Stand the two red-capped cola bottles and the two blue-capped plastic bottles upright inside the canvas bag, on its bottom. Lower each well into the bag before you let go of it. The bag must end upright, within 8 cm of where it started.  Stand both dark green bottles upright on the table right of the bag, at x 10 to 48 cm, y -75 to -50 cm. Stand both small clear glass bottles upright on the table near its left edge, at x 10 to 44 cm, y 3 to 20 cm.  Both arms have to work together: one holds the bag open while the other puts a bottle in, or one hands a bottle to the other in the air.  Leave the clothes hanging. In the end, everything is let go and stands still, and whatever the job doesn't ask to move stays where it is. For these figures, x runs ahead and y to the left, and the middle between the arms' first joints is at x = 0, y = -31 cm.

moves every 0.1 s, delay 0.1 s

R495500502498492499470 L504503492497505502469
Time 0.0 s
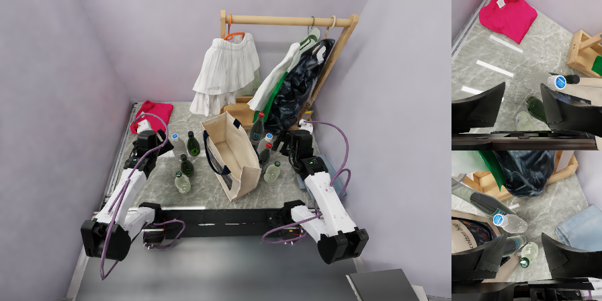C559 R572684371506553585595522480083 L429693374486555583590472534083

R490500504496485498470 L507507484493511503469
R491496510496479497479 L511504475492517505478
R494488515497477496500 L513499469493521506500
R496479518500475496500 L516494466495523507500
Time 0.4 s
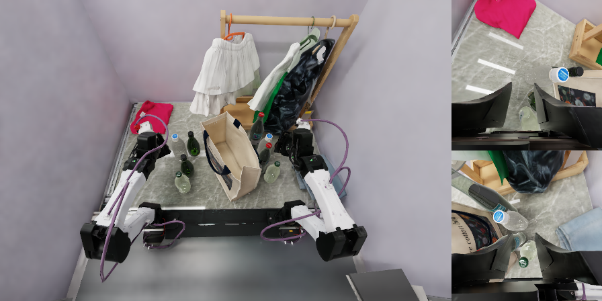C559 R570686372498557582597520488053 L431694370491559580593476528052

R495478518502473495500 L518491464496525507500
R493477513505471496500 L520491464496526507500
R491479510506470496500 L521489465496527507500
R489482506506469496500 L522486466497527508500
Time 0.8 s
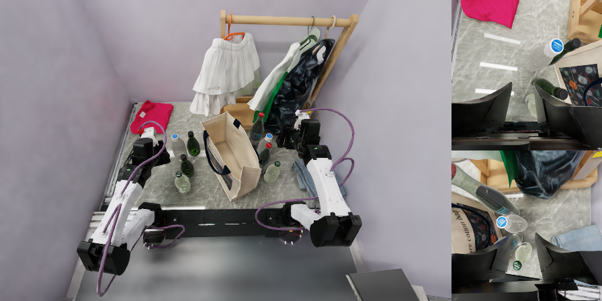C559 R571683377484559579598516508053 L434694360504562578598482510052

R487483504507469496500 L521483467499527508500
R485485502508469497500 L521481467500527507500
R485486500509469498500 L519482467500526507500
R485486499509469498500 L519483468501525507500
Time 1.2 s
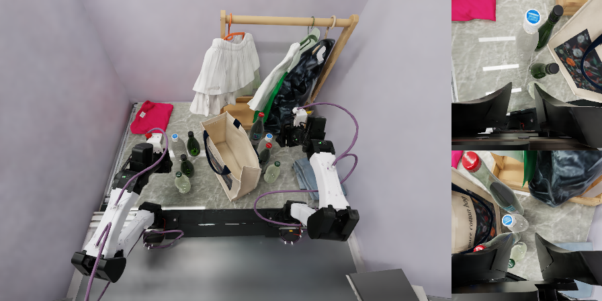C559 R569681378466558574594513533053 L440691350518565574598488487052

R485486499510469499500 L519485469501525507500
R485486498510469499500 L519487470502525507500
R485487497510471500500 L518488473502522506500
R487488496508476501500 L514488479503518504500
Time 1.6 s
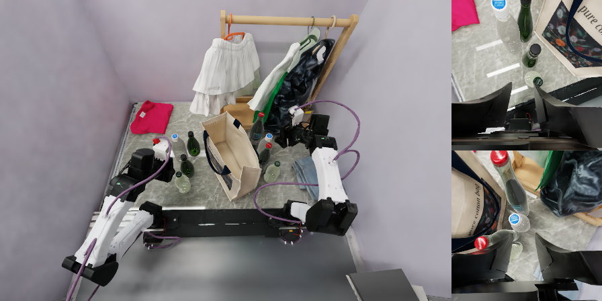C559 R566680379449555566582509556053 L446689341531567568593494464052

R488488496508478501500 L511488484504514502500
R489488496507480502500 L508488489504511502500
R490489496507482502500 L508488490505510501500
R491490496506484502500 L508488492505509501500
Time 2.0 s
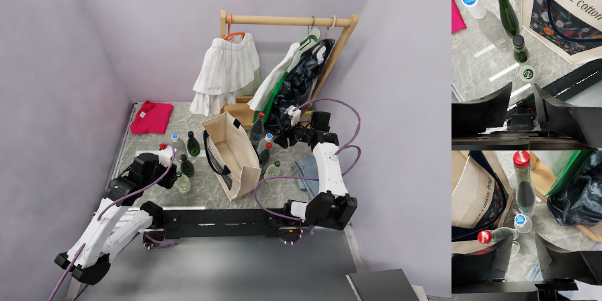C559 R564680378438552559571505570053 L450689335539568562586496450052

R491489496506482503500 L504487496505505500500
R490488498506480503500 L501488499504503500500
R492487501506482504500 L499488502504501500500
R493489502505485504500 L499488502504501500500
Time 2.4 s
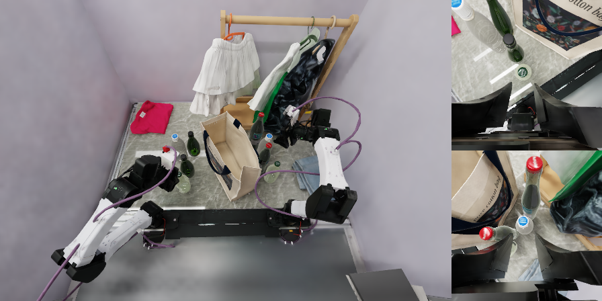C559 R563679378431551551560503580053 L452689333542568560583497444052

R494489501504488504500 L500487502504501499500
R495488500504492504500 L500487502504501499500
R495489499503494504500 L500489502504500499500
R495490497502496504500 L500493501
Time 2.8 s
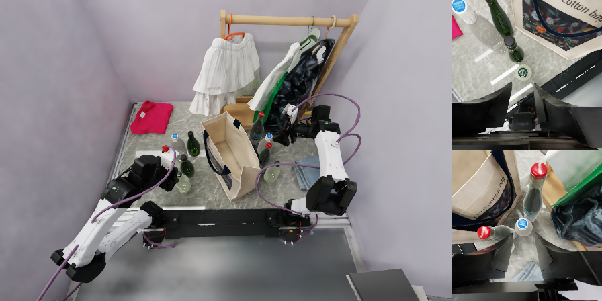C559 R562679380426550546553501585053 L452687333543567561583498444052

R496490497502497504500 L500497501
R496489498502497505500 L500498501
R496489498502497505500
R497490499502497504500
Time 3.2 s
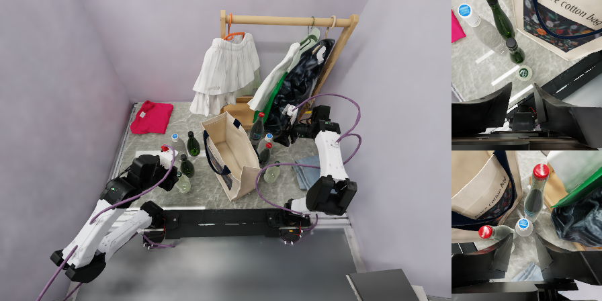C559 R562678379425549545552501586053 L451686333543566562583499444052

R498494499501498503500
R498498499
hold
hold
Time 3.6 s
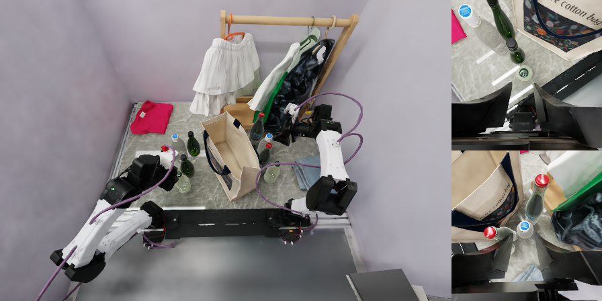C559 R561676379423546544550501587053 L451686333543566562583499444052

R501502500
R501502500
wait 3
R498505510503502499500 L505500508503500498500
R496508520506504498500 L510501515506500496500
R490517522505504498500 L512512518505500496500
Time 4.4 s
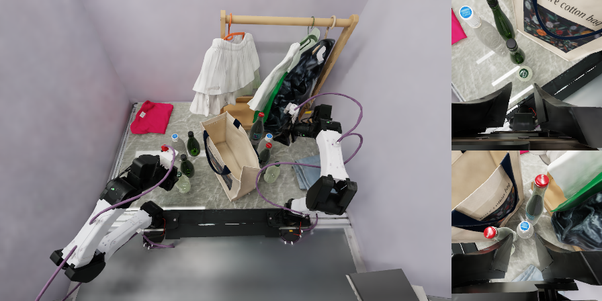C559 R561676380423545545550500587053 L452686334543564563583499444052

R487521519503503498500 L512524517
R486520516503503498500 L509531514
R490517512502503498500 L507528510498500501500
R493516509501503498500 L505524507497500502500
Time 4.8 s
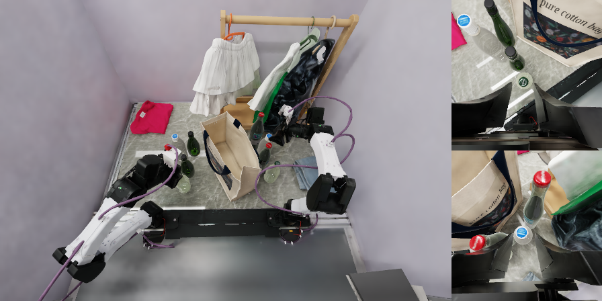C559 R557682383422544545550500587053 L455690338545561566583499444052

R494513506500502498500 L503523504496500502500
R495512505 L502524502495500503500
R495512503499502498500 L501524501495500503500
R495514503498502498500 L500524500495500503500
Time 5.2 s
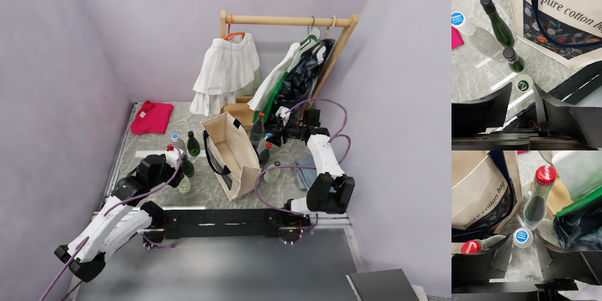C559 R555685384422543545550500587053 L456692340545561565583499444052

R495514502498501498500 L500524500495500503500
R495514502498501498500 L500524499495500503500
R497512503498502498500 L500521499496500503500
R498510503499502498500 L500518499496500502500
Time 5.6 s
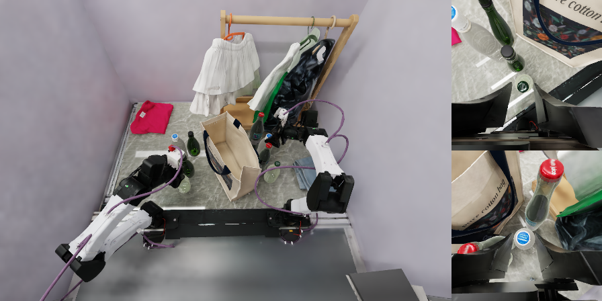C559 R554687384421544544549501587053 L456695340544563564583499444052

R499507503499502497500 L499516499496500502500
R499507503499502497500 L499516499496500502500
R499507503499502497500 L499516499496500502500
R499507503499502498500 L499516499496500502500
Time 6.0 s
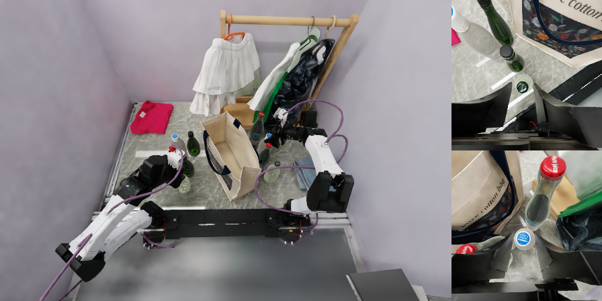C559 R554688384422544543549502587053 L456696340544563564583499444052

R499506502 L499514499496500502500
R500504502 L499508499
R501502501 L500503500
hold
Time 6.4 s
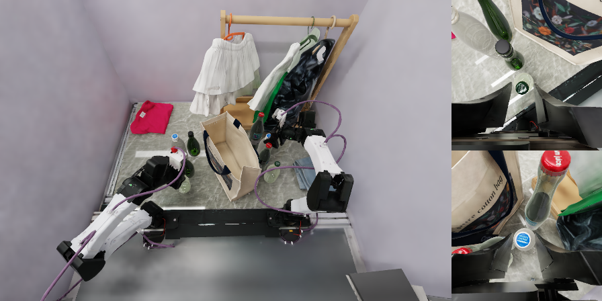C559 R553689384423546544550502586053 L456699340543566562583499444052

hold
hold
hold
R500500500500500500460 L500500499500500500460
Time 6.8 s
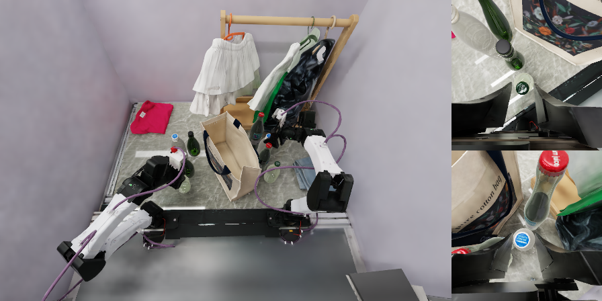C559 R553689384423546544551501586053 L456699340543566562583499444052

R500500500500500500460 L500500499500500500460
R500500500500500500460 L500500500500500500460
R500500500501500500470 L500500500500500500475
R500500500501500500470 L500500500500500500475
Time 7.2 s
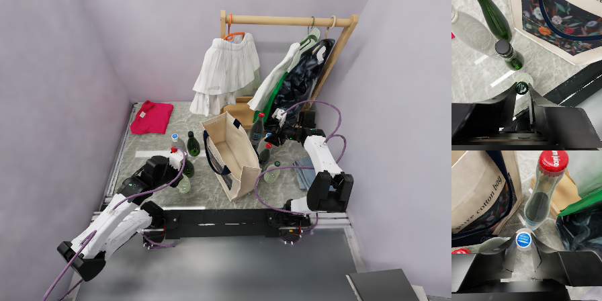C559 R553689384423546544551502586031 L456699340543566562583499444027

R500500500501500500470 L500500500500500500475
hold
hold
R498493499502498500490 L501494502502500499490
R497486499504497501490 L501488504504499498490
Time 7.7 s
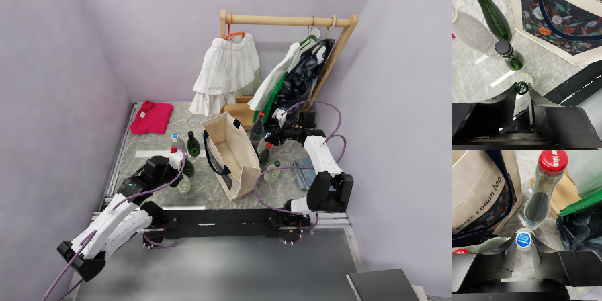C559 R553689384423546545551502586031 L456699340543566562583499444027

R497479497504496501490 L498481501503497498490
R498471494504495501490 L495474499503496498490
R504459493503497501490 L491462495503494498490
R511447494502499501490 L487450493504493497490
R513435500504501502490 L485447498507491496490
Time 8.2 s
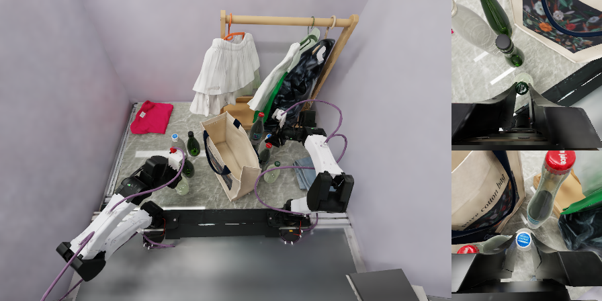C559 R554688382423548542550504587031 L454699337541569560584498445027

R515430503505503502490 L485447504510490494490
R513433502506503502490 L485452508511490494490
R510435499504503503490 L479457512512487495490
R509436497503505503490 L476457514513485495490
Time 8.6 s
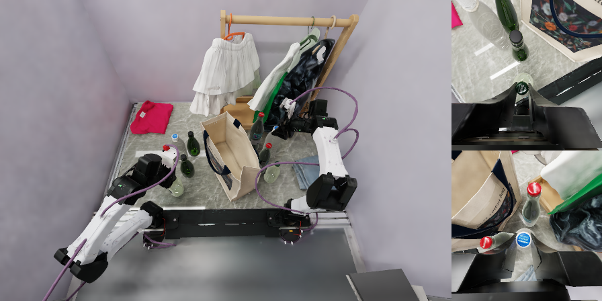C559 R559673384426549546554503584031 L449692336535571561588498452027

R507440497503505503490 L477458515514486495490
R505438497504506503490 L476459516515487496490
R504436496505506504490 L475460517516487497490
R503441497505506504490 L478461516516489498490
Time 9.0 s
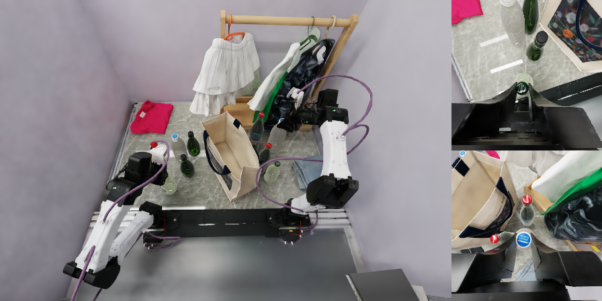C559 R562660384429550550559503581031 L439690338523570568596498471027

R504441499508505503490 L473461517516487499490
R503442501509504502490 L468462518517485500490
R502453501508502502490 L461462519517481501490
R501463500508501502490 L458462520517480503490
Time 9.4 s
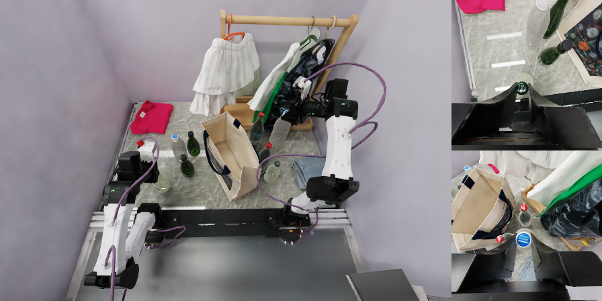C559 R563648385432548555563501577031 L429690339508569572600497492027

R499474497507500502490 L459463521518481505490
R499478496506500502490 L457463523518481505490
R499477497507500502490 L455464524518480506490
R499476498508500502490 L452466524517479507490
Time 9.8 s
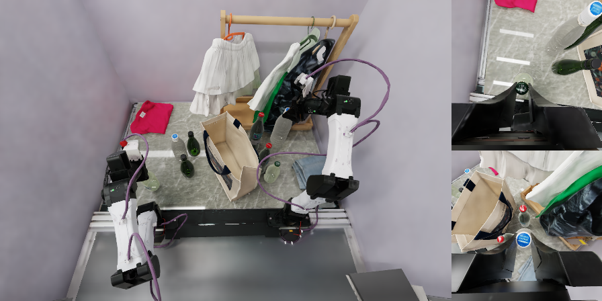C559 R564647385433549555564502577031 L416689340488568573598498518027

R498476499508499502490 L453470522515480507490
R497479499508499502490 L455474520513480507490
R496485498506498502490 L462475517512483507490
R496491498504498502490 L466477515511485507490
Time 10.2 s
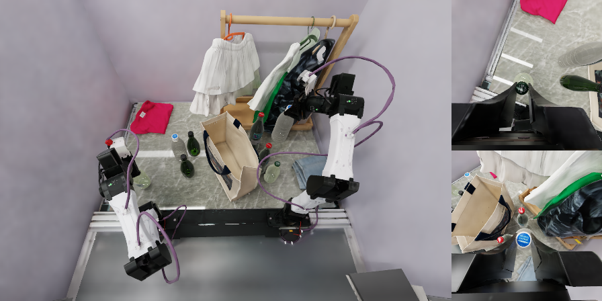C559 R565643385433546558566499575031 L404689343473567569593498538027

R496493498504498501490 L469477514511487507490
R497494498504498501490 L470478513511487507490
R498495499503499500490 L473476513511488508490
R499497499 L477475513511491508490
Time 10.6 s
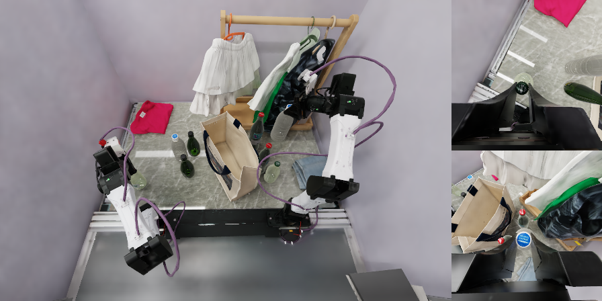C559 R564641385432544559565499576031 L399691343466569564588498548027

L479476512511492508490
R500503501 L480477511510493507490
R501503501 L480479511509493507490
R501503501 L480479511508493506490
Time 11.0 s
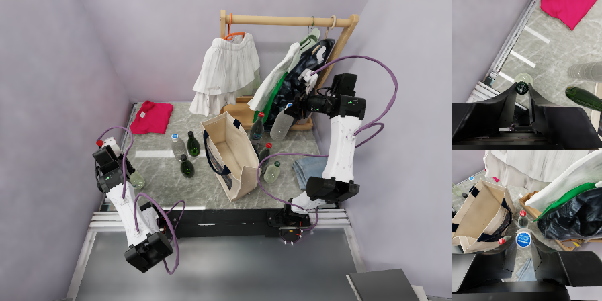C559 R563640385432543559564498577031 L396692343463569562585498552027

R501503501 L480479511509493507490
R501503501 L482477511510494507490
R501503501 L485475511510496508490
R501503501 L486474511510497508490
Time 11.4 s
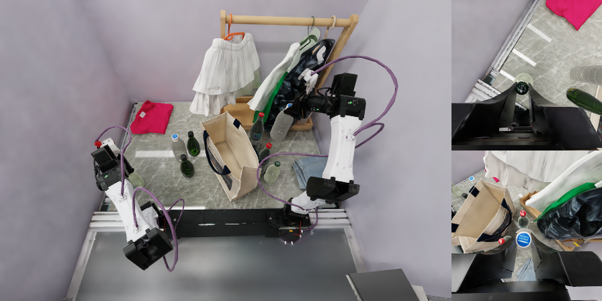C559 R563640385432543559564498577031 L394694343462571559583498556027

R501503501 L487474511510497508490
R500503501 L487473511510497508490
R501503501 L487473511510497509490
R500503501 L488474511510498508490
R500503501 L489476510509498507490
R500503501 L492478508508499506490
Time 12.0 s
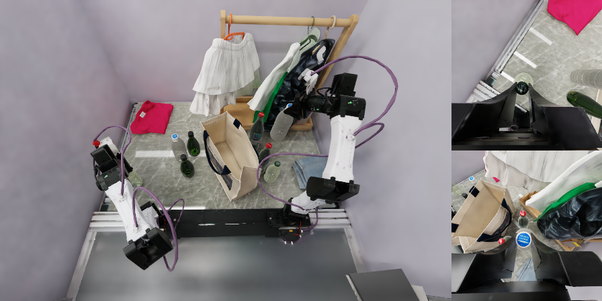C559 R563640385432543559564498577031 L393693344459569560582499557027

R500502501 L495482506506499505490
L497485504505500504490
L499491502503500502490
L500497501
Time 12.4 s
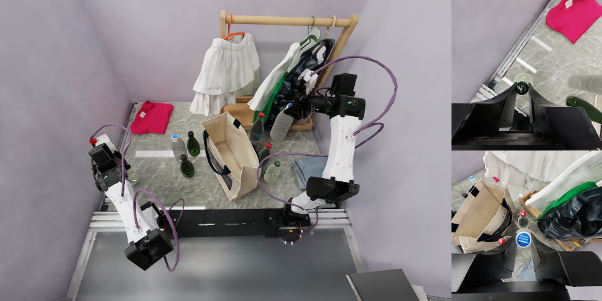C559 R563640385432543559564498577031 L391688346455563564581499558027

hold
R501501501 L501502500
R501501501 L501502500
L501502500
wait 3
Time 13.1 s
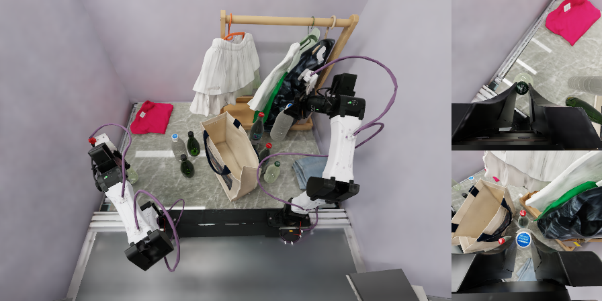C559 R564640385432543559564498576031 L391687346455562564581499558027

hold
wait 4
R501497499496505501490 L501509500
R501493498493510502490 L501517500499500499490
R497479498494516502490 L503531497496500498490
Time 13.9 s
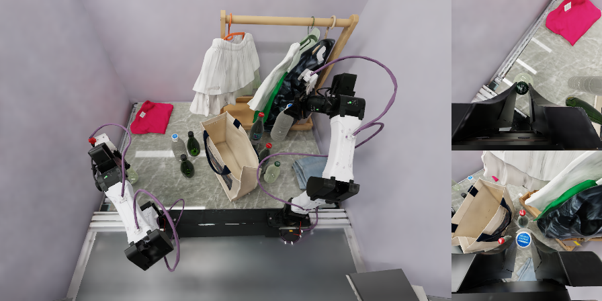C559 R564641385433544559566499575031 L390687346455562564581499558027

R493463497497519502490 L505545494494500496490
R487452495502519502490 L505541493495500496490
R486448494505519503490 L504528495496500497490
R489452495506520504490 L502514498
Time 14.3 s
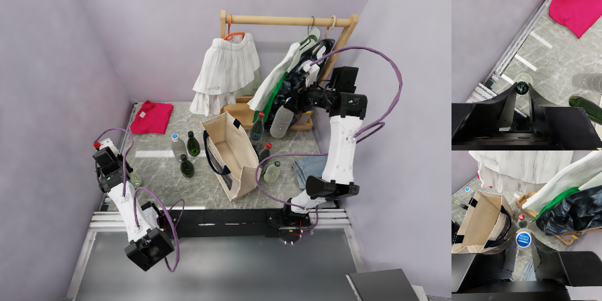C559 R561631385441544568575499566031 L391696345457567561581499558027

R496467499504517503490 L501508500
R495470497506517504490 L501508499
R492469495508519505490 L502509499
R488462492511519505490 L502509499
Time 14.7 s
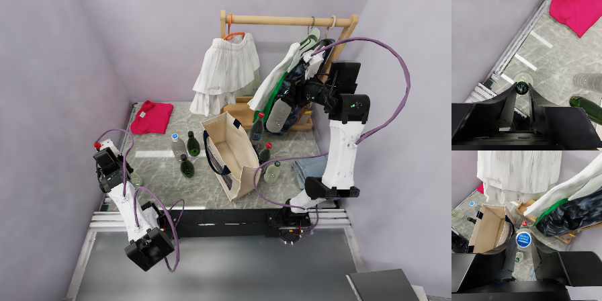C559 R556622383449540576583500556031 L391696345457566561581499558027

R481452487515518507490 L502509498
R481444484518519509490 L502506499
R483440484521520510490 L501502500
R481443485520518511490
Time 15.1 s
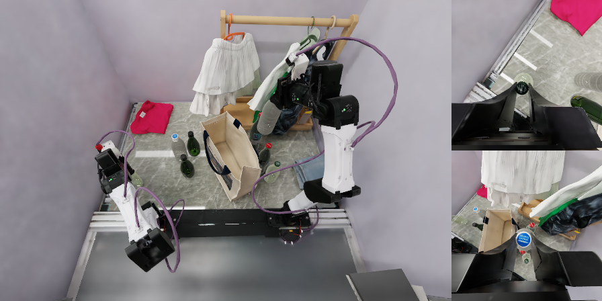C559 R545620380454540579586501550031 L392699344457567561581499558027

R480448488518516512490
R480452491517515513490
R488456498515514513490
R486469503512514510490
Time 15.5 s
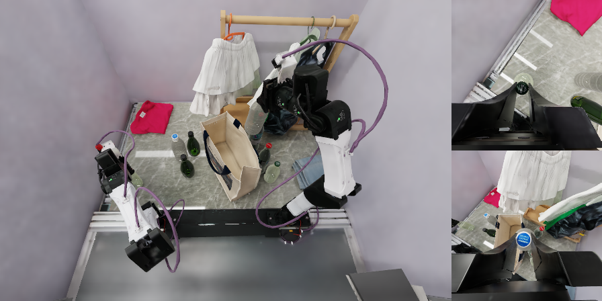C559 R532614372454534582587500549031 L392699344457567561581499558027

R483480506508514508490
R477488507506513505490
R470491511505511505490
R468490516506511506490
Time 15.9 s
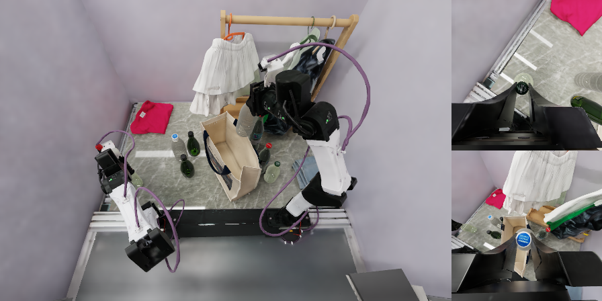C559 R522616370456534583588500547031 L392699344457567561581499558027

R477486517507512506490
R482482518508512508490
R484477517510511511490
R490484522509512512490
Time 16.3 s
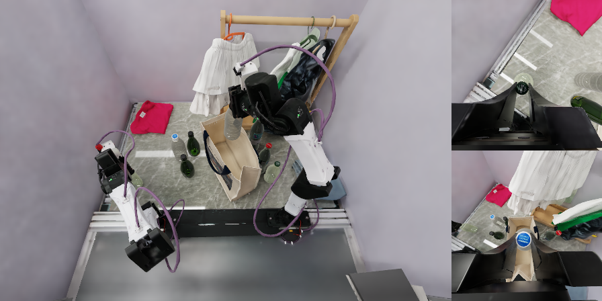C559 R509622373458539582589499546031 L392699344457567561581499558027

R493493528508513511490
R498492525508513510490
R503494524508513509490
R506493526509514510490
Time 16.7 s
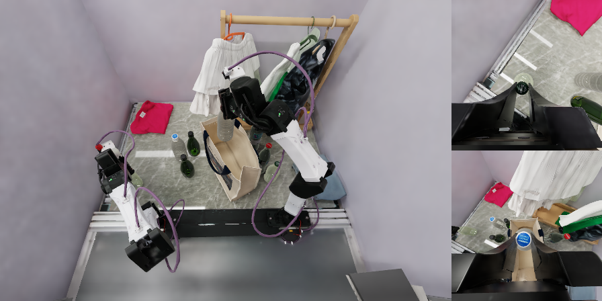C559 R503630377460541582590499545031 L392699344457567561581499558027

R507498530509515510490
R510501530509515510490
R513498528510515510490
R513495527511515511490
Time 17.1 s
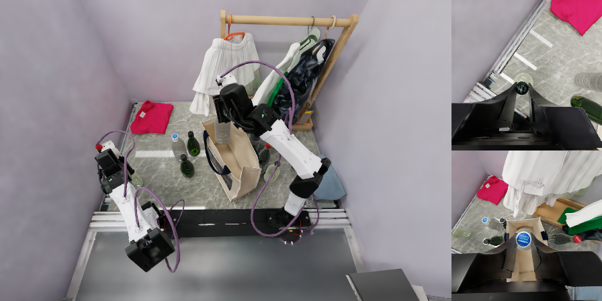C559 R499645384465546581591499541031 L392699344457567561581499558027

R515479520513514511490
R515478519514513512490
R515481519514514511490
R515489520513514510490
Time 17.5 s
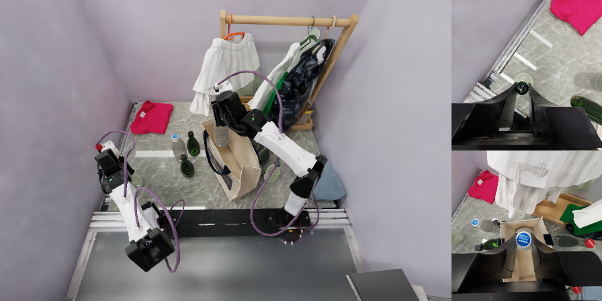C559 R498655388468548582593499537031 L392699344457567561581499558027

R515496522512514509490
R514500522512514509490
R514491520513514510490
R513490520514513510490
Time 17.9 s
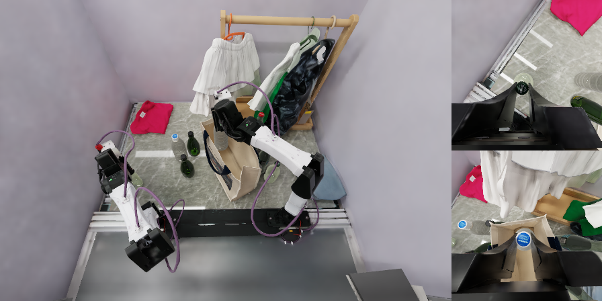C559 R498668391471549582594498534031 L392699344457567561581499558027

R511489521515513510490
R511483520515513511490
R513488517513512509490
R513492516512512508490
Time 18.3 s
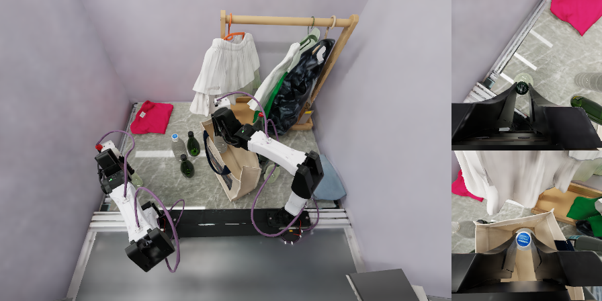C559 R497678393472548583595499532031 L392699344457567561581499558027

R514494516512512507490
R514495512509511505490
R513491511508510505490
R512488511508509505490
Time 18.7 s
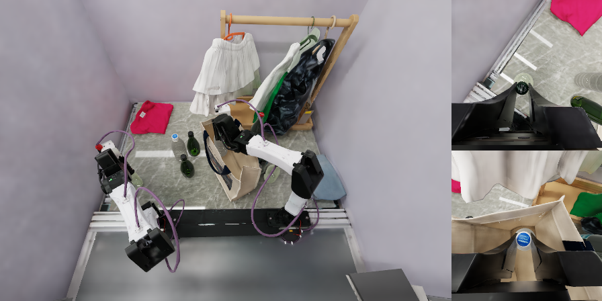C559 R498687392473548583595499532031 L392699344457567561581499558027

R511488511508508504490
R511488510507508503490
R511488509507507503490
R511491508506507502490
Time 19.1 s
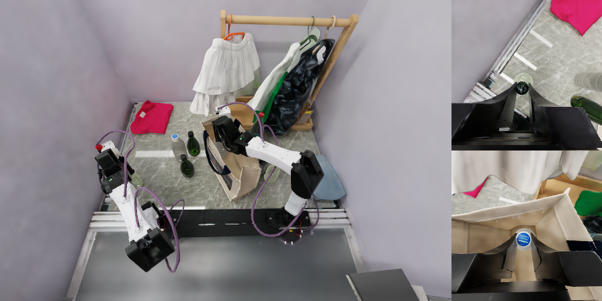C559 R498689392473548584595499531031 L392699344457567561581499558027

R511493507505507502490
R512496506504506500490
R513499505503506500490
R513499504502506499490
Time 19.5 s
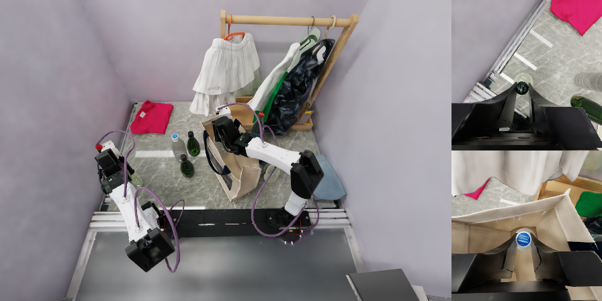C559 R498689393472546584595500531031 L392699344457567561581499558027

R513499504502506499490
R514499504502506499490
R514499504502506499490
R514499503502506498490
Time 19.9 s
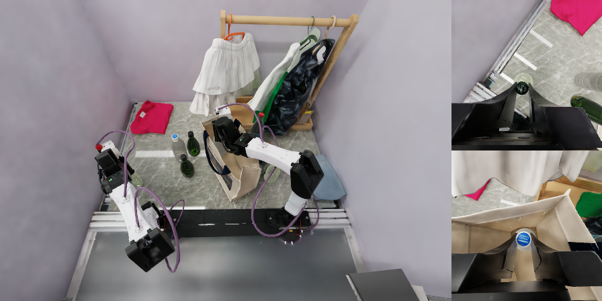C559 R497689393472545585595501531031 L392699344457567561581499558027

R514499503501506498490
R514499503501506498490
R513499503501506498490
R513499503501505498490
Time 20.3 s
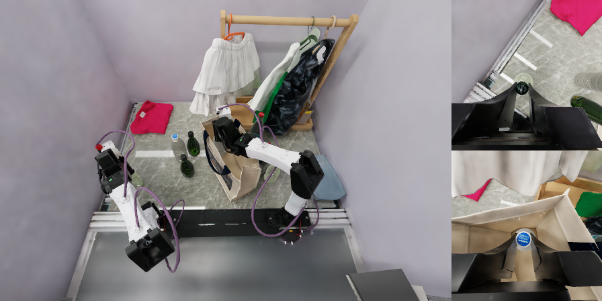C559 R498689393472545585595502530031 L392699344457567561581499558027

R511499502501504497490
R508499501501503498490
R504499500
R501499499
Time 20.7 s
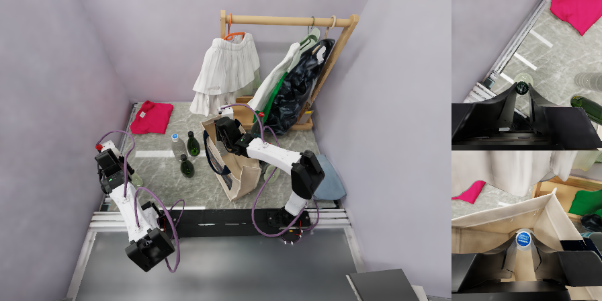C559 R500689394476544587597501526031 L392699344457567561581499558027

hold
hold
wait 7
R504510497497500496523 L504509495496500498527
R508520496495501493523 L507518490493501495527
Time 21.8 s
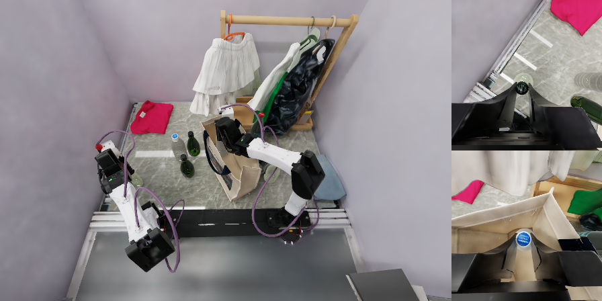C559 R501689394478544587597500525031 L392699344457567561581499558027

R513527493493501490521 L512526484489501492525
R514536490490501489500 L518537476483501488500
R513530488489501489500 L523533471481501487500
R511521487489501491500 L526527467481501487500
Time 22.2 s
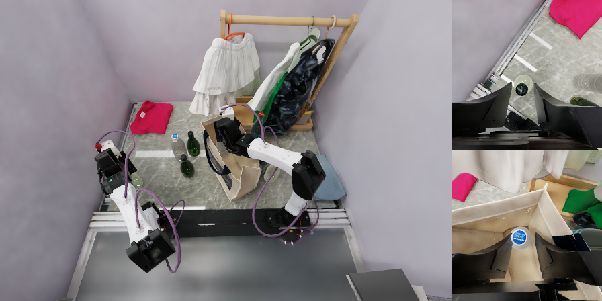C559 R504689394482545587597494523052 L392698344456566562581499558052

R511508483490502491500 L526508469484502490500
R509497480490501491500 L526488474489503493500
R505476480493500496500 L528478486493506497500
R503457482497499501500 L529480493495508498500
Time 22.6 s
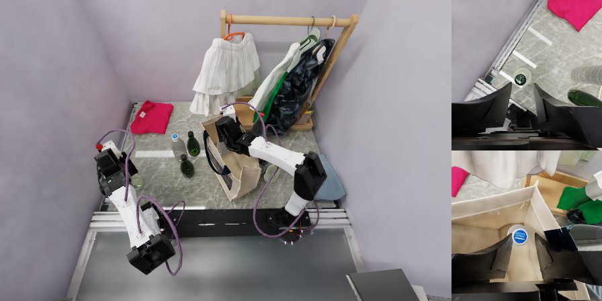C559 R508687392487550586597489522052 L396692342459567562583499556052

R505452485499499505500 L534492501494511498500
R509455488500498506500 L533499504493512498500
R508474491497498504500 L527507503492510498500
R514486495496497503500 L525510505492510498500
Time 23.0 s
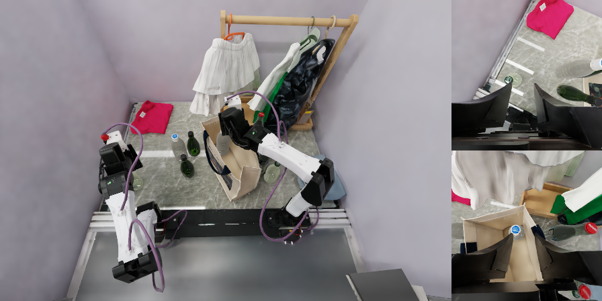C559 R511667388484544588597493521052 L406680347467559574591498542052

R519492500496497502500 L526510510493511499500
R519497502495496502500 L525509511493511500500
R523497502496495503500 L525507514495512500500
R523501502496494503500 L523507514496511501500
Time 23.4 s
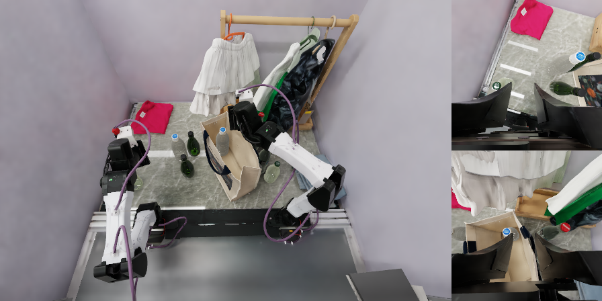C559 R519658389485540590598496519052 L414678352478556580596498528052

R523506503495494503500 L523507514496511501500
R525512505494495502500 L525507515496512501500
R524517507494495501500 L524507516497512501500
R525521508493496501500 L525507517497513501500
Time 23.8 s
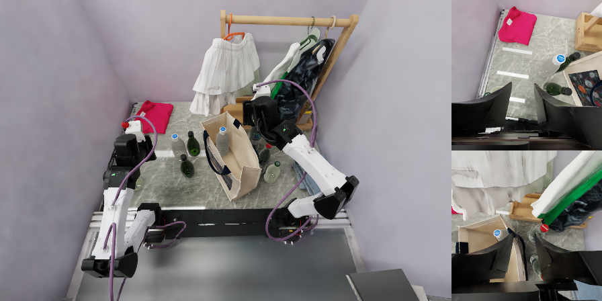C559 R533652390485537592599498516052 L422675359489552585599497515052

R527522508493498501500 L529508518497515502500
R526519509494499502500 L532509520497517502500
R518518508494499502500 L530510516496516502500
R504518506494496502500 L528512514495516502500
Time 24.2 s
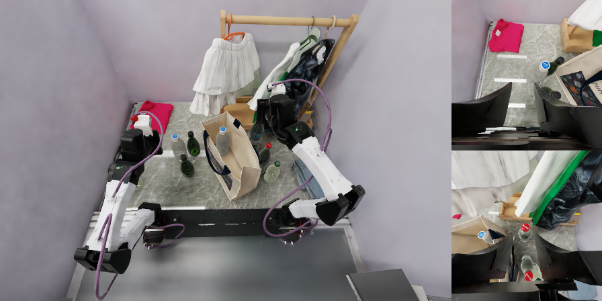C559 R547653392492537592599497510052 L430672366500547588600497502052

R491519505494494502500 L526514511495515503500
R485521504494493502500 L525515509494515503500
R485521504494494503500 L523516507494514503500
R486521504494494503500 L517517504493511503500
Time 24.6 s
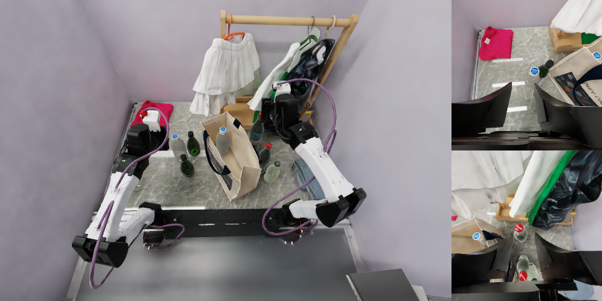C559 R550653393493537593600496509052 L438671372510545589599497490052

R486518504494494503500 L515519502492510503500
R487515504495495503500 L513521500491508504500
R490512505496497503500 L512522500490508504500
R494511505497499502500 L512523499490508504500
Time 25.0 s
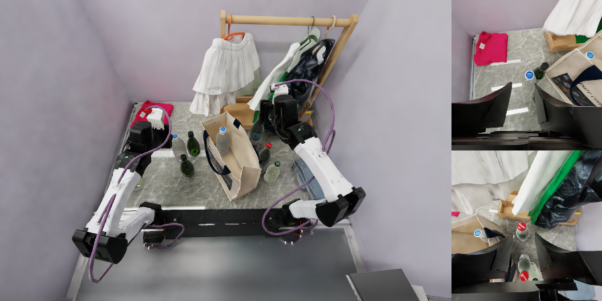C559 R548655393488540591599498514052 L441671374515544588599498484052

R497507503 L511523499490507504500
R499502501 L511522498490507504500
R500497501 L509522497490507503500
R501496501 L506521496491505503500
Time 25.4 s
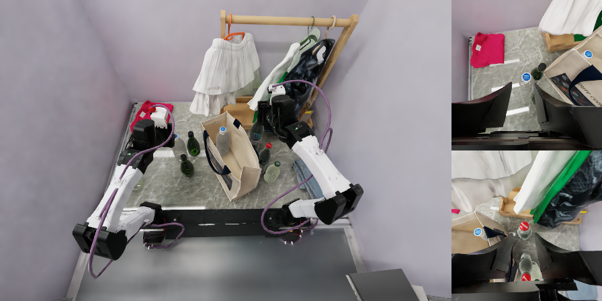C559 R546658393487542590599499515052 L444672376518545587598498481052

R501497501 L504521494491505503500
R501497500 L503521493491504504500
R501498500 L503522493490504504500
L502522493490503504500
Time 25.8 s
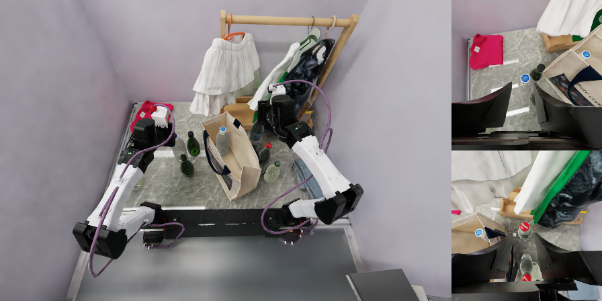C559 R546658393487542590599500514052 L444672377519545587598498479052

L502521493490503503500
L501518492492502503500
L501513492494502502500
L500508494496501501500
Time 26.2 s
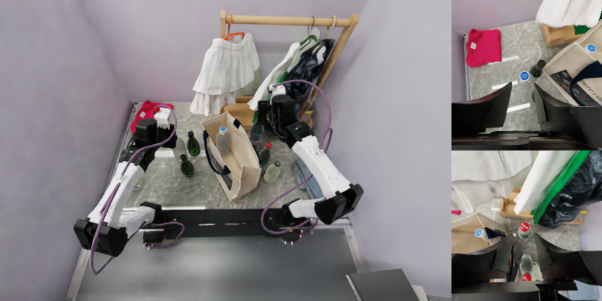C559 R546658393487542590599500514052 L445676376520550584597499477052

L500505497
L499502499
hold
hold
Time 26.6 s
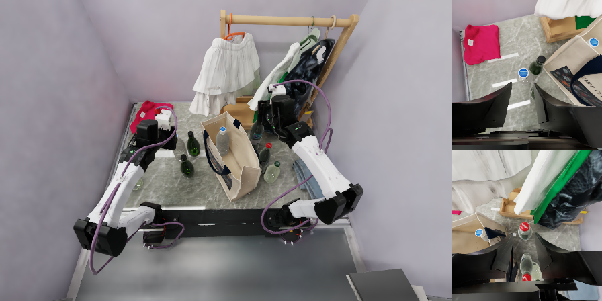C559 R546658393487542590599500514052 L445677375521553582597499476052

hold
R498499508503499501500
R495499516506499502500
R494510521505499502500
R494521522
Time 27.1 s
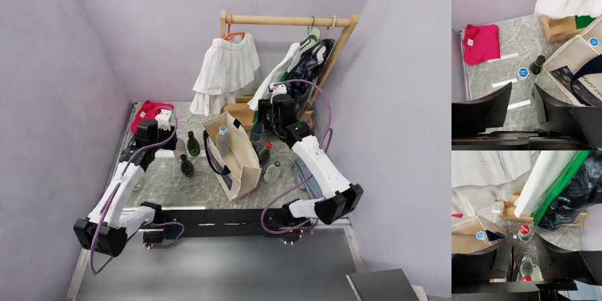C559 R546656395487538592599501514052 L445677374521553582597499476052

R494528521
R495521515
R496517511499498499500
R496514508498498498500
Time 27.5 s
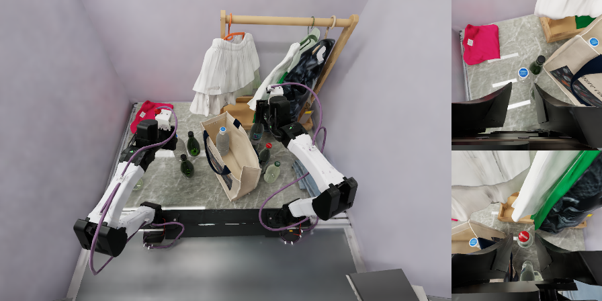C559 R546663401488538592599502513052 L445677374521553582597499476052

R497516507497498498500
R498520506496498497500
R498520505496498497500
R499519504497498498500
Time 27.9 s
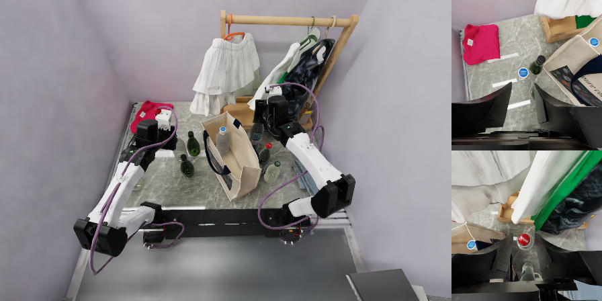C559 R545665402488538592599502512052 L445678375521553582597499476052

R498518504497498498500
R499518504497498498500
R498515503497498498500
R498513502497497498500
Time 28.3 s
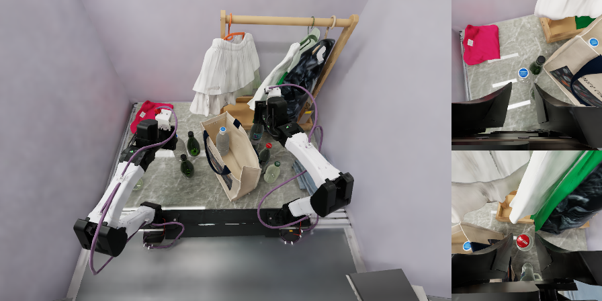C559 R546667403489539591599501512052 L445677375521553582597499476052

R498511501498497498500
R498510501498497498500
R497510501498498498500
R497510500498498498500
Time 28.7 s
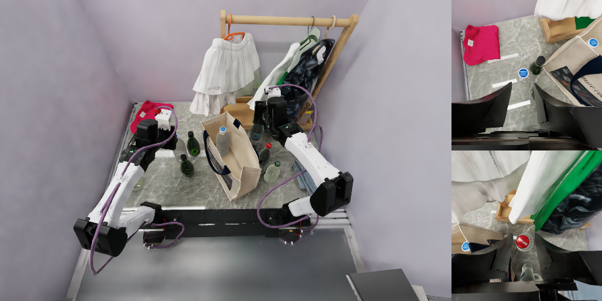C559 R546668403488540591599501512052 L445677375521553582597499476052

R498509500498498498500
R498507500498498498500
R498503500
hold
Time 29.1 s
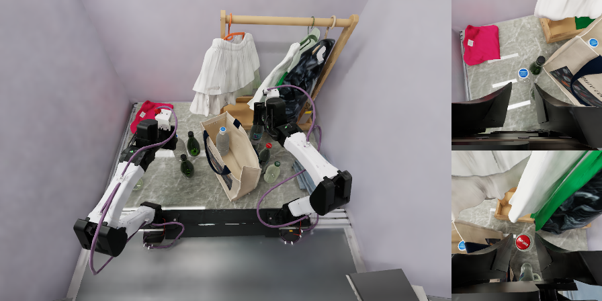C559 R545671404488542590599500514052 L445677375521553582597499476052

hold
hold
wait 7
R500499499500500500460 L503500509504500499500
R500499499500500500460 L505500519507500498500
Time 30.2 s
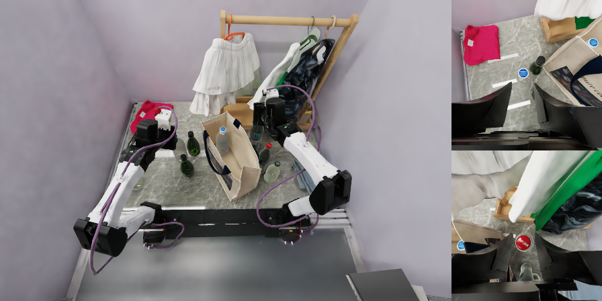C559 R545671404487542590599500514046 L445677375521553582597499476052

R500499499500500500461 L506513525506500499500
R500499499500500500474 L505529527
R500484502505500503475 L504541519497500501500
R499468505510501505475 L502541513495500501500
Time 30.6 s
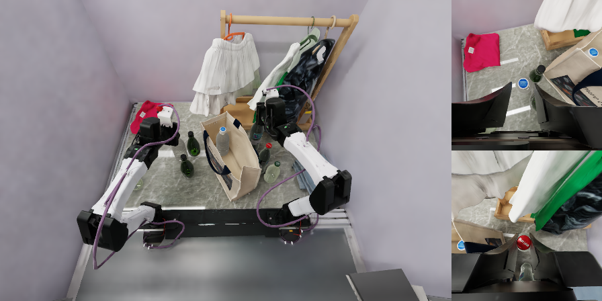C559 R545671404487542590599500514027 L447680382522548585597499476052

R498456507514501506490 L502535508495500501500
R499441507519501508490 L501524504497500501500
R499426507523501510490 L500518500
R499427507523501510490 L499513498
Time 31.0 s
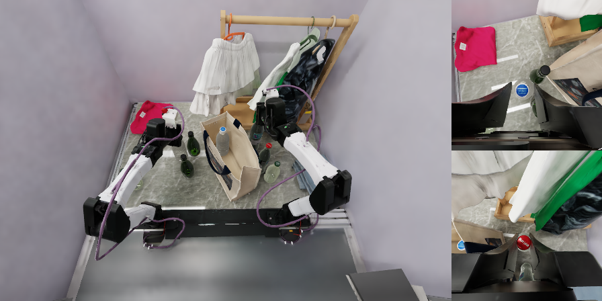C559 R545671404487542590599500514027 L448687385521551583597499476052

R498427507522501510490 L498511497
R498427507522501510490 L499513496
R498428507523501510490 L499513495
R498428508523501510490 L499512495
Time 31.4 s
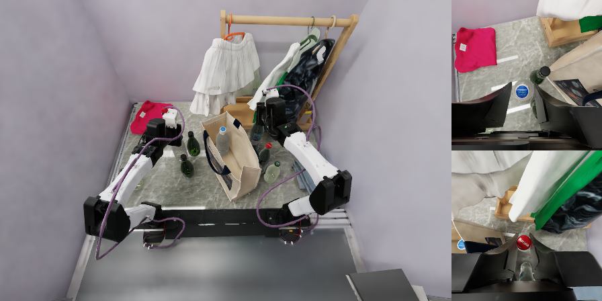C559 R545671403487543589599499515027 L448688386521551583597499476052

R498428509523501510490 L498507497
R498428509523501510490 L499502499
R498425509525501511490
R499431504521501510490
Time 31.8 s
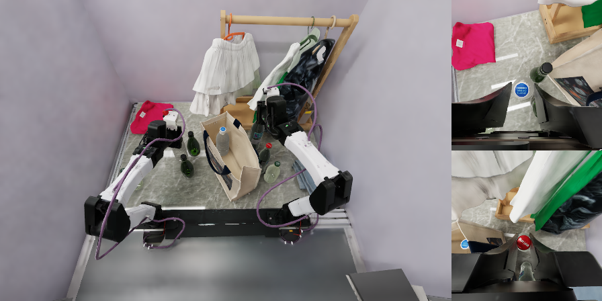C559 R545667403487541590599500515027 L448691385521553582597499476052

R499442499516501508490
R498450491511499506490
R497459482506497504490
R498460476504493502490
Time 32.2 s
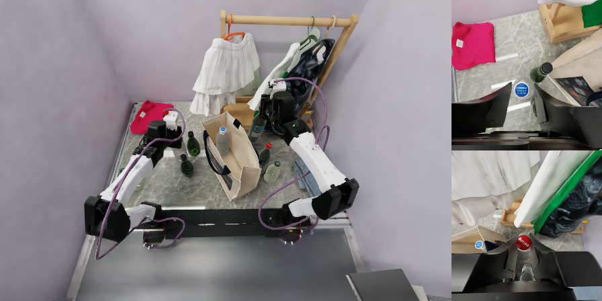C559 R546654401486533593599502515027 L448691385521553582597499476052

R497457473503489501490
R498449477506487501490
R501443484508486501490
R502446490509486501490
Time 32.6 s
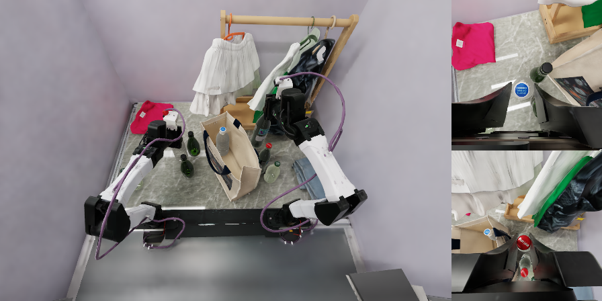C559 R547645391478537590597502522027 L448691385521553582597499476052

R510449495507487499490
R515454498504486496490
R510469503502488496490
R506479513501490496490
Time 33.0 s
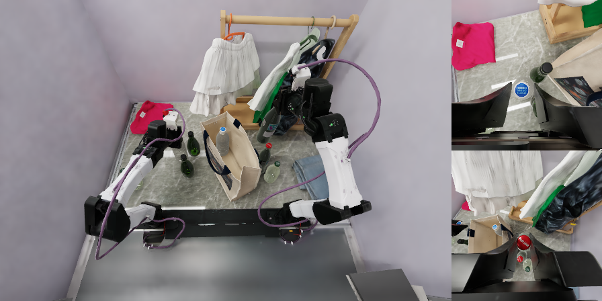C559 R554627384471533590595501530027 L448691385521553582597499476052

R501490521500491497490
R499493525498491498490
R501491527500493499490
R500490525503494499490
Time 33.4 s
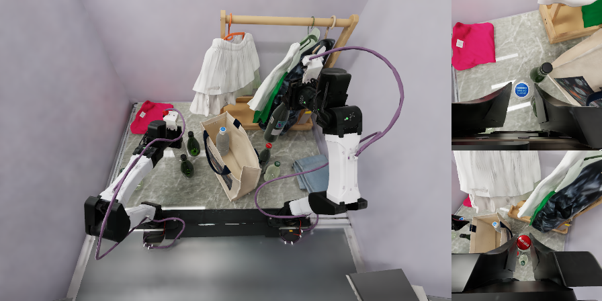C559 R558621383468536588594500534027 L448691385521553582597499476052

R498489525505494500490
R497491526505495500490
R496492529504495500490
R497493531505496500490
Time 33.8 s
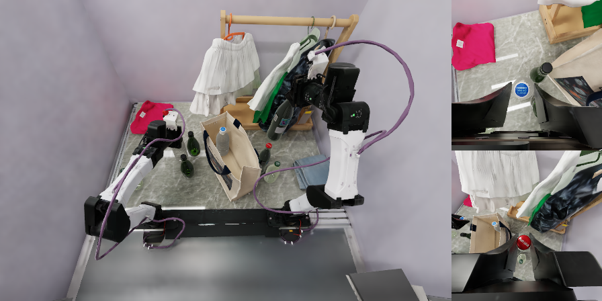C559 R560618382468536587594499535027 L448690385521553582597499476052

R498494532505496500490
R499494532505496500490
R498493531505496500490
R496494530505496500490
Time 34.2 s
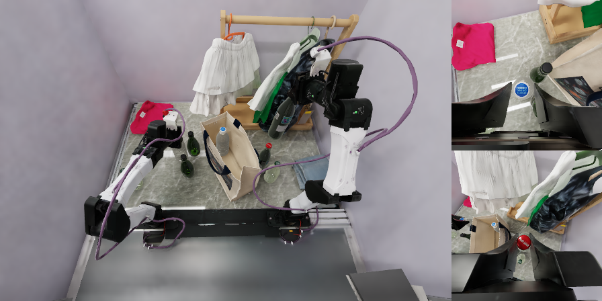C559 R561616383468536588594499535027 L448690385521553582597499476052

R494497529505496500490
R493500528505496500490
R493500528504496500490
R493500528505496500490
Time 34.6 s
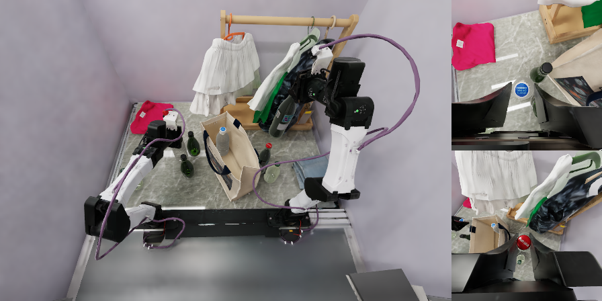C559 R562615384468536588594499535027 L448690385521553582597499476052

R494499527505496500490
R495496524506497501490
R497490519507498501490
R499484513509500501490
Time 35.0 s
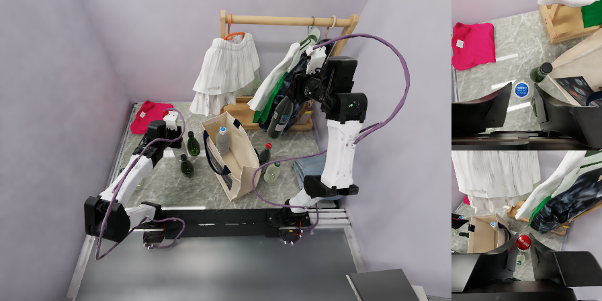C559 R560619388465539585593500538027 L448690385521553582597499476052

R500480508510500501490
R501481504509500501490
R501483503508500501490
R500485502507501500490
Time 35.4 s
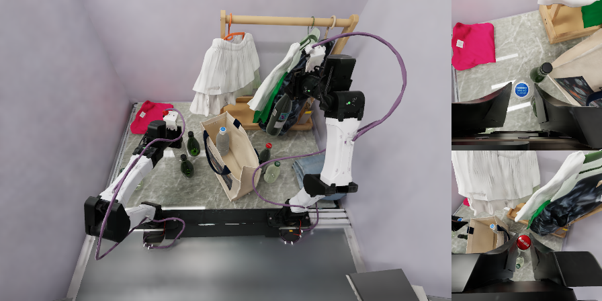C559 R560619390465537586592499538027 L448690385521553582597499476052

R500486502506501500490
R499486502506500500490
R500486502506501500490
R500486502506500500490
R500486502506501500490
R501486502506501500490
R500489503505501500490
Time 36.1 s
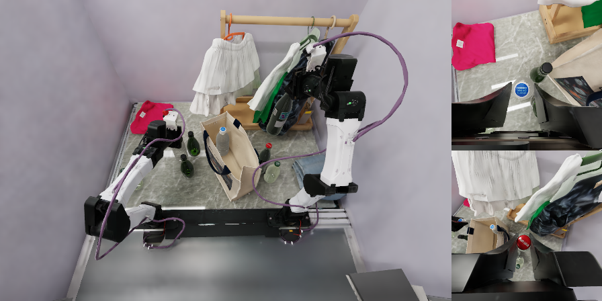C559 R560618390465536586592499538027 L448690385521553582597499476052

R501491504504501500490
R501493504504501500490
R501494504504500500490
R500496505503500500490
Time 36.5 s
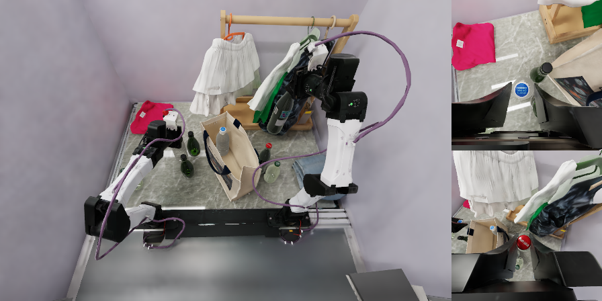C559 R561616390465535587593498537027 L448690385521553582597499476052

R500496505503500501490
R499496504503500501490
R500496505503500501490
R499494504504500501490
R499490503505500501490
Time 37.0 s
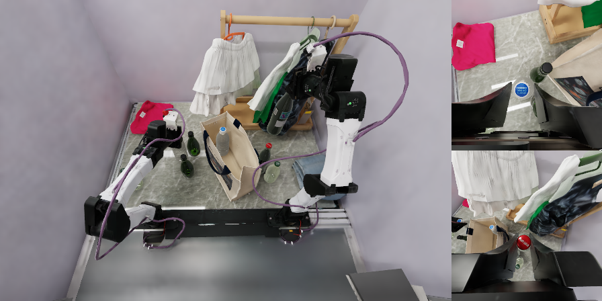C559 R561618390465536586593499537027 L448690385521553582597499476052

R499487502506500501490
R499486502506500501490
R500486503506500501490
R499487504506500501490
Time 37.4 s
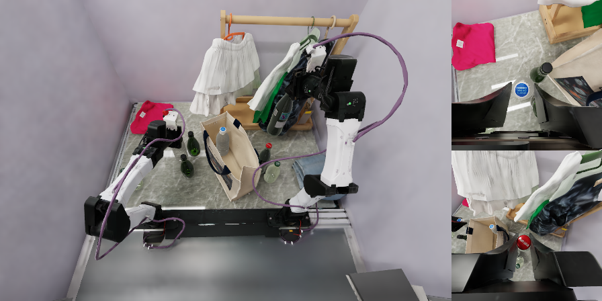C559 R561618390466537586593499537027 L448690385521553582597499476052

R500487504506500501490
R499487504506500501490
R494486500506496501490 L500500500500500500460
R488485496507493501490 L500500500500500500460
R482472489512490502490 L500500500500500500460
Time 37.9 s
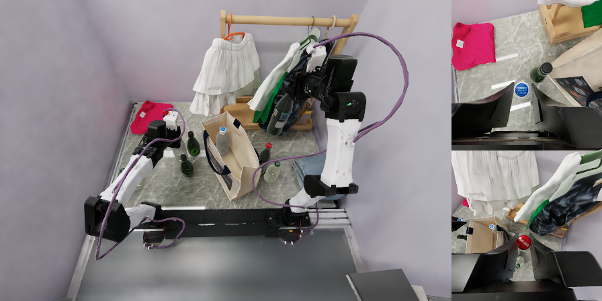C559 R561618390465537586593499538027 L448690385521553582597499476036

R478460484517488503490 L500500500500500500470
R479460485517488502490 L500500500500500500470
R478454483520490504490 L500492502502500499470
R480451483521492504490 L501485504505500499490
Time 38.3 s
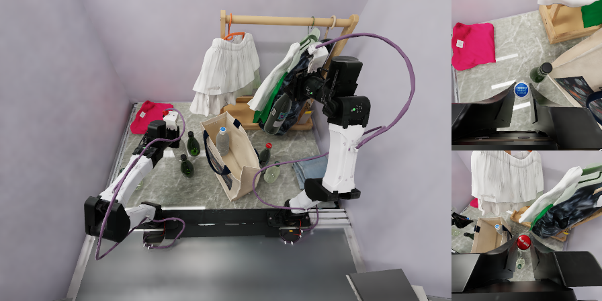C559 R557613384459530586590498544027 L448690385521553582597499476032

R481450485521494505490 L502479505507501498490
R480452481519496507490 L502473503507502499490
R480454480516499508490 L502466501507503499490
R483459483514501508490 L503462500507504499490
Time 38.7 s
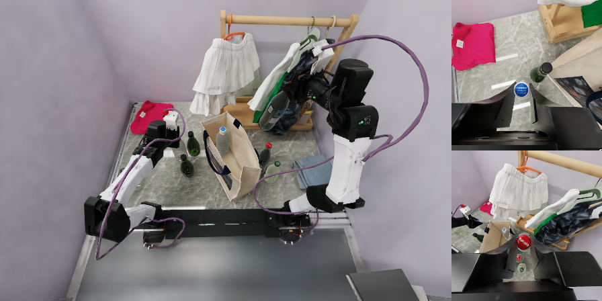C559 R551603376452518586587495550027 L448690384521553582597499475032

R481458484513502510490 L500455497506506500490
R480459485512503511490 L498448494507507499490
R479458486511504512490 L496442493508507499490
R475467487508502511490 L496432492511507498490
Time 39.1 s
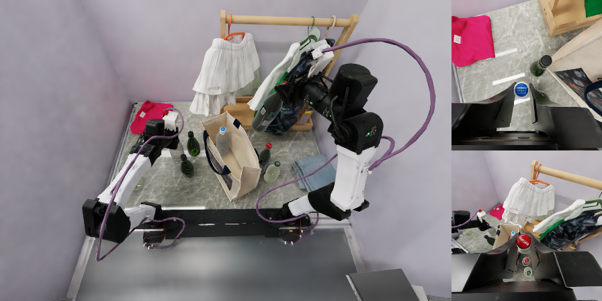C559 R542595366446509584584496554027 L446689380522560577596500472032

R471480490503501510490 L499426492512509497490
R465495496498501507490 L500424490513509496490
R472500505498503505490 L502436493512508496490
R470501507498503504490 L502438489511509497490
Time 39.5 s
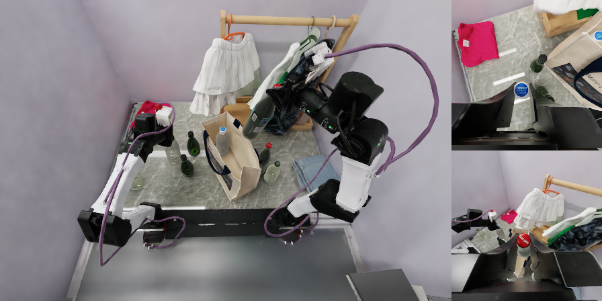C559 R532590355439502579579500561027 L444677377526559577595500468032

R466501509498502503490 L502438485509510497490
R464501508499502502490 L501437484509510497490
R462501511499502503490 L501432486511510496490
R465502514499503504490 L502432486511510496490
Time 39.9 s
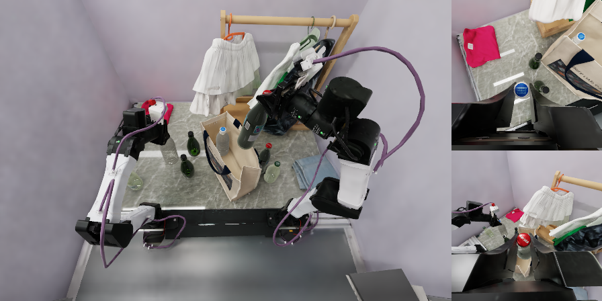C559 R525591351435505576576502565027 L442666372530559575593499464032

R471500517499505505490 L503438488510509496490
R474509524499508505490 L502439493511508497490
R477516528499510505490 L501442498512507497490
R479528526499511505490 L502454501511505498490
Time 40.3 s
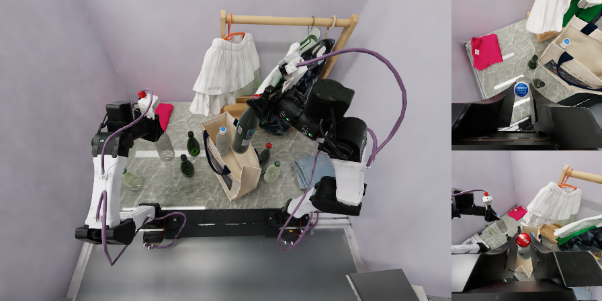C559 R519596352435509576576502565027 L440652367534556576592499460032

R486530520499511505490 L504464503510505498490
R492527513500511506490 L507473504510505498490
R497509510502509509490 L507476504509505498490
R499508507504509510490 L507474506510505498490
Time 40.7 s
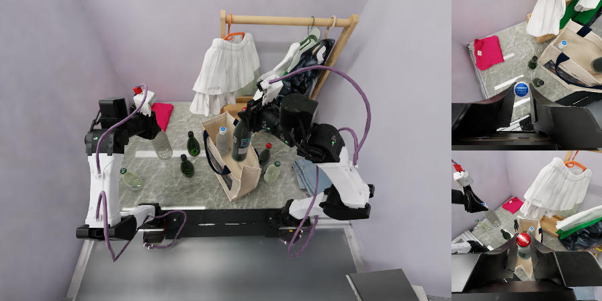C559 R516613355441518578580501560027 L439648366534556576592499460032

R499513506504509509490 L507473507511504498490
R498525504503509507490 L506474507511504498490
R497519505501508506490 L504480506509503498490
R497522507501508506490 L503485506507502499490
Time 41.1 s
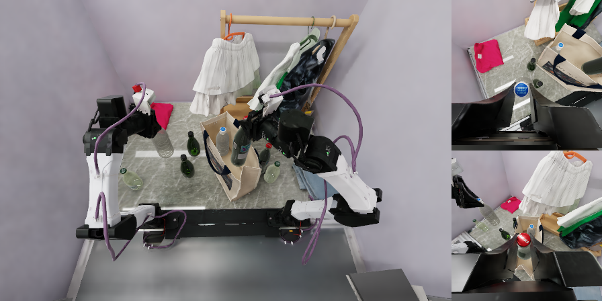C559 R517621353443516580581502558027 L441645366537553577590499457032

R497524507502509506490 L501490505505500499490
R497522506502508507490 L499494504503499500490
R498526503502508506490 L499498502
R497528504502508506490
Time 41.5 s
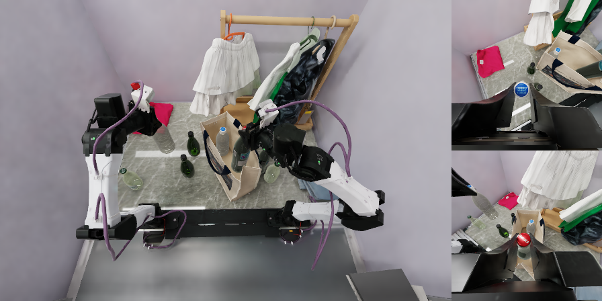C559 R518632351444517581583502556027 L441641368539548579590500456032

R497522505502508507490
R496525505501508506490
R496528505501508506490
R496523506502507506490
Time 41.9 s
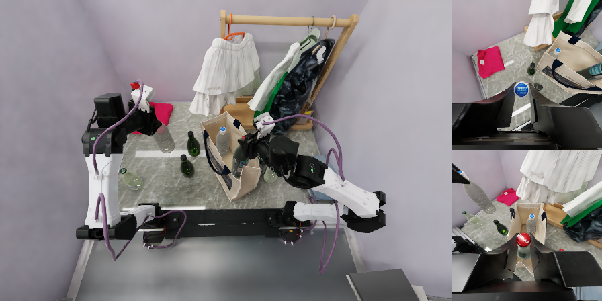C559 R518642350445517582583502555027 L441641368539548579590500456032

R496528505502507505490
R497529506501506504490
R497525507502507504490 L498501500
R498524506501505502490 L498501500
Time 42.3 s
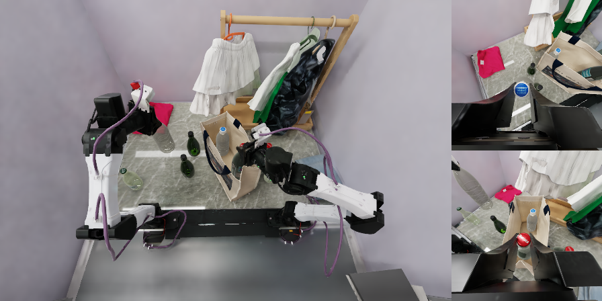C559 R518653349446517582584502555027 L441641368539548579590501456032

R499520506500505501490
R499517505500504500490
R500515505500504500490
R499514505500504500490
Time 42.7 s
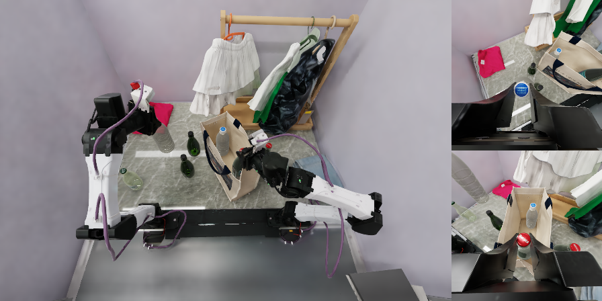C559 R518661348446519582584501555027 L441641368538548579590501456032

R498514504500504500490
R498513504500503499490
R498512504500503499490
R498512504500503499490
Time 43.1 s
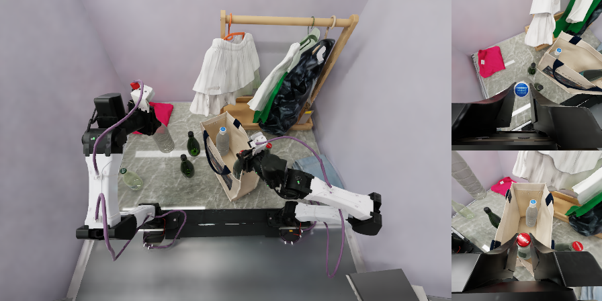C559 R518664348447521582584500555027 L441641368538548579590501456032

R498512504500503499490
R497511504500503499490
R497508504500503499490
R497506504500503500490
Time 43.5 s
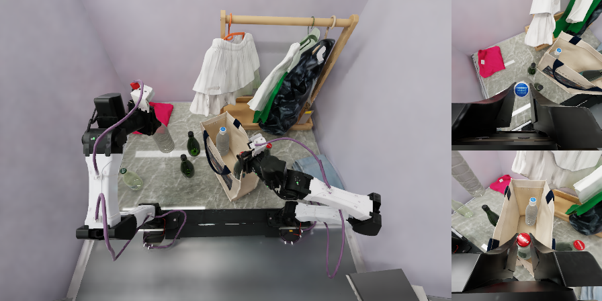C559 R519666348447522582584499555027 L441641368538548579590501457032

R497505504
R497505504
R497505504
R497505504500503500490
R498503505501503500490
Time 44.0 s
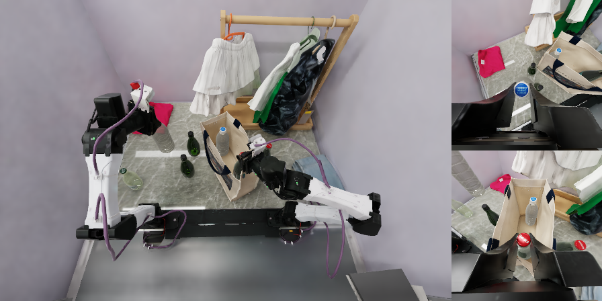C559 R519667348447522582584499555027 L441641368538548579590501457032

R498501505501503500490
R499498505501503501490
R500496504501502502490
R500495502
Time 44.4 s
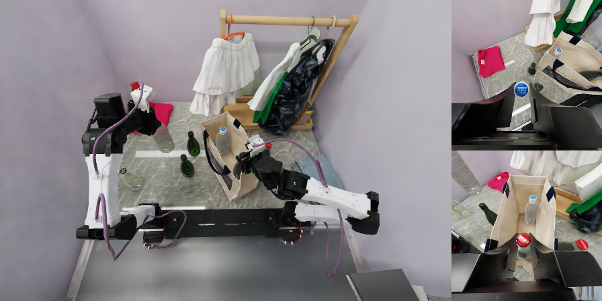C559 R518669349448523583585498553027 L441641368538548579590501457032

R500495502
R499495501
R499495501
R498495501
R499495501
R498495500
R498495500
R501510500499500495527 L503503492496502500490
R504526500496501489527 L506505483491503500490
R504528499496501488525 L506505482490503501490
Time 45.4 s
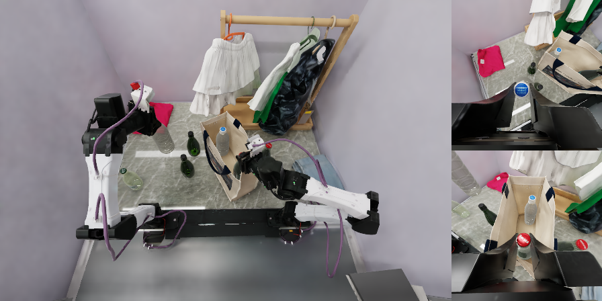C559 R518667349449520584585500552039 L441642367538549578590500457032

R511555494491499476500 L513493480491505501490
R515576490486497467500 L520484479493507501490
R515576489486496467500 L517487484494506501490
R515574489486496468500 L509495489495502500490
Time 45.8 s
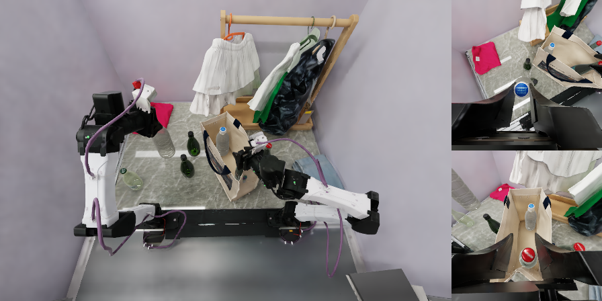C559 R518664350450516585587502550052 L445637362542553574587498452032

R515568488487496471500 L500507494494499501490
R512564484485491470500 L508501493495501501490
R510562479483487470500 L518488490498505500490
R508559477482484469500 L524479489500507500490
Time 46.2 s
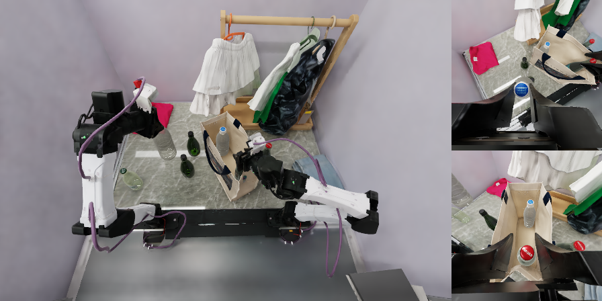C559 R518666350450520584586500551052 L447635359543555572586498450032

R511546480478480472500 L533469487503509497490
R515537485474476473500 L538466486505509497490
R525530496472475476500 L547464485507511494490
R531529498471472479500 L551463486510512491490
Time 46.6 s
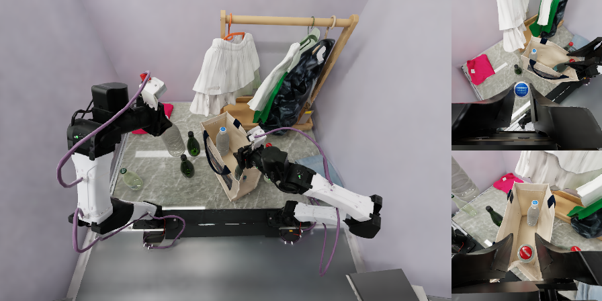C559 R519660351443526578581501559052 L459623354555548569578499438032

R534542495472471480500 L547471491508510491490
R532551489473471482500 L543475496508509492490
R526555482473471484500 L540476502508507492490
R526556478475473487500 L541475509509507492490
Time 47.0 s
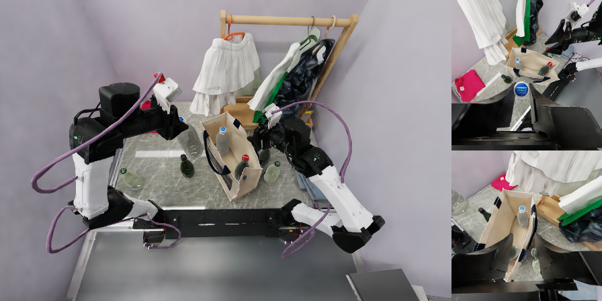C559 R532652363438531572576499565052 L474616346569541560566498425032

R529553478477475491500 L543473513509507491490
R532552477479478494500 L545470515510507490490
R532553473480481496500 L547475519509508491490
R530553468482482499500 L548481520508509492490
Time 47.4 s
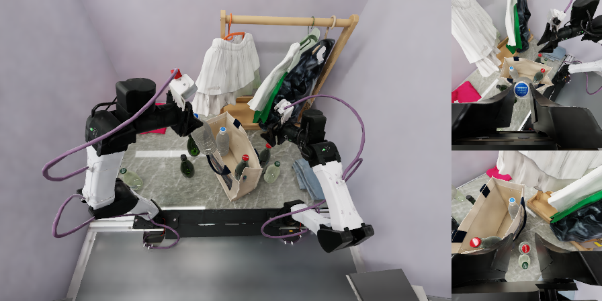C559 R545654368436536568570492571052 L486613347576536554559498419032

R525552465482483502500 L545486520507509493490
R522558458482486505500 L543492523506508495490
R505557456479487507500 L531489516507507495490
R502560451479489510500 L530490519507506495490
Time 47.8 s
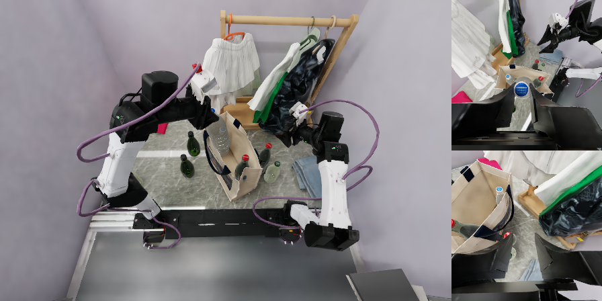C559 R561657369438536570569482570052 L498615354579536549554497416032

R498555452480490512500 L526489519508506495490
R499561447480493514500 L526491520508505496490
R491555452479493515500 L521490515508505496490
R483558447479493518500 L520493514508504496490
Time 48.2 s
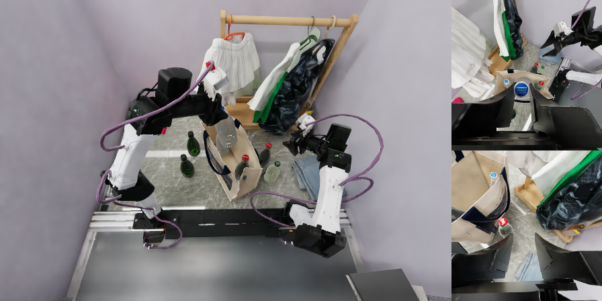C559 R569664364440536572569478569052 L505617359581536546550497414032

R481557444481494519500 L519493513508504496490
R482553450479495520500 L516491511508504496490
R477543457479494520500 L513492509507503496490
R475539461481496523500 L517507510505504499490
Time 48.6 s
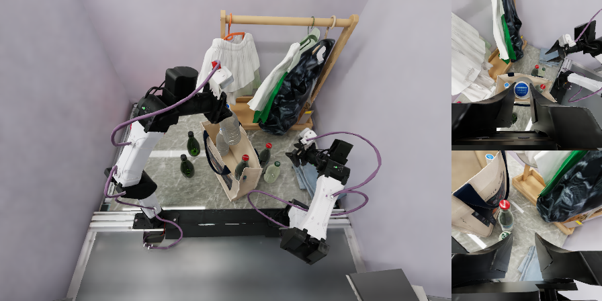C559 R572672357444536575571474565052 L508618361582535546549498413032

R481546459481502525500 L522521512504505501490
R483549458481504526500 L521524511504505502490
R477539463482501525500 L516523507504505501490
R467528469483495526500 L512516502506505499490
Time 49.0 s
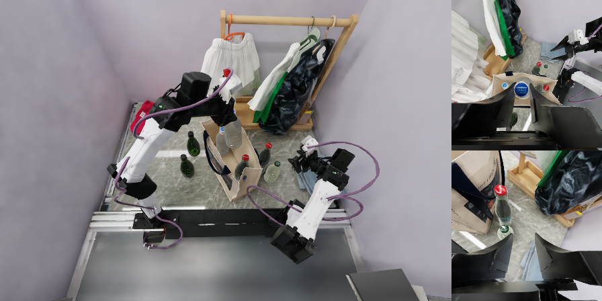C559 R577679353451536579576474559052 L513630365580543542548497412032

R464524473483493527500 L512515500507506498490
R465523474483494527500 L509506497507505497490
R465523475483494527500 L509507496507506496490
R464523475483494528500 L509511495507506496490
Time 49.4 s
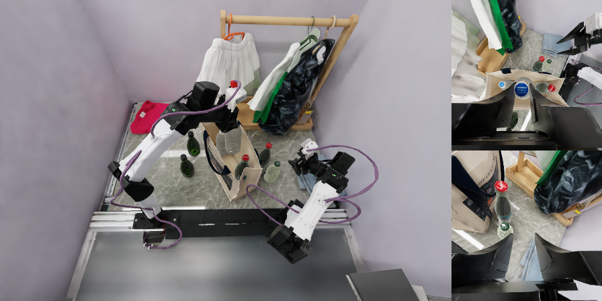C559 R577679352451536580576473559052 L516642367578549540547497412032

R466520476483494526500 L508513495506506496490
R471514478485496523500 L509518495505506498490
R475508480487497519500 L511520496505506498490
R478507481489498516500 L510513496506506497490
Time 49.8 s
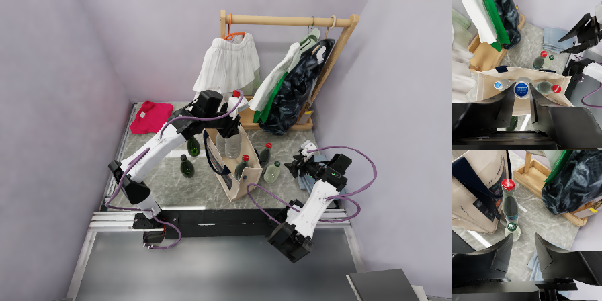C559 R573683350445535576576485563052 L517654368577552537545497411032

R482506483490498513500 L509516495506506497490
R486506485490499510500 L509517495505506498490
R489505488491500507500 L509511495506506497490
R492504490492500505500 L511515496505506497490
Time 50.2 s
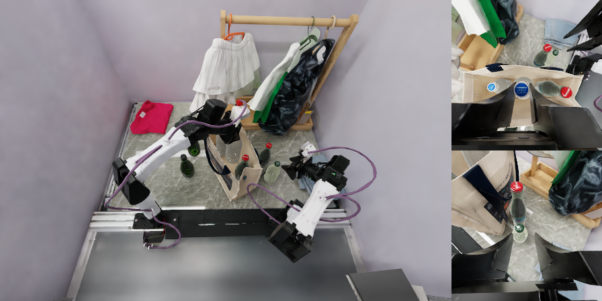C559 R570684348440533573576493565052 L519665368576555535543497410032

R494503492494501504500 L514520498505506497490
R496502494495501503500 L513514498505505497490
R499501497497501501500 L511520497504505498490
L510522497504504499490
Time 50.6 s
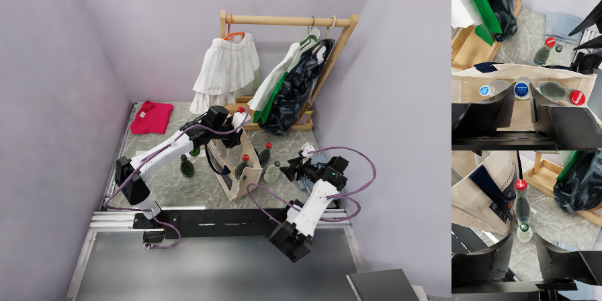C559 R568685346439534571576499565052 L521673368576555534542498409032

L509528498503504499490
L507520497503504500490
R502500501 L506517497502504500490
R502500501 L505514498502503500490
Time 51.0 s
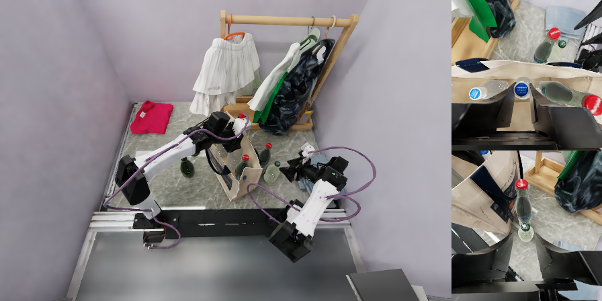C559 R568685346438534571576501565052 L522680368576556533541498409032

R502500501 L505516497502503500490
R502500501 L503520496500503501490
R502500501 L503519495500503502490
R502499501 L503517496500503502490
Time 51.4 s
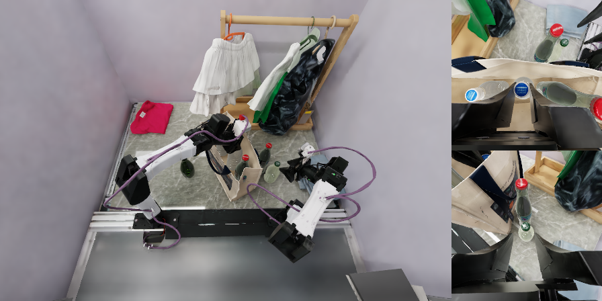C559 R568685345439535571576501565052 L522683368576556533541498409032

R502499501 L503516496501503501490
R501499501 L503516496501503501490
R501499501 L502517495500503502490
L503513496500503501490
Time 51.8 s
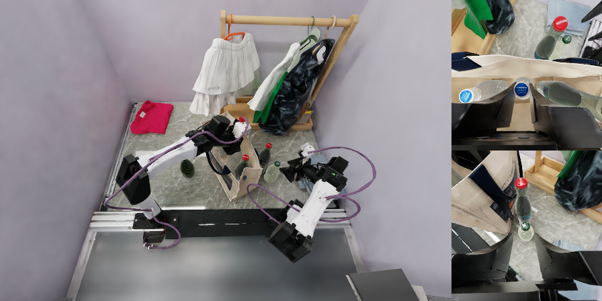C559 R568685345439535571576501565052 L522686368575558532541497409032

L503510496501503501490
L503509496501503501490
L503509496501503501490
L502509496501503501490
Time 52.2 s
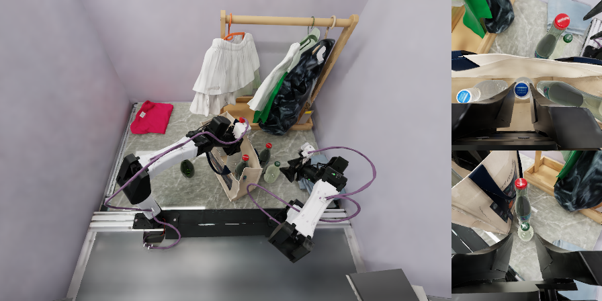C559 R568685346439535571576501565052 L522687368575558532541497409032

L502509496501503501490
L502508496500503501490
L502505497
L502501498
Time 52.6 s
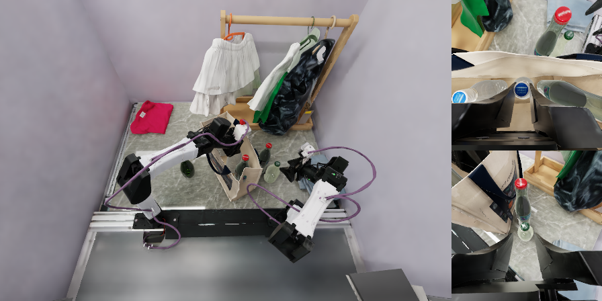C559 R568685346439535571576500565052 L522689367575559531539498408032

L501499498
L501498499
L500499499
hold
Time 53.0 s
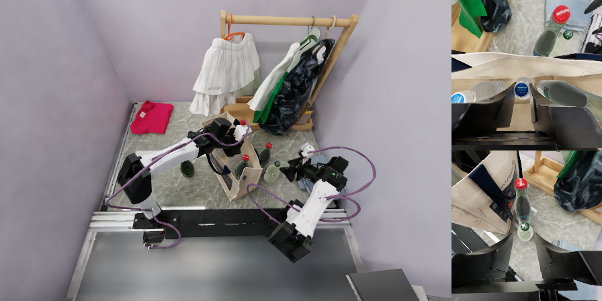C559 R568685346439535571576500565052 L522689367575558530538498408032

hold
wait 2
R505500509501504500500
R511500518502507499500
R505507521502507499500
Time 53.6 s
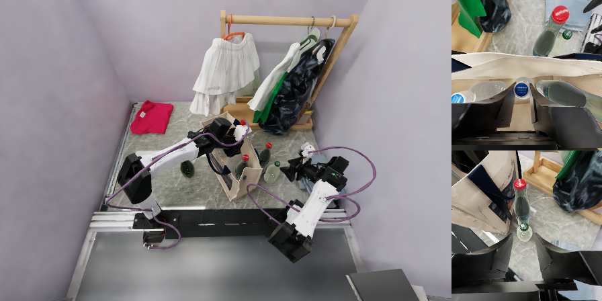C559 R569684347441534573577498564052 L522689367576558530538498408032

R498518520500505501500
R492525519498504503500
R494524519499505503500
R499517517500506502500
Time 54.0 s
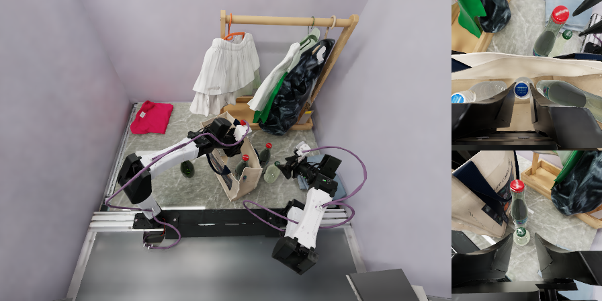C559 R566688351440533573576495564052 L522689367576558530538498408032

R500514512499506502500
R499513508498504502500
R496515504497502502500
R495517502496501503500
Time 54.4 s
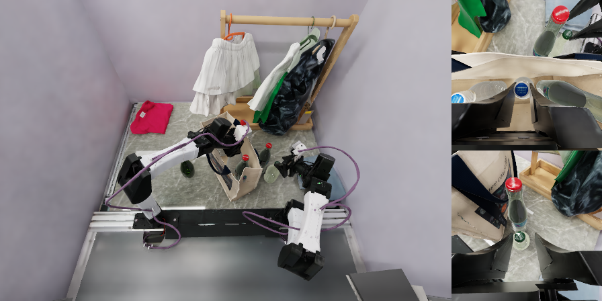C559 R565692354441532574577495563052 L522689367576558530538498407032

R496516501496501502500
R496515501496501502500
R496515501497500502500
R496516500497500502500
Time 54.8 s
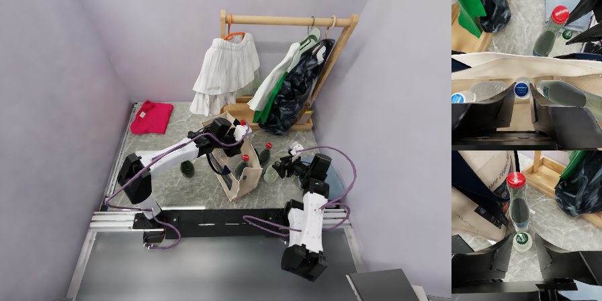C559 R563694354440533573576497565052 L522689367576558530538498407032

R497514500497501502500
R498511501497501502500
R499508501498502501500
R501508501498502501500
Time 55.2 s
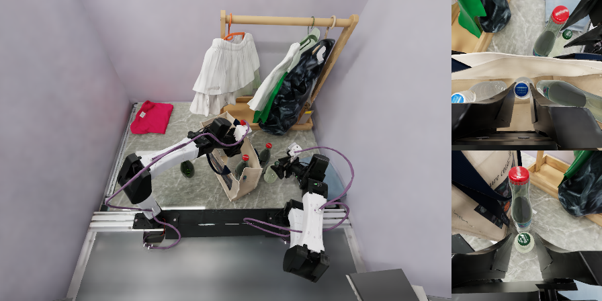C559 R562696354438533571575498566052 L522689367576558530538498407032

R501508501497502501500
R501508500497502501500
R501507500497502501500
R500506500
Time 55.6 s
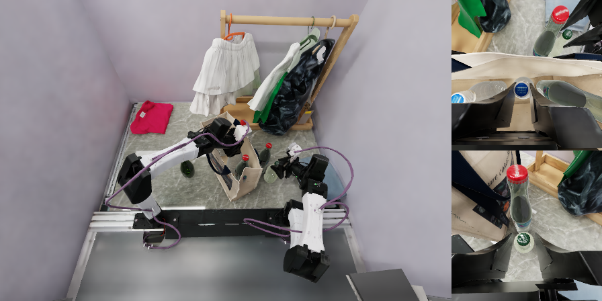C559 R562697354439534572576499565052 L522689367576558530538498407032

R500503500
hold
hold
hold
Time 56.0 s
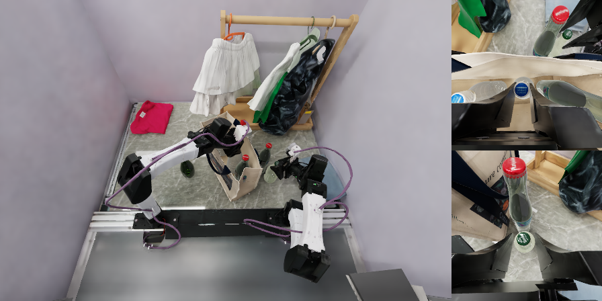C559 R562698354440535572577500564052 L522689367576558530538498407032

R500499500501500500460 L495511496498500504522
R500499500501500500460 L490523492495500507522
R500500500501500500460 L485531487492500511520
R500500500500500500475 L479542481488501515500
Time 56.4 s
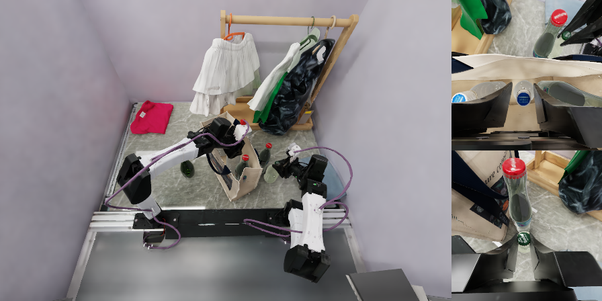C559 R562698354440535572577500564026 L523688367576557530538499407051

R498495499502498500475 L478539481487502516500
R496491498504496500475 L476532482486504515500
R494485492504492499490 L474521485487506514500
R491479485504489499490 L473510487487508512500
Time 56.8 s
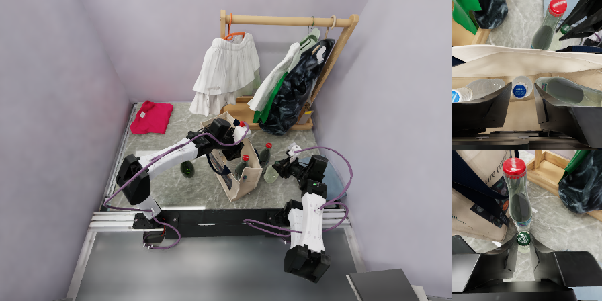C559 R562698354440534572576500564027 L521690364575561526536496407052

R494469478502488498490 L469492496489508508500
R499460474502489499490 L466480501490509505500
R504446478504492501490 L459472497492509502500
R505436483507493502490 L454466489494510500500
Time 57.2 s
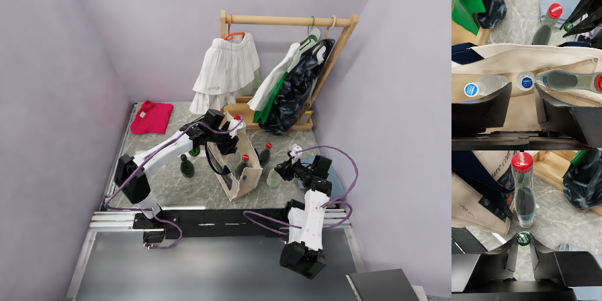C559 R564695348440542568575502566027 L515682367577561520531493405052

R497431486508492506490 L448467477495510498500
R488429487508491509490 L446468469495511496500
R481430490508490511490 L451479465494511497500
R478429493509490512490 L458490464492510498500
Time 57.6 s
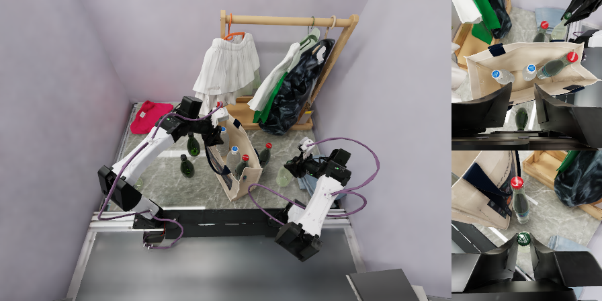C559 R570681346441545567576501565027 L500664366583552520525497403052

R478428496509491512490 L465500463491510500500
R480442498509493512490 L477512471488508502500
R479443499509493511490 L476515470488507502500
R477442499508493511490 L474515468487507502500
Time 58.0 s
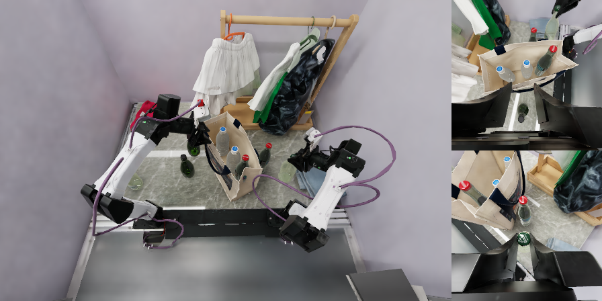C559 R569668346438544565573503568027 L490654360588544517519501402052

R476433499508492511490 L468513465487507501500
R473428499508492511490 L466510460488507500500
R472431497506492511490 L468509457488507498500
R471435496504492511490 L471510456487507498500
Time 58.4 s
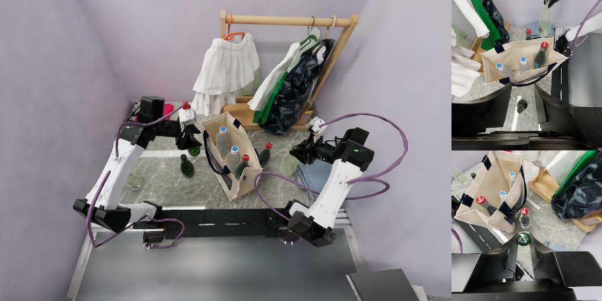C559 R567654348435542563570500571027 L481649353591539517516504401052

R470437494503492510490 L475511456486506497500
R470439493502493508490 L478511457484505497500
R472444492502494507490 L481511459483504497500
R472446493503495505490 L485509459483503496500
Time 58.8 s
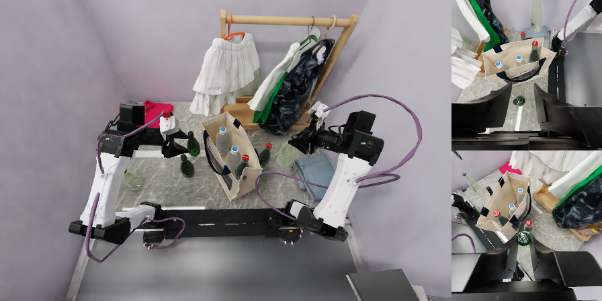C559 R560638348430539559565501576027 L472644343593534517515508401052

R473448494504495503490 L490505459483503495500
R473448497506495502490 L493501459485503495500
R471449499509495503490 L496499461486503495500
R469452500511495503490 L497499464488502495500
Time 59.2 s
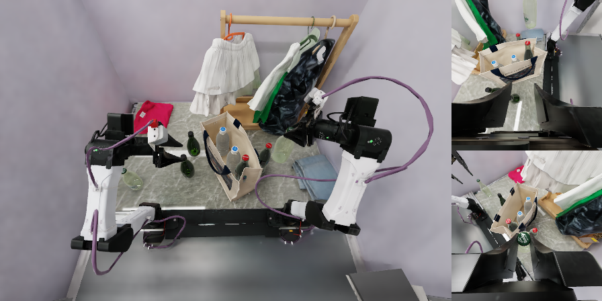C559 R552626347425539554559502580027 L468642333594530517515508402052

R470454501512495504490 L498501469487502496500
R467454499514495505490 L500505478486502497500
R465456499515494507490 L501507486485502498500
R463459498515494507490 L502510493483502498500
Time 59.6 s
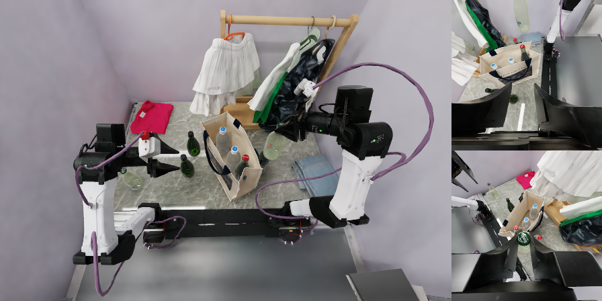C559 R541619345421538548552502585027 L467638325595526518515514402052

R461459495514493509490 L501511497482501498500
R460458496514493510490 L501511497482501498500
R459458496515492512490 L501511497483501499500
R458458494515491513490 L501511497484501499500
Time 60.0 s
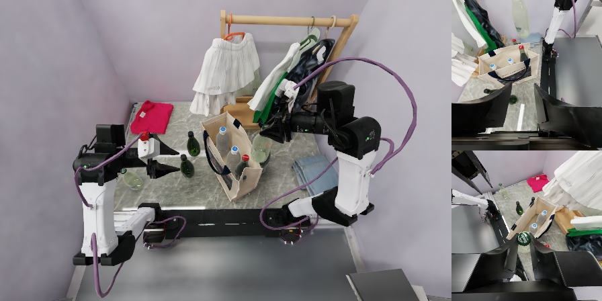C559 R528617341415539537541502591027 L467639324595526517515512402052

R457458493515491514490 L500509496487501499500
R458459493514491514490 L500507493490501500500
R456462493512491514490 L500504491494500500500
R455463494512491515490 L500502492496500500500
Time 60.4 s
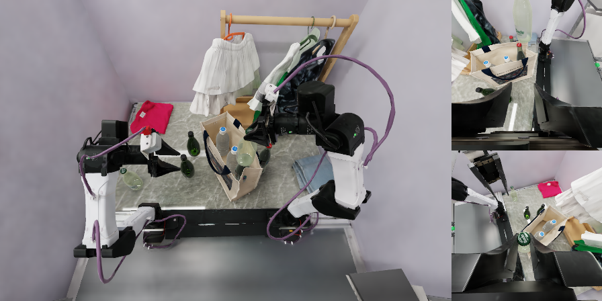C559 R515617336411538525528502596027 L468641325595527514514501401052

R455461492512490516490 L500500494
R455462491511489516490 L500501498
R455467491510488515490
R454470491509488514490
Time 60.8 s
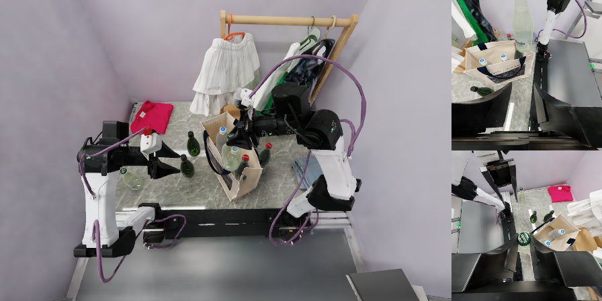C559 R502619332409539514516503599027 L468642324595528513514497401052

R466465493510491516490
R468466492510491516490
R471467492509491516490
R470471491509491514490
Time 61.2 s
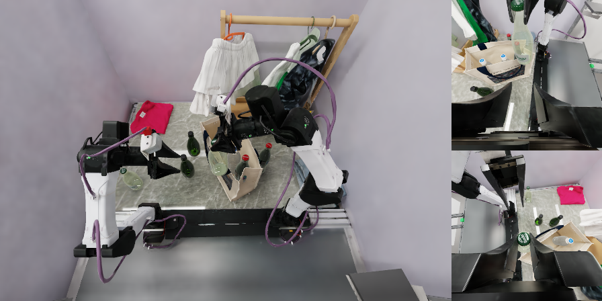C559 R491624330409542505507505600027 L468642324595528513514497401052

R470475492508491513490
R477472494508492514490
R482468495508493515490
R486464495508494516490
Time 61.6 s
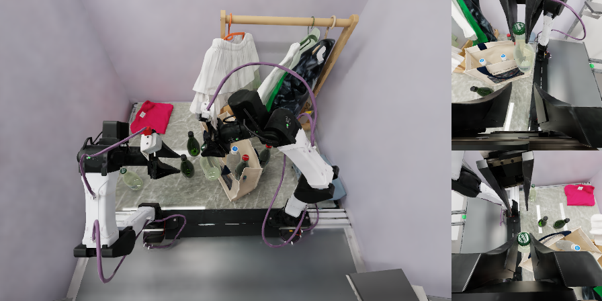C559 R483629328411546499503507600027 L468642324595528513514497401052

R485465494508493515490
R484468494508493515490
R485467495508493515490
R488465494508493515490
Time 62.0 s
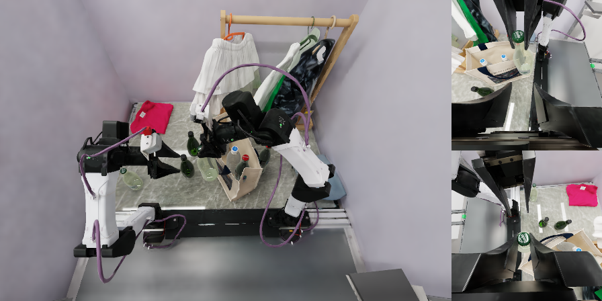C559 R480632328412547497501508600027 L468641324595528513514498401052

R488465493508493515490
R487466493507493515490
R490464493507494516490
R493460493508494517490
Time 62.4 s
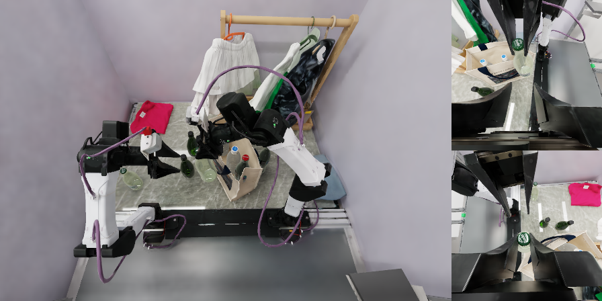C559 R478634328413549496500509600027 L468641324595528513514498401052

R495458494508494517490
R495459494508494517490
R495459493508495517490
R495459493508495517490
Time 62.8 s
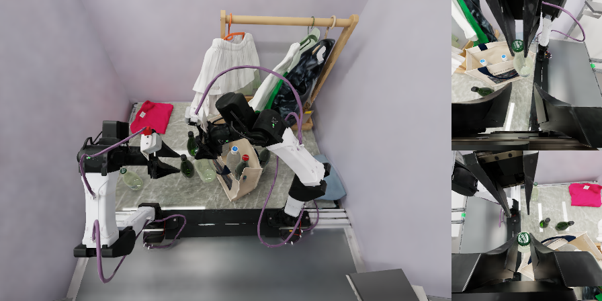C559 R478634328413549495499508600027 L468641324595528513514498401052

R496460494507495516490
R498463495506496514490
R500468497506498512490
R500478500504499509490
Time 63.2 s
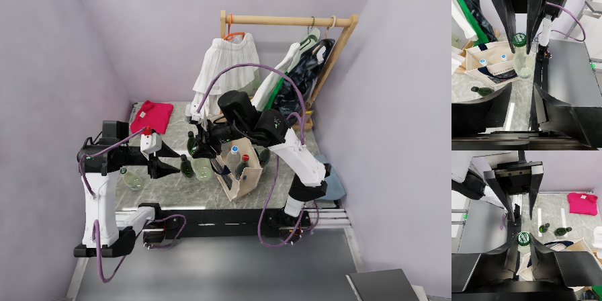C559 R477628326409541493495505600027 L468641324595528513514498401052

R500490502503500505490
R500497502
R499503503
R498507503
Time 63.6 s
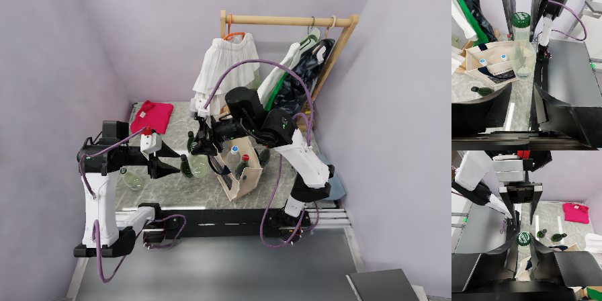C559 R477622326406534493493501600027 L468641324595528513514498401052

R498508504499502497490
R499506503
R499504503
R499504503
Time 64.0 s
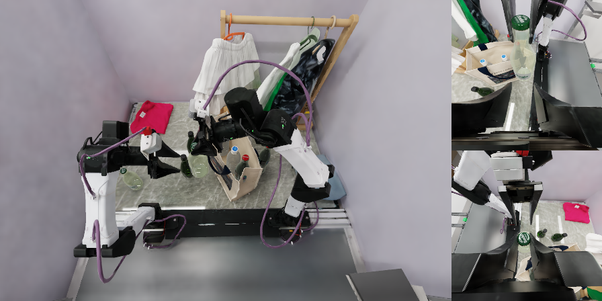C559 R477623326407535493493501600027 L468641324595528513514498401052

R499504503
R499504503
R499504502
R499503501
R499503501
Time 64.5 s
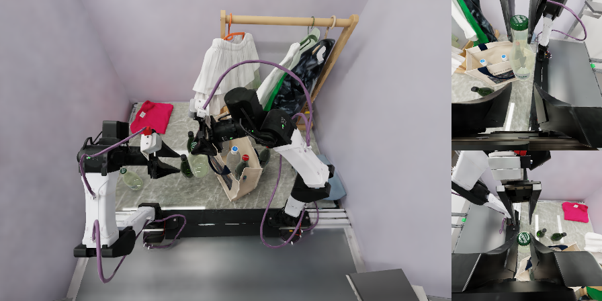C559 R477623326407535494494501600027 L468641324595528513514498401052

R499503500
R499503499
R499502499
R500500499
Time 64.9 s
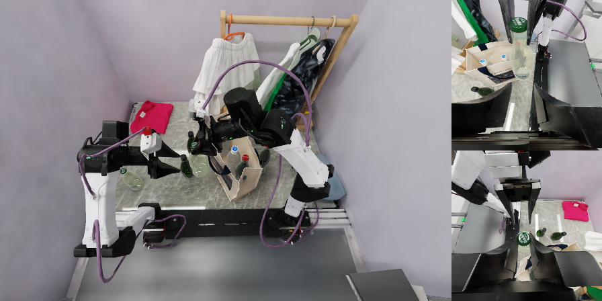C559 R477624327407536494494501600027 L468641324595528513514498401052

hold
hold
hold
hold
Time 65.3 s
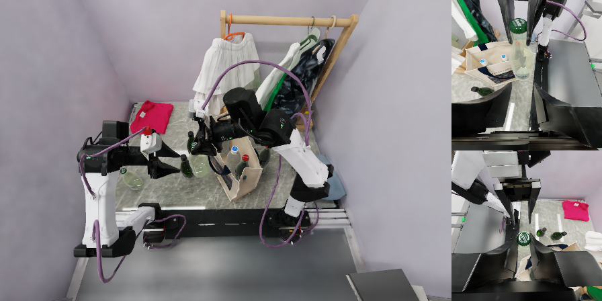C559 R476624327407536494495501600027 L468641324595528513514498401052

L500498505500498500531
L500496510501496500531
L501495518502493501522
L502495523502490502500
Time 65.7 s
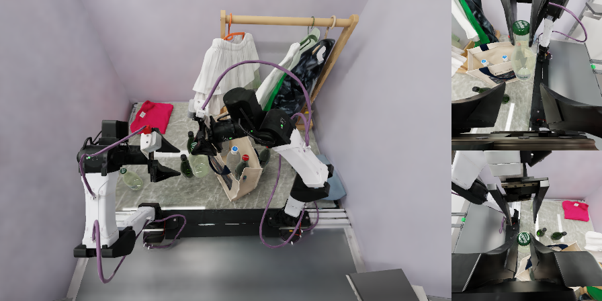C559 R476624327407536494494501600027 L468640325595527515516498401082

L509501522502489502500
L516505521502489502500
L525505518501491501500
L528500520502490500500
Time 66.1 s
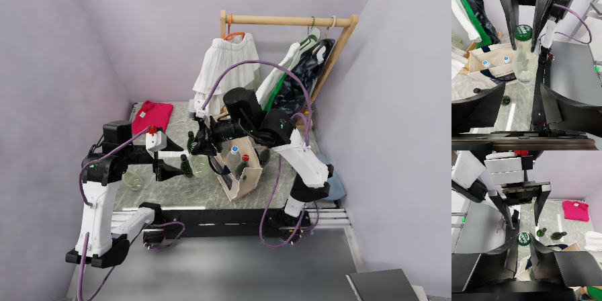C559 R476624327407536494494501600027 L472641325595527516516500401083

L525496523502490499500
L521499523501490500500
L517500519501492500500
L515502515501494500500
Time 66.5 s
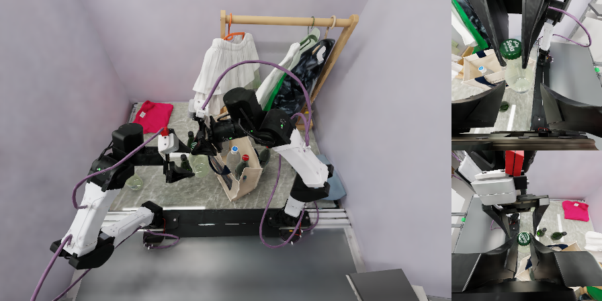C559 R476624327407536494494501600027 L479641325595527514515500401083

L514504512500496501500
L512503512500496501500
L511503511501496501500
L510502510501496501500
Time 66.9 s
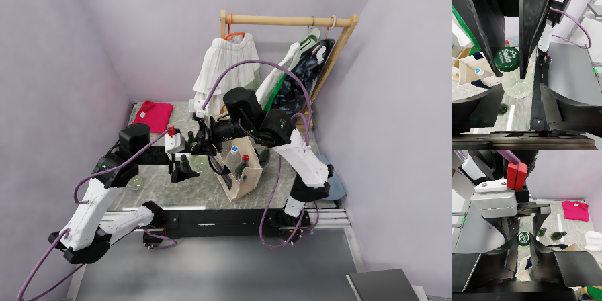C559 R476624327407536494494501600027 L483642325595527512513499401083

L510502509502497500500
L510502508501497500500
L508502509501497500500
L506501509501497500500
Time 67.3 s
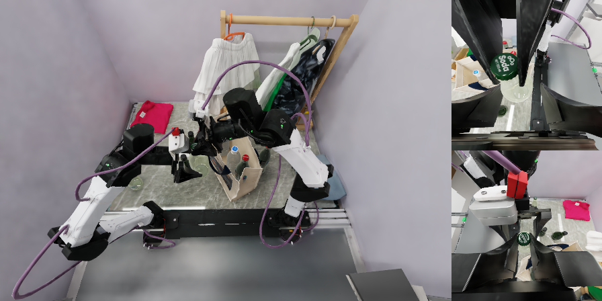C559 R477624326407537494494502600027 L485643324595528510511498401083

R499499501 L504501509502496500500
R499499501 L503501509502496500500
R499499501 L503500509502496500500
L503501509502496500500
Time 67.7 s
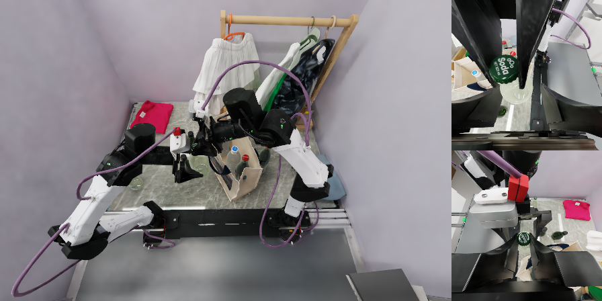C559 R477624326407537494494502600027 L486643324595528510511498401083

L503500508502496500500
L502501507501497500500
L501500505
L500500503
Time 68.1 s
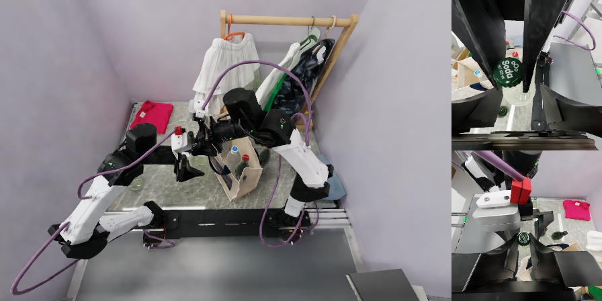C559 R477624326407537494494502600027 L486643326595528513514499401083

hold
hold
hold
hold
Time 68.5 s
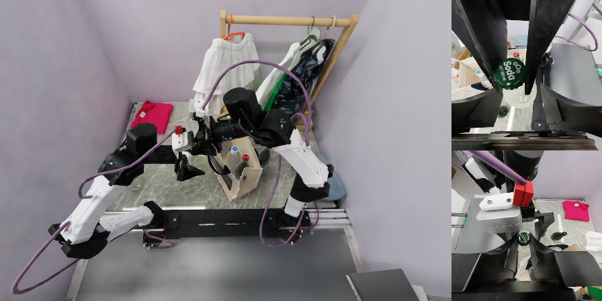C559 R476623326407536494494502600027 L487643327595528514514500401083

hold
L500500499500501500460
L500500499500501500460
L500500498500501500460
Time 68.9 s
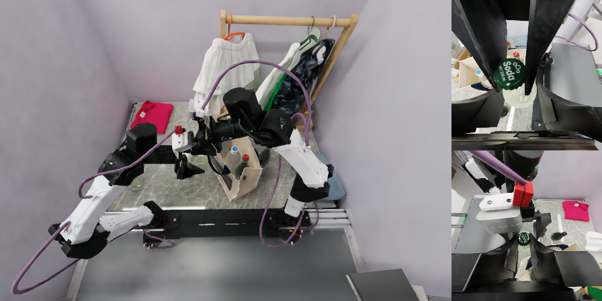C559 R476624326407536494494502600027 L487643327595528514515500401067

L500500497500501500460
L500500497500501500460
L500500498500501500460
hold
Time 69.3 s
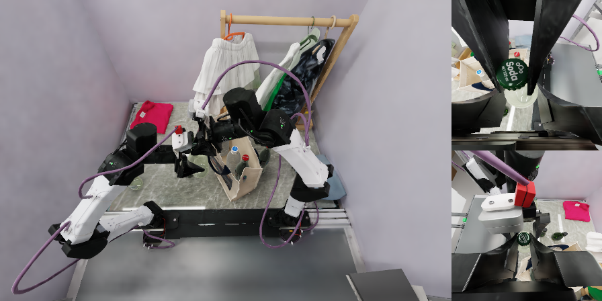C559 R476624326407536494494502600027 L486643327595528515515500401063

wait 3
R500501501500500500527 L501488499504501497490
R500501501500500500527 L501477500508501493490
R501501499500499499525 L501474499509501492490
R505514495497498494500 L502467500512501490490
R511519496496498491500 L502466495512504489490
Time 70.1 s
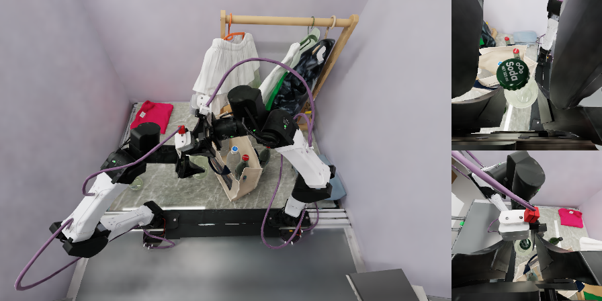C559 R476618326404528494493497600052 L487646327594532513515497401063

R516518498496498491500 L501468492512506490490
R530517502496500492500 L495470489512507490490
R542519507495502491500 L489473486512508491490
R538522507495503490500 L488473488512507491490
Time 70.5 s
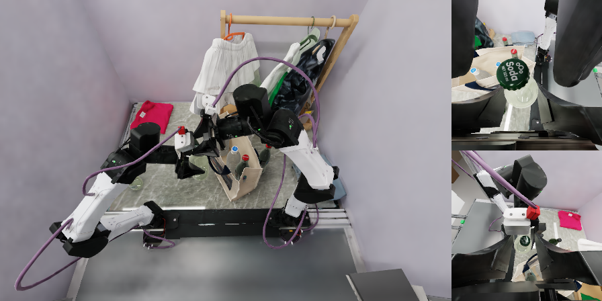C559 R479616326404527493491495599052 L486645326594531510512496401063

R538525507495503491500 L484476492513504492490
R536535508493504489500 L481479495513503493490
R538545515491506487500 L478483498513501493490
R539543518492507488500 L475487504513497494490
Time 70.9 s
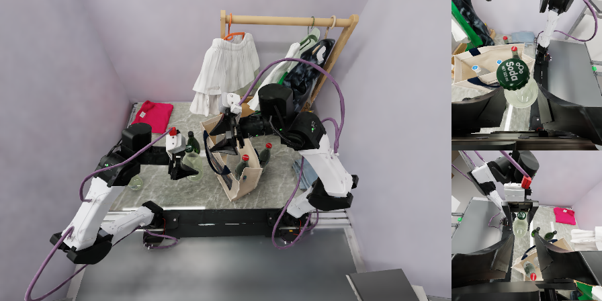C559 R493617329403526498496493600052 L481645326595530512514497401063

R539542516492507490500 L475491507513495495490
R538543515492506490500 L475493511512493496490
R526537510491504490500 L484491506511497496490
R524537510491504491500 L487492507511497497490
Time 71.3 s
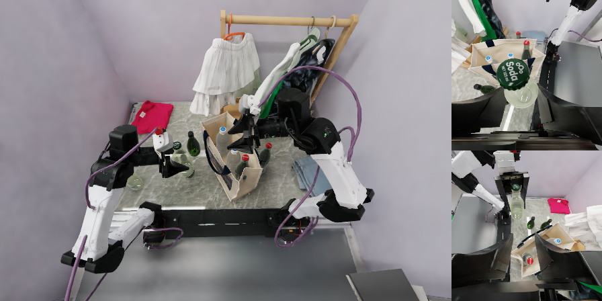C559 R505622335404528508506492599052 L471647331592528526528499404063

R525543512490504490500 L487494509511496497490
R533551517489507490500 L482496513511493497490
R525541511489505491500 L487492511511495497490
R525539508489505492500 L488491511511495498490
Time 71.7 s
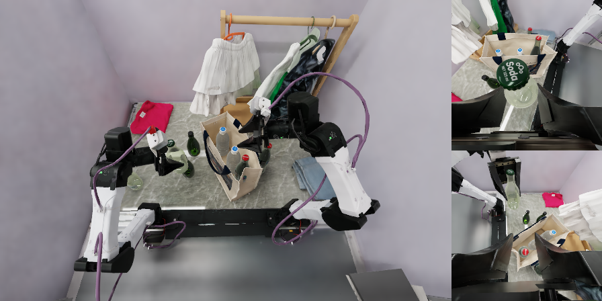C559 R514628340406529515513490599052 L465651336588528538539499408063

R526540509489505493500 L489492511511495498490
R533548515487508492500 L485493515512492498490
R525542512487506493500 L488490513513495499490
R523540509487505494500 L489488515514495500490
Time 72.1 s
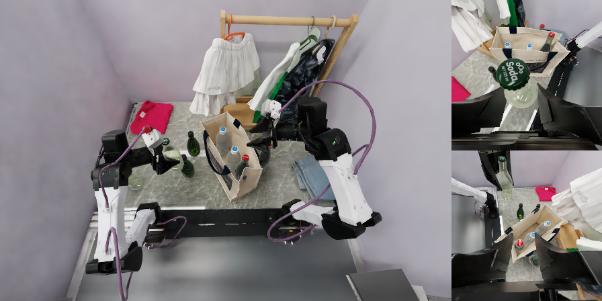C559 R523634345408530524522488597052 L459655341583529547550497413063

R524543509486505495500 L487487517514494500490
R532547514486509495500 L483490522514490500490
R525540510486507495500 L487487518514493500490
R523539508486506497500 L487486518514492501490
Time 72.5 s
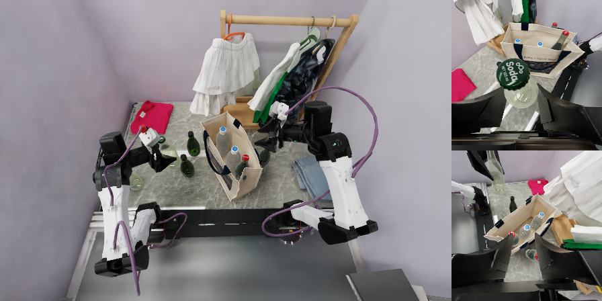C559 R532640351411531533531487594052 L454659346578528556558498419063

R525540508486507498500 L483486520514490502490
R532546513485510499500 L478490525514486502490
R525538509485508499500 L481488521513488503490
R523538506486508500500 L480488522513487503490
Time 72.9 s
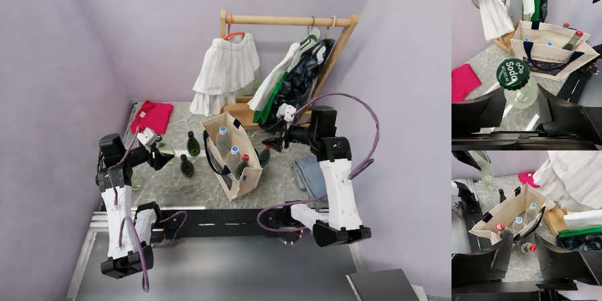C559 R541647356416532543540486590052 L450662350572527563566499425063

R524540505486509501500 L479485523514486503490
R531547508484513502500 L475487526514484503490
R524540505484510503500 L479484523514486504490
R521542500483510504500 L475483526515484504490
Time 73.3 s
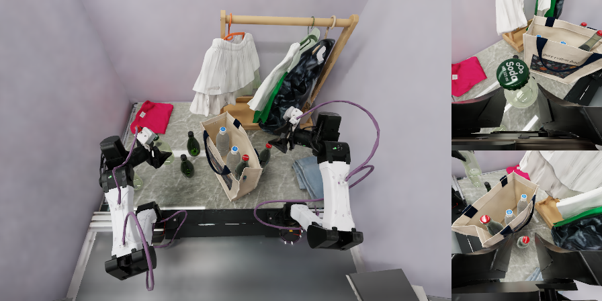C559 R550653360422533553551486585052 L445667355564527572575499433063

R521546495483510505500 L470483530516481504490
R518544492482510505500 L472482528516483504490
R510533491483506505500 L467482531517480504490
R501523492485501505500 L464479534518478504490
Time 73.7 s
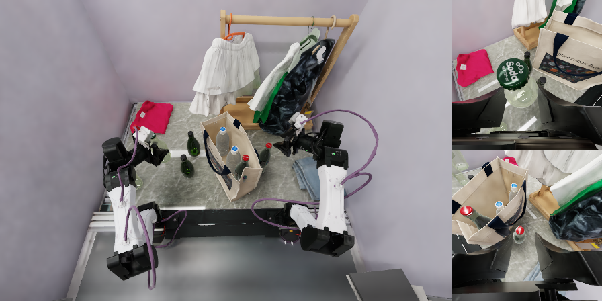C559 R557661361428533560560488579052 L439672360554528580583498445063

R499521492484500505500 L469476530518481505490
R498522492484500505500 L465475533519478504490
R498522492483500505500 L462472535521477505490
R498522491483500505500 L467469531521480505490
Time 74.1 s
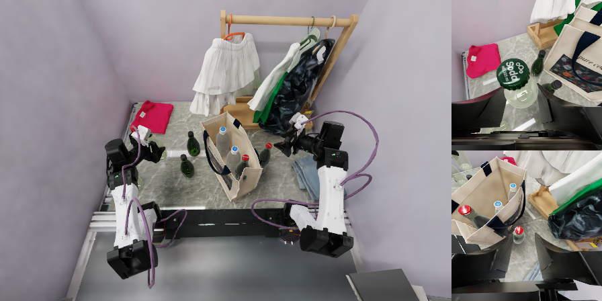C559 R557661362428533561561487578052 L432678367540528587591499459063

R498521491484500505500 L465469533521478505490
R498519490485501505500 L462466535523477504490
R498516489487501504500 L467462532523480505490
R498511489490500503500 L465464534524479504490
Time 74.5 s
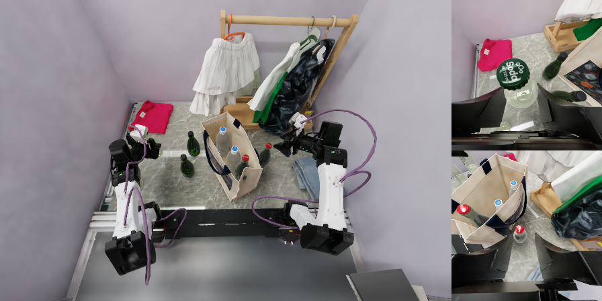C559 R557664362427536559561494579052 L423684374523528593597499476063

R498505490494500502500 L463461536525477504490
R498502493496500502500 L468456532526480505490
R498500496 L466458534526479505490
R499498498 L464457535528478505490
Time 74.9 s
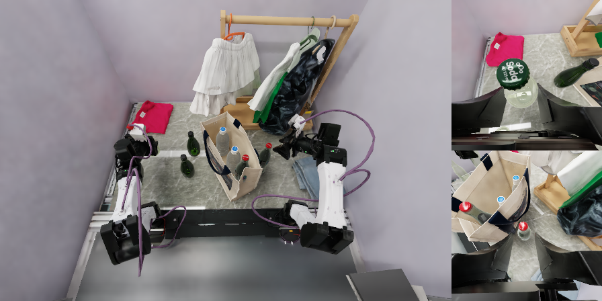C559 R557667360427538556561501579052 L416692380508529595600499492063

R499498499 L468453533528480505490
R500498500 L470460532527481504490
R500498501 L472462531527482504490
R500498501 L474461532527484504490
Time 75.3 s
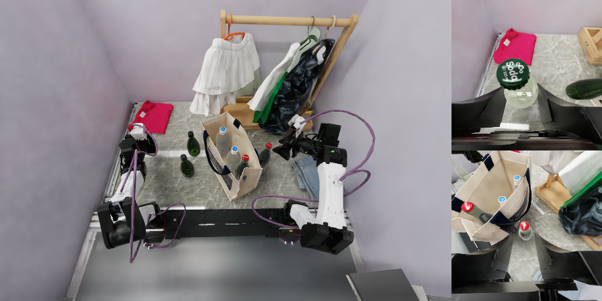C559 R557667359426538556561502579052 L410699387493528596600499507063

L477469529524486504490
L480471525523488504490
L482472524523490505490
L485477521521492504490
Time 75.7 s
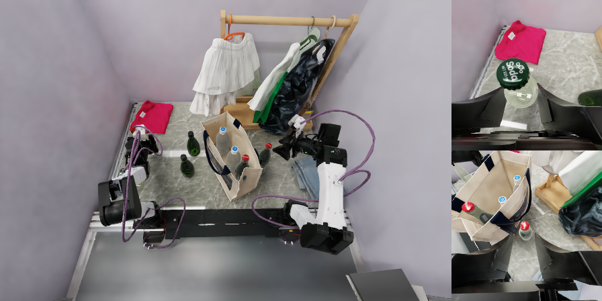C559 R556667359426538556561502579052 L406710391485531594599499516063

L488477518519493504490
L489473517518494504490
L491473513516495504490
L492479508511495503490
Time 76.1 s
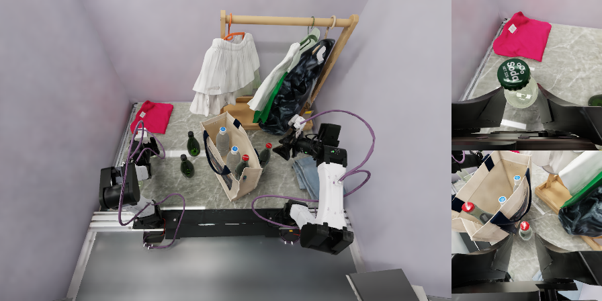C559 R556667359426538556561502579052 L405717392483531594598499518063

L493484504508495502490
L494488503506495502490
L494489503506495502490
L494492501504495501490
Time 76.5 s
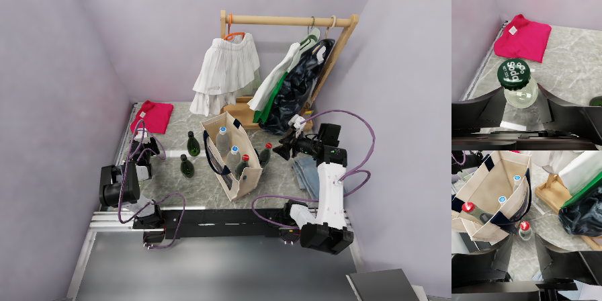C559 R556667359426538556561502579052 L405717393483529594598499518063

L494495500503496501490
L494497499502496501490
L495500498501496500490
L495503497500496500490
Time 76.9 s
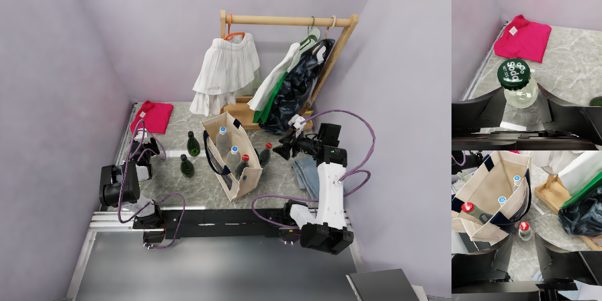C559 R557667359426538556561501579052 L405717393482529594598499519063

L495504497499496500490
L495504497499495500490
L495504497499495500490
L495504497499496500490
L495504497499496500490
L495504497499496500490
L495504497499496500490
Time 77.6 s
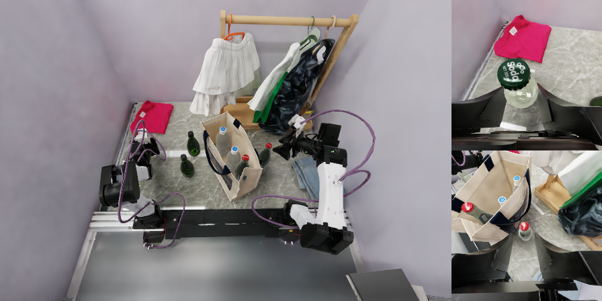C559 R557667359426538556561501579052 L405717393482528594598499519063

L495504497499496500490
L495504497498497500490
L496504497498497500490
L497504498
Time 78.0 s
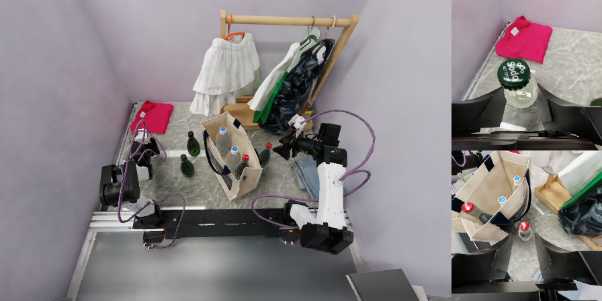C559 R557667359426538556561501579052 L404717392481528594598499521063

L498504498
L498504498
L499504498
L500504498
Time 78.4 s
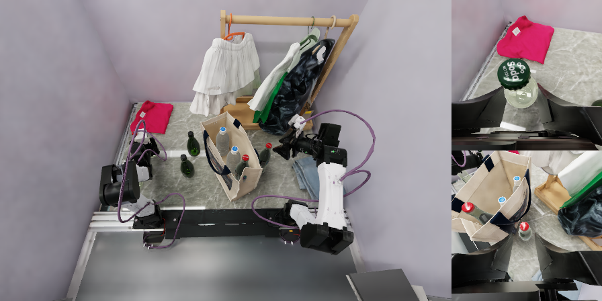C559 R557667359426538556561501579052 L404717392479528594598499522063

L501504499
L501504499
L501504499
L500504499
L500504499
L501504499
L501503499
L500503499
R499501511503503499500 L500503499499500499521
R499503521506506499500 L500503499499500499521
R493513523506506499500 L501503499499501499520
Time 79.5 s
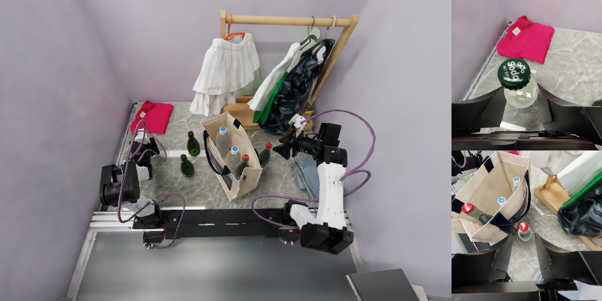C559 R557666361427537557562500579052 L404719392478530593597499523072

R489524520503504499500 L501490504504502501500
R488526516500504499500 L501478510509502502500
R492523513499503499500 L501476511510502502500
R495521509499503499500 L501477510510502502500
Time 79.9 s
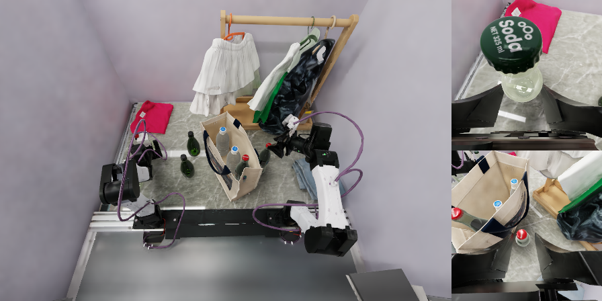C559 R552671364427535558562498579052 L404724389478538590597500524083

R497520506498502498500 L500477510510501502500
R497520503497502498500 L500479509509502502500
R496518502497501498500 L501484507507502501500
R497520502497501499500 L501490504504501501500
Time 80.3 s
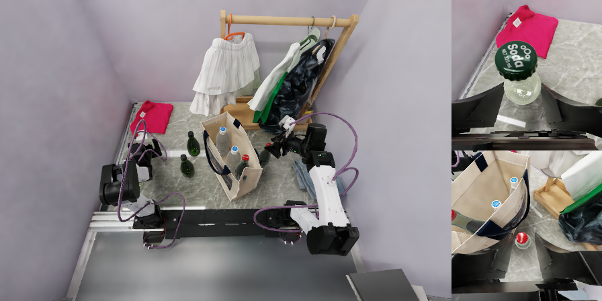C559 R550673365426535558561499579052 L404720391478532592597500523083

R497520501497501499500 L501496503
R497520501497501498500
R498517501497501498500
R500514502497502498500
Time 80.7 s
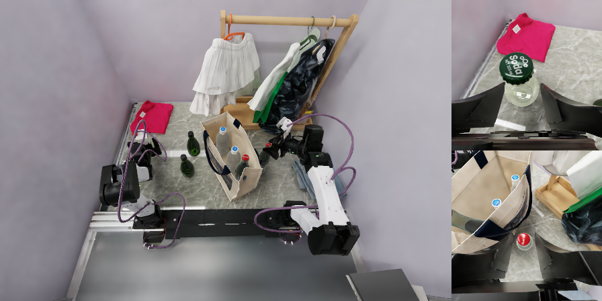C559 R549676365426536556560500580052 L404718392478529593597499523083

R501514502498502498500
R502514502497502498500
R501514502498502498500
R501513501497502498500
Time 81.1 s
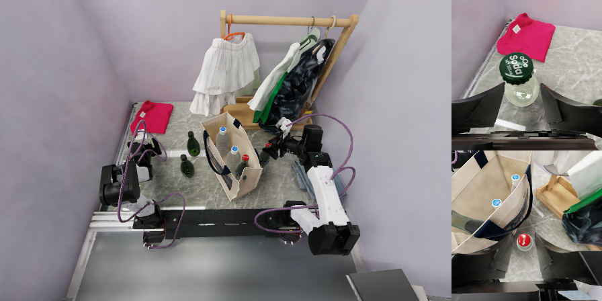C559 R548677365426536556560500580052 L404718392478529593597499523083

R501511501498502499500
R501506501
R501503501
hold
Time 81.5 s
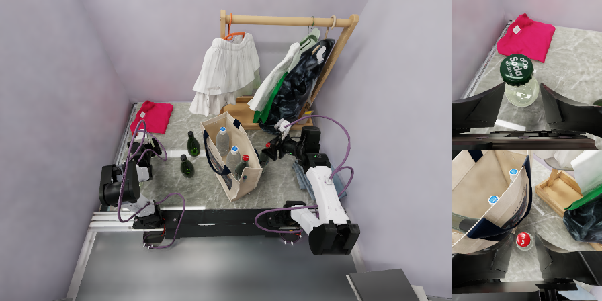C559 R549680366427538557562501579052 L404718392478529593597499523083

L500503499
L500503499
L500503499
L500503499
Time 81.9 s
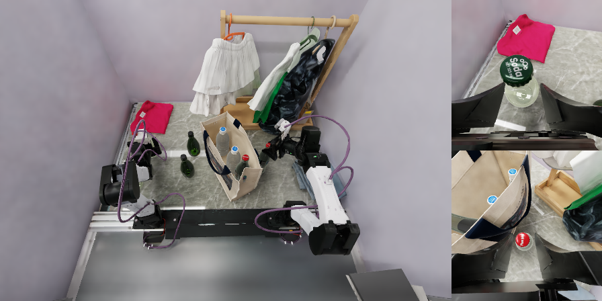C559 R549680366427538557562501578052 L404718392478529593597499523083

L500502499
hold
hold
hold
hold
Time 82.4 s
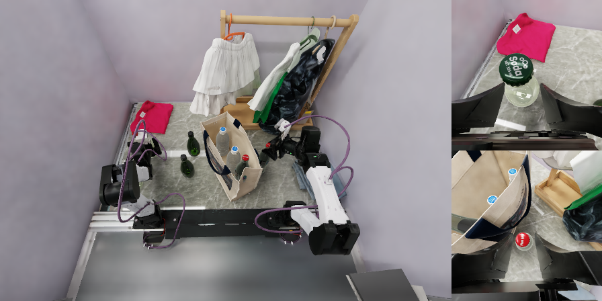C559 R549680366427538557562501578052 L404718392479529593597500523083

R500499499500499500460 L503505490495501498500
R500499499500499500460 L506510481490502497500
R500499499500499500460 L511505470488503496500
R500499500500500500475 L516499462488505496500
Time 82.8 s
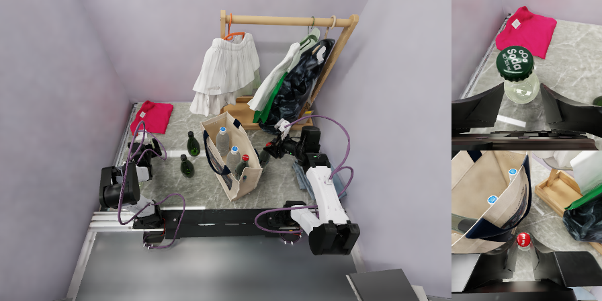C559 R549680366427538557562501578027 L404719390479534592597499522083

R499490501504498500475 L521492454488508496500
R497480501508497501475 L525494446487510495500
R497473500508497501490 L528497448487512495500
R496467499509496501490 L530501452488513496500
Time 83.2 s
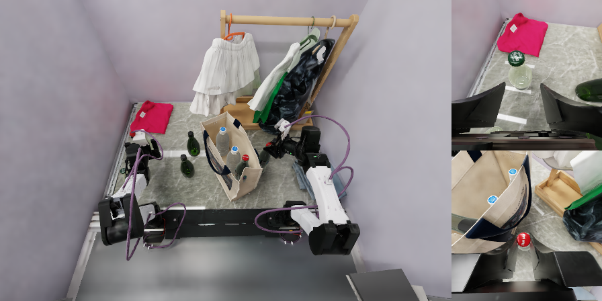C559 R549680366427538557562501578027 L409707380484534593599499517083

R496461498509495501490 L531503458488514496500
R499449498508497501490 L537495460489516496500
R502437500509497501490 L542482462492519497500
R504419503511499502490 L546471464495520498500
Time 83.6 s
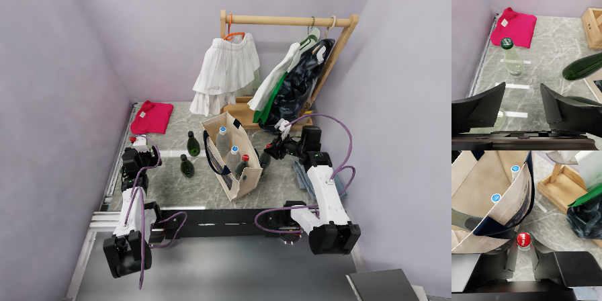C559 R549678363427542554562506578027 L416702369495538592600499506083

R503428505514499502490 L536483474495516498500
R504424504514499502490 L536488474493515498500
R503426500511500501490 L537488476493515499500
R505419499507501502490 L544477475496517500500
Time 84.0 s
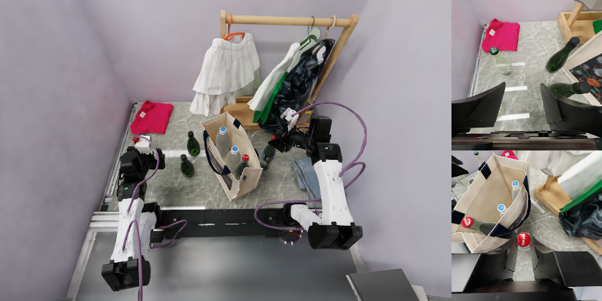C559 R551663364429541557564504577027 L427691361510538592599499490083

R504418500509501502490 L545474479500517500500
R504427500510502501490 L538480483500513500500
R502441500510501501490 L531490487498510500500
R501454499508501501490 L521498492496505499500
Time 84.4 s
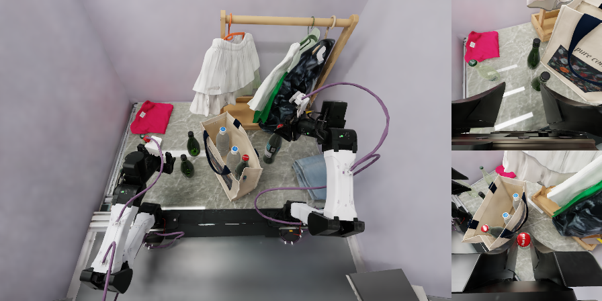C559 R553645365430541559566504575027 L443682355530536588594501467083

R501460501508501501490 L517499494497503499500
R501461503510501502490 L514499496497503499500
R501461504512501502490 L513499496498503499500
R501461505513500502490 L511498497498502498500
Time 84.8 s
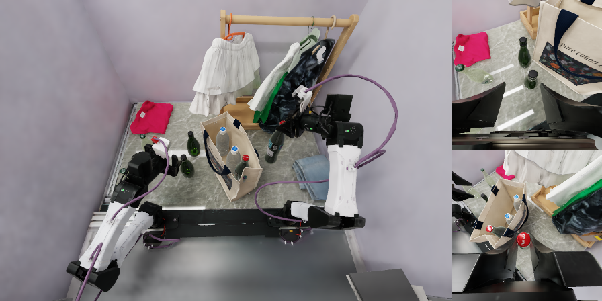C559 R553641364431543559567506574027 L449682353538538584591501459083

R501461505514500501490 L510498498499502498500
R500461505514500501490 L509498498499502498500
R500463505514500501490 L509497499499502498500
R500463504514500501490 L509497499499502498500
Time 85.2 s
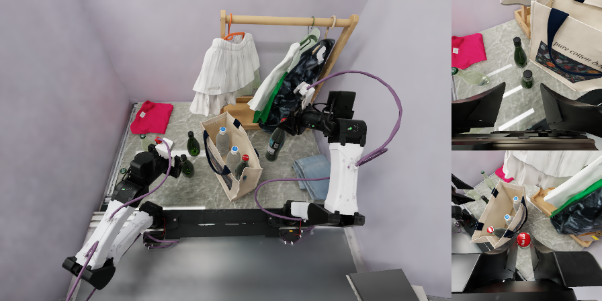C559 R554638365432542560568505573027 L452682352541539582589501455083

R499464504514499501490 L509497499
R499466504514499501490 L506497499
R499468504514499502490 L503496500
R499469503513499502490 L500496501
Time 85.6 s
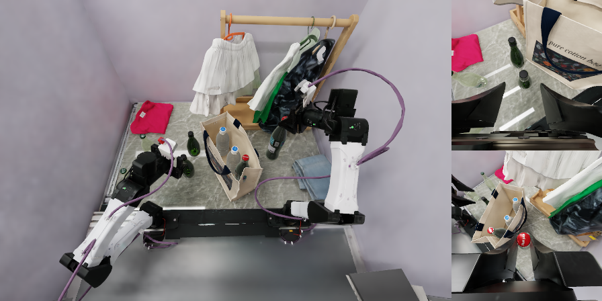C559 R554636365432542560568504573027 L455682351544540581588501452083

R499469503513499502490 L500497502
R499469503513499501490 L500497501
R498469503514499501490 L500497501
R498471503513499501490 L500497501
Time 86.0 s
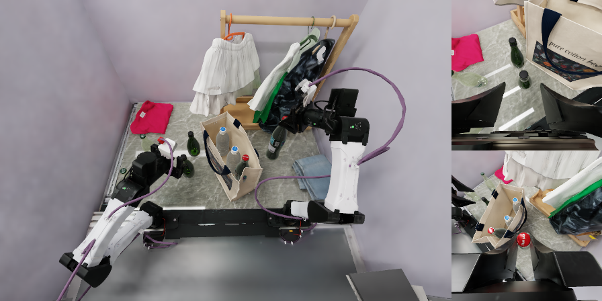C559 R554635365433542561568504573027 L455682351543539581588500453083

R498479504511499501490 L501498501
R498484504509499501490
R498487503508498501490
R498489501507498501490
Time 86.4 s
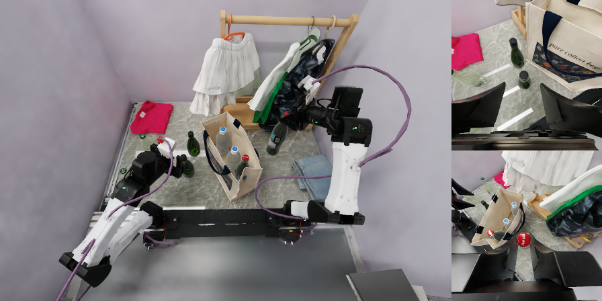C559 R554631366433538564569500573027 L455681351543539581589499454083

R498492499505498500490
R498496498503499500490
R499499498
hold
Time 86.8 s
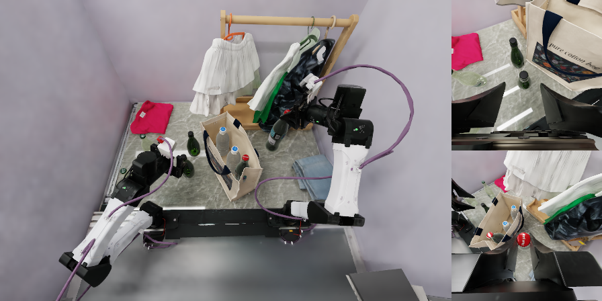C559 R554628366432534565568497573027 L455681351543539581589499454083

R500503501
R500503502
R500503502
R500503502
R501503502
R501503502
R501503502
R500503502
R502499501496504501490 L501495502502501499470
R503495501494507502490 L502491504504501498470
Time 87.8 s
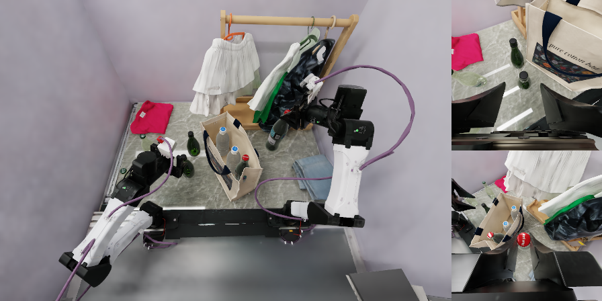C559 R554627366432533565568496573027 L455681351543539582589499454078

R503480503497511503490 L505493509506501498478
R502466504500513503490 L507498513506501497500
R502465503502512503490 L507502513505501498500
R499463502504512504490 L507517515
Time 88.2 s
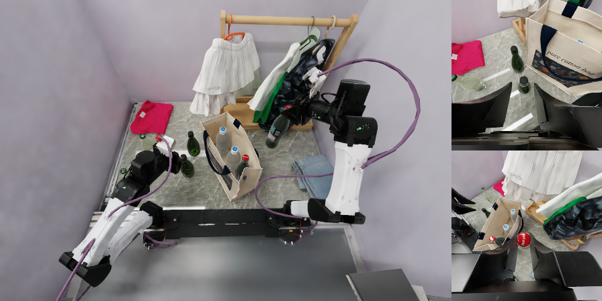C559 R553621367435531569572498569027 L456677354544532584589499454053

R497465504504513504490 L508531515
R494462506505513504490 L509539516497501502500
R486461507507512506490 L507545514494501504500
R482464507507511507490 L506547511493501504500
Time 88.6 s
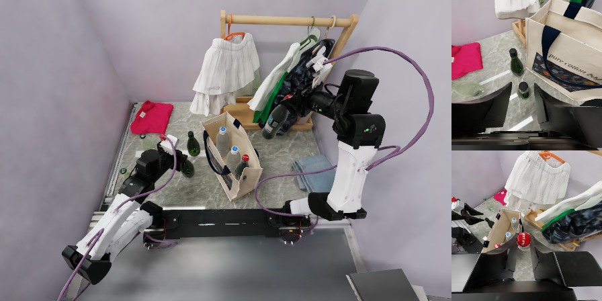C559 R549609366437524574575497566027 L459682358544531584589499454053

R484471507506511507490 L503543507493500504500
R480471508506509508490 L501533503495501503500
R478471510507508508490 L499520500497500502500
R472470510509505509490 L499514499
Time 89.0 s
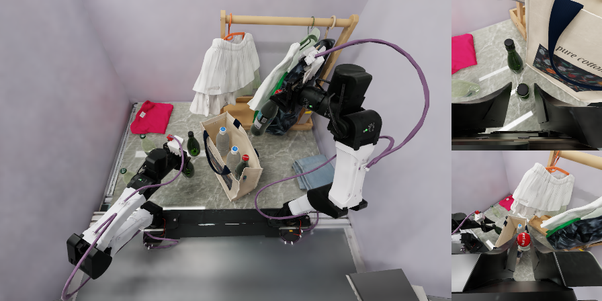C559 R539603365434520573574499567027 L460691361543538582589499454053

R480471511509506509490 L498514497
R480478513508505507490 L498515497497501502500
R478485515507504506490 L498515497497501502500
R470492517505503504490 L498514497497501502500
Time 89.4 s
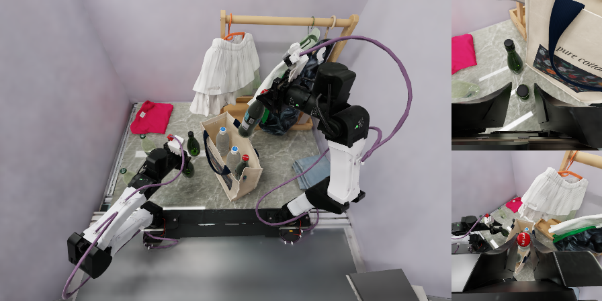C559 R528603364430519569570502571027 L460692361543538582589499454053

R477492517505503504490 L499510497
R476495523504504503490 L500505498
R477496529505506502490 L500502498
R478495529506506501490 L500501499
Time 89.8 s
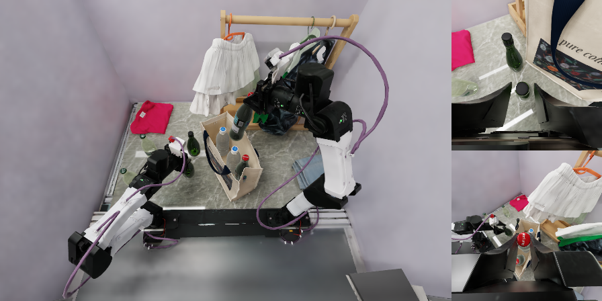C559 R519607365427523564566503575027 L460695361543540581588499453053

R472488528508506503490
R469479524510505506490
R470479520511505507490
R472482518512505507490
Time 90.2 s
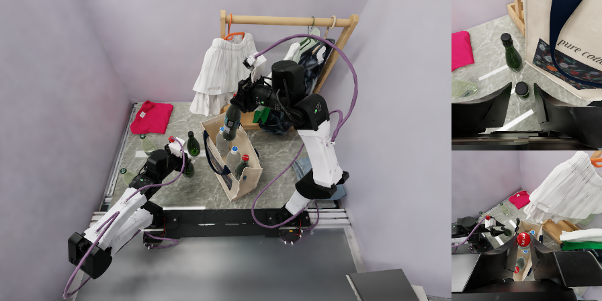C559 R507614371427529562565502576027 L460695360544540581588499452053

R485480515511507507490
R486492516509507506490
R487500516507507504490
R485504516507507504490
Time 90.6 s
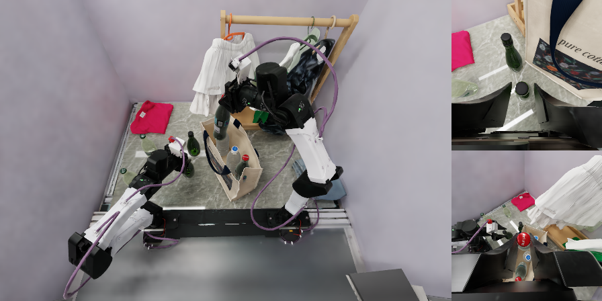C559 R498618373425529560563501578027 L460695360544540581588499453053

R488504510507505505490
R489501508509505507490
R496487506511505509490
R502484503512505510490
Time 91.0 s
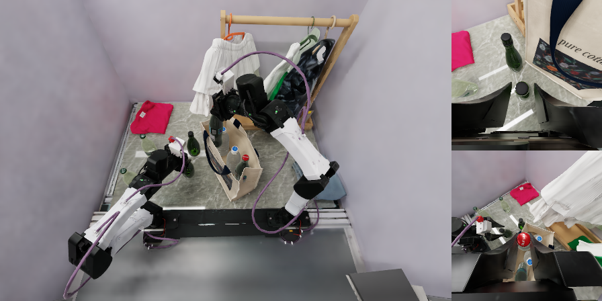C559 R491635376427538557562502579027 L460695360544540581588499453053

R506482501513505512490
R509476501514505512490
R511483502513505511490
R510488504513505511490
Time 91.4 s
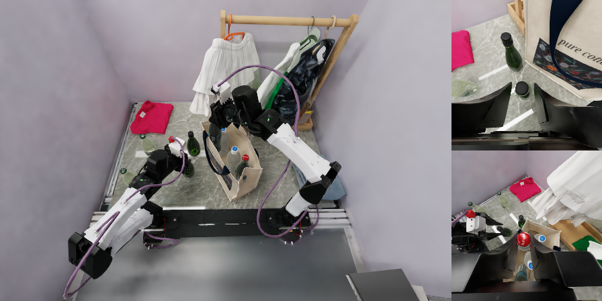C559 R490645376427539556561502579027 L460695360544540580588499453053

R509484505513504511490
R510489505512504510490
R509491506512503511490
R510484506513504511490
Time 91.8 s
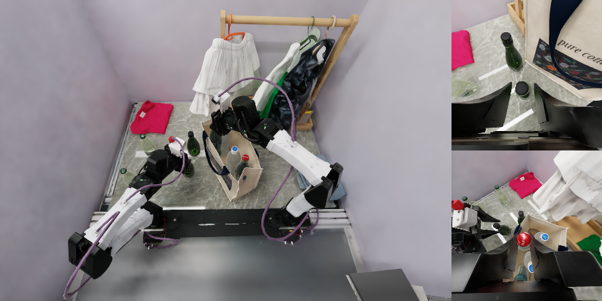C559 R490656375426539555561501580027 L460695360544540580588499453053

R511487506513504511490
R510489508513504511490
R510484509513504512490
R510489509512505510490
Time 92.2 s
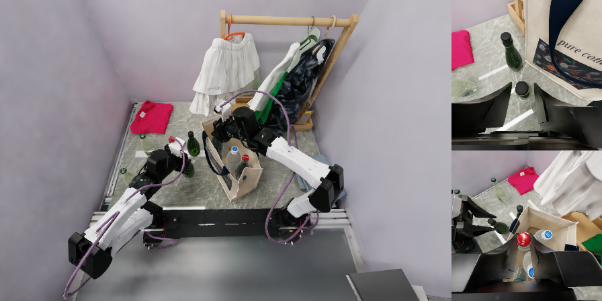C559 R492667375426538555560502580027 L460695360544540580588499453053

R508490509511505509490
R507488508511505509490
R508487506510504508490
R507484506509503507490
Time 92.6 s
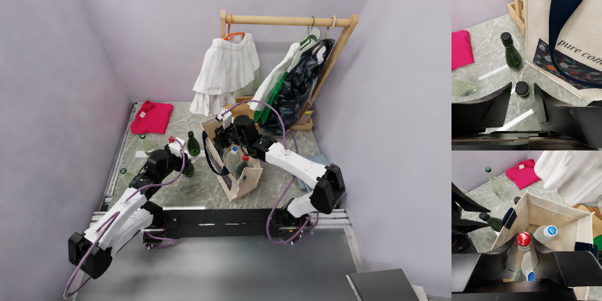C559 R493677374426539555560502580027 L460695360544540580588499453053

R506480506509503507490
R507480506508503506490
R507484505507504505490
R507486504506503504490
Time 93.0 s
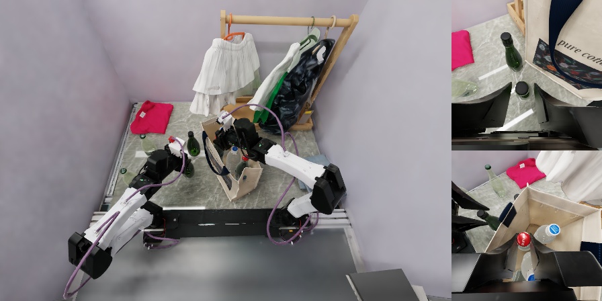C559 R493679374425538554559502580027 L460695360544540580588499453053

R507489503505503503490
R507492503504503502490
R507495502503503501490
R507498502502503501490
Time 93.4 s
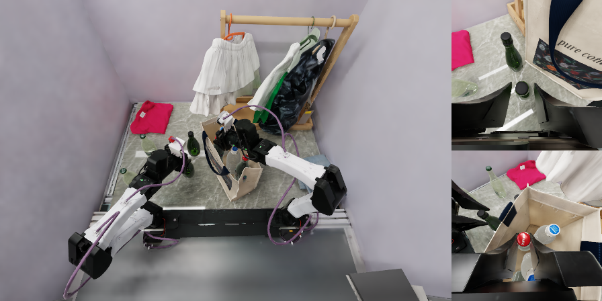C559 R493679374424536555559502581027 L460695360544540580588499453053

R507498502502503500490
R507498502502503500490
R507498502502503500490
R507498502502503500490
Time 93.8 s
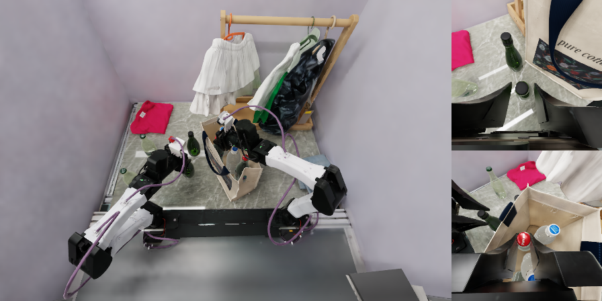C559 R493679374424535555559502581027 L460695360544540580588499453053

R507498502502503500490
R507498502501503500490
R507498502501503500490
R506498503501503499490
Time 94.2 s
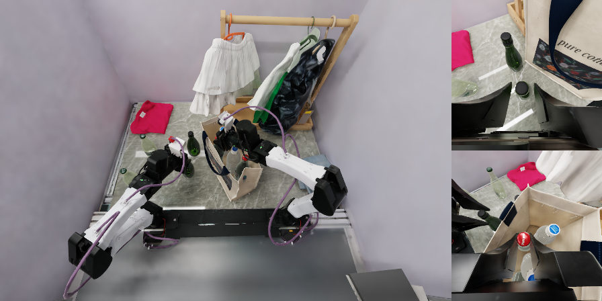C559 R493679374424535555559501581027 L460695360544540580588499453053

R506498503501503499490
R505499503
R505499503
R504499503
R503499502
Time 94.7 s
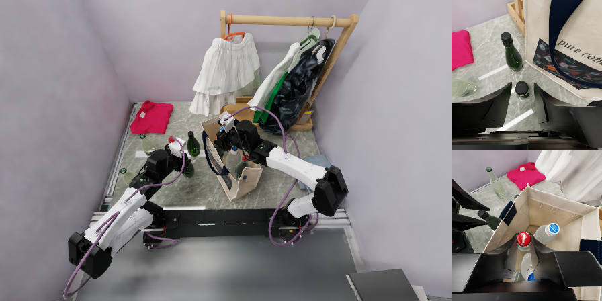C559 R494679374424535555559501580027 L460695360544540580588499453053

R502499502
R501498501
hold
hold
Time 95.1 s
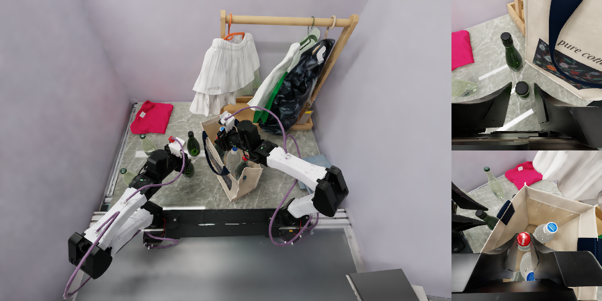C559 R494679374425535557561501579027 L460695360544540580588499453053

hold
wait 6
R504513499497501496527 L500499500500500500460
R508528497493502492527 L500499500500500500460
R509530496492502492525 L500499500500499500460
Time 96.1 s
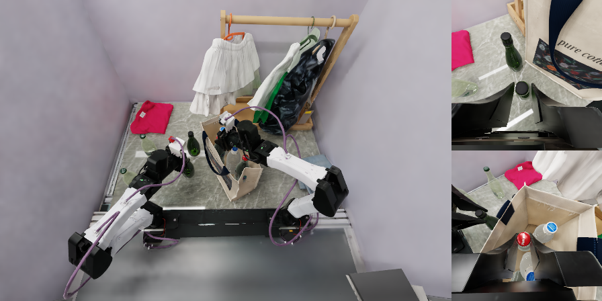C559 R495678374425534557561500579039 L460695360544540580588499453034

R513550492487501487500 L500499500500500500475
R516568488482501482500 L501499500500500500474
R516563483481498481500 L502490502503500499474
R516557478480496481500 L503480504506500497490
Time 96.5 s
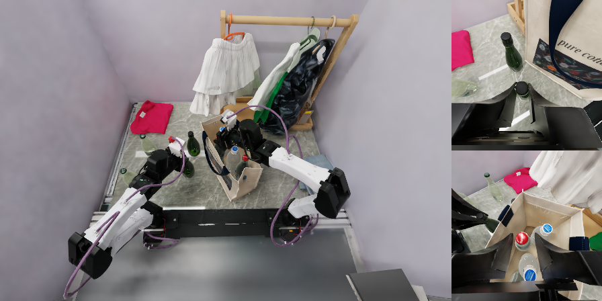C559 R496676375426533559562499578052 L460695360544540580588499453027

R517538475481492484500 L503469503507501497490
R518518473483489488500 L504461503507502497490
R518496465486484493500 L508447498506505497490
R516485457488480496500 L512434494507508497490
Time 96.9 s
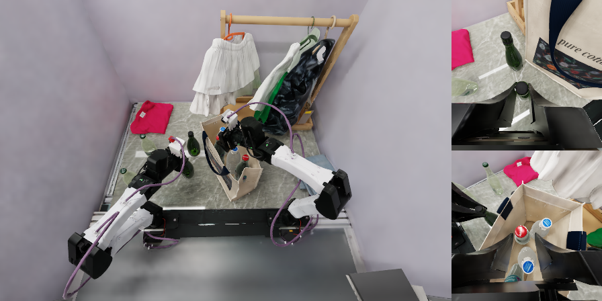C559 R499674373426538555559499580052 L460695360543543579588499453027

R513485447488476497500 L520413490510514495490
R507508455486481494500 L521416494514514493490
R503533467483486490500 L519427499516512491490
R502534466483484490500 L522424495516514491490
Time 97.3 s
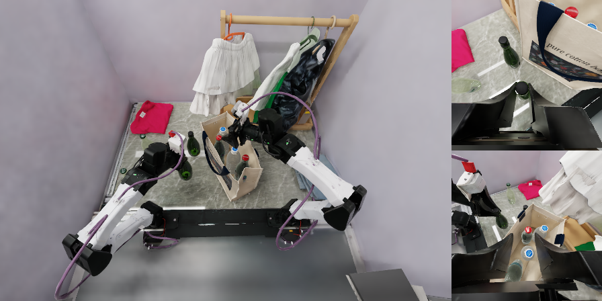C559 R503653363415527546547496588052 L461685356547548574585498447027

R503525459484481491500 L528417486514520492490
R503523463485483492500 L526417488515518492490
R503526471486487492500 L523423494518515490490
R503522467487485493500 L525423489517517490490
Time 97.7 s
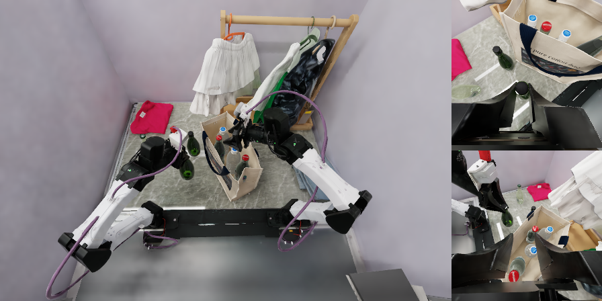C559 R504648356410526536536496593052 L465675353555548568578497438027

R502519459486481492500 L529421481514522491490
R502523464486483491500 L527422483515520491490
R501528472485487491500 L522429489517516488490
R501527467485485491500 L523431485516517489490
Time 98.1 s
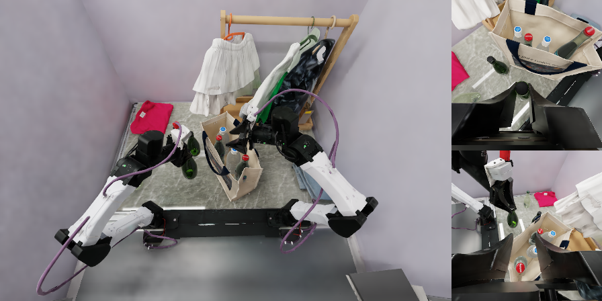C559 R506640348406521526525492596052 L470666349564547560570496428027

R499525459484482490500 L527427478514522491490
R498527464484484490500 L526427480514520490490
R498530473485487490500 L521433486515516488490
R497529466485485490500 L521434482514518488490
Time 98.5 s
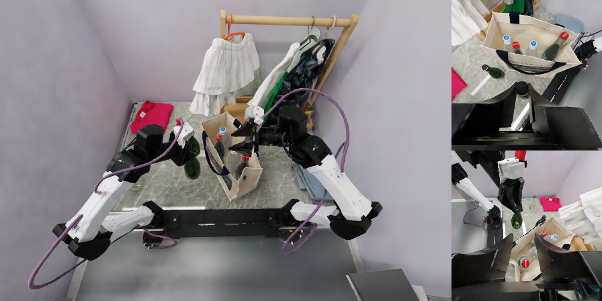C559 R507634341403518518516490598052 L475658345572547551560496420027

R494528465485484489500 L524433476512522491490
R493530470484486489500 L523434478512520490490
R494527470485486489500 L525430475513522488490
R494531476485488489500 L520439476512519489490
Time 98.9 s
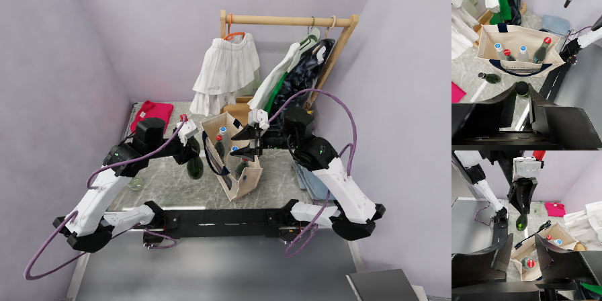C559 R507630333402516509507488599052 L480650341578548541549495413027

R493535481484490488500 L523439471508523491490
R493539488484492487500 L527437466506526492490
R493542492484494486500 L522444470506522492490
R493542494484494486500 L521445472506521491490
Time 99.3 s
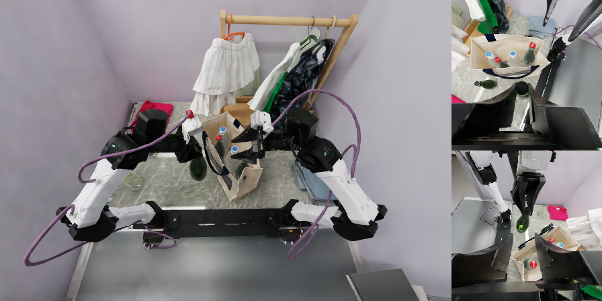C559 R507628329401515505503487599052 L486642335583549527535494406027

R493542494484495486500 L516450475506518491490
R493542495484495486500 L516449477506517491490
R493540496485496487500 L517450479507516489490
R496533497487497489500 L512458481507513489490
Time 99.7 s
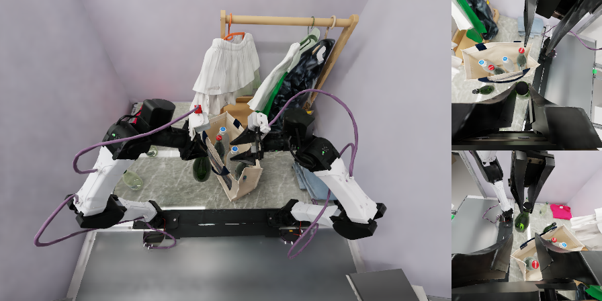C559 R506631329402518501500491600052 L490635332584551516523492403027

R500525496490498492500 L510461483507512488490
R503517495493499495500 L509462485508510488490
R503510496496500497500 L510460487508510487490
R502504498 L511458488509510486490
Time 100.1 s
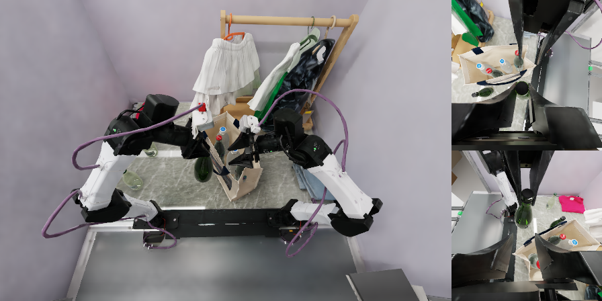C559 R505638328403526497497500600052 L492632330584552512519491402027

R501499499 L511458489509510486490
R501497500 L510459488509510487490
R501496500 L511459487509510486490
R500497501 L508462487508509487490
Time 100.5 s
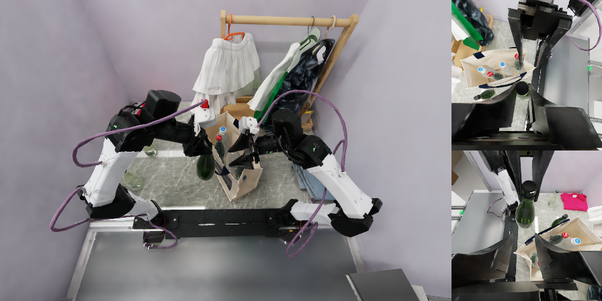C559 R505639328404527496497501600052 L494629330585551510517492402027

R500498501 L506466486508508487490
R499498502 L504466487508508487490
R499499502 L504467487508508487490
R499499502 L504467488508507487490
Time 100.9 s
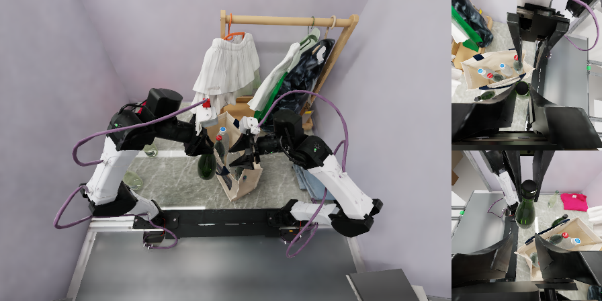C559 R506639327404527497497501600052 L495628330585551509515492401027

R499499502 L504467488508507487490
R499498502 L505469489507507487490
R499499502 L505474493506506489490
R499499502 L504480497506503491490
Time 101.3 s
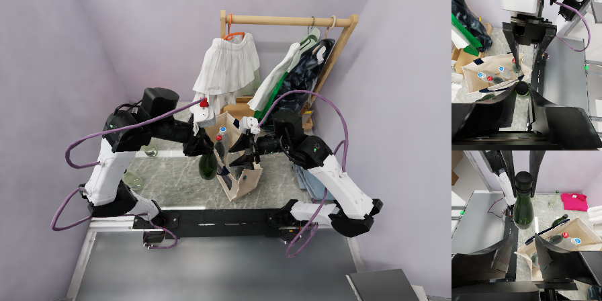C559 R506639327404527497497502600052 L496625328588547506511494401027

R499499502 L502485499505501494490
L500491501504500496490
L500496501
L500500502
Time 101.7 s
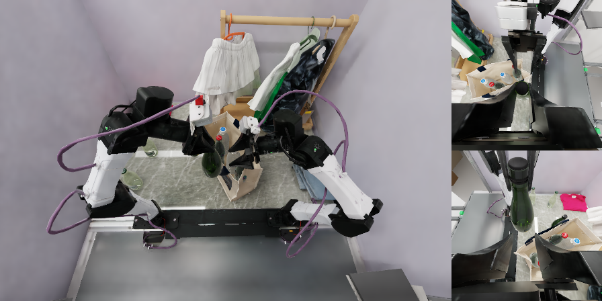C559 R506638328404526497497501600052 L496620327591540506508497400027

L500502503
L500503503
L500503503
L500503502
L500503502
L500503502
L500503502
L500503502
R500499503500502500531 L501503501
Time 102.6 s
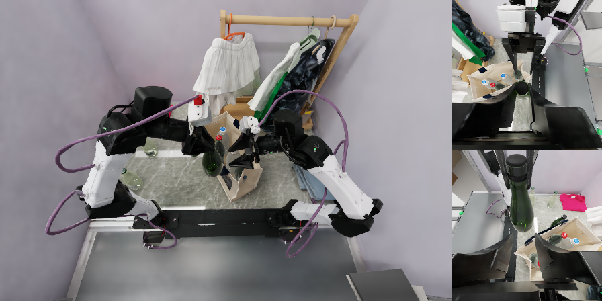C559 R506638328404526497497501600052 L496619327592540506507498400027

R499497506501503501531 L501503501
R491496508501505501521 L501503501
R482495509502506502500 L500503502
R472497505501504501500 L500503502
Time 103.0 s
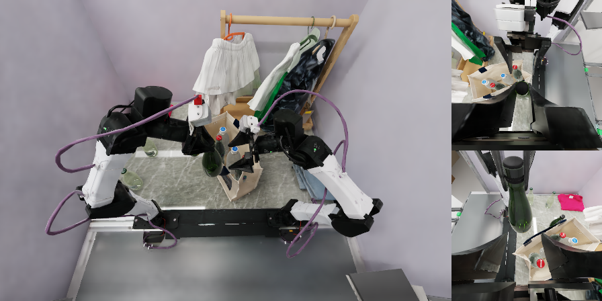C559 R504638329403526500500500600082 L496619327592540506507498400027

R468499503500502500500 L500503502
R469499502 L500503501
R475495503 L500502501
R481490501502502503500
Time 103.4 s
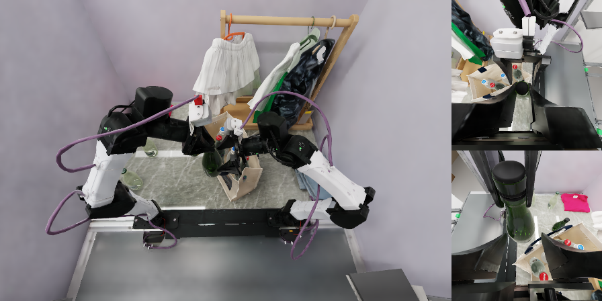C559 R495642328404529498499502600082 L496620327592540506507498400027

R486486501502501504500
R488487500502500503500
R489488500501500503500
R489490499501500502500
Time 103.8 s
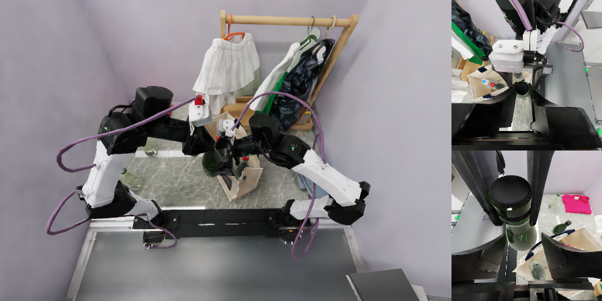C559 R490642327404529498498501600082 L496620327591540506508498400027

R490491499
R490490499501499502500
R492489500
R495489501502500503500
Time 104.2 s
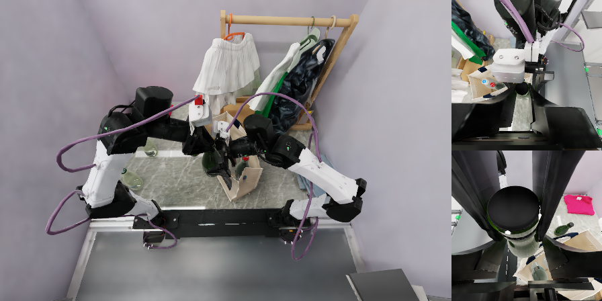C559 R487642326405530497497502600082 L496620327591540506508498400027

R498489501502500503500
R499489501502500503500
R500489501501500503500
R500489501501500503500
R500490501
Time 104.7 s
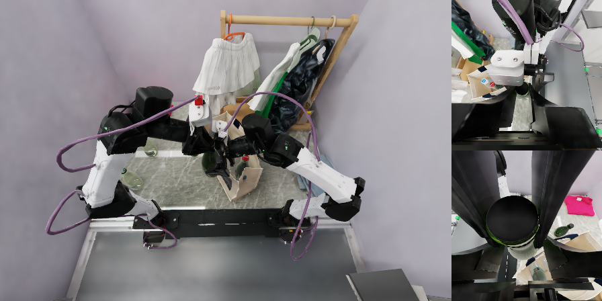C559 R486642326405530496497502600082 L496620327591541506508498400027

R500492501
R500496500
hold
hold
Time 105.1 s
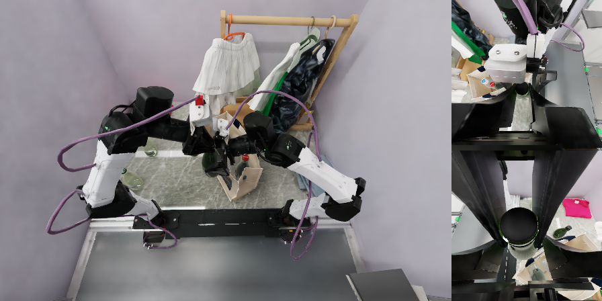C559 R486639326404528497497500600082 L496620327591541506508497400027

hold
R500501500500500500460
R500501499500500500460
R500501499500500500460
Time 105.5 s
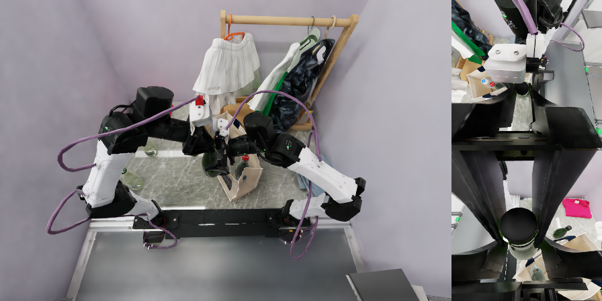C559 R486639326404527496497501600066 L496620327591541506508498400027

R500501501501500500460
R500501501501501500460
R500501501501501500460
hold
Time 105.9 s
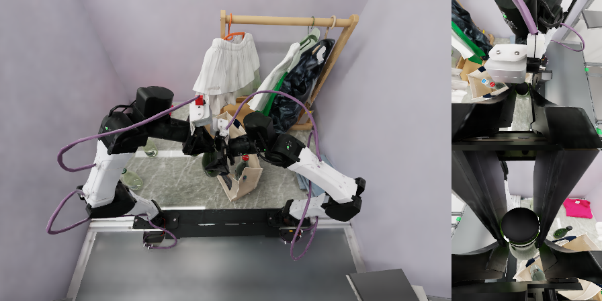C559 R486639326404527496496501600062 L496620327591541506508498400027

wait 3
R500486500503500505490 L500500500500500500526
R500470499505499510490 L500500500500500500526
R500470498505499510490 L500500500500500500525
R499464497506498513490 L498513496495501505500
R499459497507498514490 L496523492492503509500
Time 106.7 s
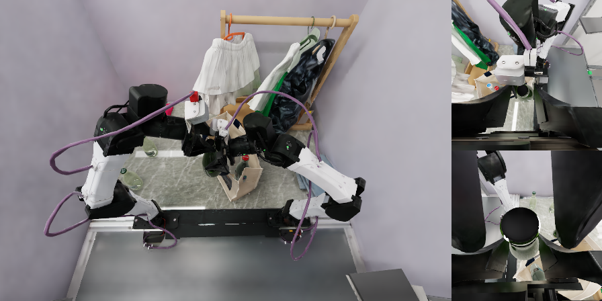C559 R486640326404529498498501600062 L497615327594534508508503400052

R500461496507497514490 L489522491493504509500
R501463494507496513490 L482519490493504508500
R509466494506497511490 L472513497496500505500
R517469494505497509490 L462508503499496503500
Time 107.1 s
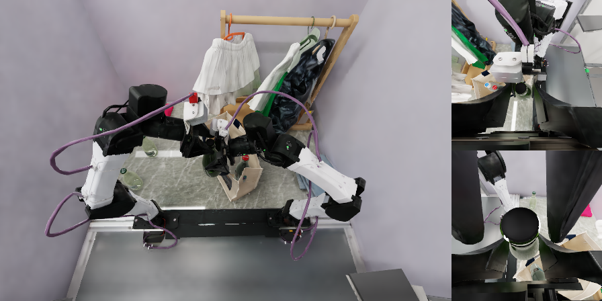C559 R486640326404529498498501600062 L495616327593536506506501400052

R530464498505500509490 L459511512500490502500
R541458501505501509490 L461518517500487502500
R538455501507501511490 L475525514497491504500
R538453504508502512490 L484531521495490504500
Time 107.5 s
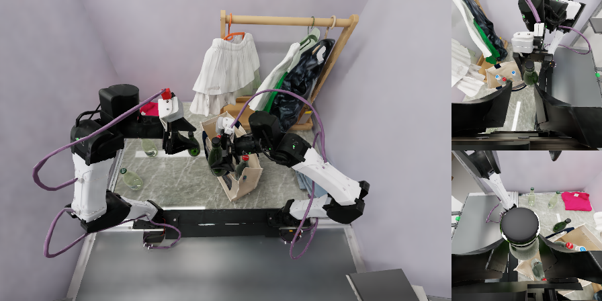C559 R493640329405531501503503600062 L482614331593531521520506402052

R537451505510503512490 L489535526494490504500
R540450510510505512490 L486542533493486504500
R543451515511508512490 L485542534494484503500
R542454515512508511490 L486540533495483502500
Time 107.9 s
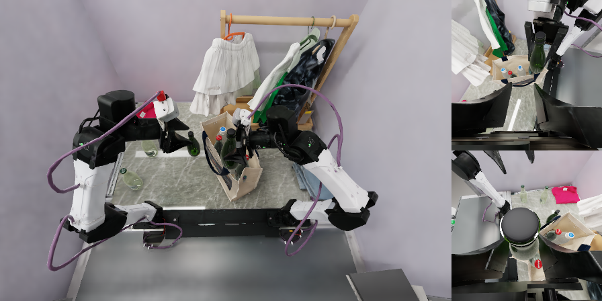C559 R504637336406531513514503599062 L477621338589532532531506405052

R539458513512507510490 L486539533495482502500
R537461514512507509490 L486541536495481501500
R535464515513508508490 L486543538494479501500
R534465516513508508490 L486545539493479501500
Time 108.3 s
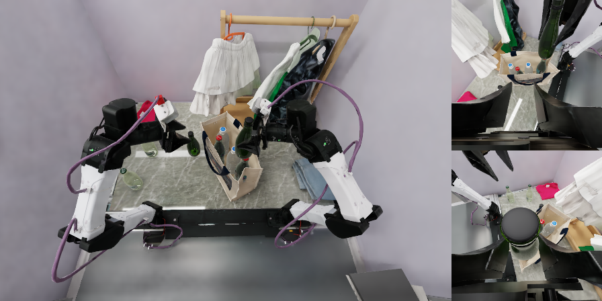C559 R517635346409529529531502595062 L473629346584530544545507411052

R533465516514508507490 L486544539494478501500
R532466517514508506490 L484545541494477501500
R529468516515508505490 L484545539494477500500
R528470517515509505490 L484546540494477500500
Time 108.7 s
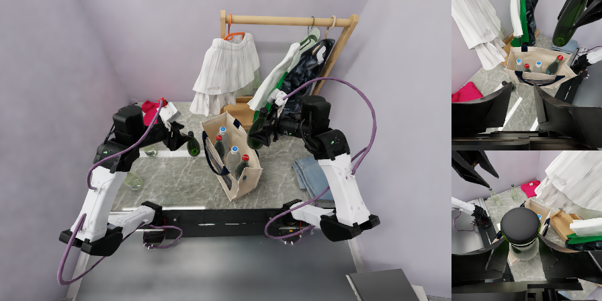C559 R529634356416528546548501588062 L471639355576530557559505419052

R528471519515509505490 L483548540495476500500
R527472520516509504490 L483548539495477500500
R527477523517510504490 L483549538495476499500
R526480525517511503490 L483548538496476499500
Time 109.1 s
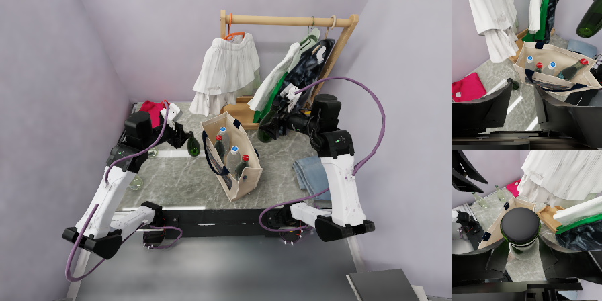C559 R539634364425528559562500579062 L468650365565530570572503431052

R525481525518511503490 L483547536496477499500
R526481525518513503490 L484549534495478500500
R527481526519514503490 L485552532494479500500
R528482525519515503490 L486558531492479501500
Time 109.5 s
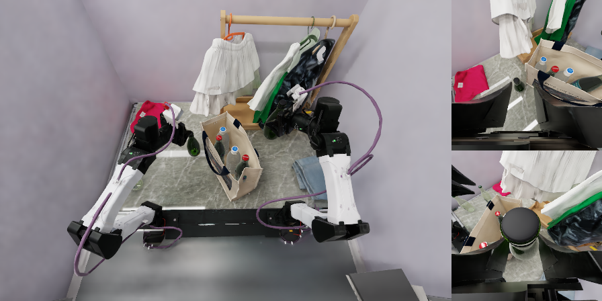C559 R548641372434527570572499569062 L464659375552528581584502445052

R530483525519516503490 L489564525489483502500
R531484526519517503490 L491564519488486503500
R529482524519517502490 L492561514488488504500
R530482523520518502490 L493548507490491504500
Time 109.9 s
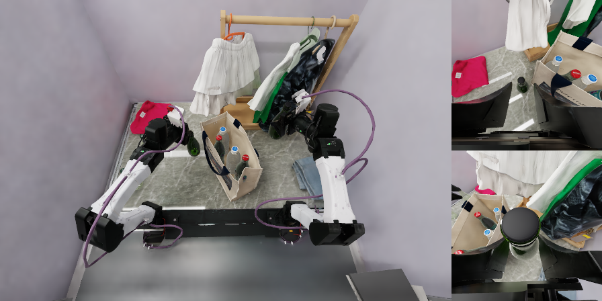C559 R557650379447527580583499556062 L462672382541532585590499456052

R531480523521519502490 L494536502492494503500
R530477521522518502490 L494527499493495503500
R532476521522518502490 L494526497493496503500
R533475521523519502490 L494528496492496503500
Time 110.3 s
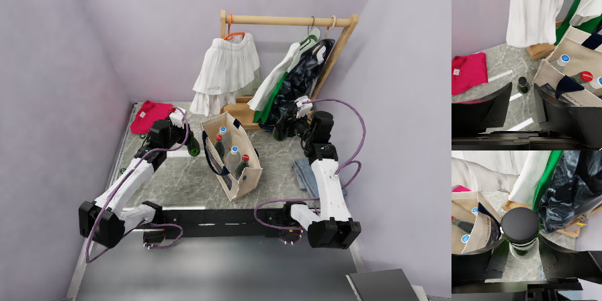C559 R565660384462528588592499540062 L462675384539533586591499459052

R534475520524519502490 L494528496492496503500
R535476520524519502490 L495526496492497503500
R535475521525519501490 L497519497494498503500
R535471521526519501490 L498512497496499502500
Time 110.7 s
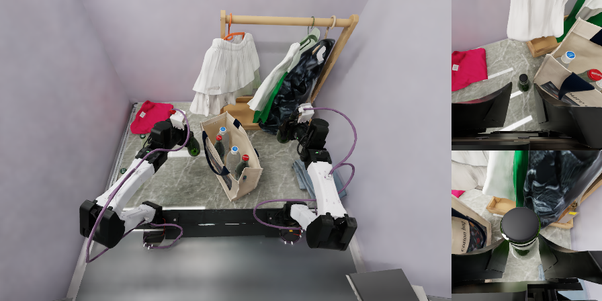C559 R574671388478527594597499523062 L461679384536537586592499462052

R534472522526519500490 L499508497497500501500
R534475523525518501490 L499504498
R534478524524518501490
R532483523523517501490
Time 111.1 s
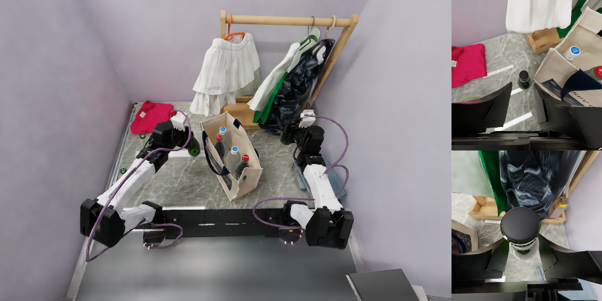C559 R582681392494523597600499507062 L461682383535540585593499463052

R530483523523515500490
R527481522524514500490
R524481521523511499490 L500498501
R520482519521509499490 L500498501
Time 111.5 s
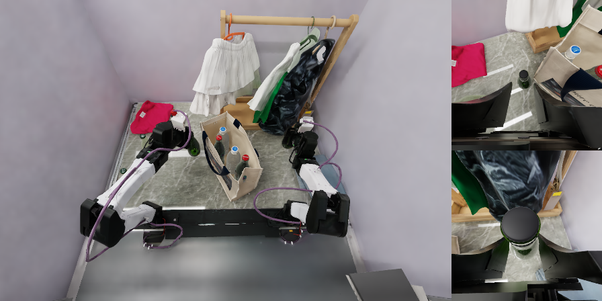C559 R589695395506524597600499494062 L461683383534541585593499463052

R518483518520508499490 L501498500
R515474517520506499490 L501498500
R512478515518505499490 L501498500
R510481513516503499490
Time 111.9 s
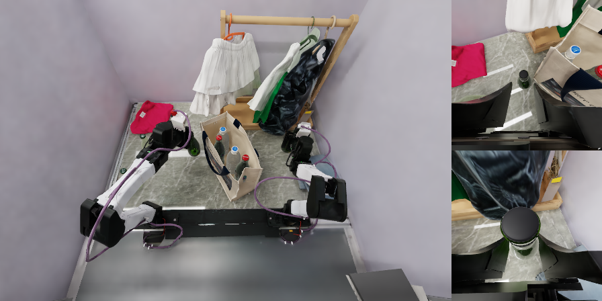C559 R592706396512527596599499488062 L461683383534541585593499463052

R509485513514503499490 L501498500
R508479513514502499490 L502498500
R507477511513502499490 L501498500
R507473510513502499490
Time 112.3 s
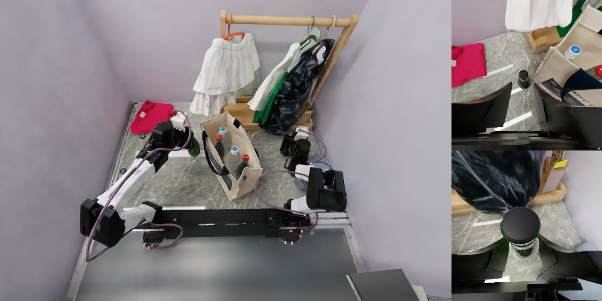C559 R593714395513530594599499487062 L461683383535541585593499463052

R506479507510502500490
R506483507508502500490
R506483507508502500490
R506486506507502500490
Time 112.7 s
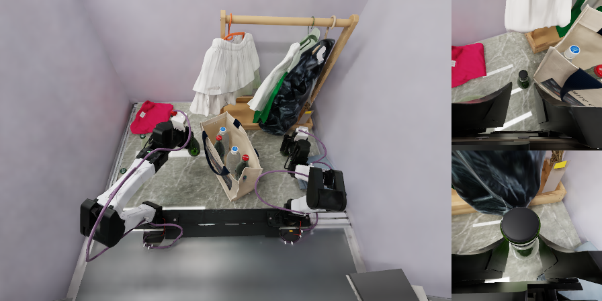C559 R593714395513529595599499487062 L461683383535541584593499462052

R506489504506502500490
R506492503504502500490
R506494503503502501490
R505497502502502501490
R505499501
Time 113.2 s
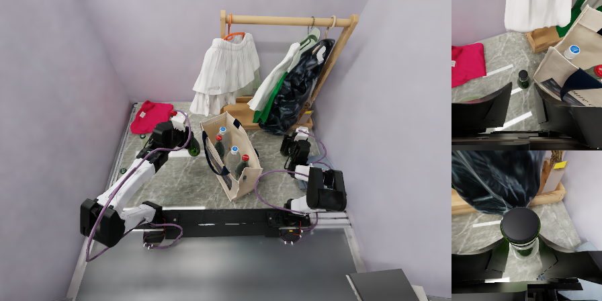C559 R593714395513529595599499487062 L461683383535541584593499462052

R505499501
R505499501
R505498501
R505499501
R505499501
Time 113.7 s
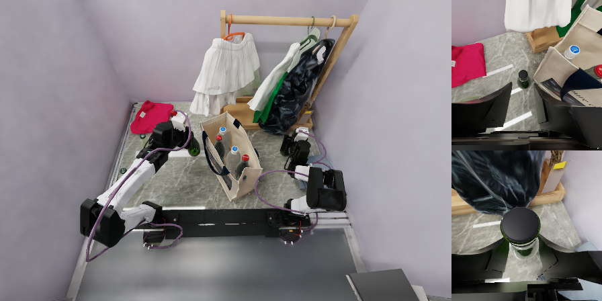C559 R593714395513528595599500486062 L461683383535541584593499462052

R504499501
R503499501
hold
hold
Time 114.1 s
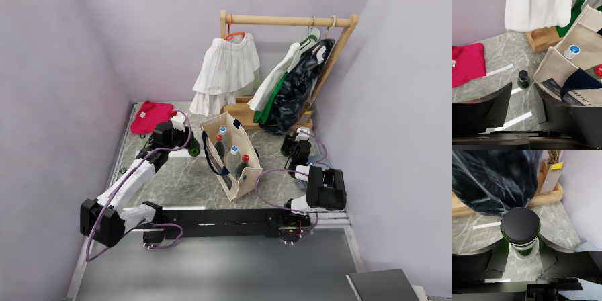C559 R594714395514528595599500485062 L461683383535541584593499462052

hold
hold
R500499500500500500522 L504497509504500499500
R500499500499500500522 L507496517508500498500
R500499500499500500521 L509507523507500498500
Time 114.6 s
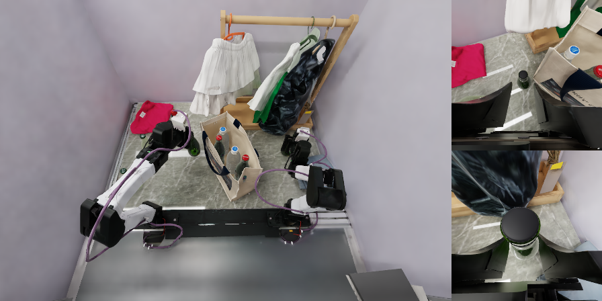C559 R594714395515527595599500485071 L461682384535539585593499462052

L508519524503499499500
R499501499 L506529520
R499501499 L503527512
R499501499 L500525507498499501500
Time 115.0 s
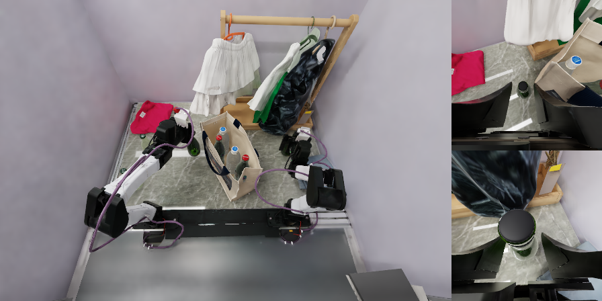C559 R594713396515527595599500484082 L464684391536535587593499462052

R499501500 L499523504497499501500
L499525503496499502500
L500528502495500502500
L500529501495500503500
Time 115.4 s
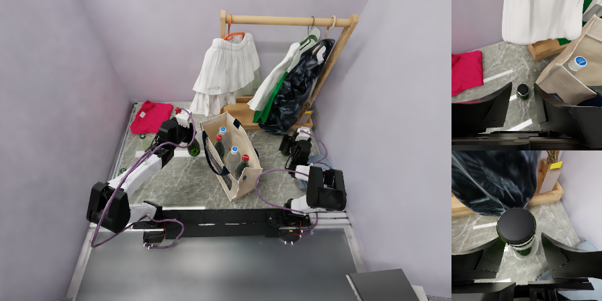C559 R594714395515528595599500484082 L465686393536534587593499462052

L499528500495500502500
L499527500495500502500
L499526500495500502500
L499524499495500502500
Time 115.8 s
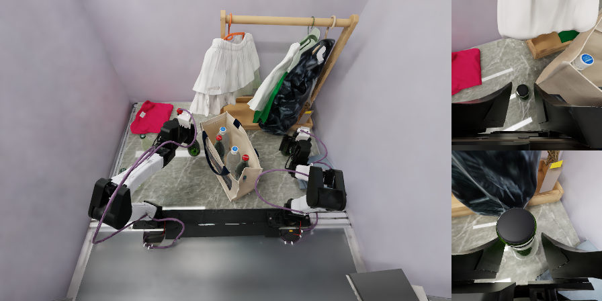C559 R594714395515529595599500484082 L465689393536536586593499462052

L499521498496500502500
L498519497496500502500
L498518497497500502500
L498518496496500502500
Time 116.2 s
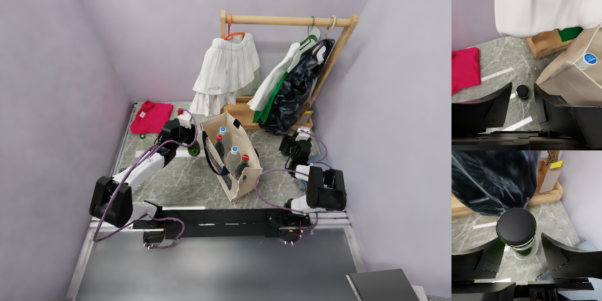C559 R594714395515529595599500484082 L465690394536537586593499462052

L498518496496500502500
L498516497496500502500
L499511498
L499505499
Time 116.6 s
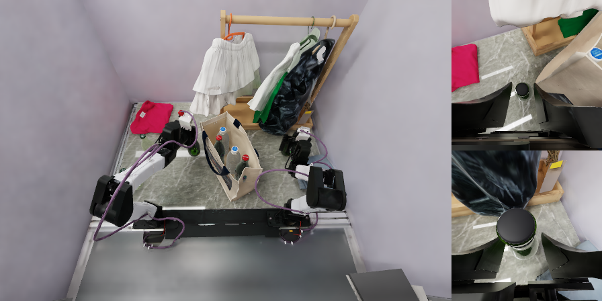C559 R594714395515529595599500484082 L465694393535540585593499462052

hold
hold
hold
hold
R494508488493497501500 L499500500500500500460
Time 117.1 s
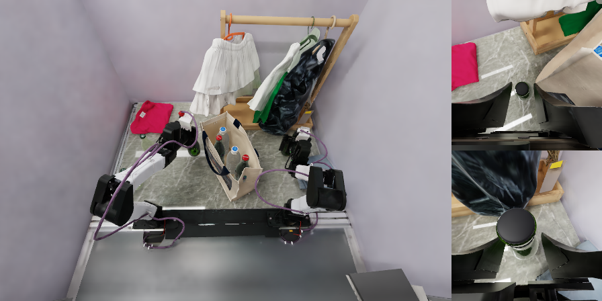C559 R594714395515529595599500484082 L465695393535541584593499462052

R488516477486494503500 L500500500500500500460
R489517477486494503500 L500500500500500500460
R485509472485490503500 L499500500500499500474
R483504467484486504500 L499500500500499500475
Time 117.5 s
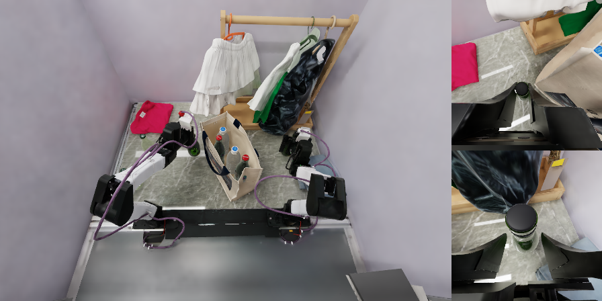C559 R593713392512533594599501487082 L465695393535541584592499462027

R485502471486487503500 L499500500500499500475
R488490475490487503500 L500493501502500499490
R488489477490486503500 L501487503504500499490
R488485476489485503500 L502480504506500498490
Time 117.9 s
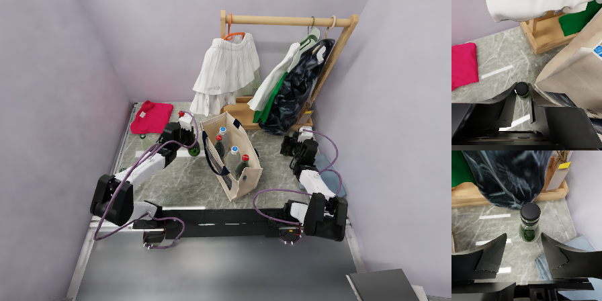C559 R590705386503536593600502496082 L465695393535541584592499462027

R489489480491487502500 L502479505506500498490
R484484480491484502500 L503470503506502498490
R481484478489481502500 L504461501507503498490
R476478477488478502500 L502449494505506499490
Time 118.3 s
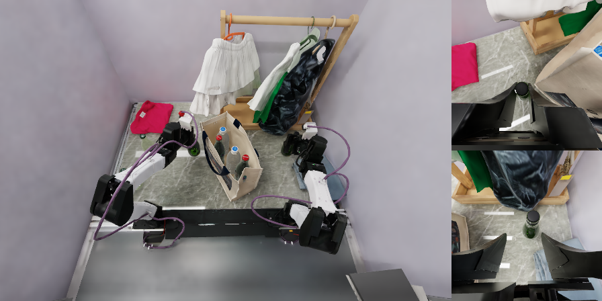C559 R588695382493537592600503507082 L465695393535541584592499462027

R471472477490476502500 L501438487504509500490
R461477476489473502500 L501420478507513498490
R468495478489479502500 L503420485511511496490
R477510482489486503500 L506423495516508494490
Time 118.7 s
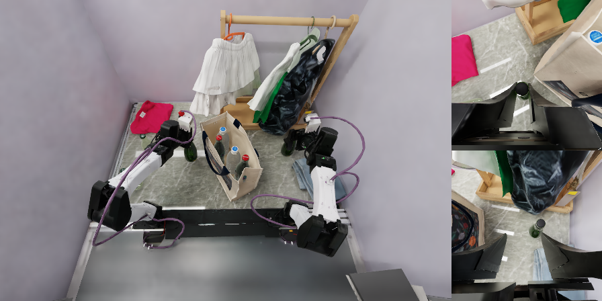C559 R582680379477539589597501525082 L463693386538552577590499456027

R473508483489484503500 L509414492518511493490
R477507486490487502500 L508425496517509493490
R480503490493488502500 L507428498516507493490
R474497488493485501500 L509417488518510492490
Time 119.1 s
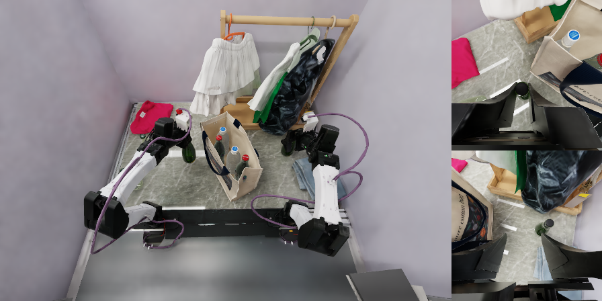C559 R577677376468543585594503534082 L463686381543553573587498450027

R477503489493487502500 L509422492518509493490
R480503491494489502500 L508427495518508493490
R474498488493486502500 L508418485519511492490
R478502488493488502500 L508426489518509492490
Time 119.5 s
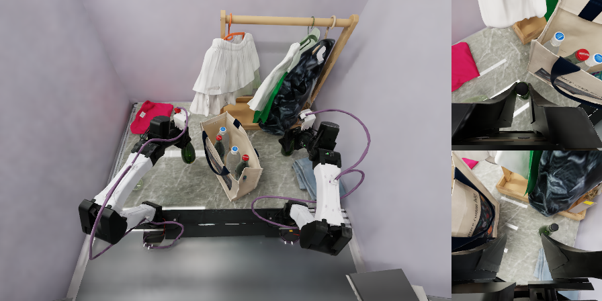C559 R573674374462543581591502542082 L464680377548552571584497445027

R465490485494482501500 L510415476517513492490
R473498487494486502500 L510422482518511492490
R479504489493489502500 L510430489517509492490
R473499486493486502500 L511427480517512492490
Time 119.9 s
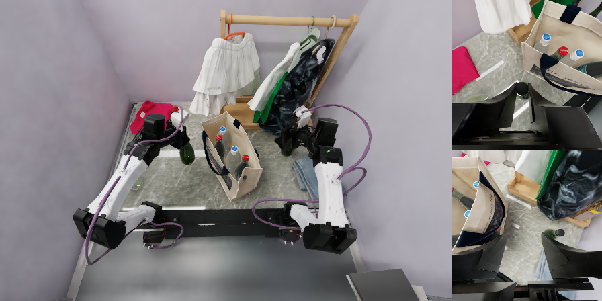C559 R565668372453543577586502552082 L464672371554551567579496439027

R460491480493481501500 L515420469516515493490
R464490483494482501500 L515422472516514493490
R476499487494487501500 L513428481518511492490
R474501485492487501500 L516429474517513491490
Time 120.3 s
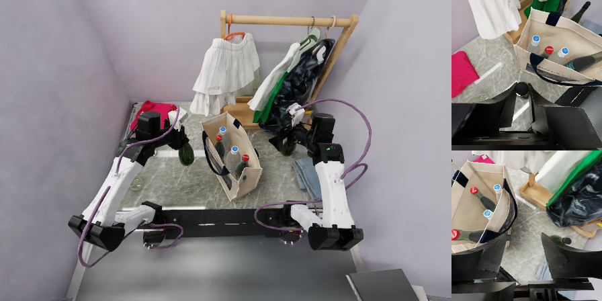C559 R556661369443543570578501563082 L465663365559550564575496434027

R461494479493482501500 L523427466515516492490
R464492481494483501500 L522430470515514492490
R459486477496482501500 L528422465515517490490
R464491477495485502500 L526429467514516490490
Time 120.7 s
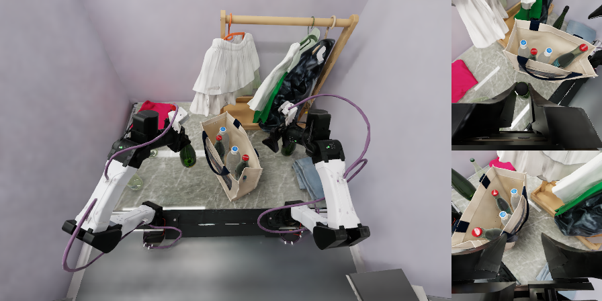C559 R547656364433542562568500573082 L470655357566548558567497426027

R461491475495484502500 L527432465512516491490
R461491474495485502500 L529435466511516491490
R476498484494491501500 L521446477510511491490
R477499484494492501500 L520450478508510492490
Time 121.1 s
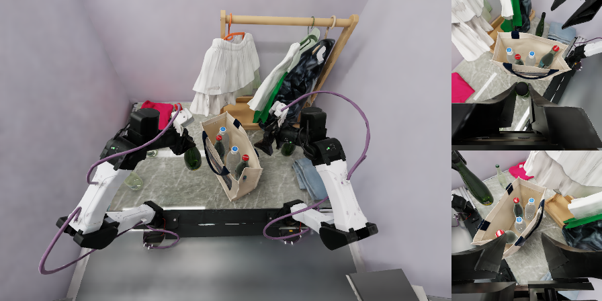C559 R535648356422538550554498584082 L477645347575546547554498416027

R475501482495492501500 L519451477506509493490
R469497476496490502500 L523447472506511493490
R475498481496492502500 L519449477507509491490
R478494483498494503500 L517450478506508491490
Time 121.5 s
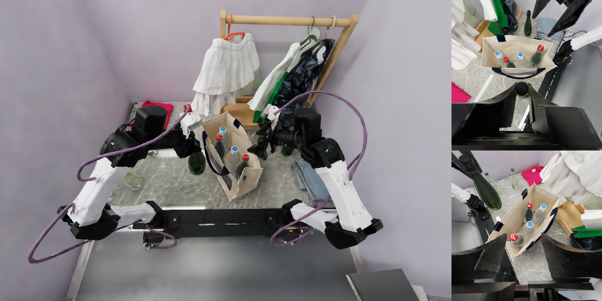C559 R526646349416537540543500590082 L484640340579549536544497410027

R476490482500494504500 L518450478505508491490
R472487477501492505500 L523447475505510492490
R468486471501490506500 L525446476506511489490
R472487474501491506500 L521448481506508488490
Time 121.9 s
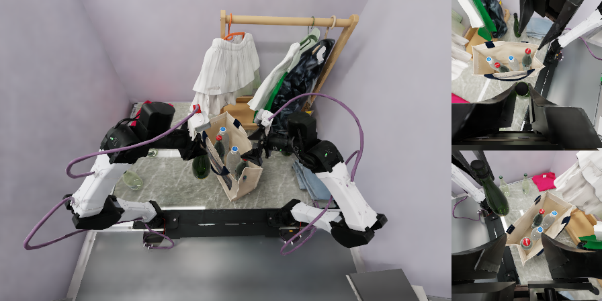C559 R519643341411534532534500594082 L490634333582551526533496406027

R475489478500492505500 L516452486506505488490
R478492483500494504500 L513455489506504488490
R482495487499495503500 L508459493506502487490
R484498489499496502500 L504464496506501487490
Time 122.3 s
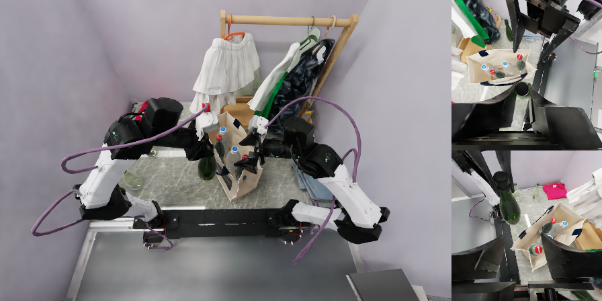C559 R512639332407528522523500597082 L496629329583551520526496403027

R486500491499497501500 L501466497506500487490
R488501493499497500500 L501466497506500487490
R489502495498497500500 L502465497506500487490
R490502496 L502465497507500487490
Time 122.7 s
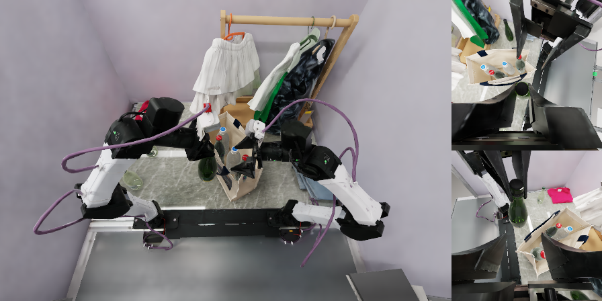C559 R509638327405527517518499598082 L496629328583552520526496403027

R489502496498497500500 L502466498506500487490
R488502494498497500500 L503474499505500489490
R489503497 L504480501504500492490
R491503499 L503485501504500494490
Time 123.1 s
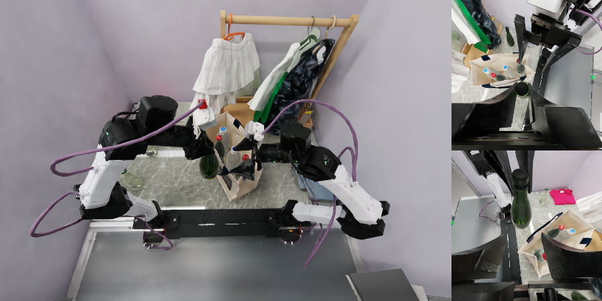C559 R508637325405526514515499599082 L496624328586546521526497403027

R492504502 L502488500503500495490
R493505504 L502493500502500497490
R493505503 L500498500
R493505503 L500500500
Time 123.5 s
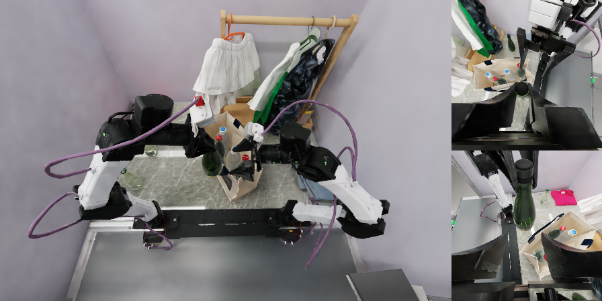C559 R507637324404526514514500599082 L496620328589541522525498403027

R494505503 L499502501
R496504502 L500503501
R498502501 L500503501
L500503501
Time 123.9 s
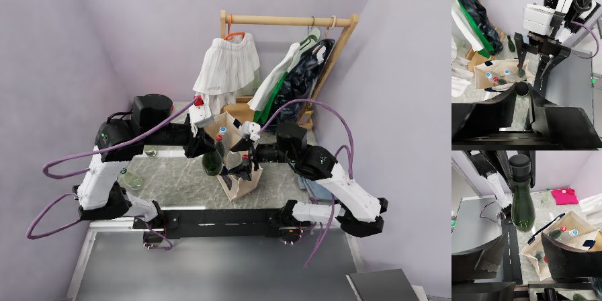C559 R506638325405527514515501599082 L496620328589540522525498403027

L500503501
L500503501
L500503501
L500503501
R491498504501501501500 L500503501
R483494509502504503500 L500503500
R472496509502503502500 L500502500
R469497508501502502500
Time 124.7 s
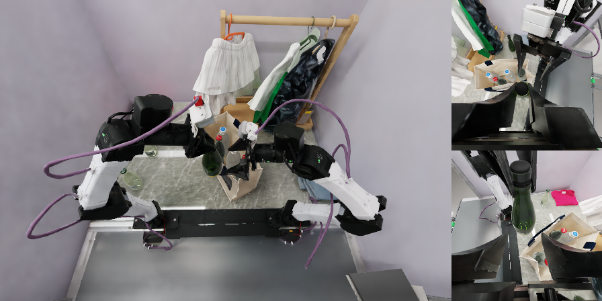C559 R502638325405526514515501599082 L496620328588541523526498403027

R471497507
R477493506501501502500
R482491504
R485490503501501502500
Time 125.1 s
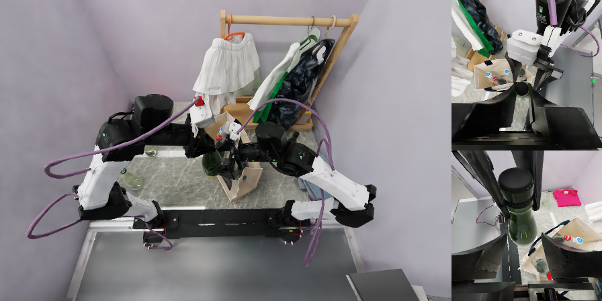C559 R493641327405528514515501599082 L496620328588541523526498403027

R488493501
R490494501
R492495501501500501500
R492494501
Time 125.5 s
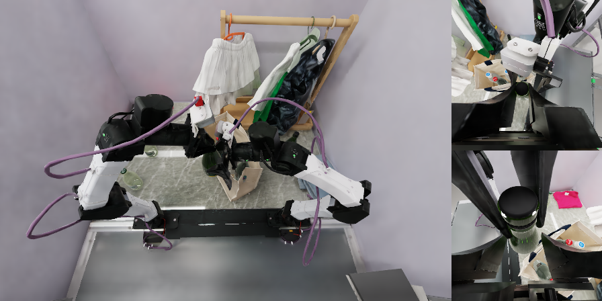C559 R489641327405528514514501599082 L496620328588541523526498403027

R491494502
R493494501501500501500
R496494501
R499493501
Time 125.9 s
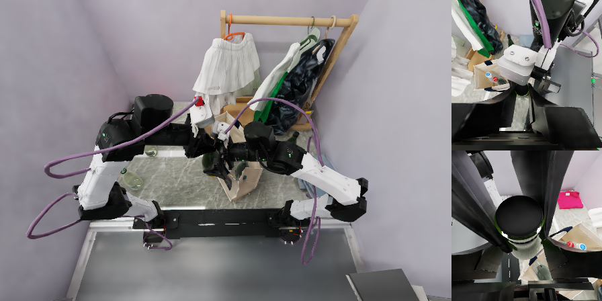C559 R486641327405529513514501599082 L496620328588541523526498403026

R501493501
R501493500
R501494500
R501497500
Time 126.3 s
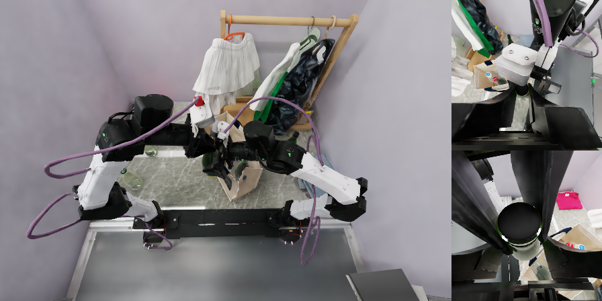C559 R486640327405528513514501599082 L496620328588541523526498403026

hold
hold
hold
R500501500500499500460
R500501500500499500460
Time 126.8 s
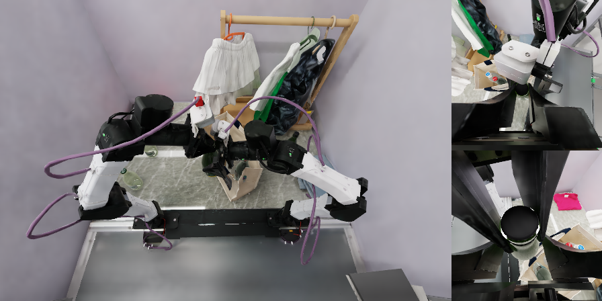C559 R486639327405528514514500599076 L496620328588541523526498403026

R500501500500499500460
R500501501500500500460
R500501501500500500460
R500500501500500500460
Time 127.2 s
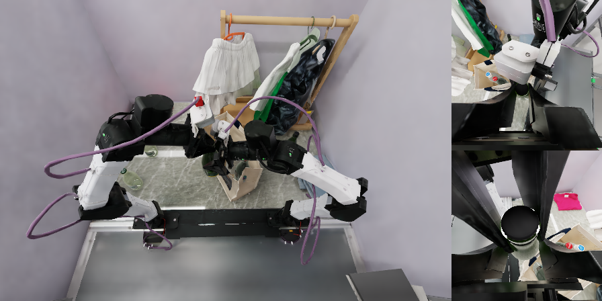C559 R486639327405528514514501599062 L496620328588541523526498403026

R500501500
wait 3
R500485500502500505490 L500500500500500500527
R500470499505500511490 L500500500500500500527
R500466499505500512490 L500500500500500500525
R499458499506500515490 L498515497497501506500
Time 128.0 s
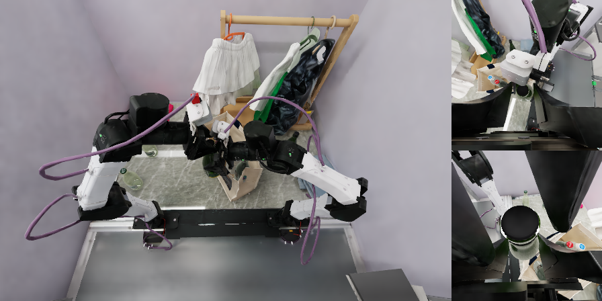C559 R487641327405529513514501599062 L496616328591535524526500403051

R499453500507500517490 L499528497493502511500
R499455499507499516490 L493530495492503512500
R500457499506499515490 L486529493492503513500
R508460497506499513490 L475525494493502512500
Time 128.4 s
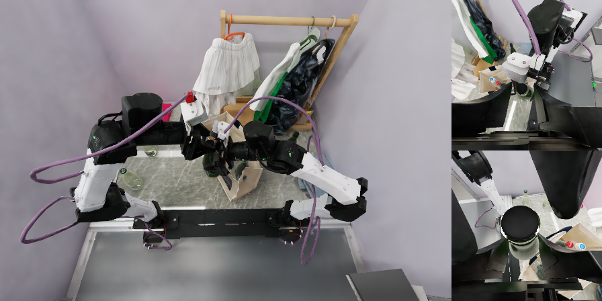C559 R487641327405530513514501599062 L495614327591533524525501403052

R515463495505498511490 L465520496494500510500
R526459497505499511490 L458519502495495509500
R536453498506500512490 L455520505495491508500
R536448500507501514490 L462522505495492508500
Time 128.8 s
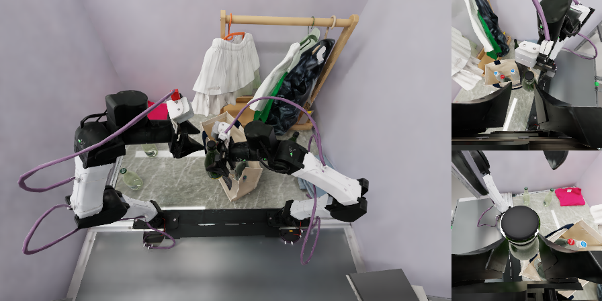C559 R489642327406533513515503599062 L485614329589534530532502405052

R539444505509502515490 L468527509493490508500
R539443509510503515490 L473534513491490509500
R539444513511504514490 L476540518488488510500
R540446517512506513490 L477541521488487509500
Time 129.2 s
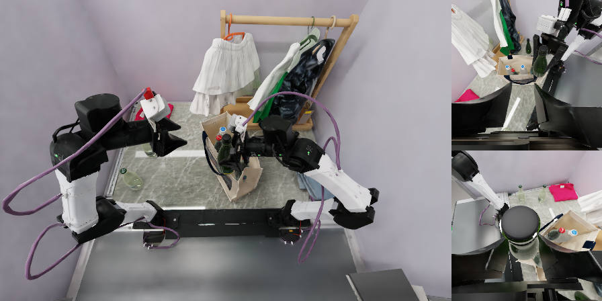C559 R501638332407532520522504597062 L473613333583531545546505412052

R539449517513506512490 L479541520488487508500
R538452518514506512490 L479540520488487507500
R537456520514506511490 L479536521489487506500
R535458520515506510490 L479535524490486505500
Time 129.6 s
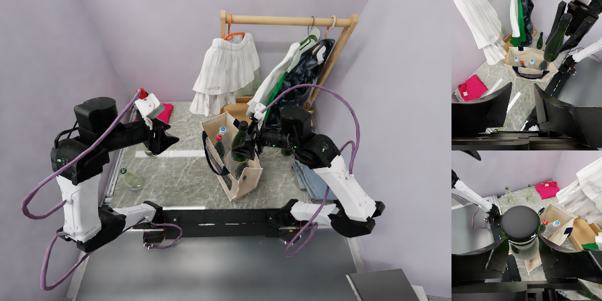C559 R513635342411530533536503593062 L464618339573535558561504421052

R533459520515506509490 L480536525489485505500
R531460520516507508490 L480537524489485505500
R530460520517507507490 L479536525489484504500
R529460521517507506490 L476537526489482504500
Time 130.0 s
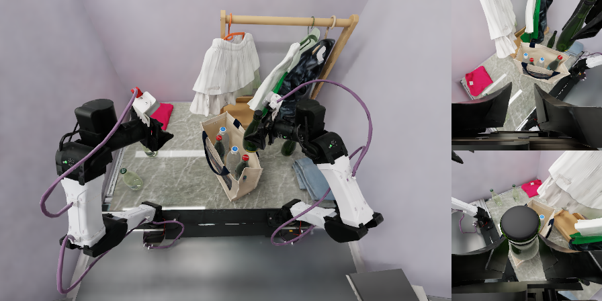C559 R525634353416529547549502587062 L458623345563537568572504431052

R528462522518508506490 L476537526489482503500
R528464524519509505490 L476537526489481502500
R526466526519509505490 L476537525488481502500
R525471530520510504490 L474539526488480501500
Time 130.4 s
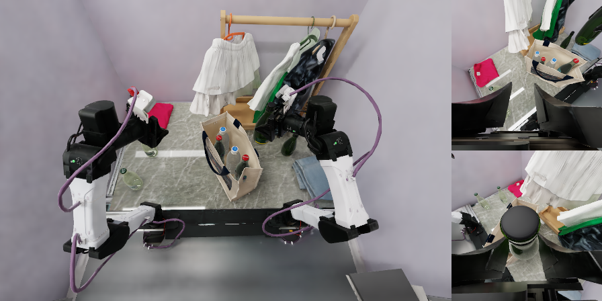C559 R536633362425527560562501578062 L451627351551538577582504444052

R524478532520512504490 L473540526488479501500
R520479529519511504490 L475539524488481501500
R520482528520513504490 L476539522488481500500
R522481528522515505490 L475540522488481500500
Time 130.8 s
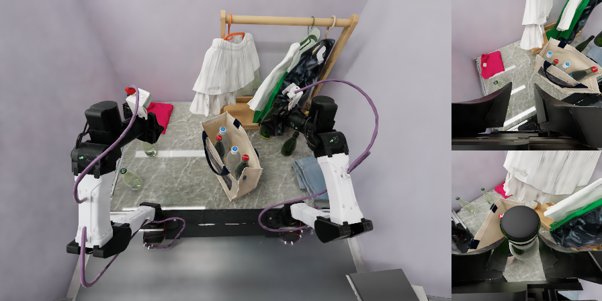C559 R543639372433527569572500570062 L444632358537540584591503459052

R520478525523515505490 L476541520487482500500
R519481524522515505490 L479541517487485500500
R518481525522515506490 L483540514487487500500
R517482525523516506490 L485542513486489500500
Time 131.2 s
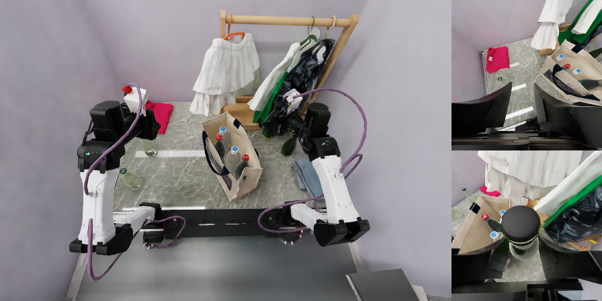C559 R548649378443526578580499560062 L439637363525542587596501472052

R517484525523516506490 L489538508486492500500
R517483526523517507490 L492533505487494501500
R515479525524515507490 L495530503488496501500
R513478524525515507490 L496530503488497501500
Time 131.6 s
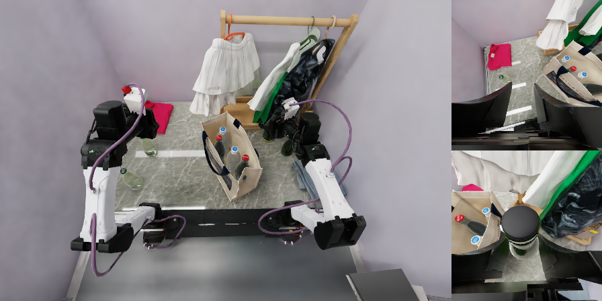C559 R553664384455527585588499547062 L436639365520544588597501477052

R513477525526515507490 L497530502488498500500
R511476525526514507490 L497530502488498500500
R508477524525512507490 L498528501489498500500
R507479526525512507490 L498521499491498500500
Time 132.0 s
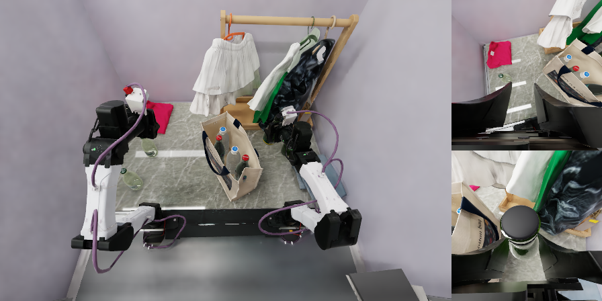C559 R557676389466525591594499535062 L436643366519547586598500478052

R506483526524511507490 L498511496495499500500
R505486525523510507490 L499504496
R504486524522509507490 L499501497
R503481523523508506490
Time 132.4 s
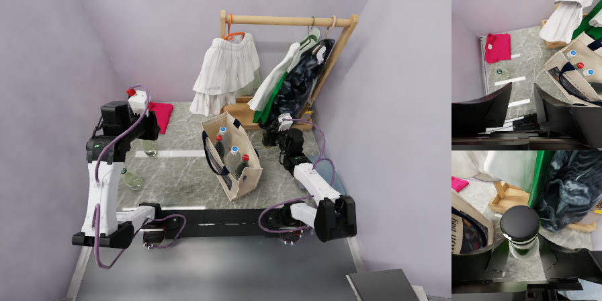C559 R559690393474524594596499527062 L436647366518552583598499480052

R501480522522507506490
R500481520521506505490
R500483519520505505490
R500487516517504505490
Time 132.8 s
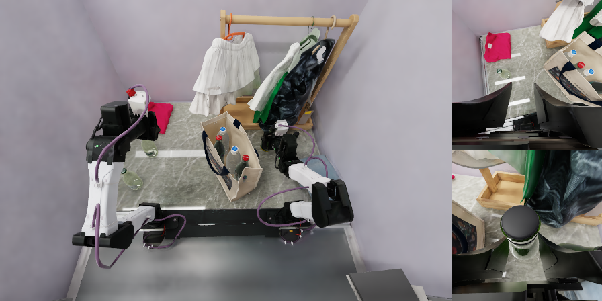C559 R560703395479526594598499521062 L435647365517553583598499480052

R499488514515503504490
R499483513515502504490
R498478512514502504490
R498474511513502503490
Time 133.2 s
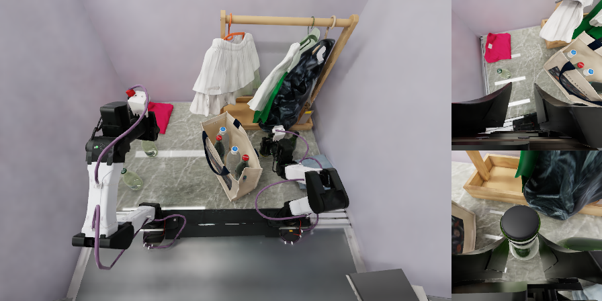C559 R561714394481531593598500520062 L435647365517552583598499480052

R499478508510502503490
R499482507508501502490
R499483507508501502490
R499486505507501502490
R499488504506501502490
R499491503505501502490
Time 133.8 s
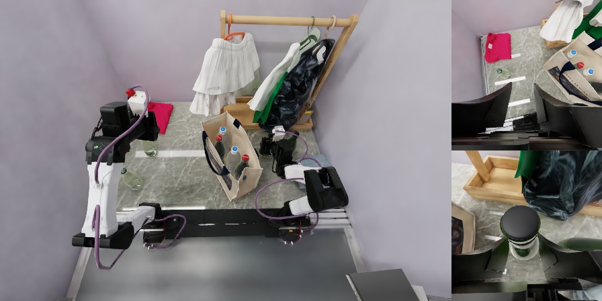C559 R561714395482530594598500519062 L435647365517552583598499480052

R500494502504501501490
R500497501503501501490
R500498501502501501490
hold
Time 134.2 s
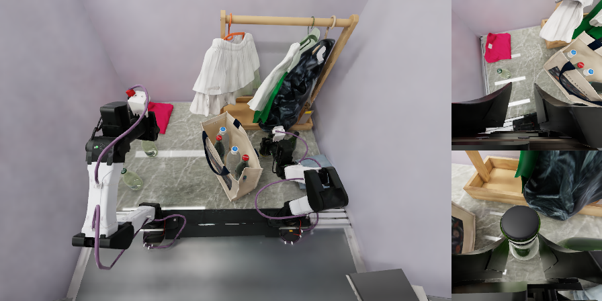C559 R561714394482529594598500519062 L435647365517552583598499480052

R500498501
R500498501
R500498501
R500498501
R500498501
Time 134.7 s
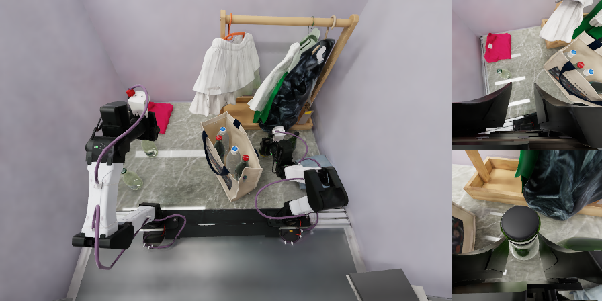C559 R561714394482529594598500519062 L435647365517552583598499480052

R500498501
R500498501
hold
hold
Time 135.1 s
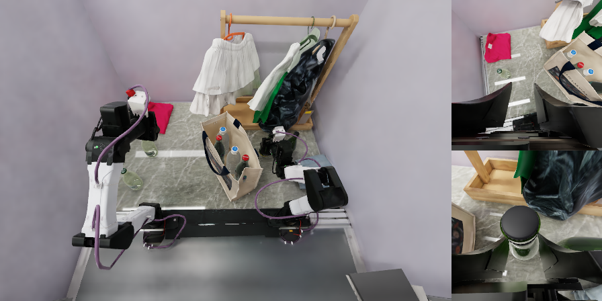C559 R561714395482528594598500518062 L435647365518552583598499480052

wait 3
R499499501500500500522
R500499501500500500522
R500499501500500500521
R500503499
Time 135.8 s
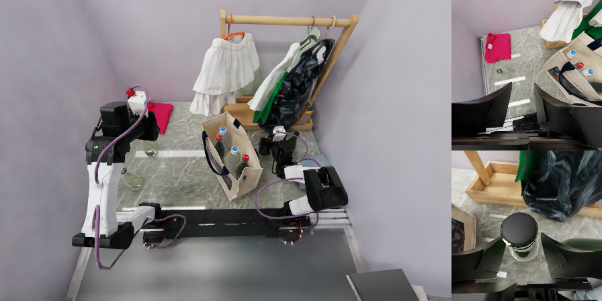C559 R561713395482526595598500518081 L435647365518552583598499480052

R500505498
R500505498
R500505498
R501512495494500499500
R501518492491500498500
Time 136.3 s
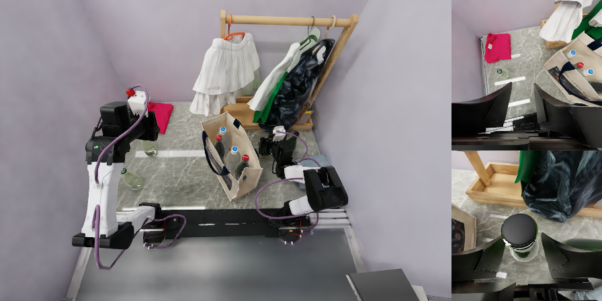C559 R561713395482527595598500518082 L435647365518552583598499480052

R503517484488500498500
R504515477486500497500
R506502469484500497500
R507492465484500497500
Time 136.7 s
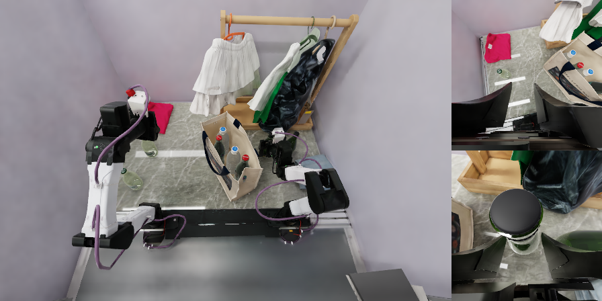C559 R562717391483536592598500518082 L435647365518552583598499480052

R507478466484500497500
R507471468485500497500
R505464477488500498500
R503460485492500499500
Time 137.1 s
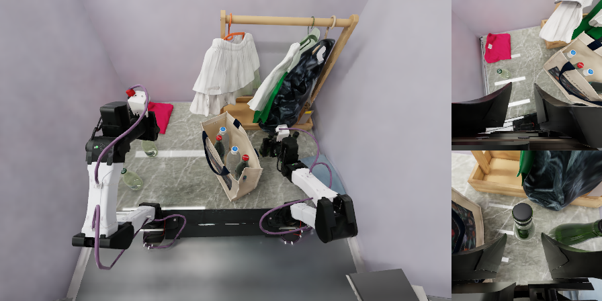C559 R563704384483541590598500518082 L435647365518552583598499480052

R502479489493500499500
R502497491493500499500
R502511490493500499500
R502511493494500499500
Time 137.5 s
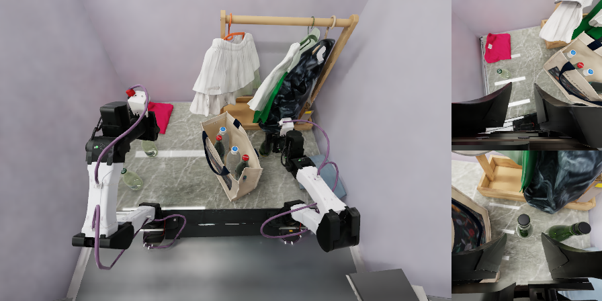C559 R563694383483543589598500518082 L435647365518552583598499480052

R501506496497500499500
R501504497
R501502498
hold
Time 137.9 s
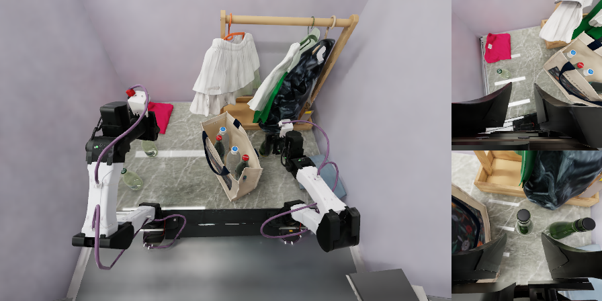C559 R563696381484547587598500518082 L435647365518552583598499480052

hold
hold
hold
hold
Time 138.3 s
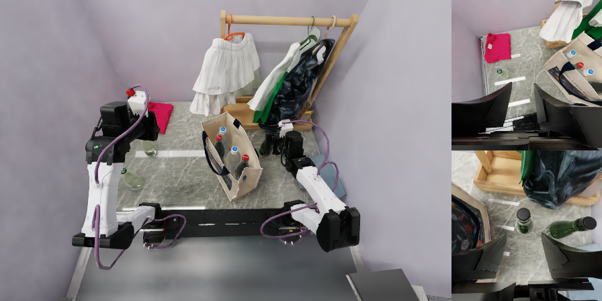C559 R563696381484547587598500518082 L435647365518552583598499480052

hold
hold
hold
hold
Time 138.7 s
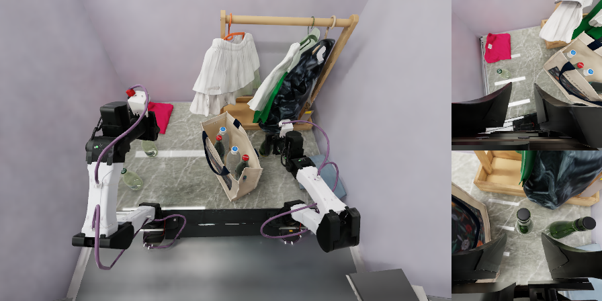C559 R563696381484547587598500518082 L435647365518552583598499480052

hold
hold
hold
hold
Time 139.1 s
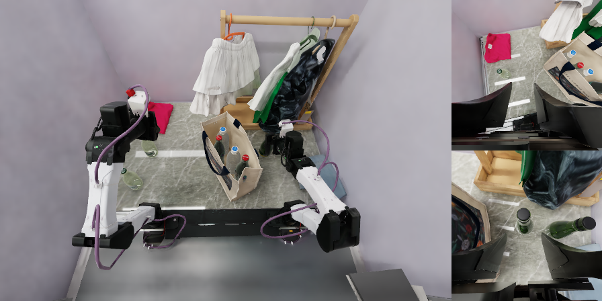C559 R563696381484547587598500518082 L435647365518552583598499480052

hold
hold
hold
hold
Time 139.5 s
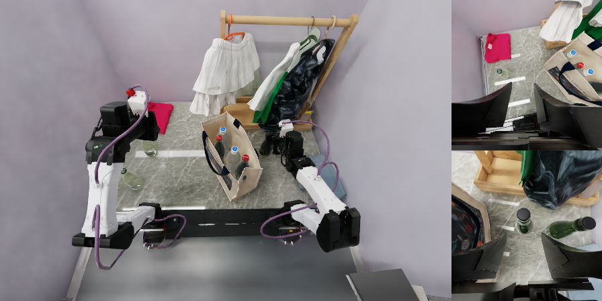C559 R563696381484547587598500518082 L435647365518552583598499480052

done
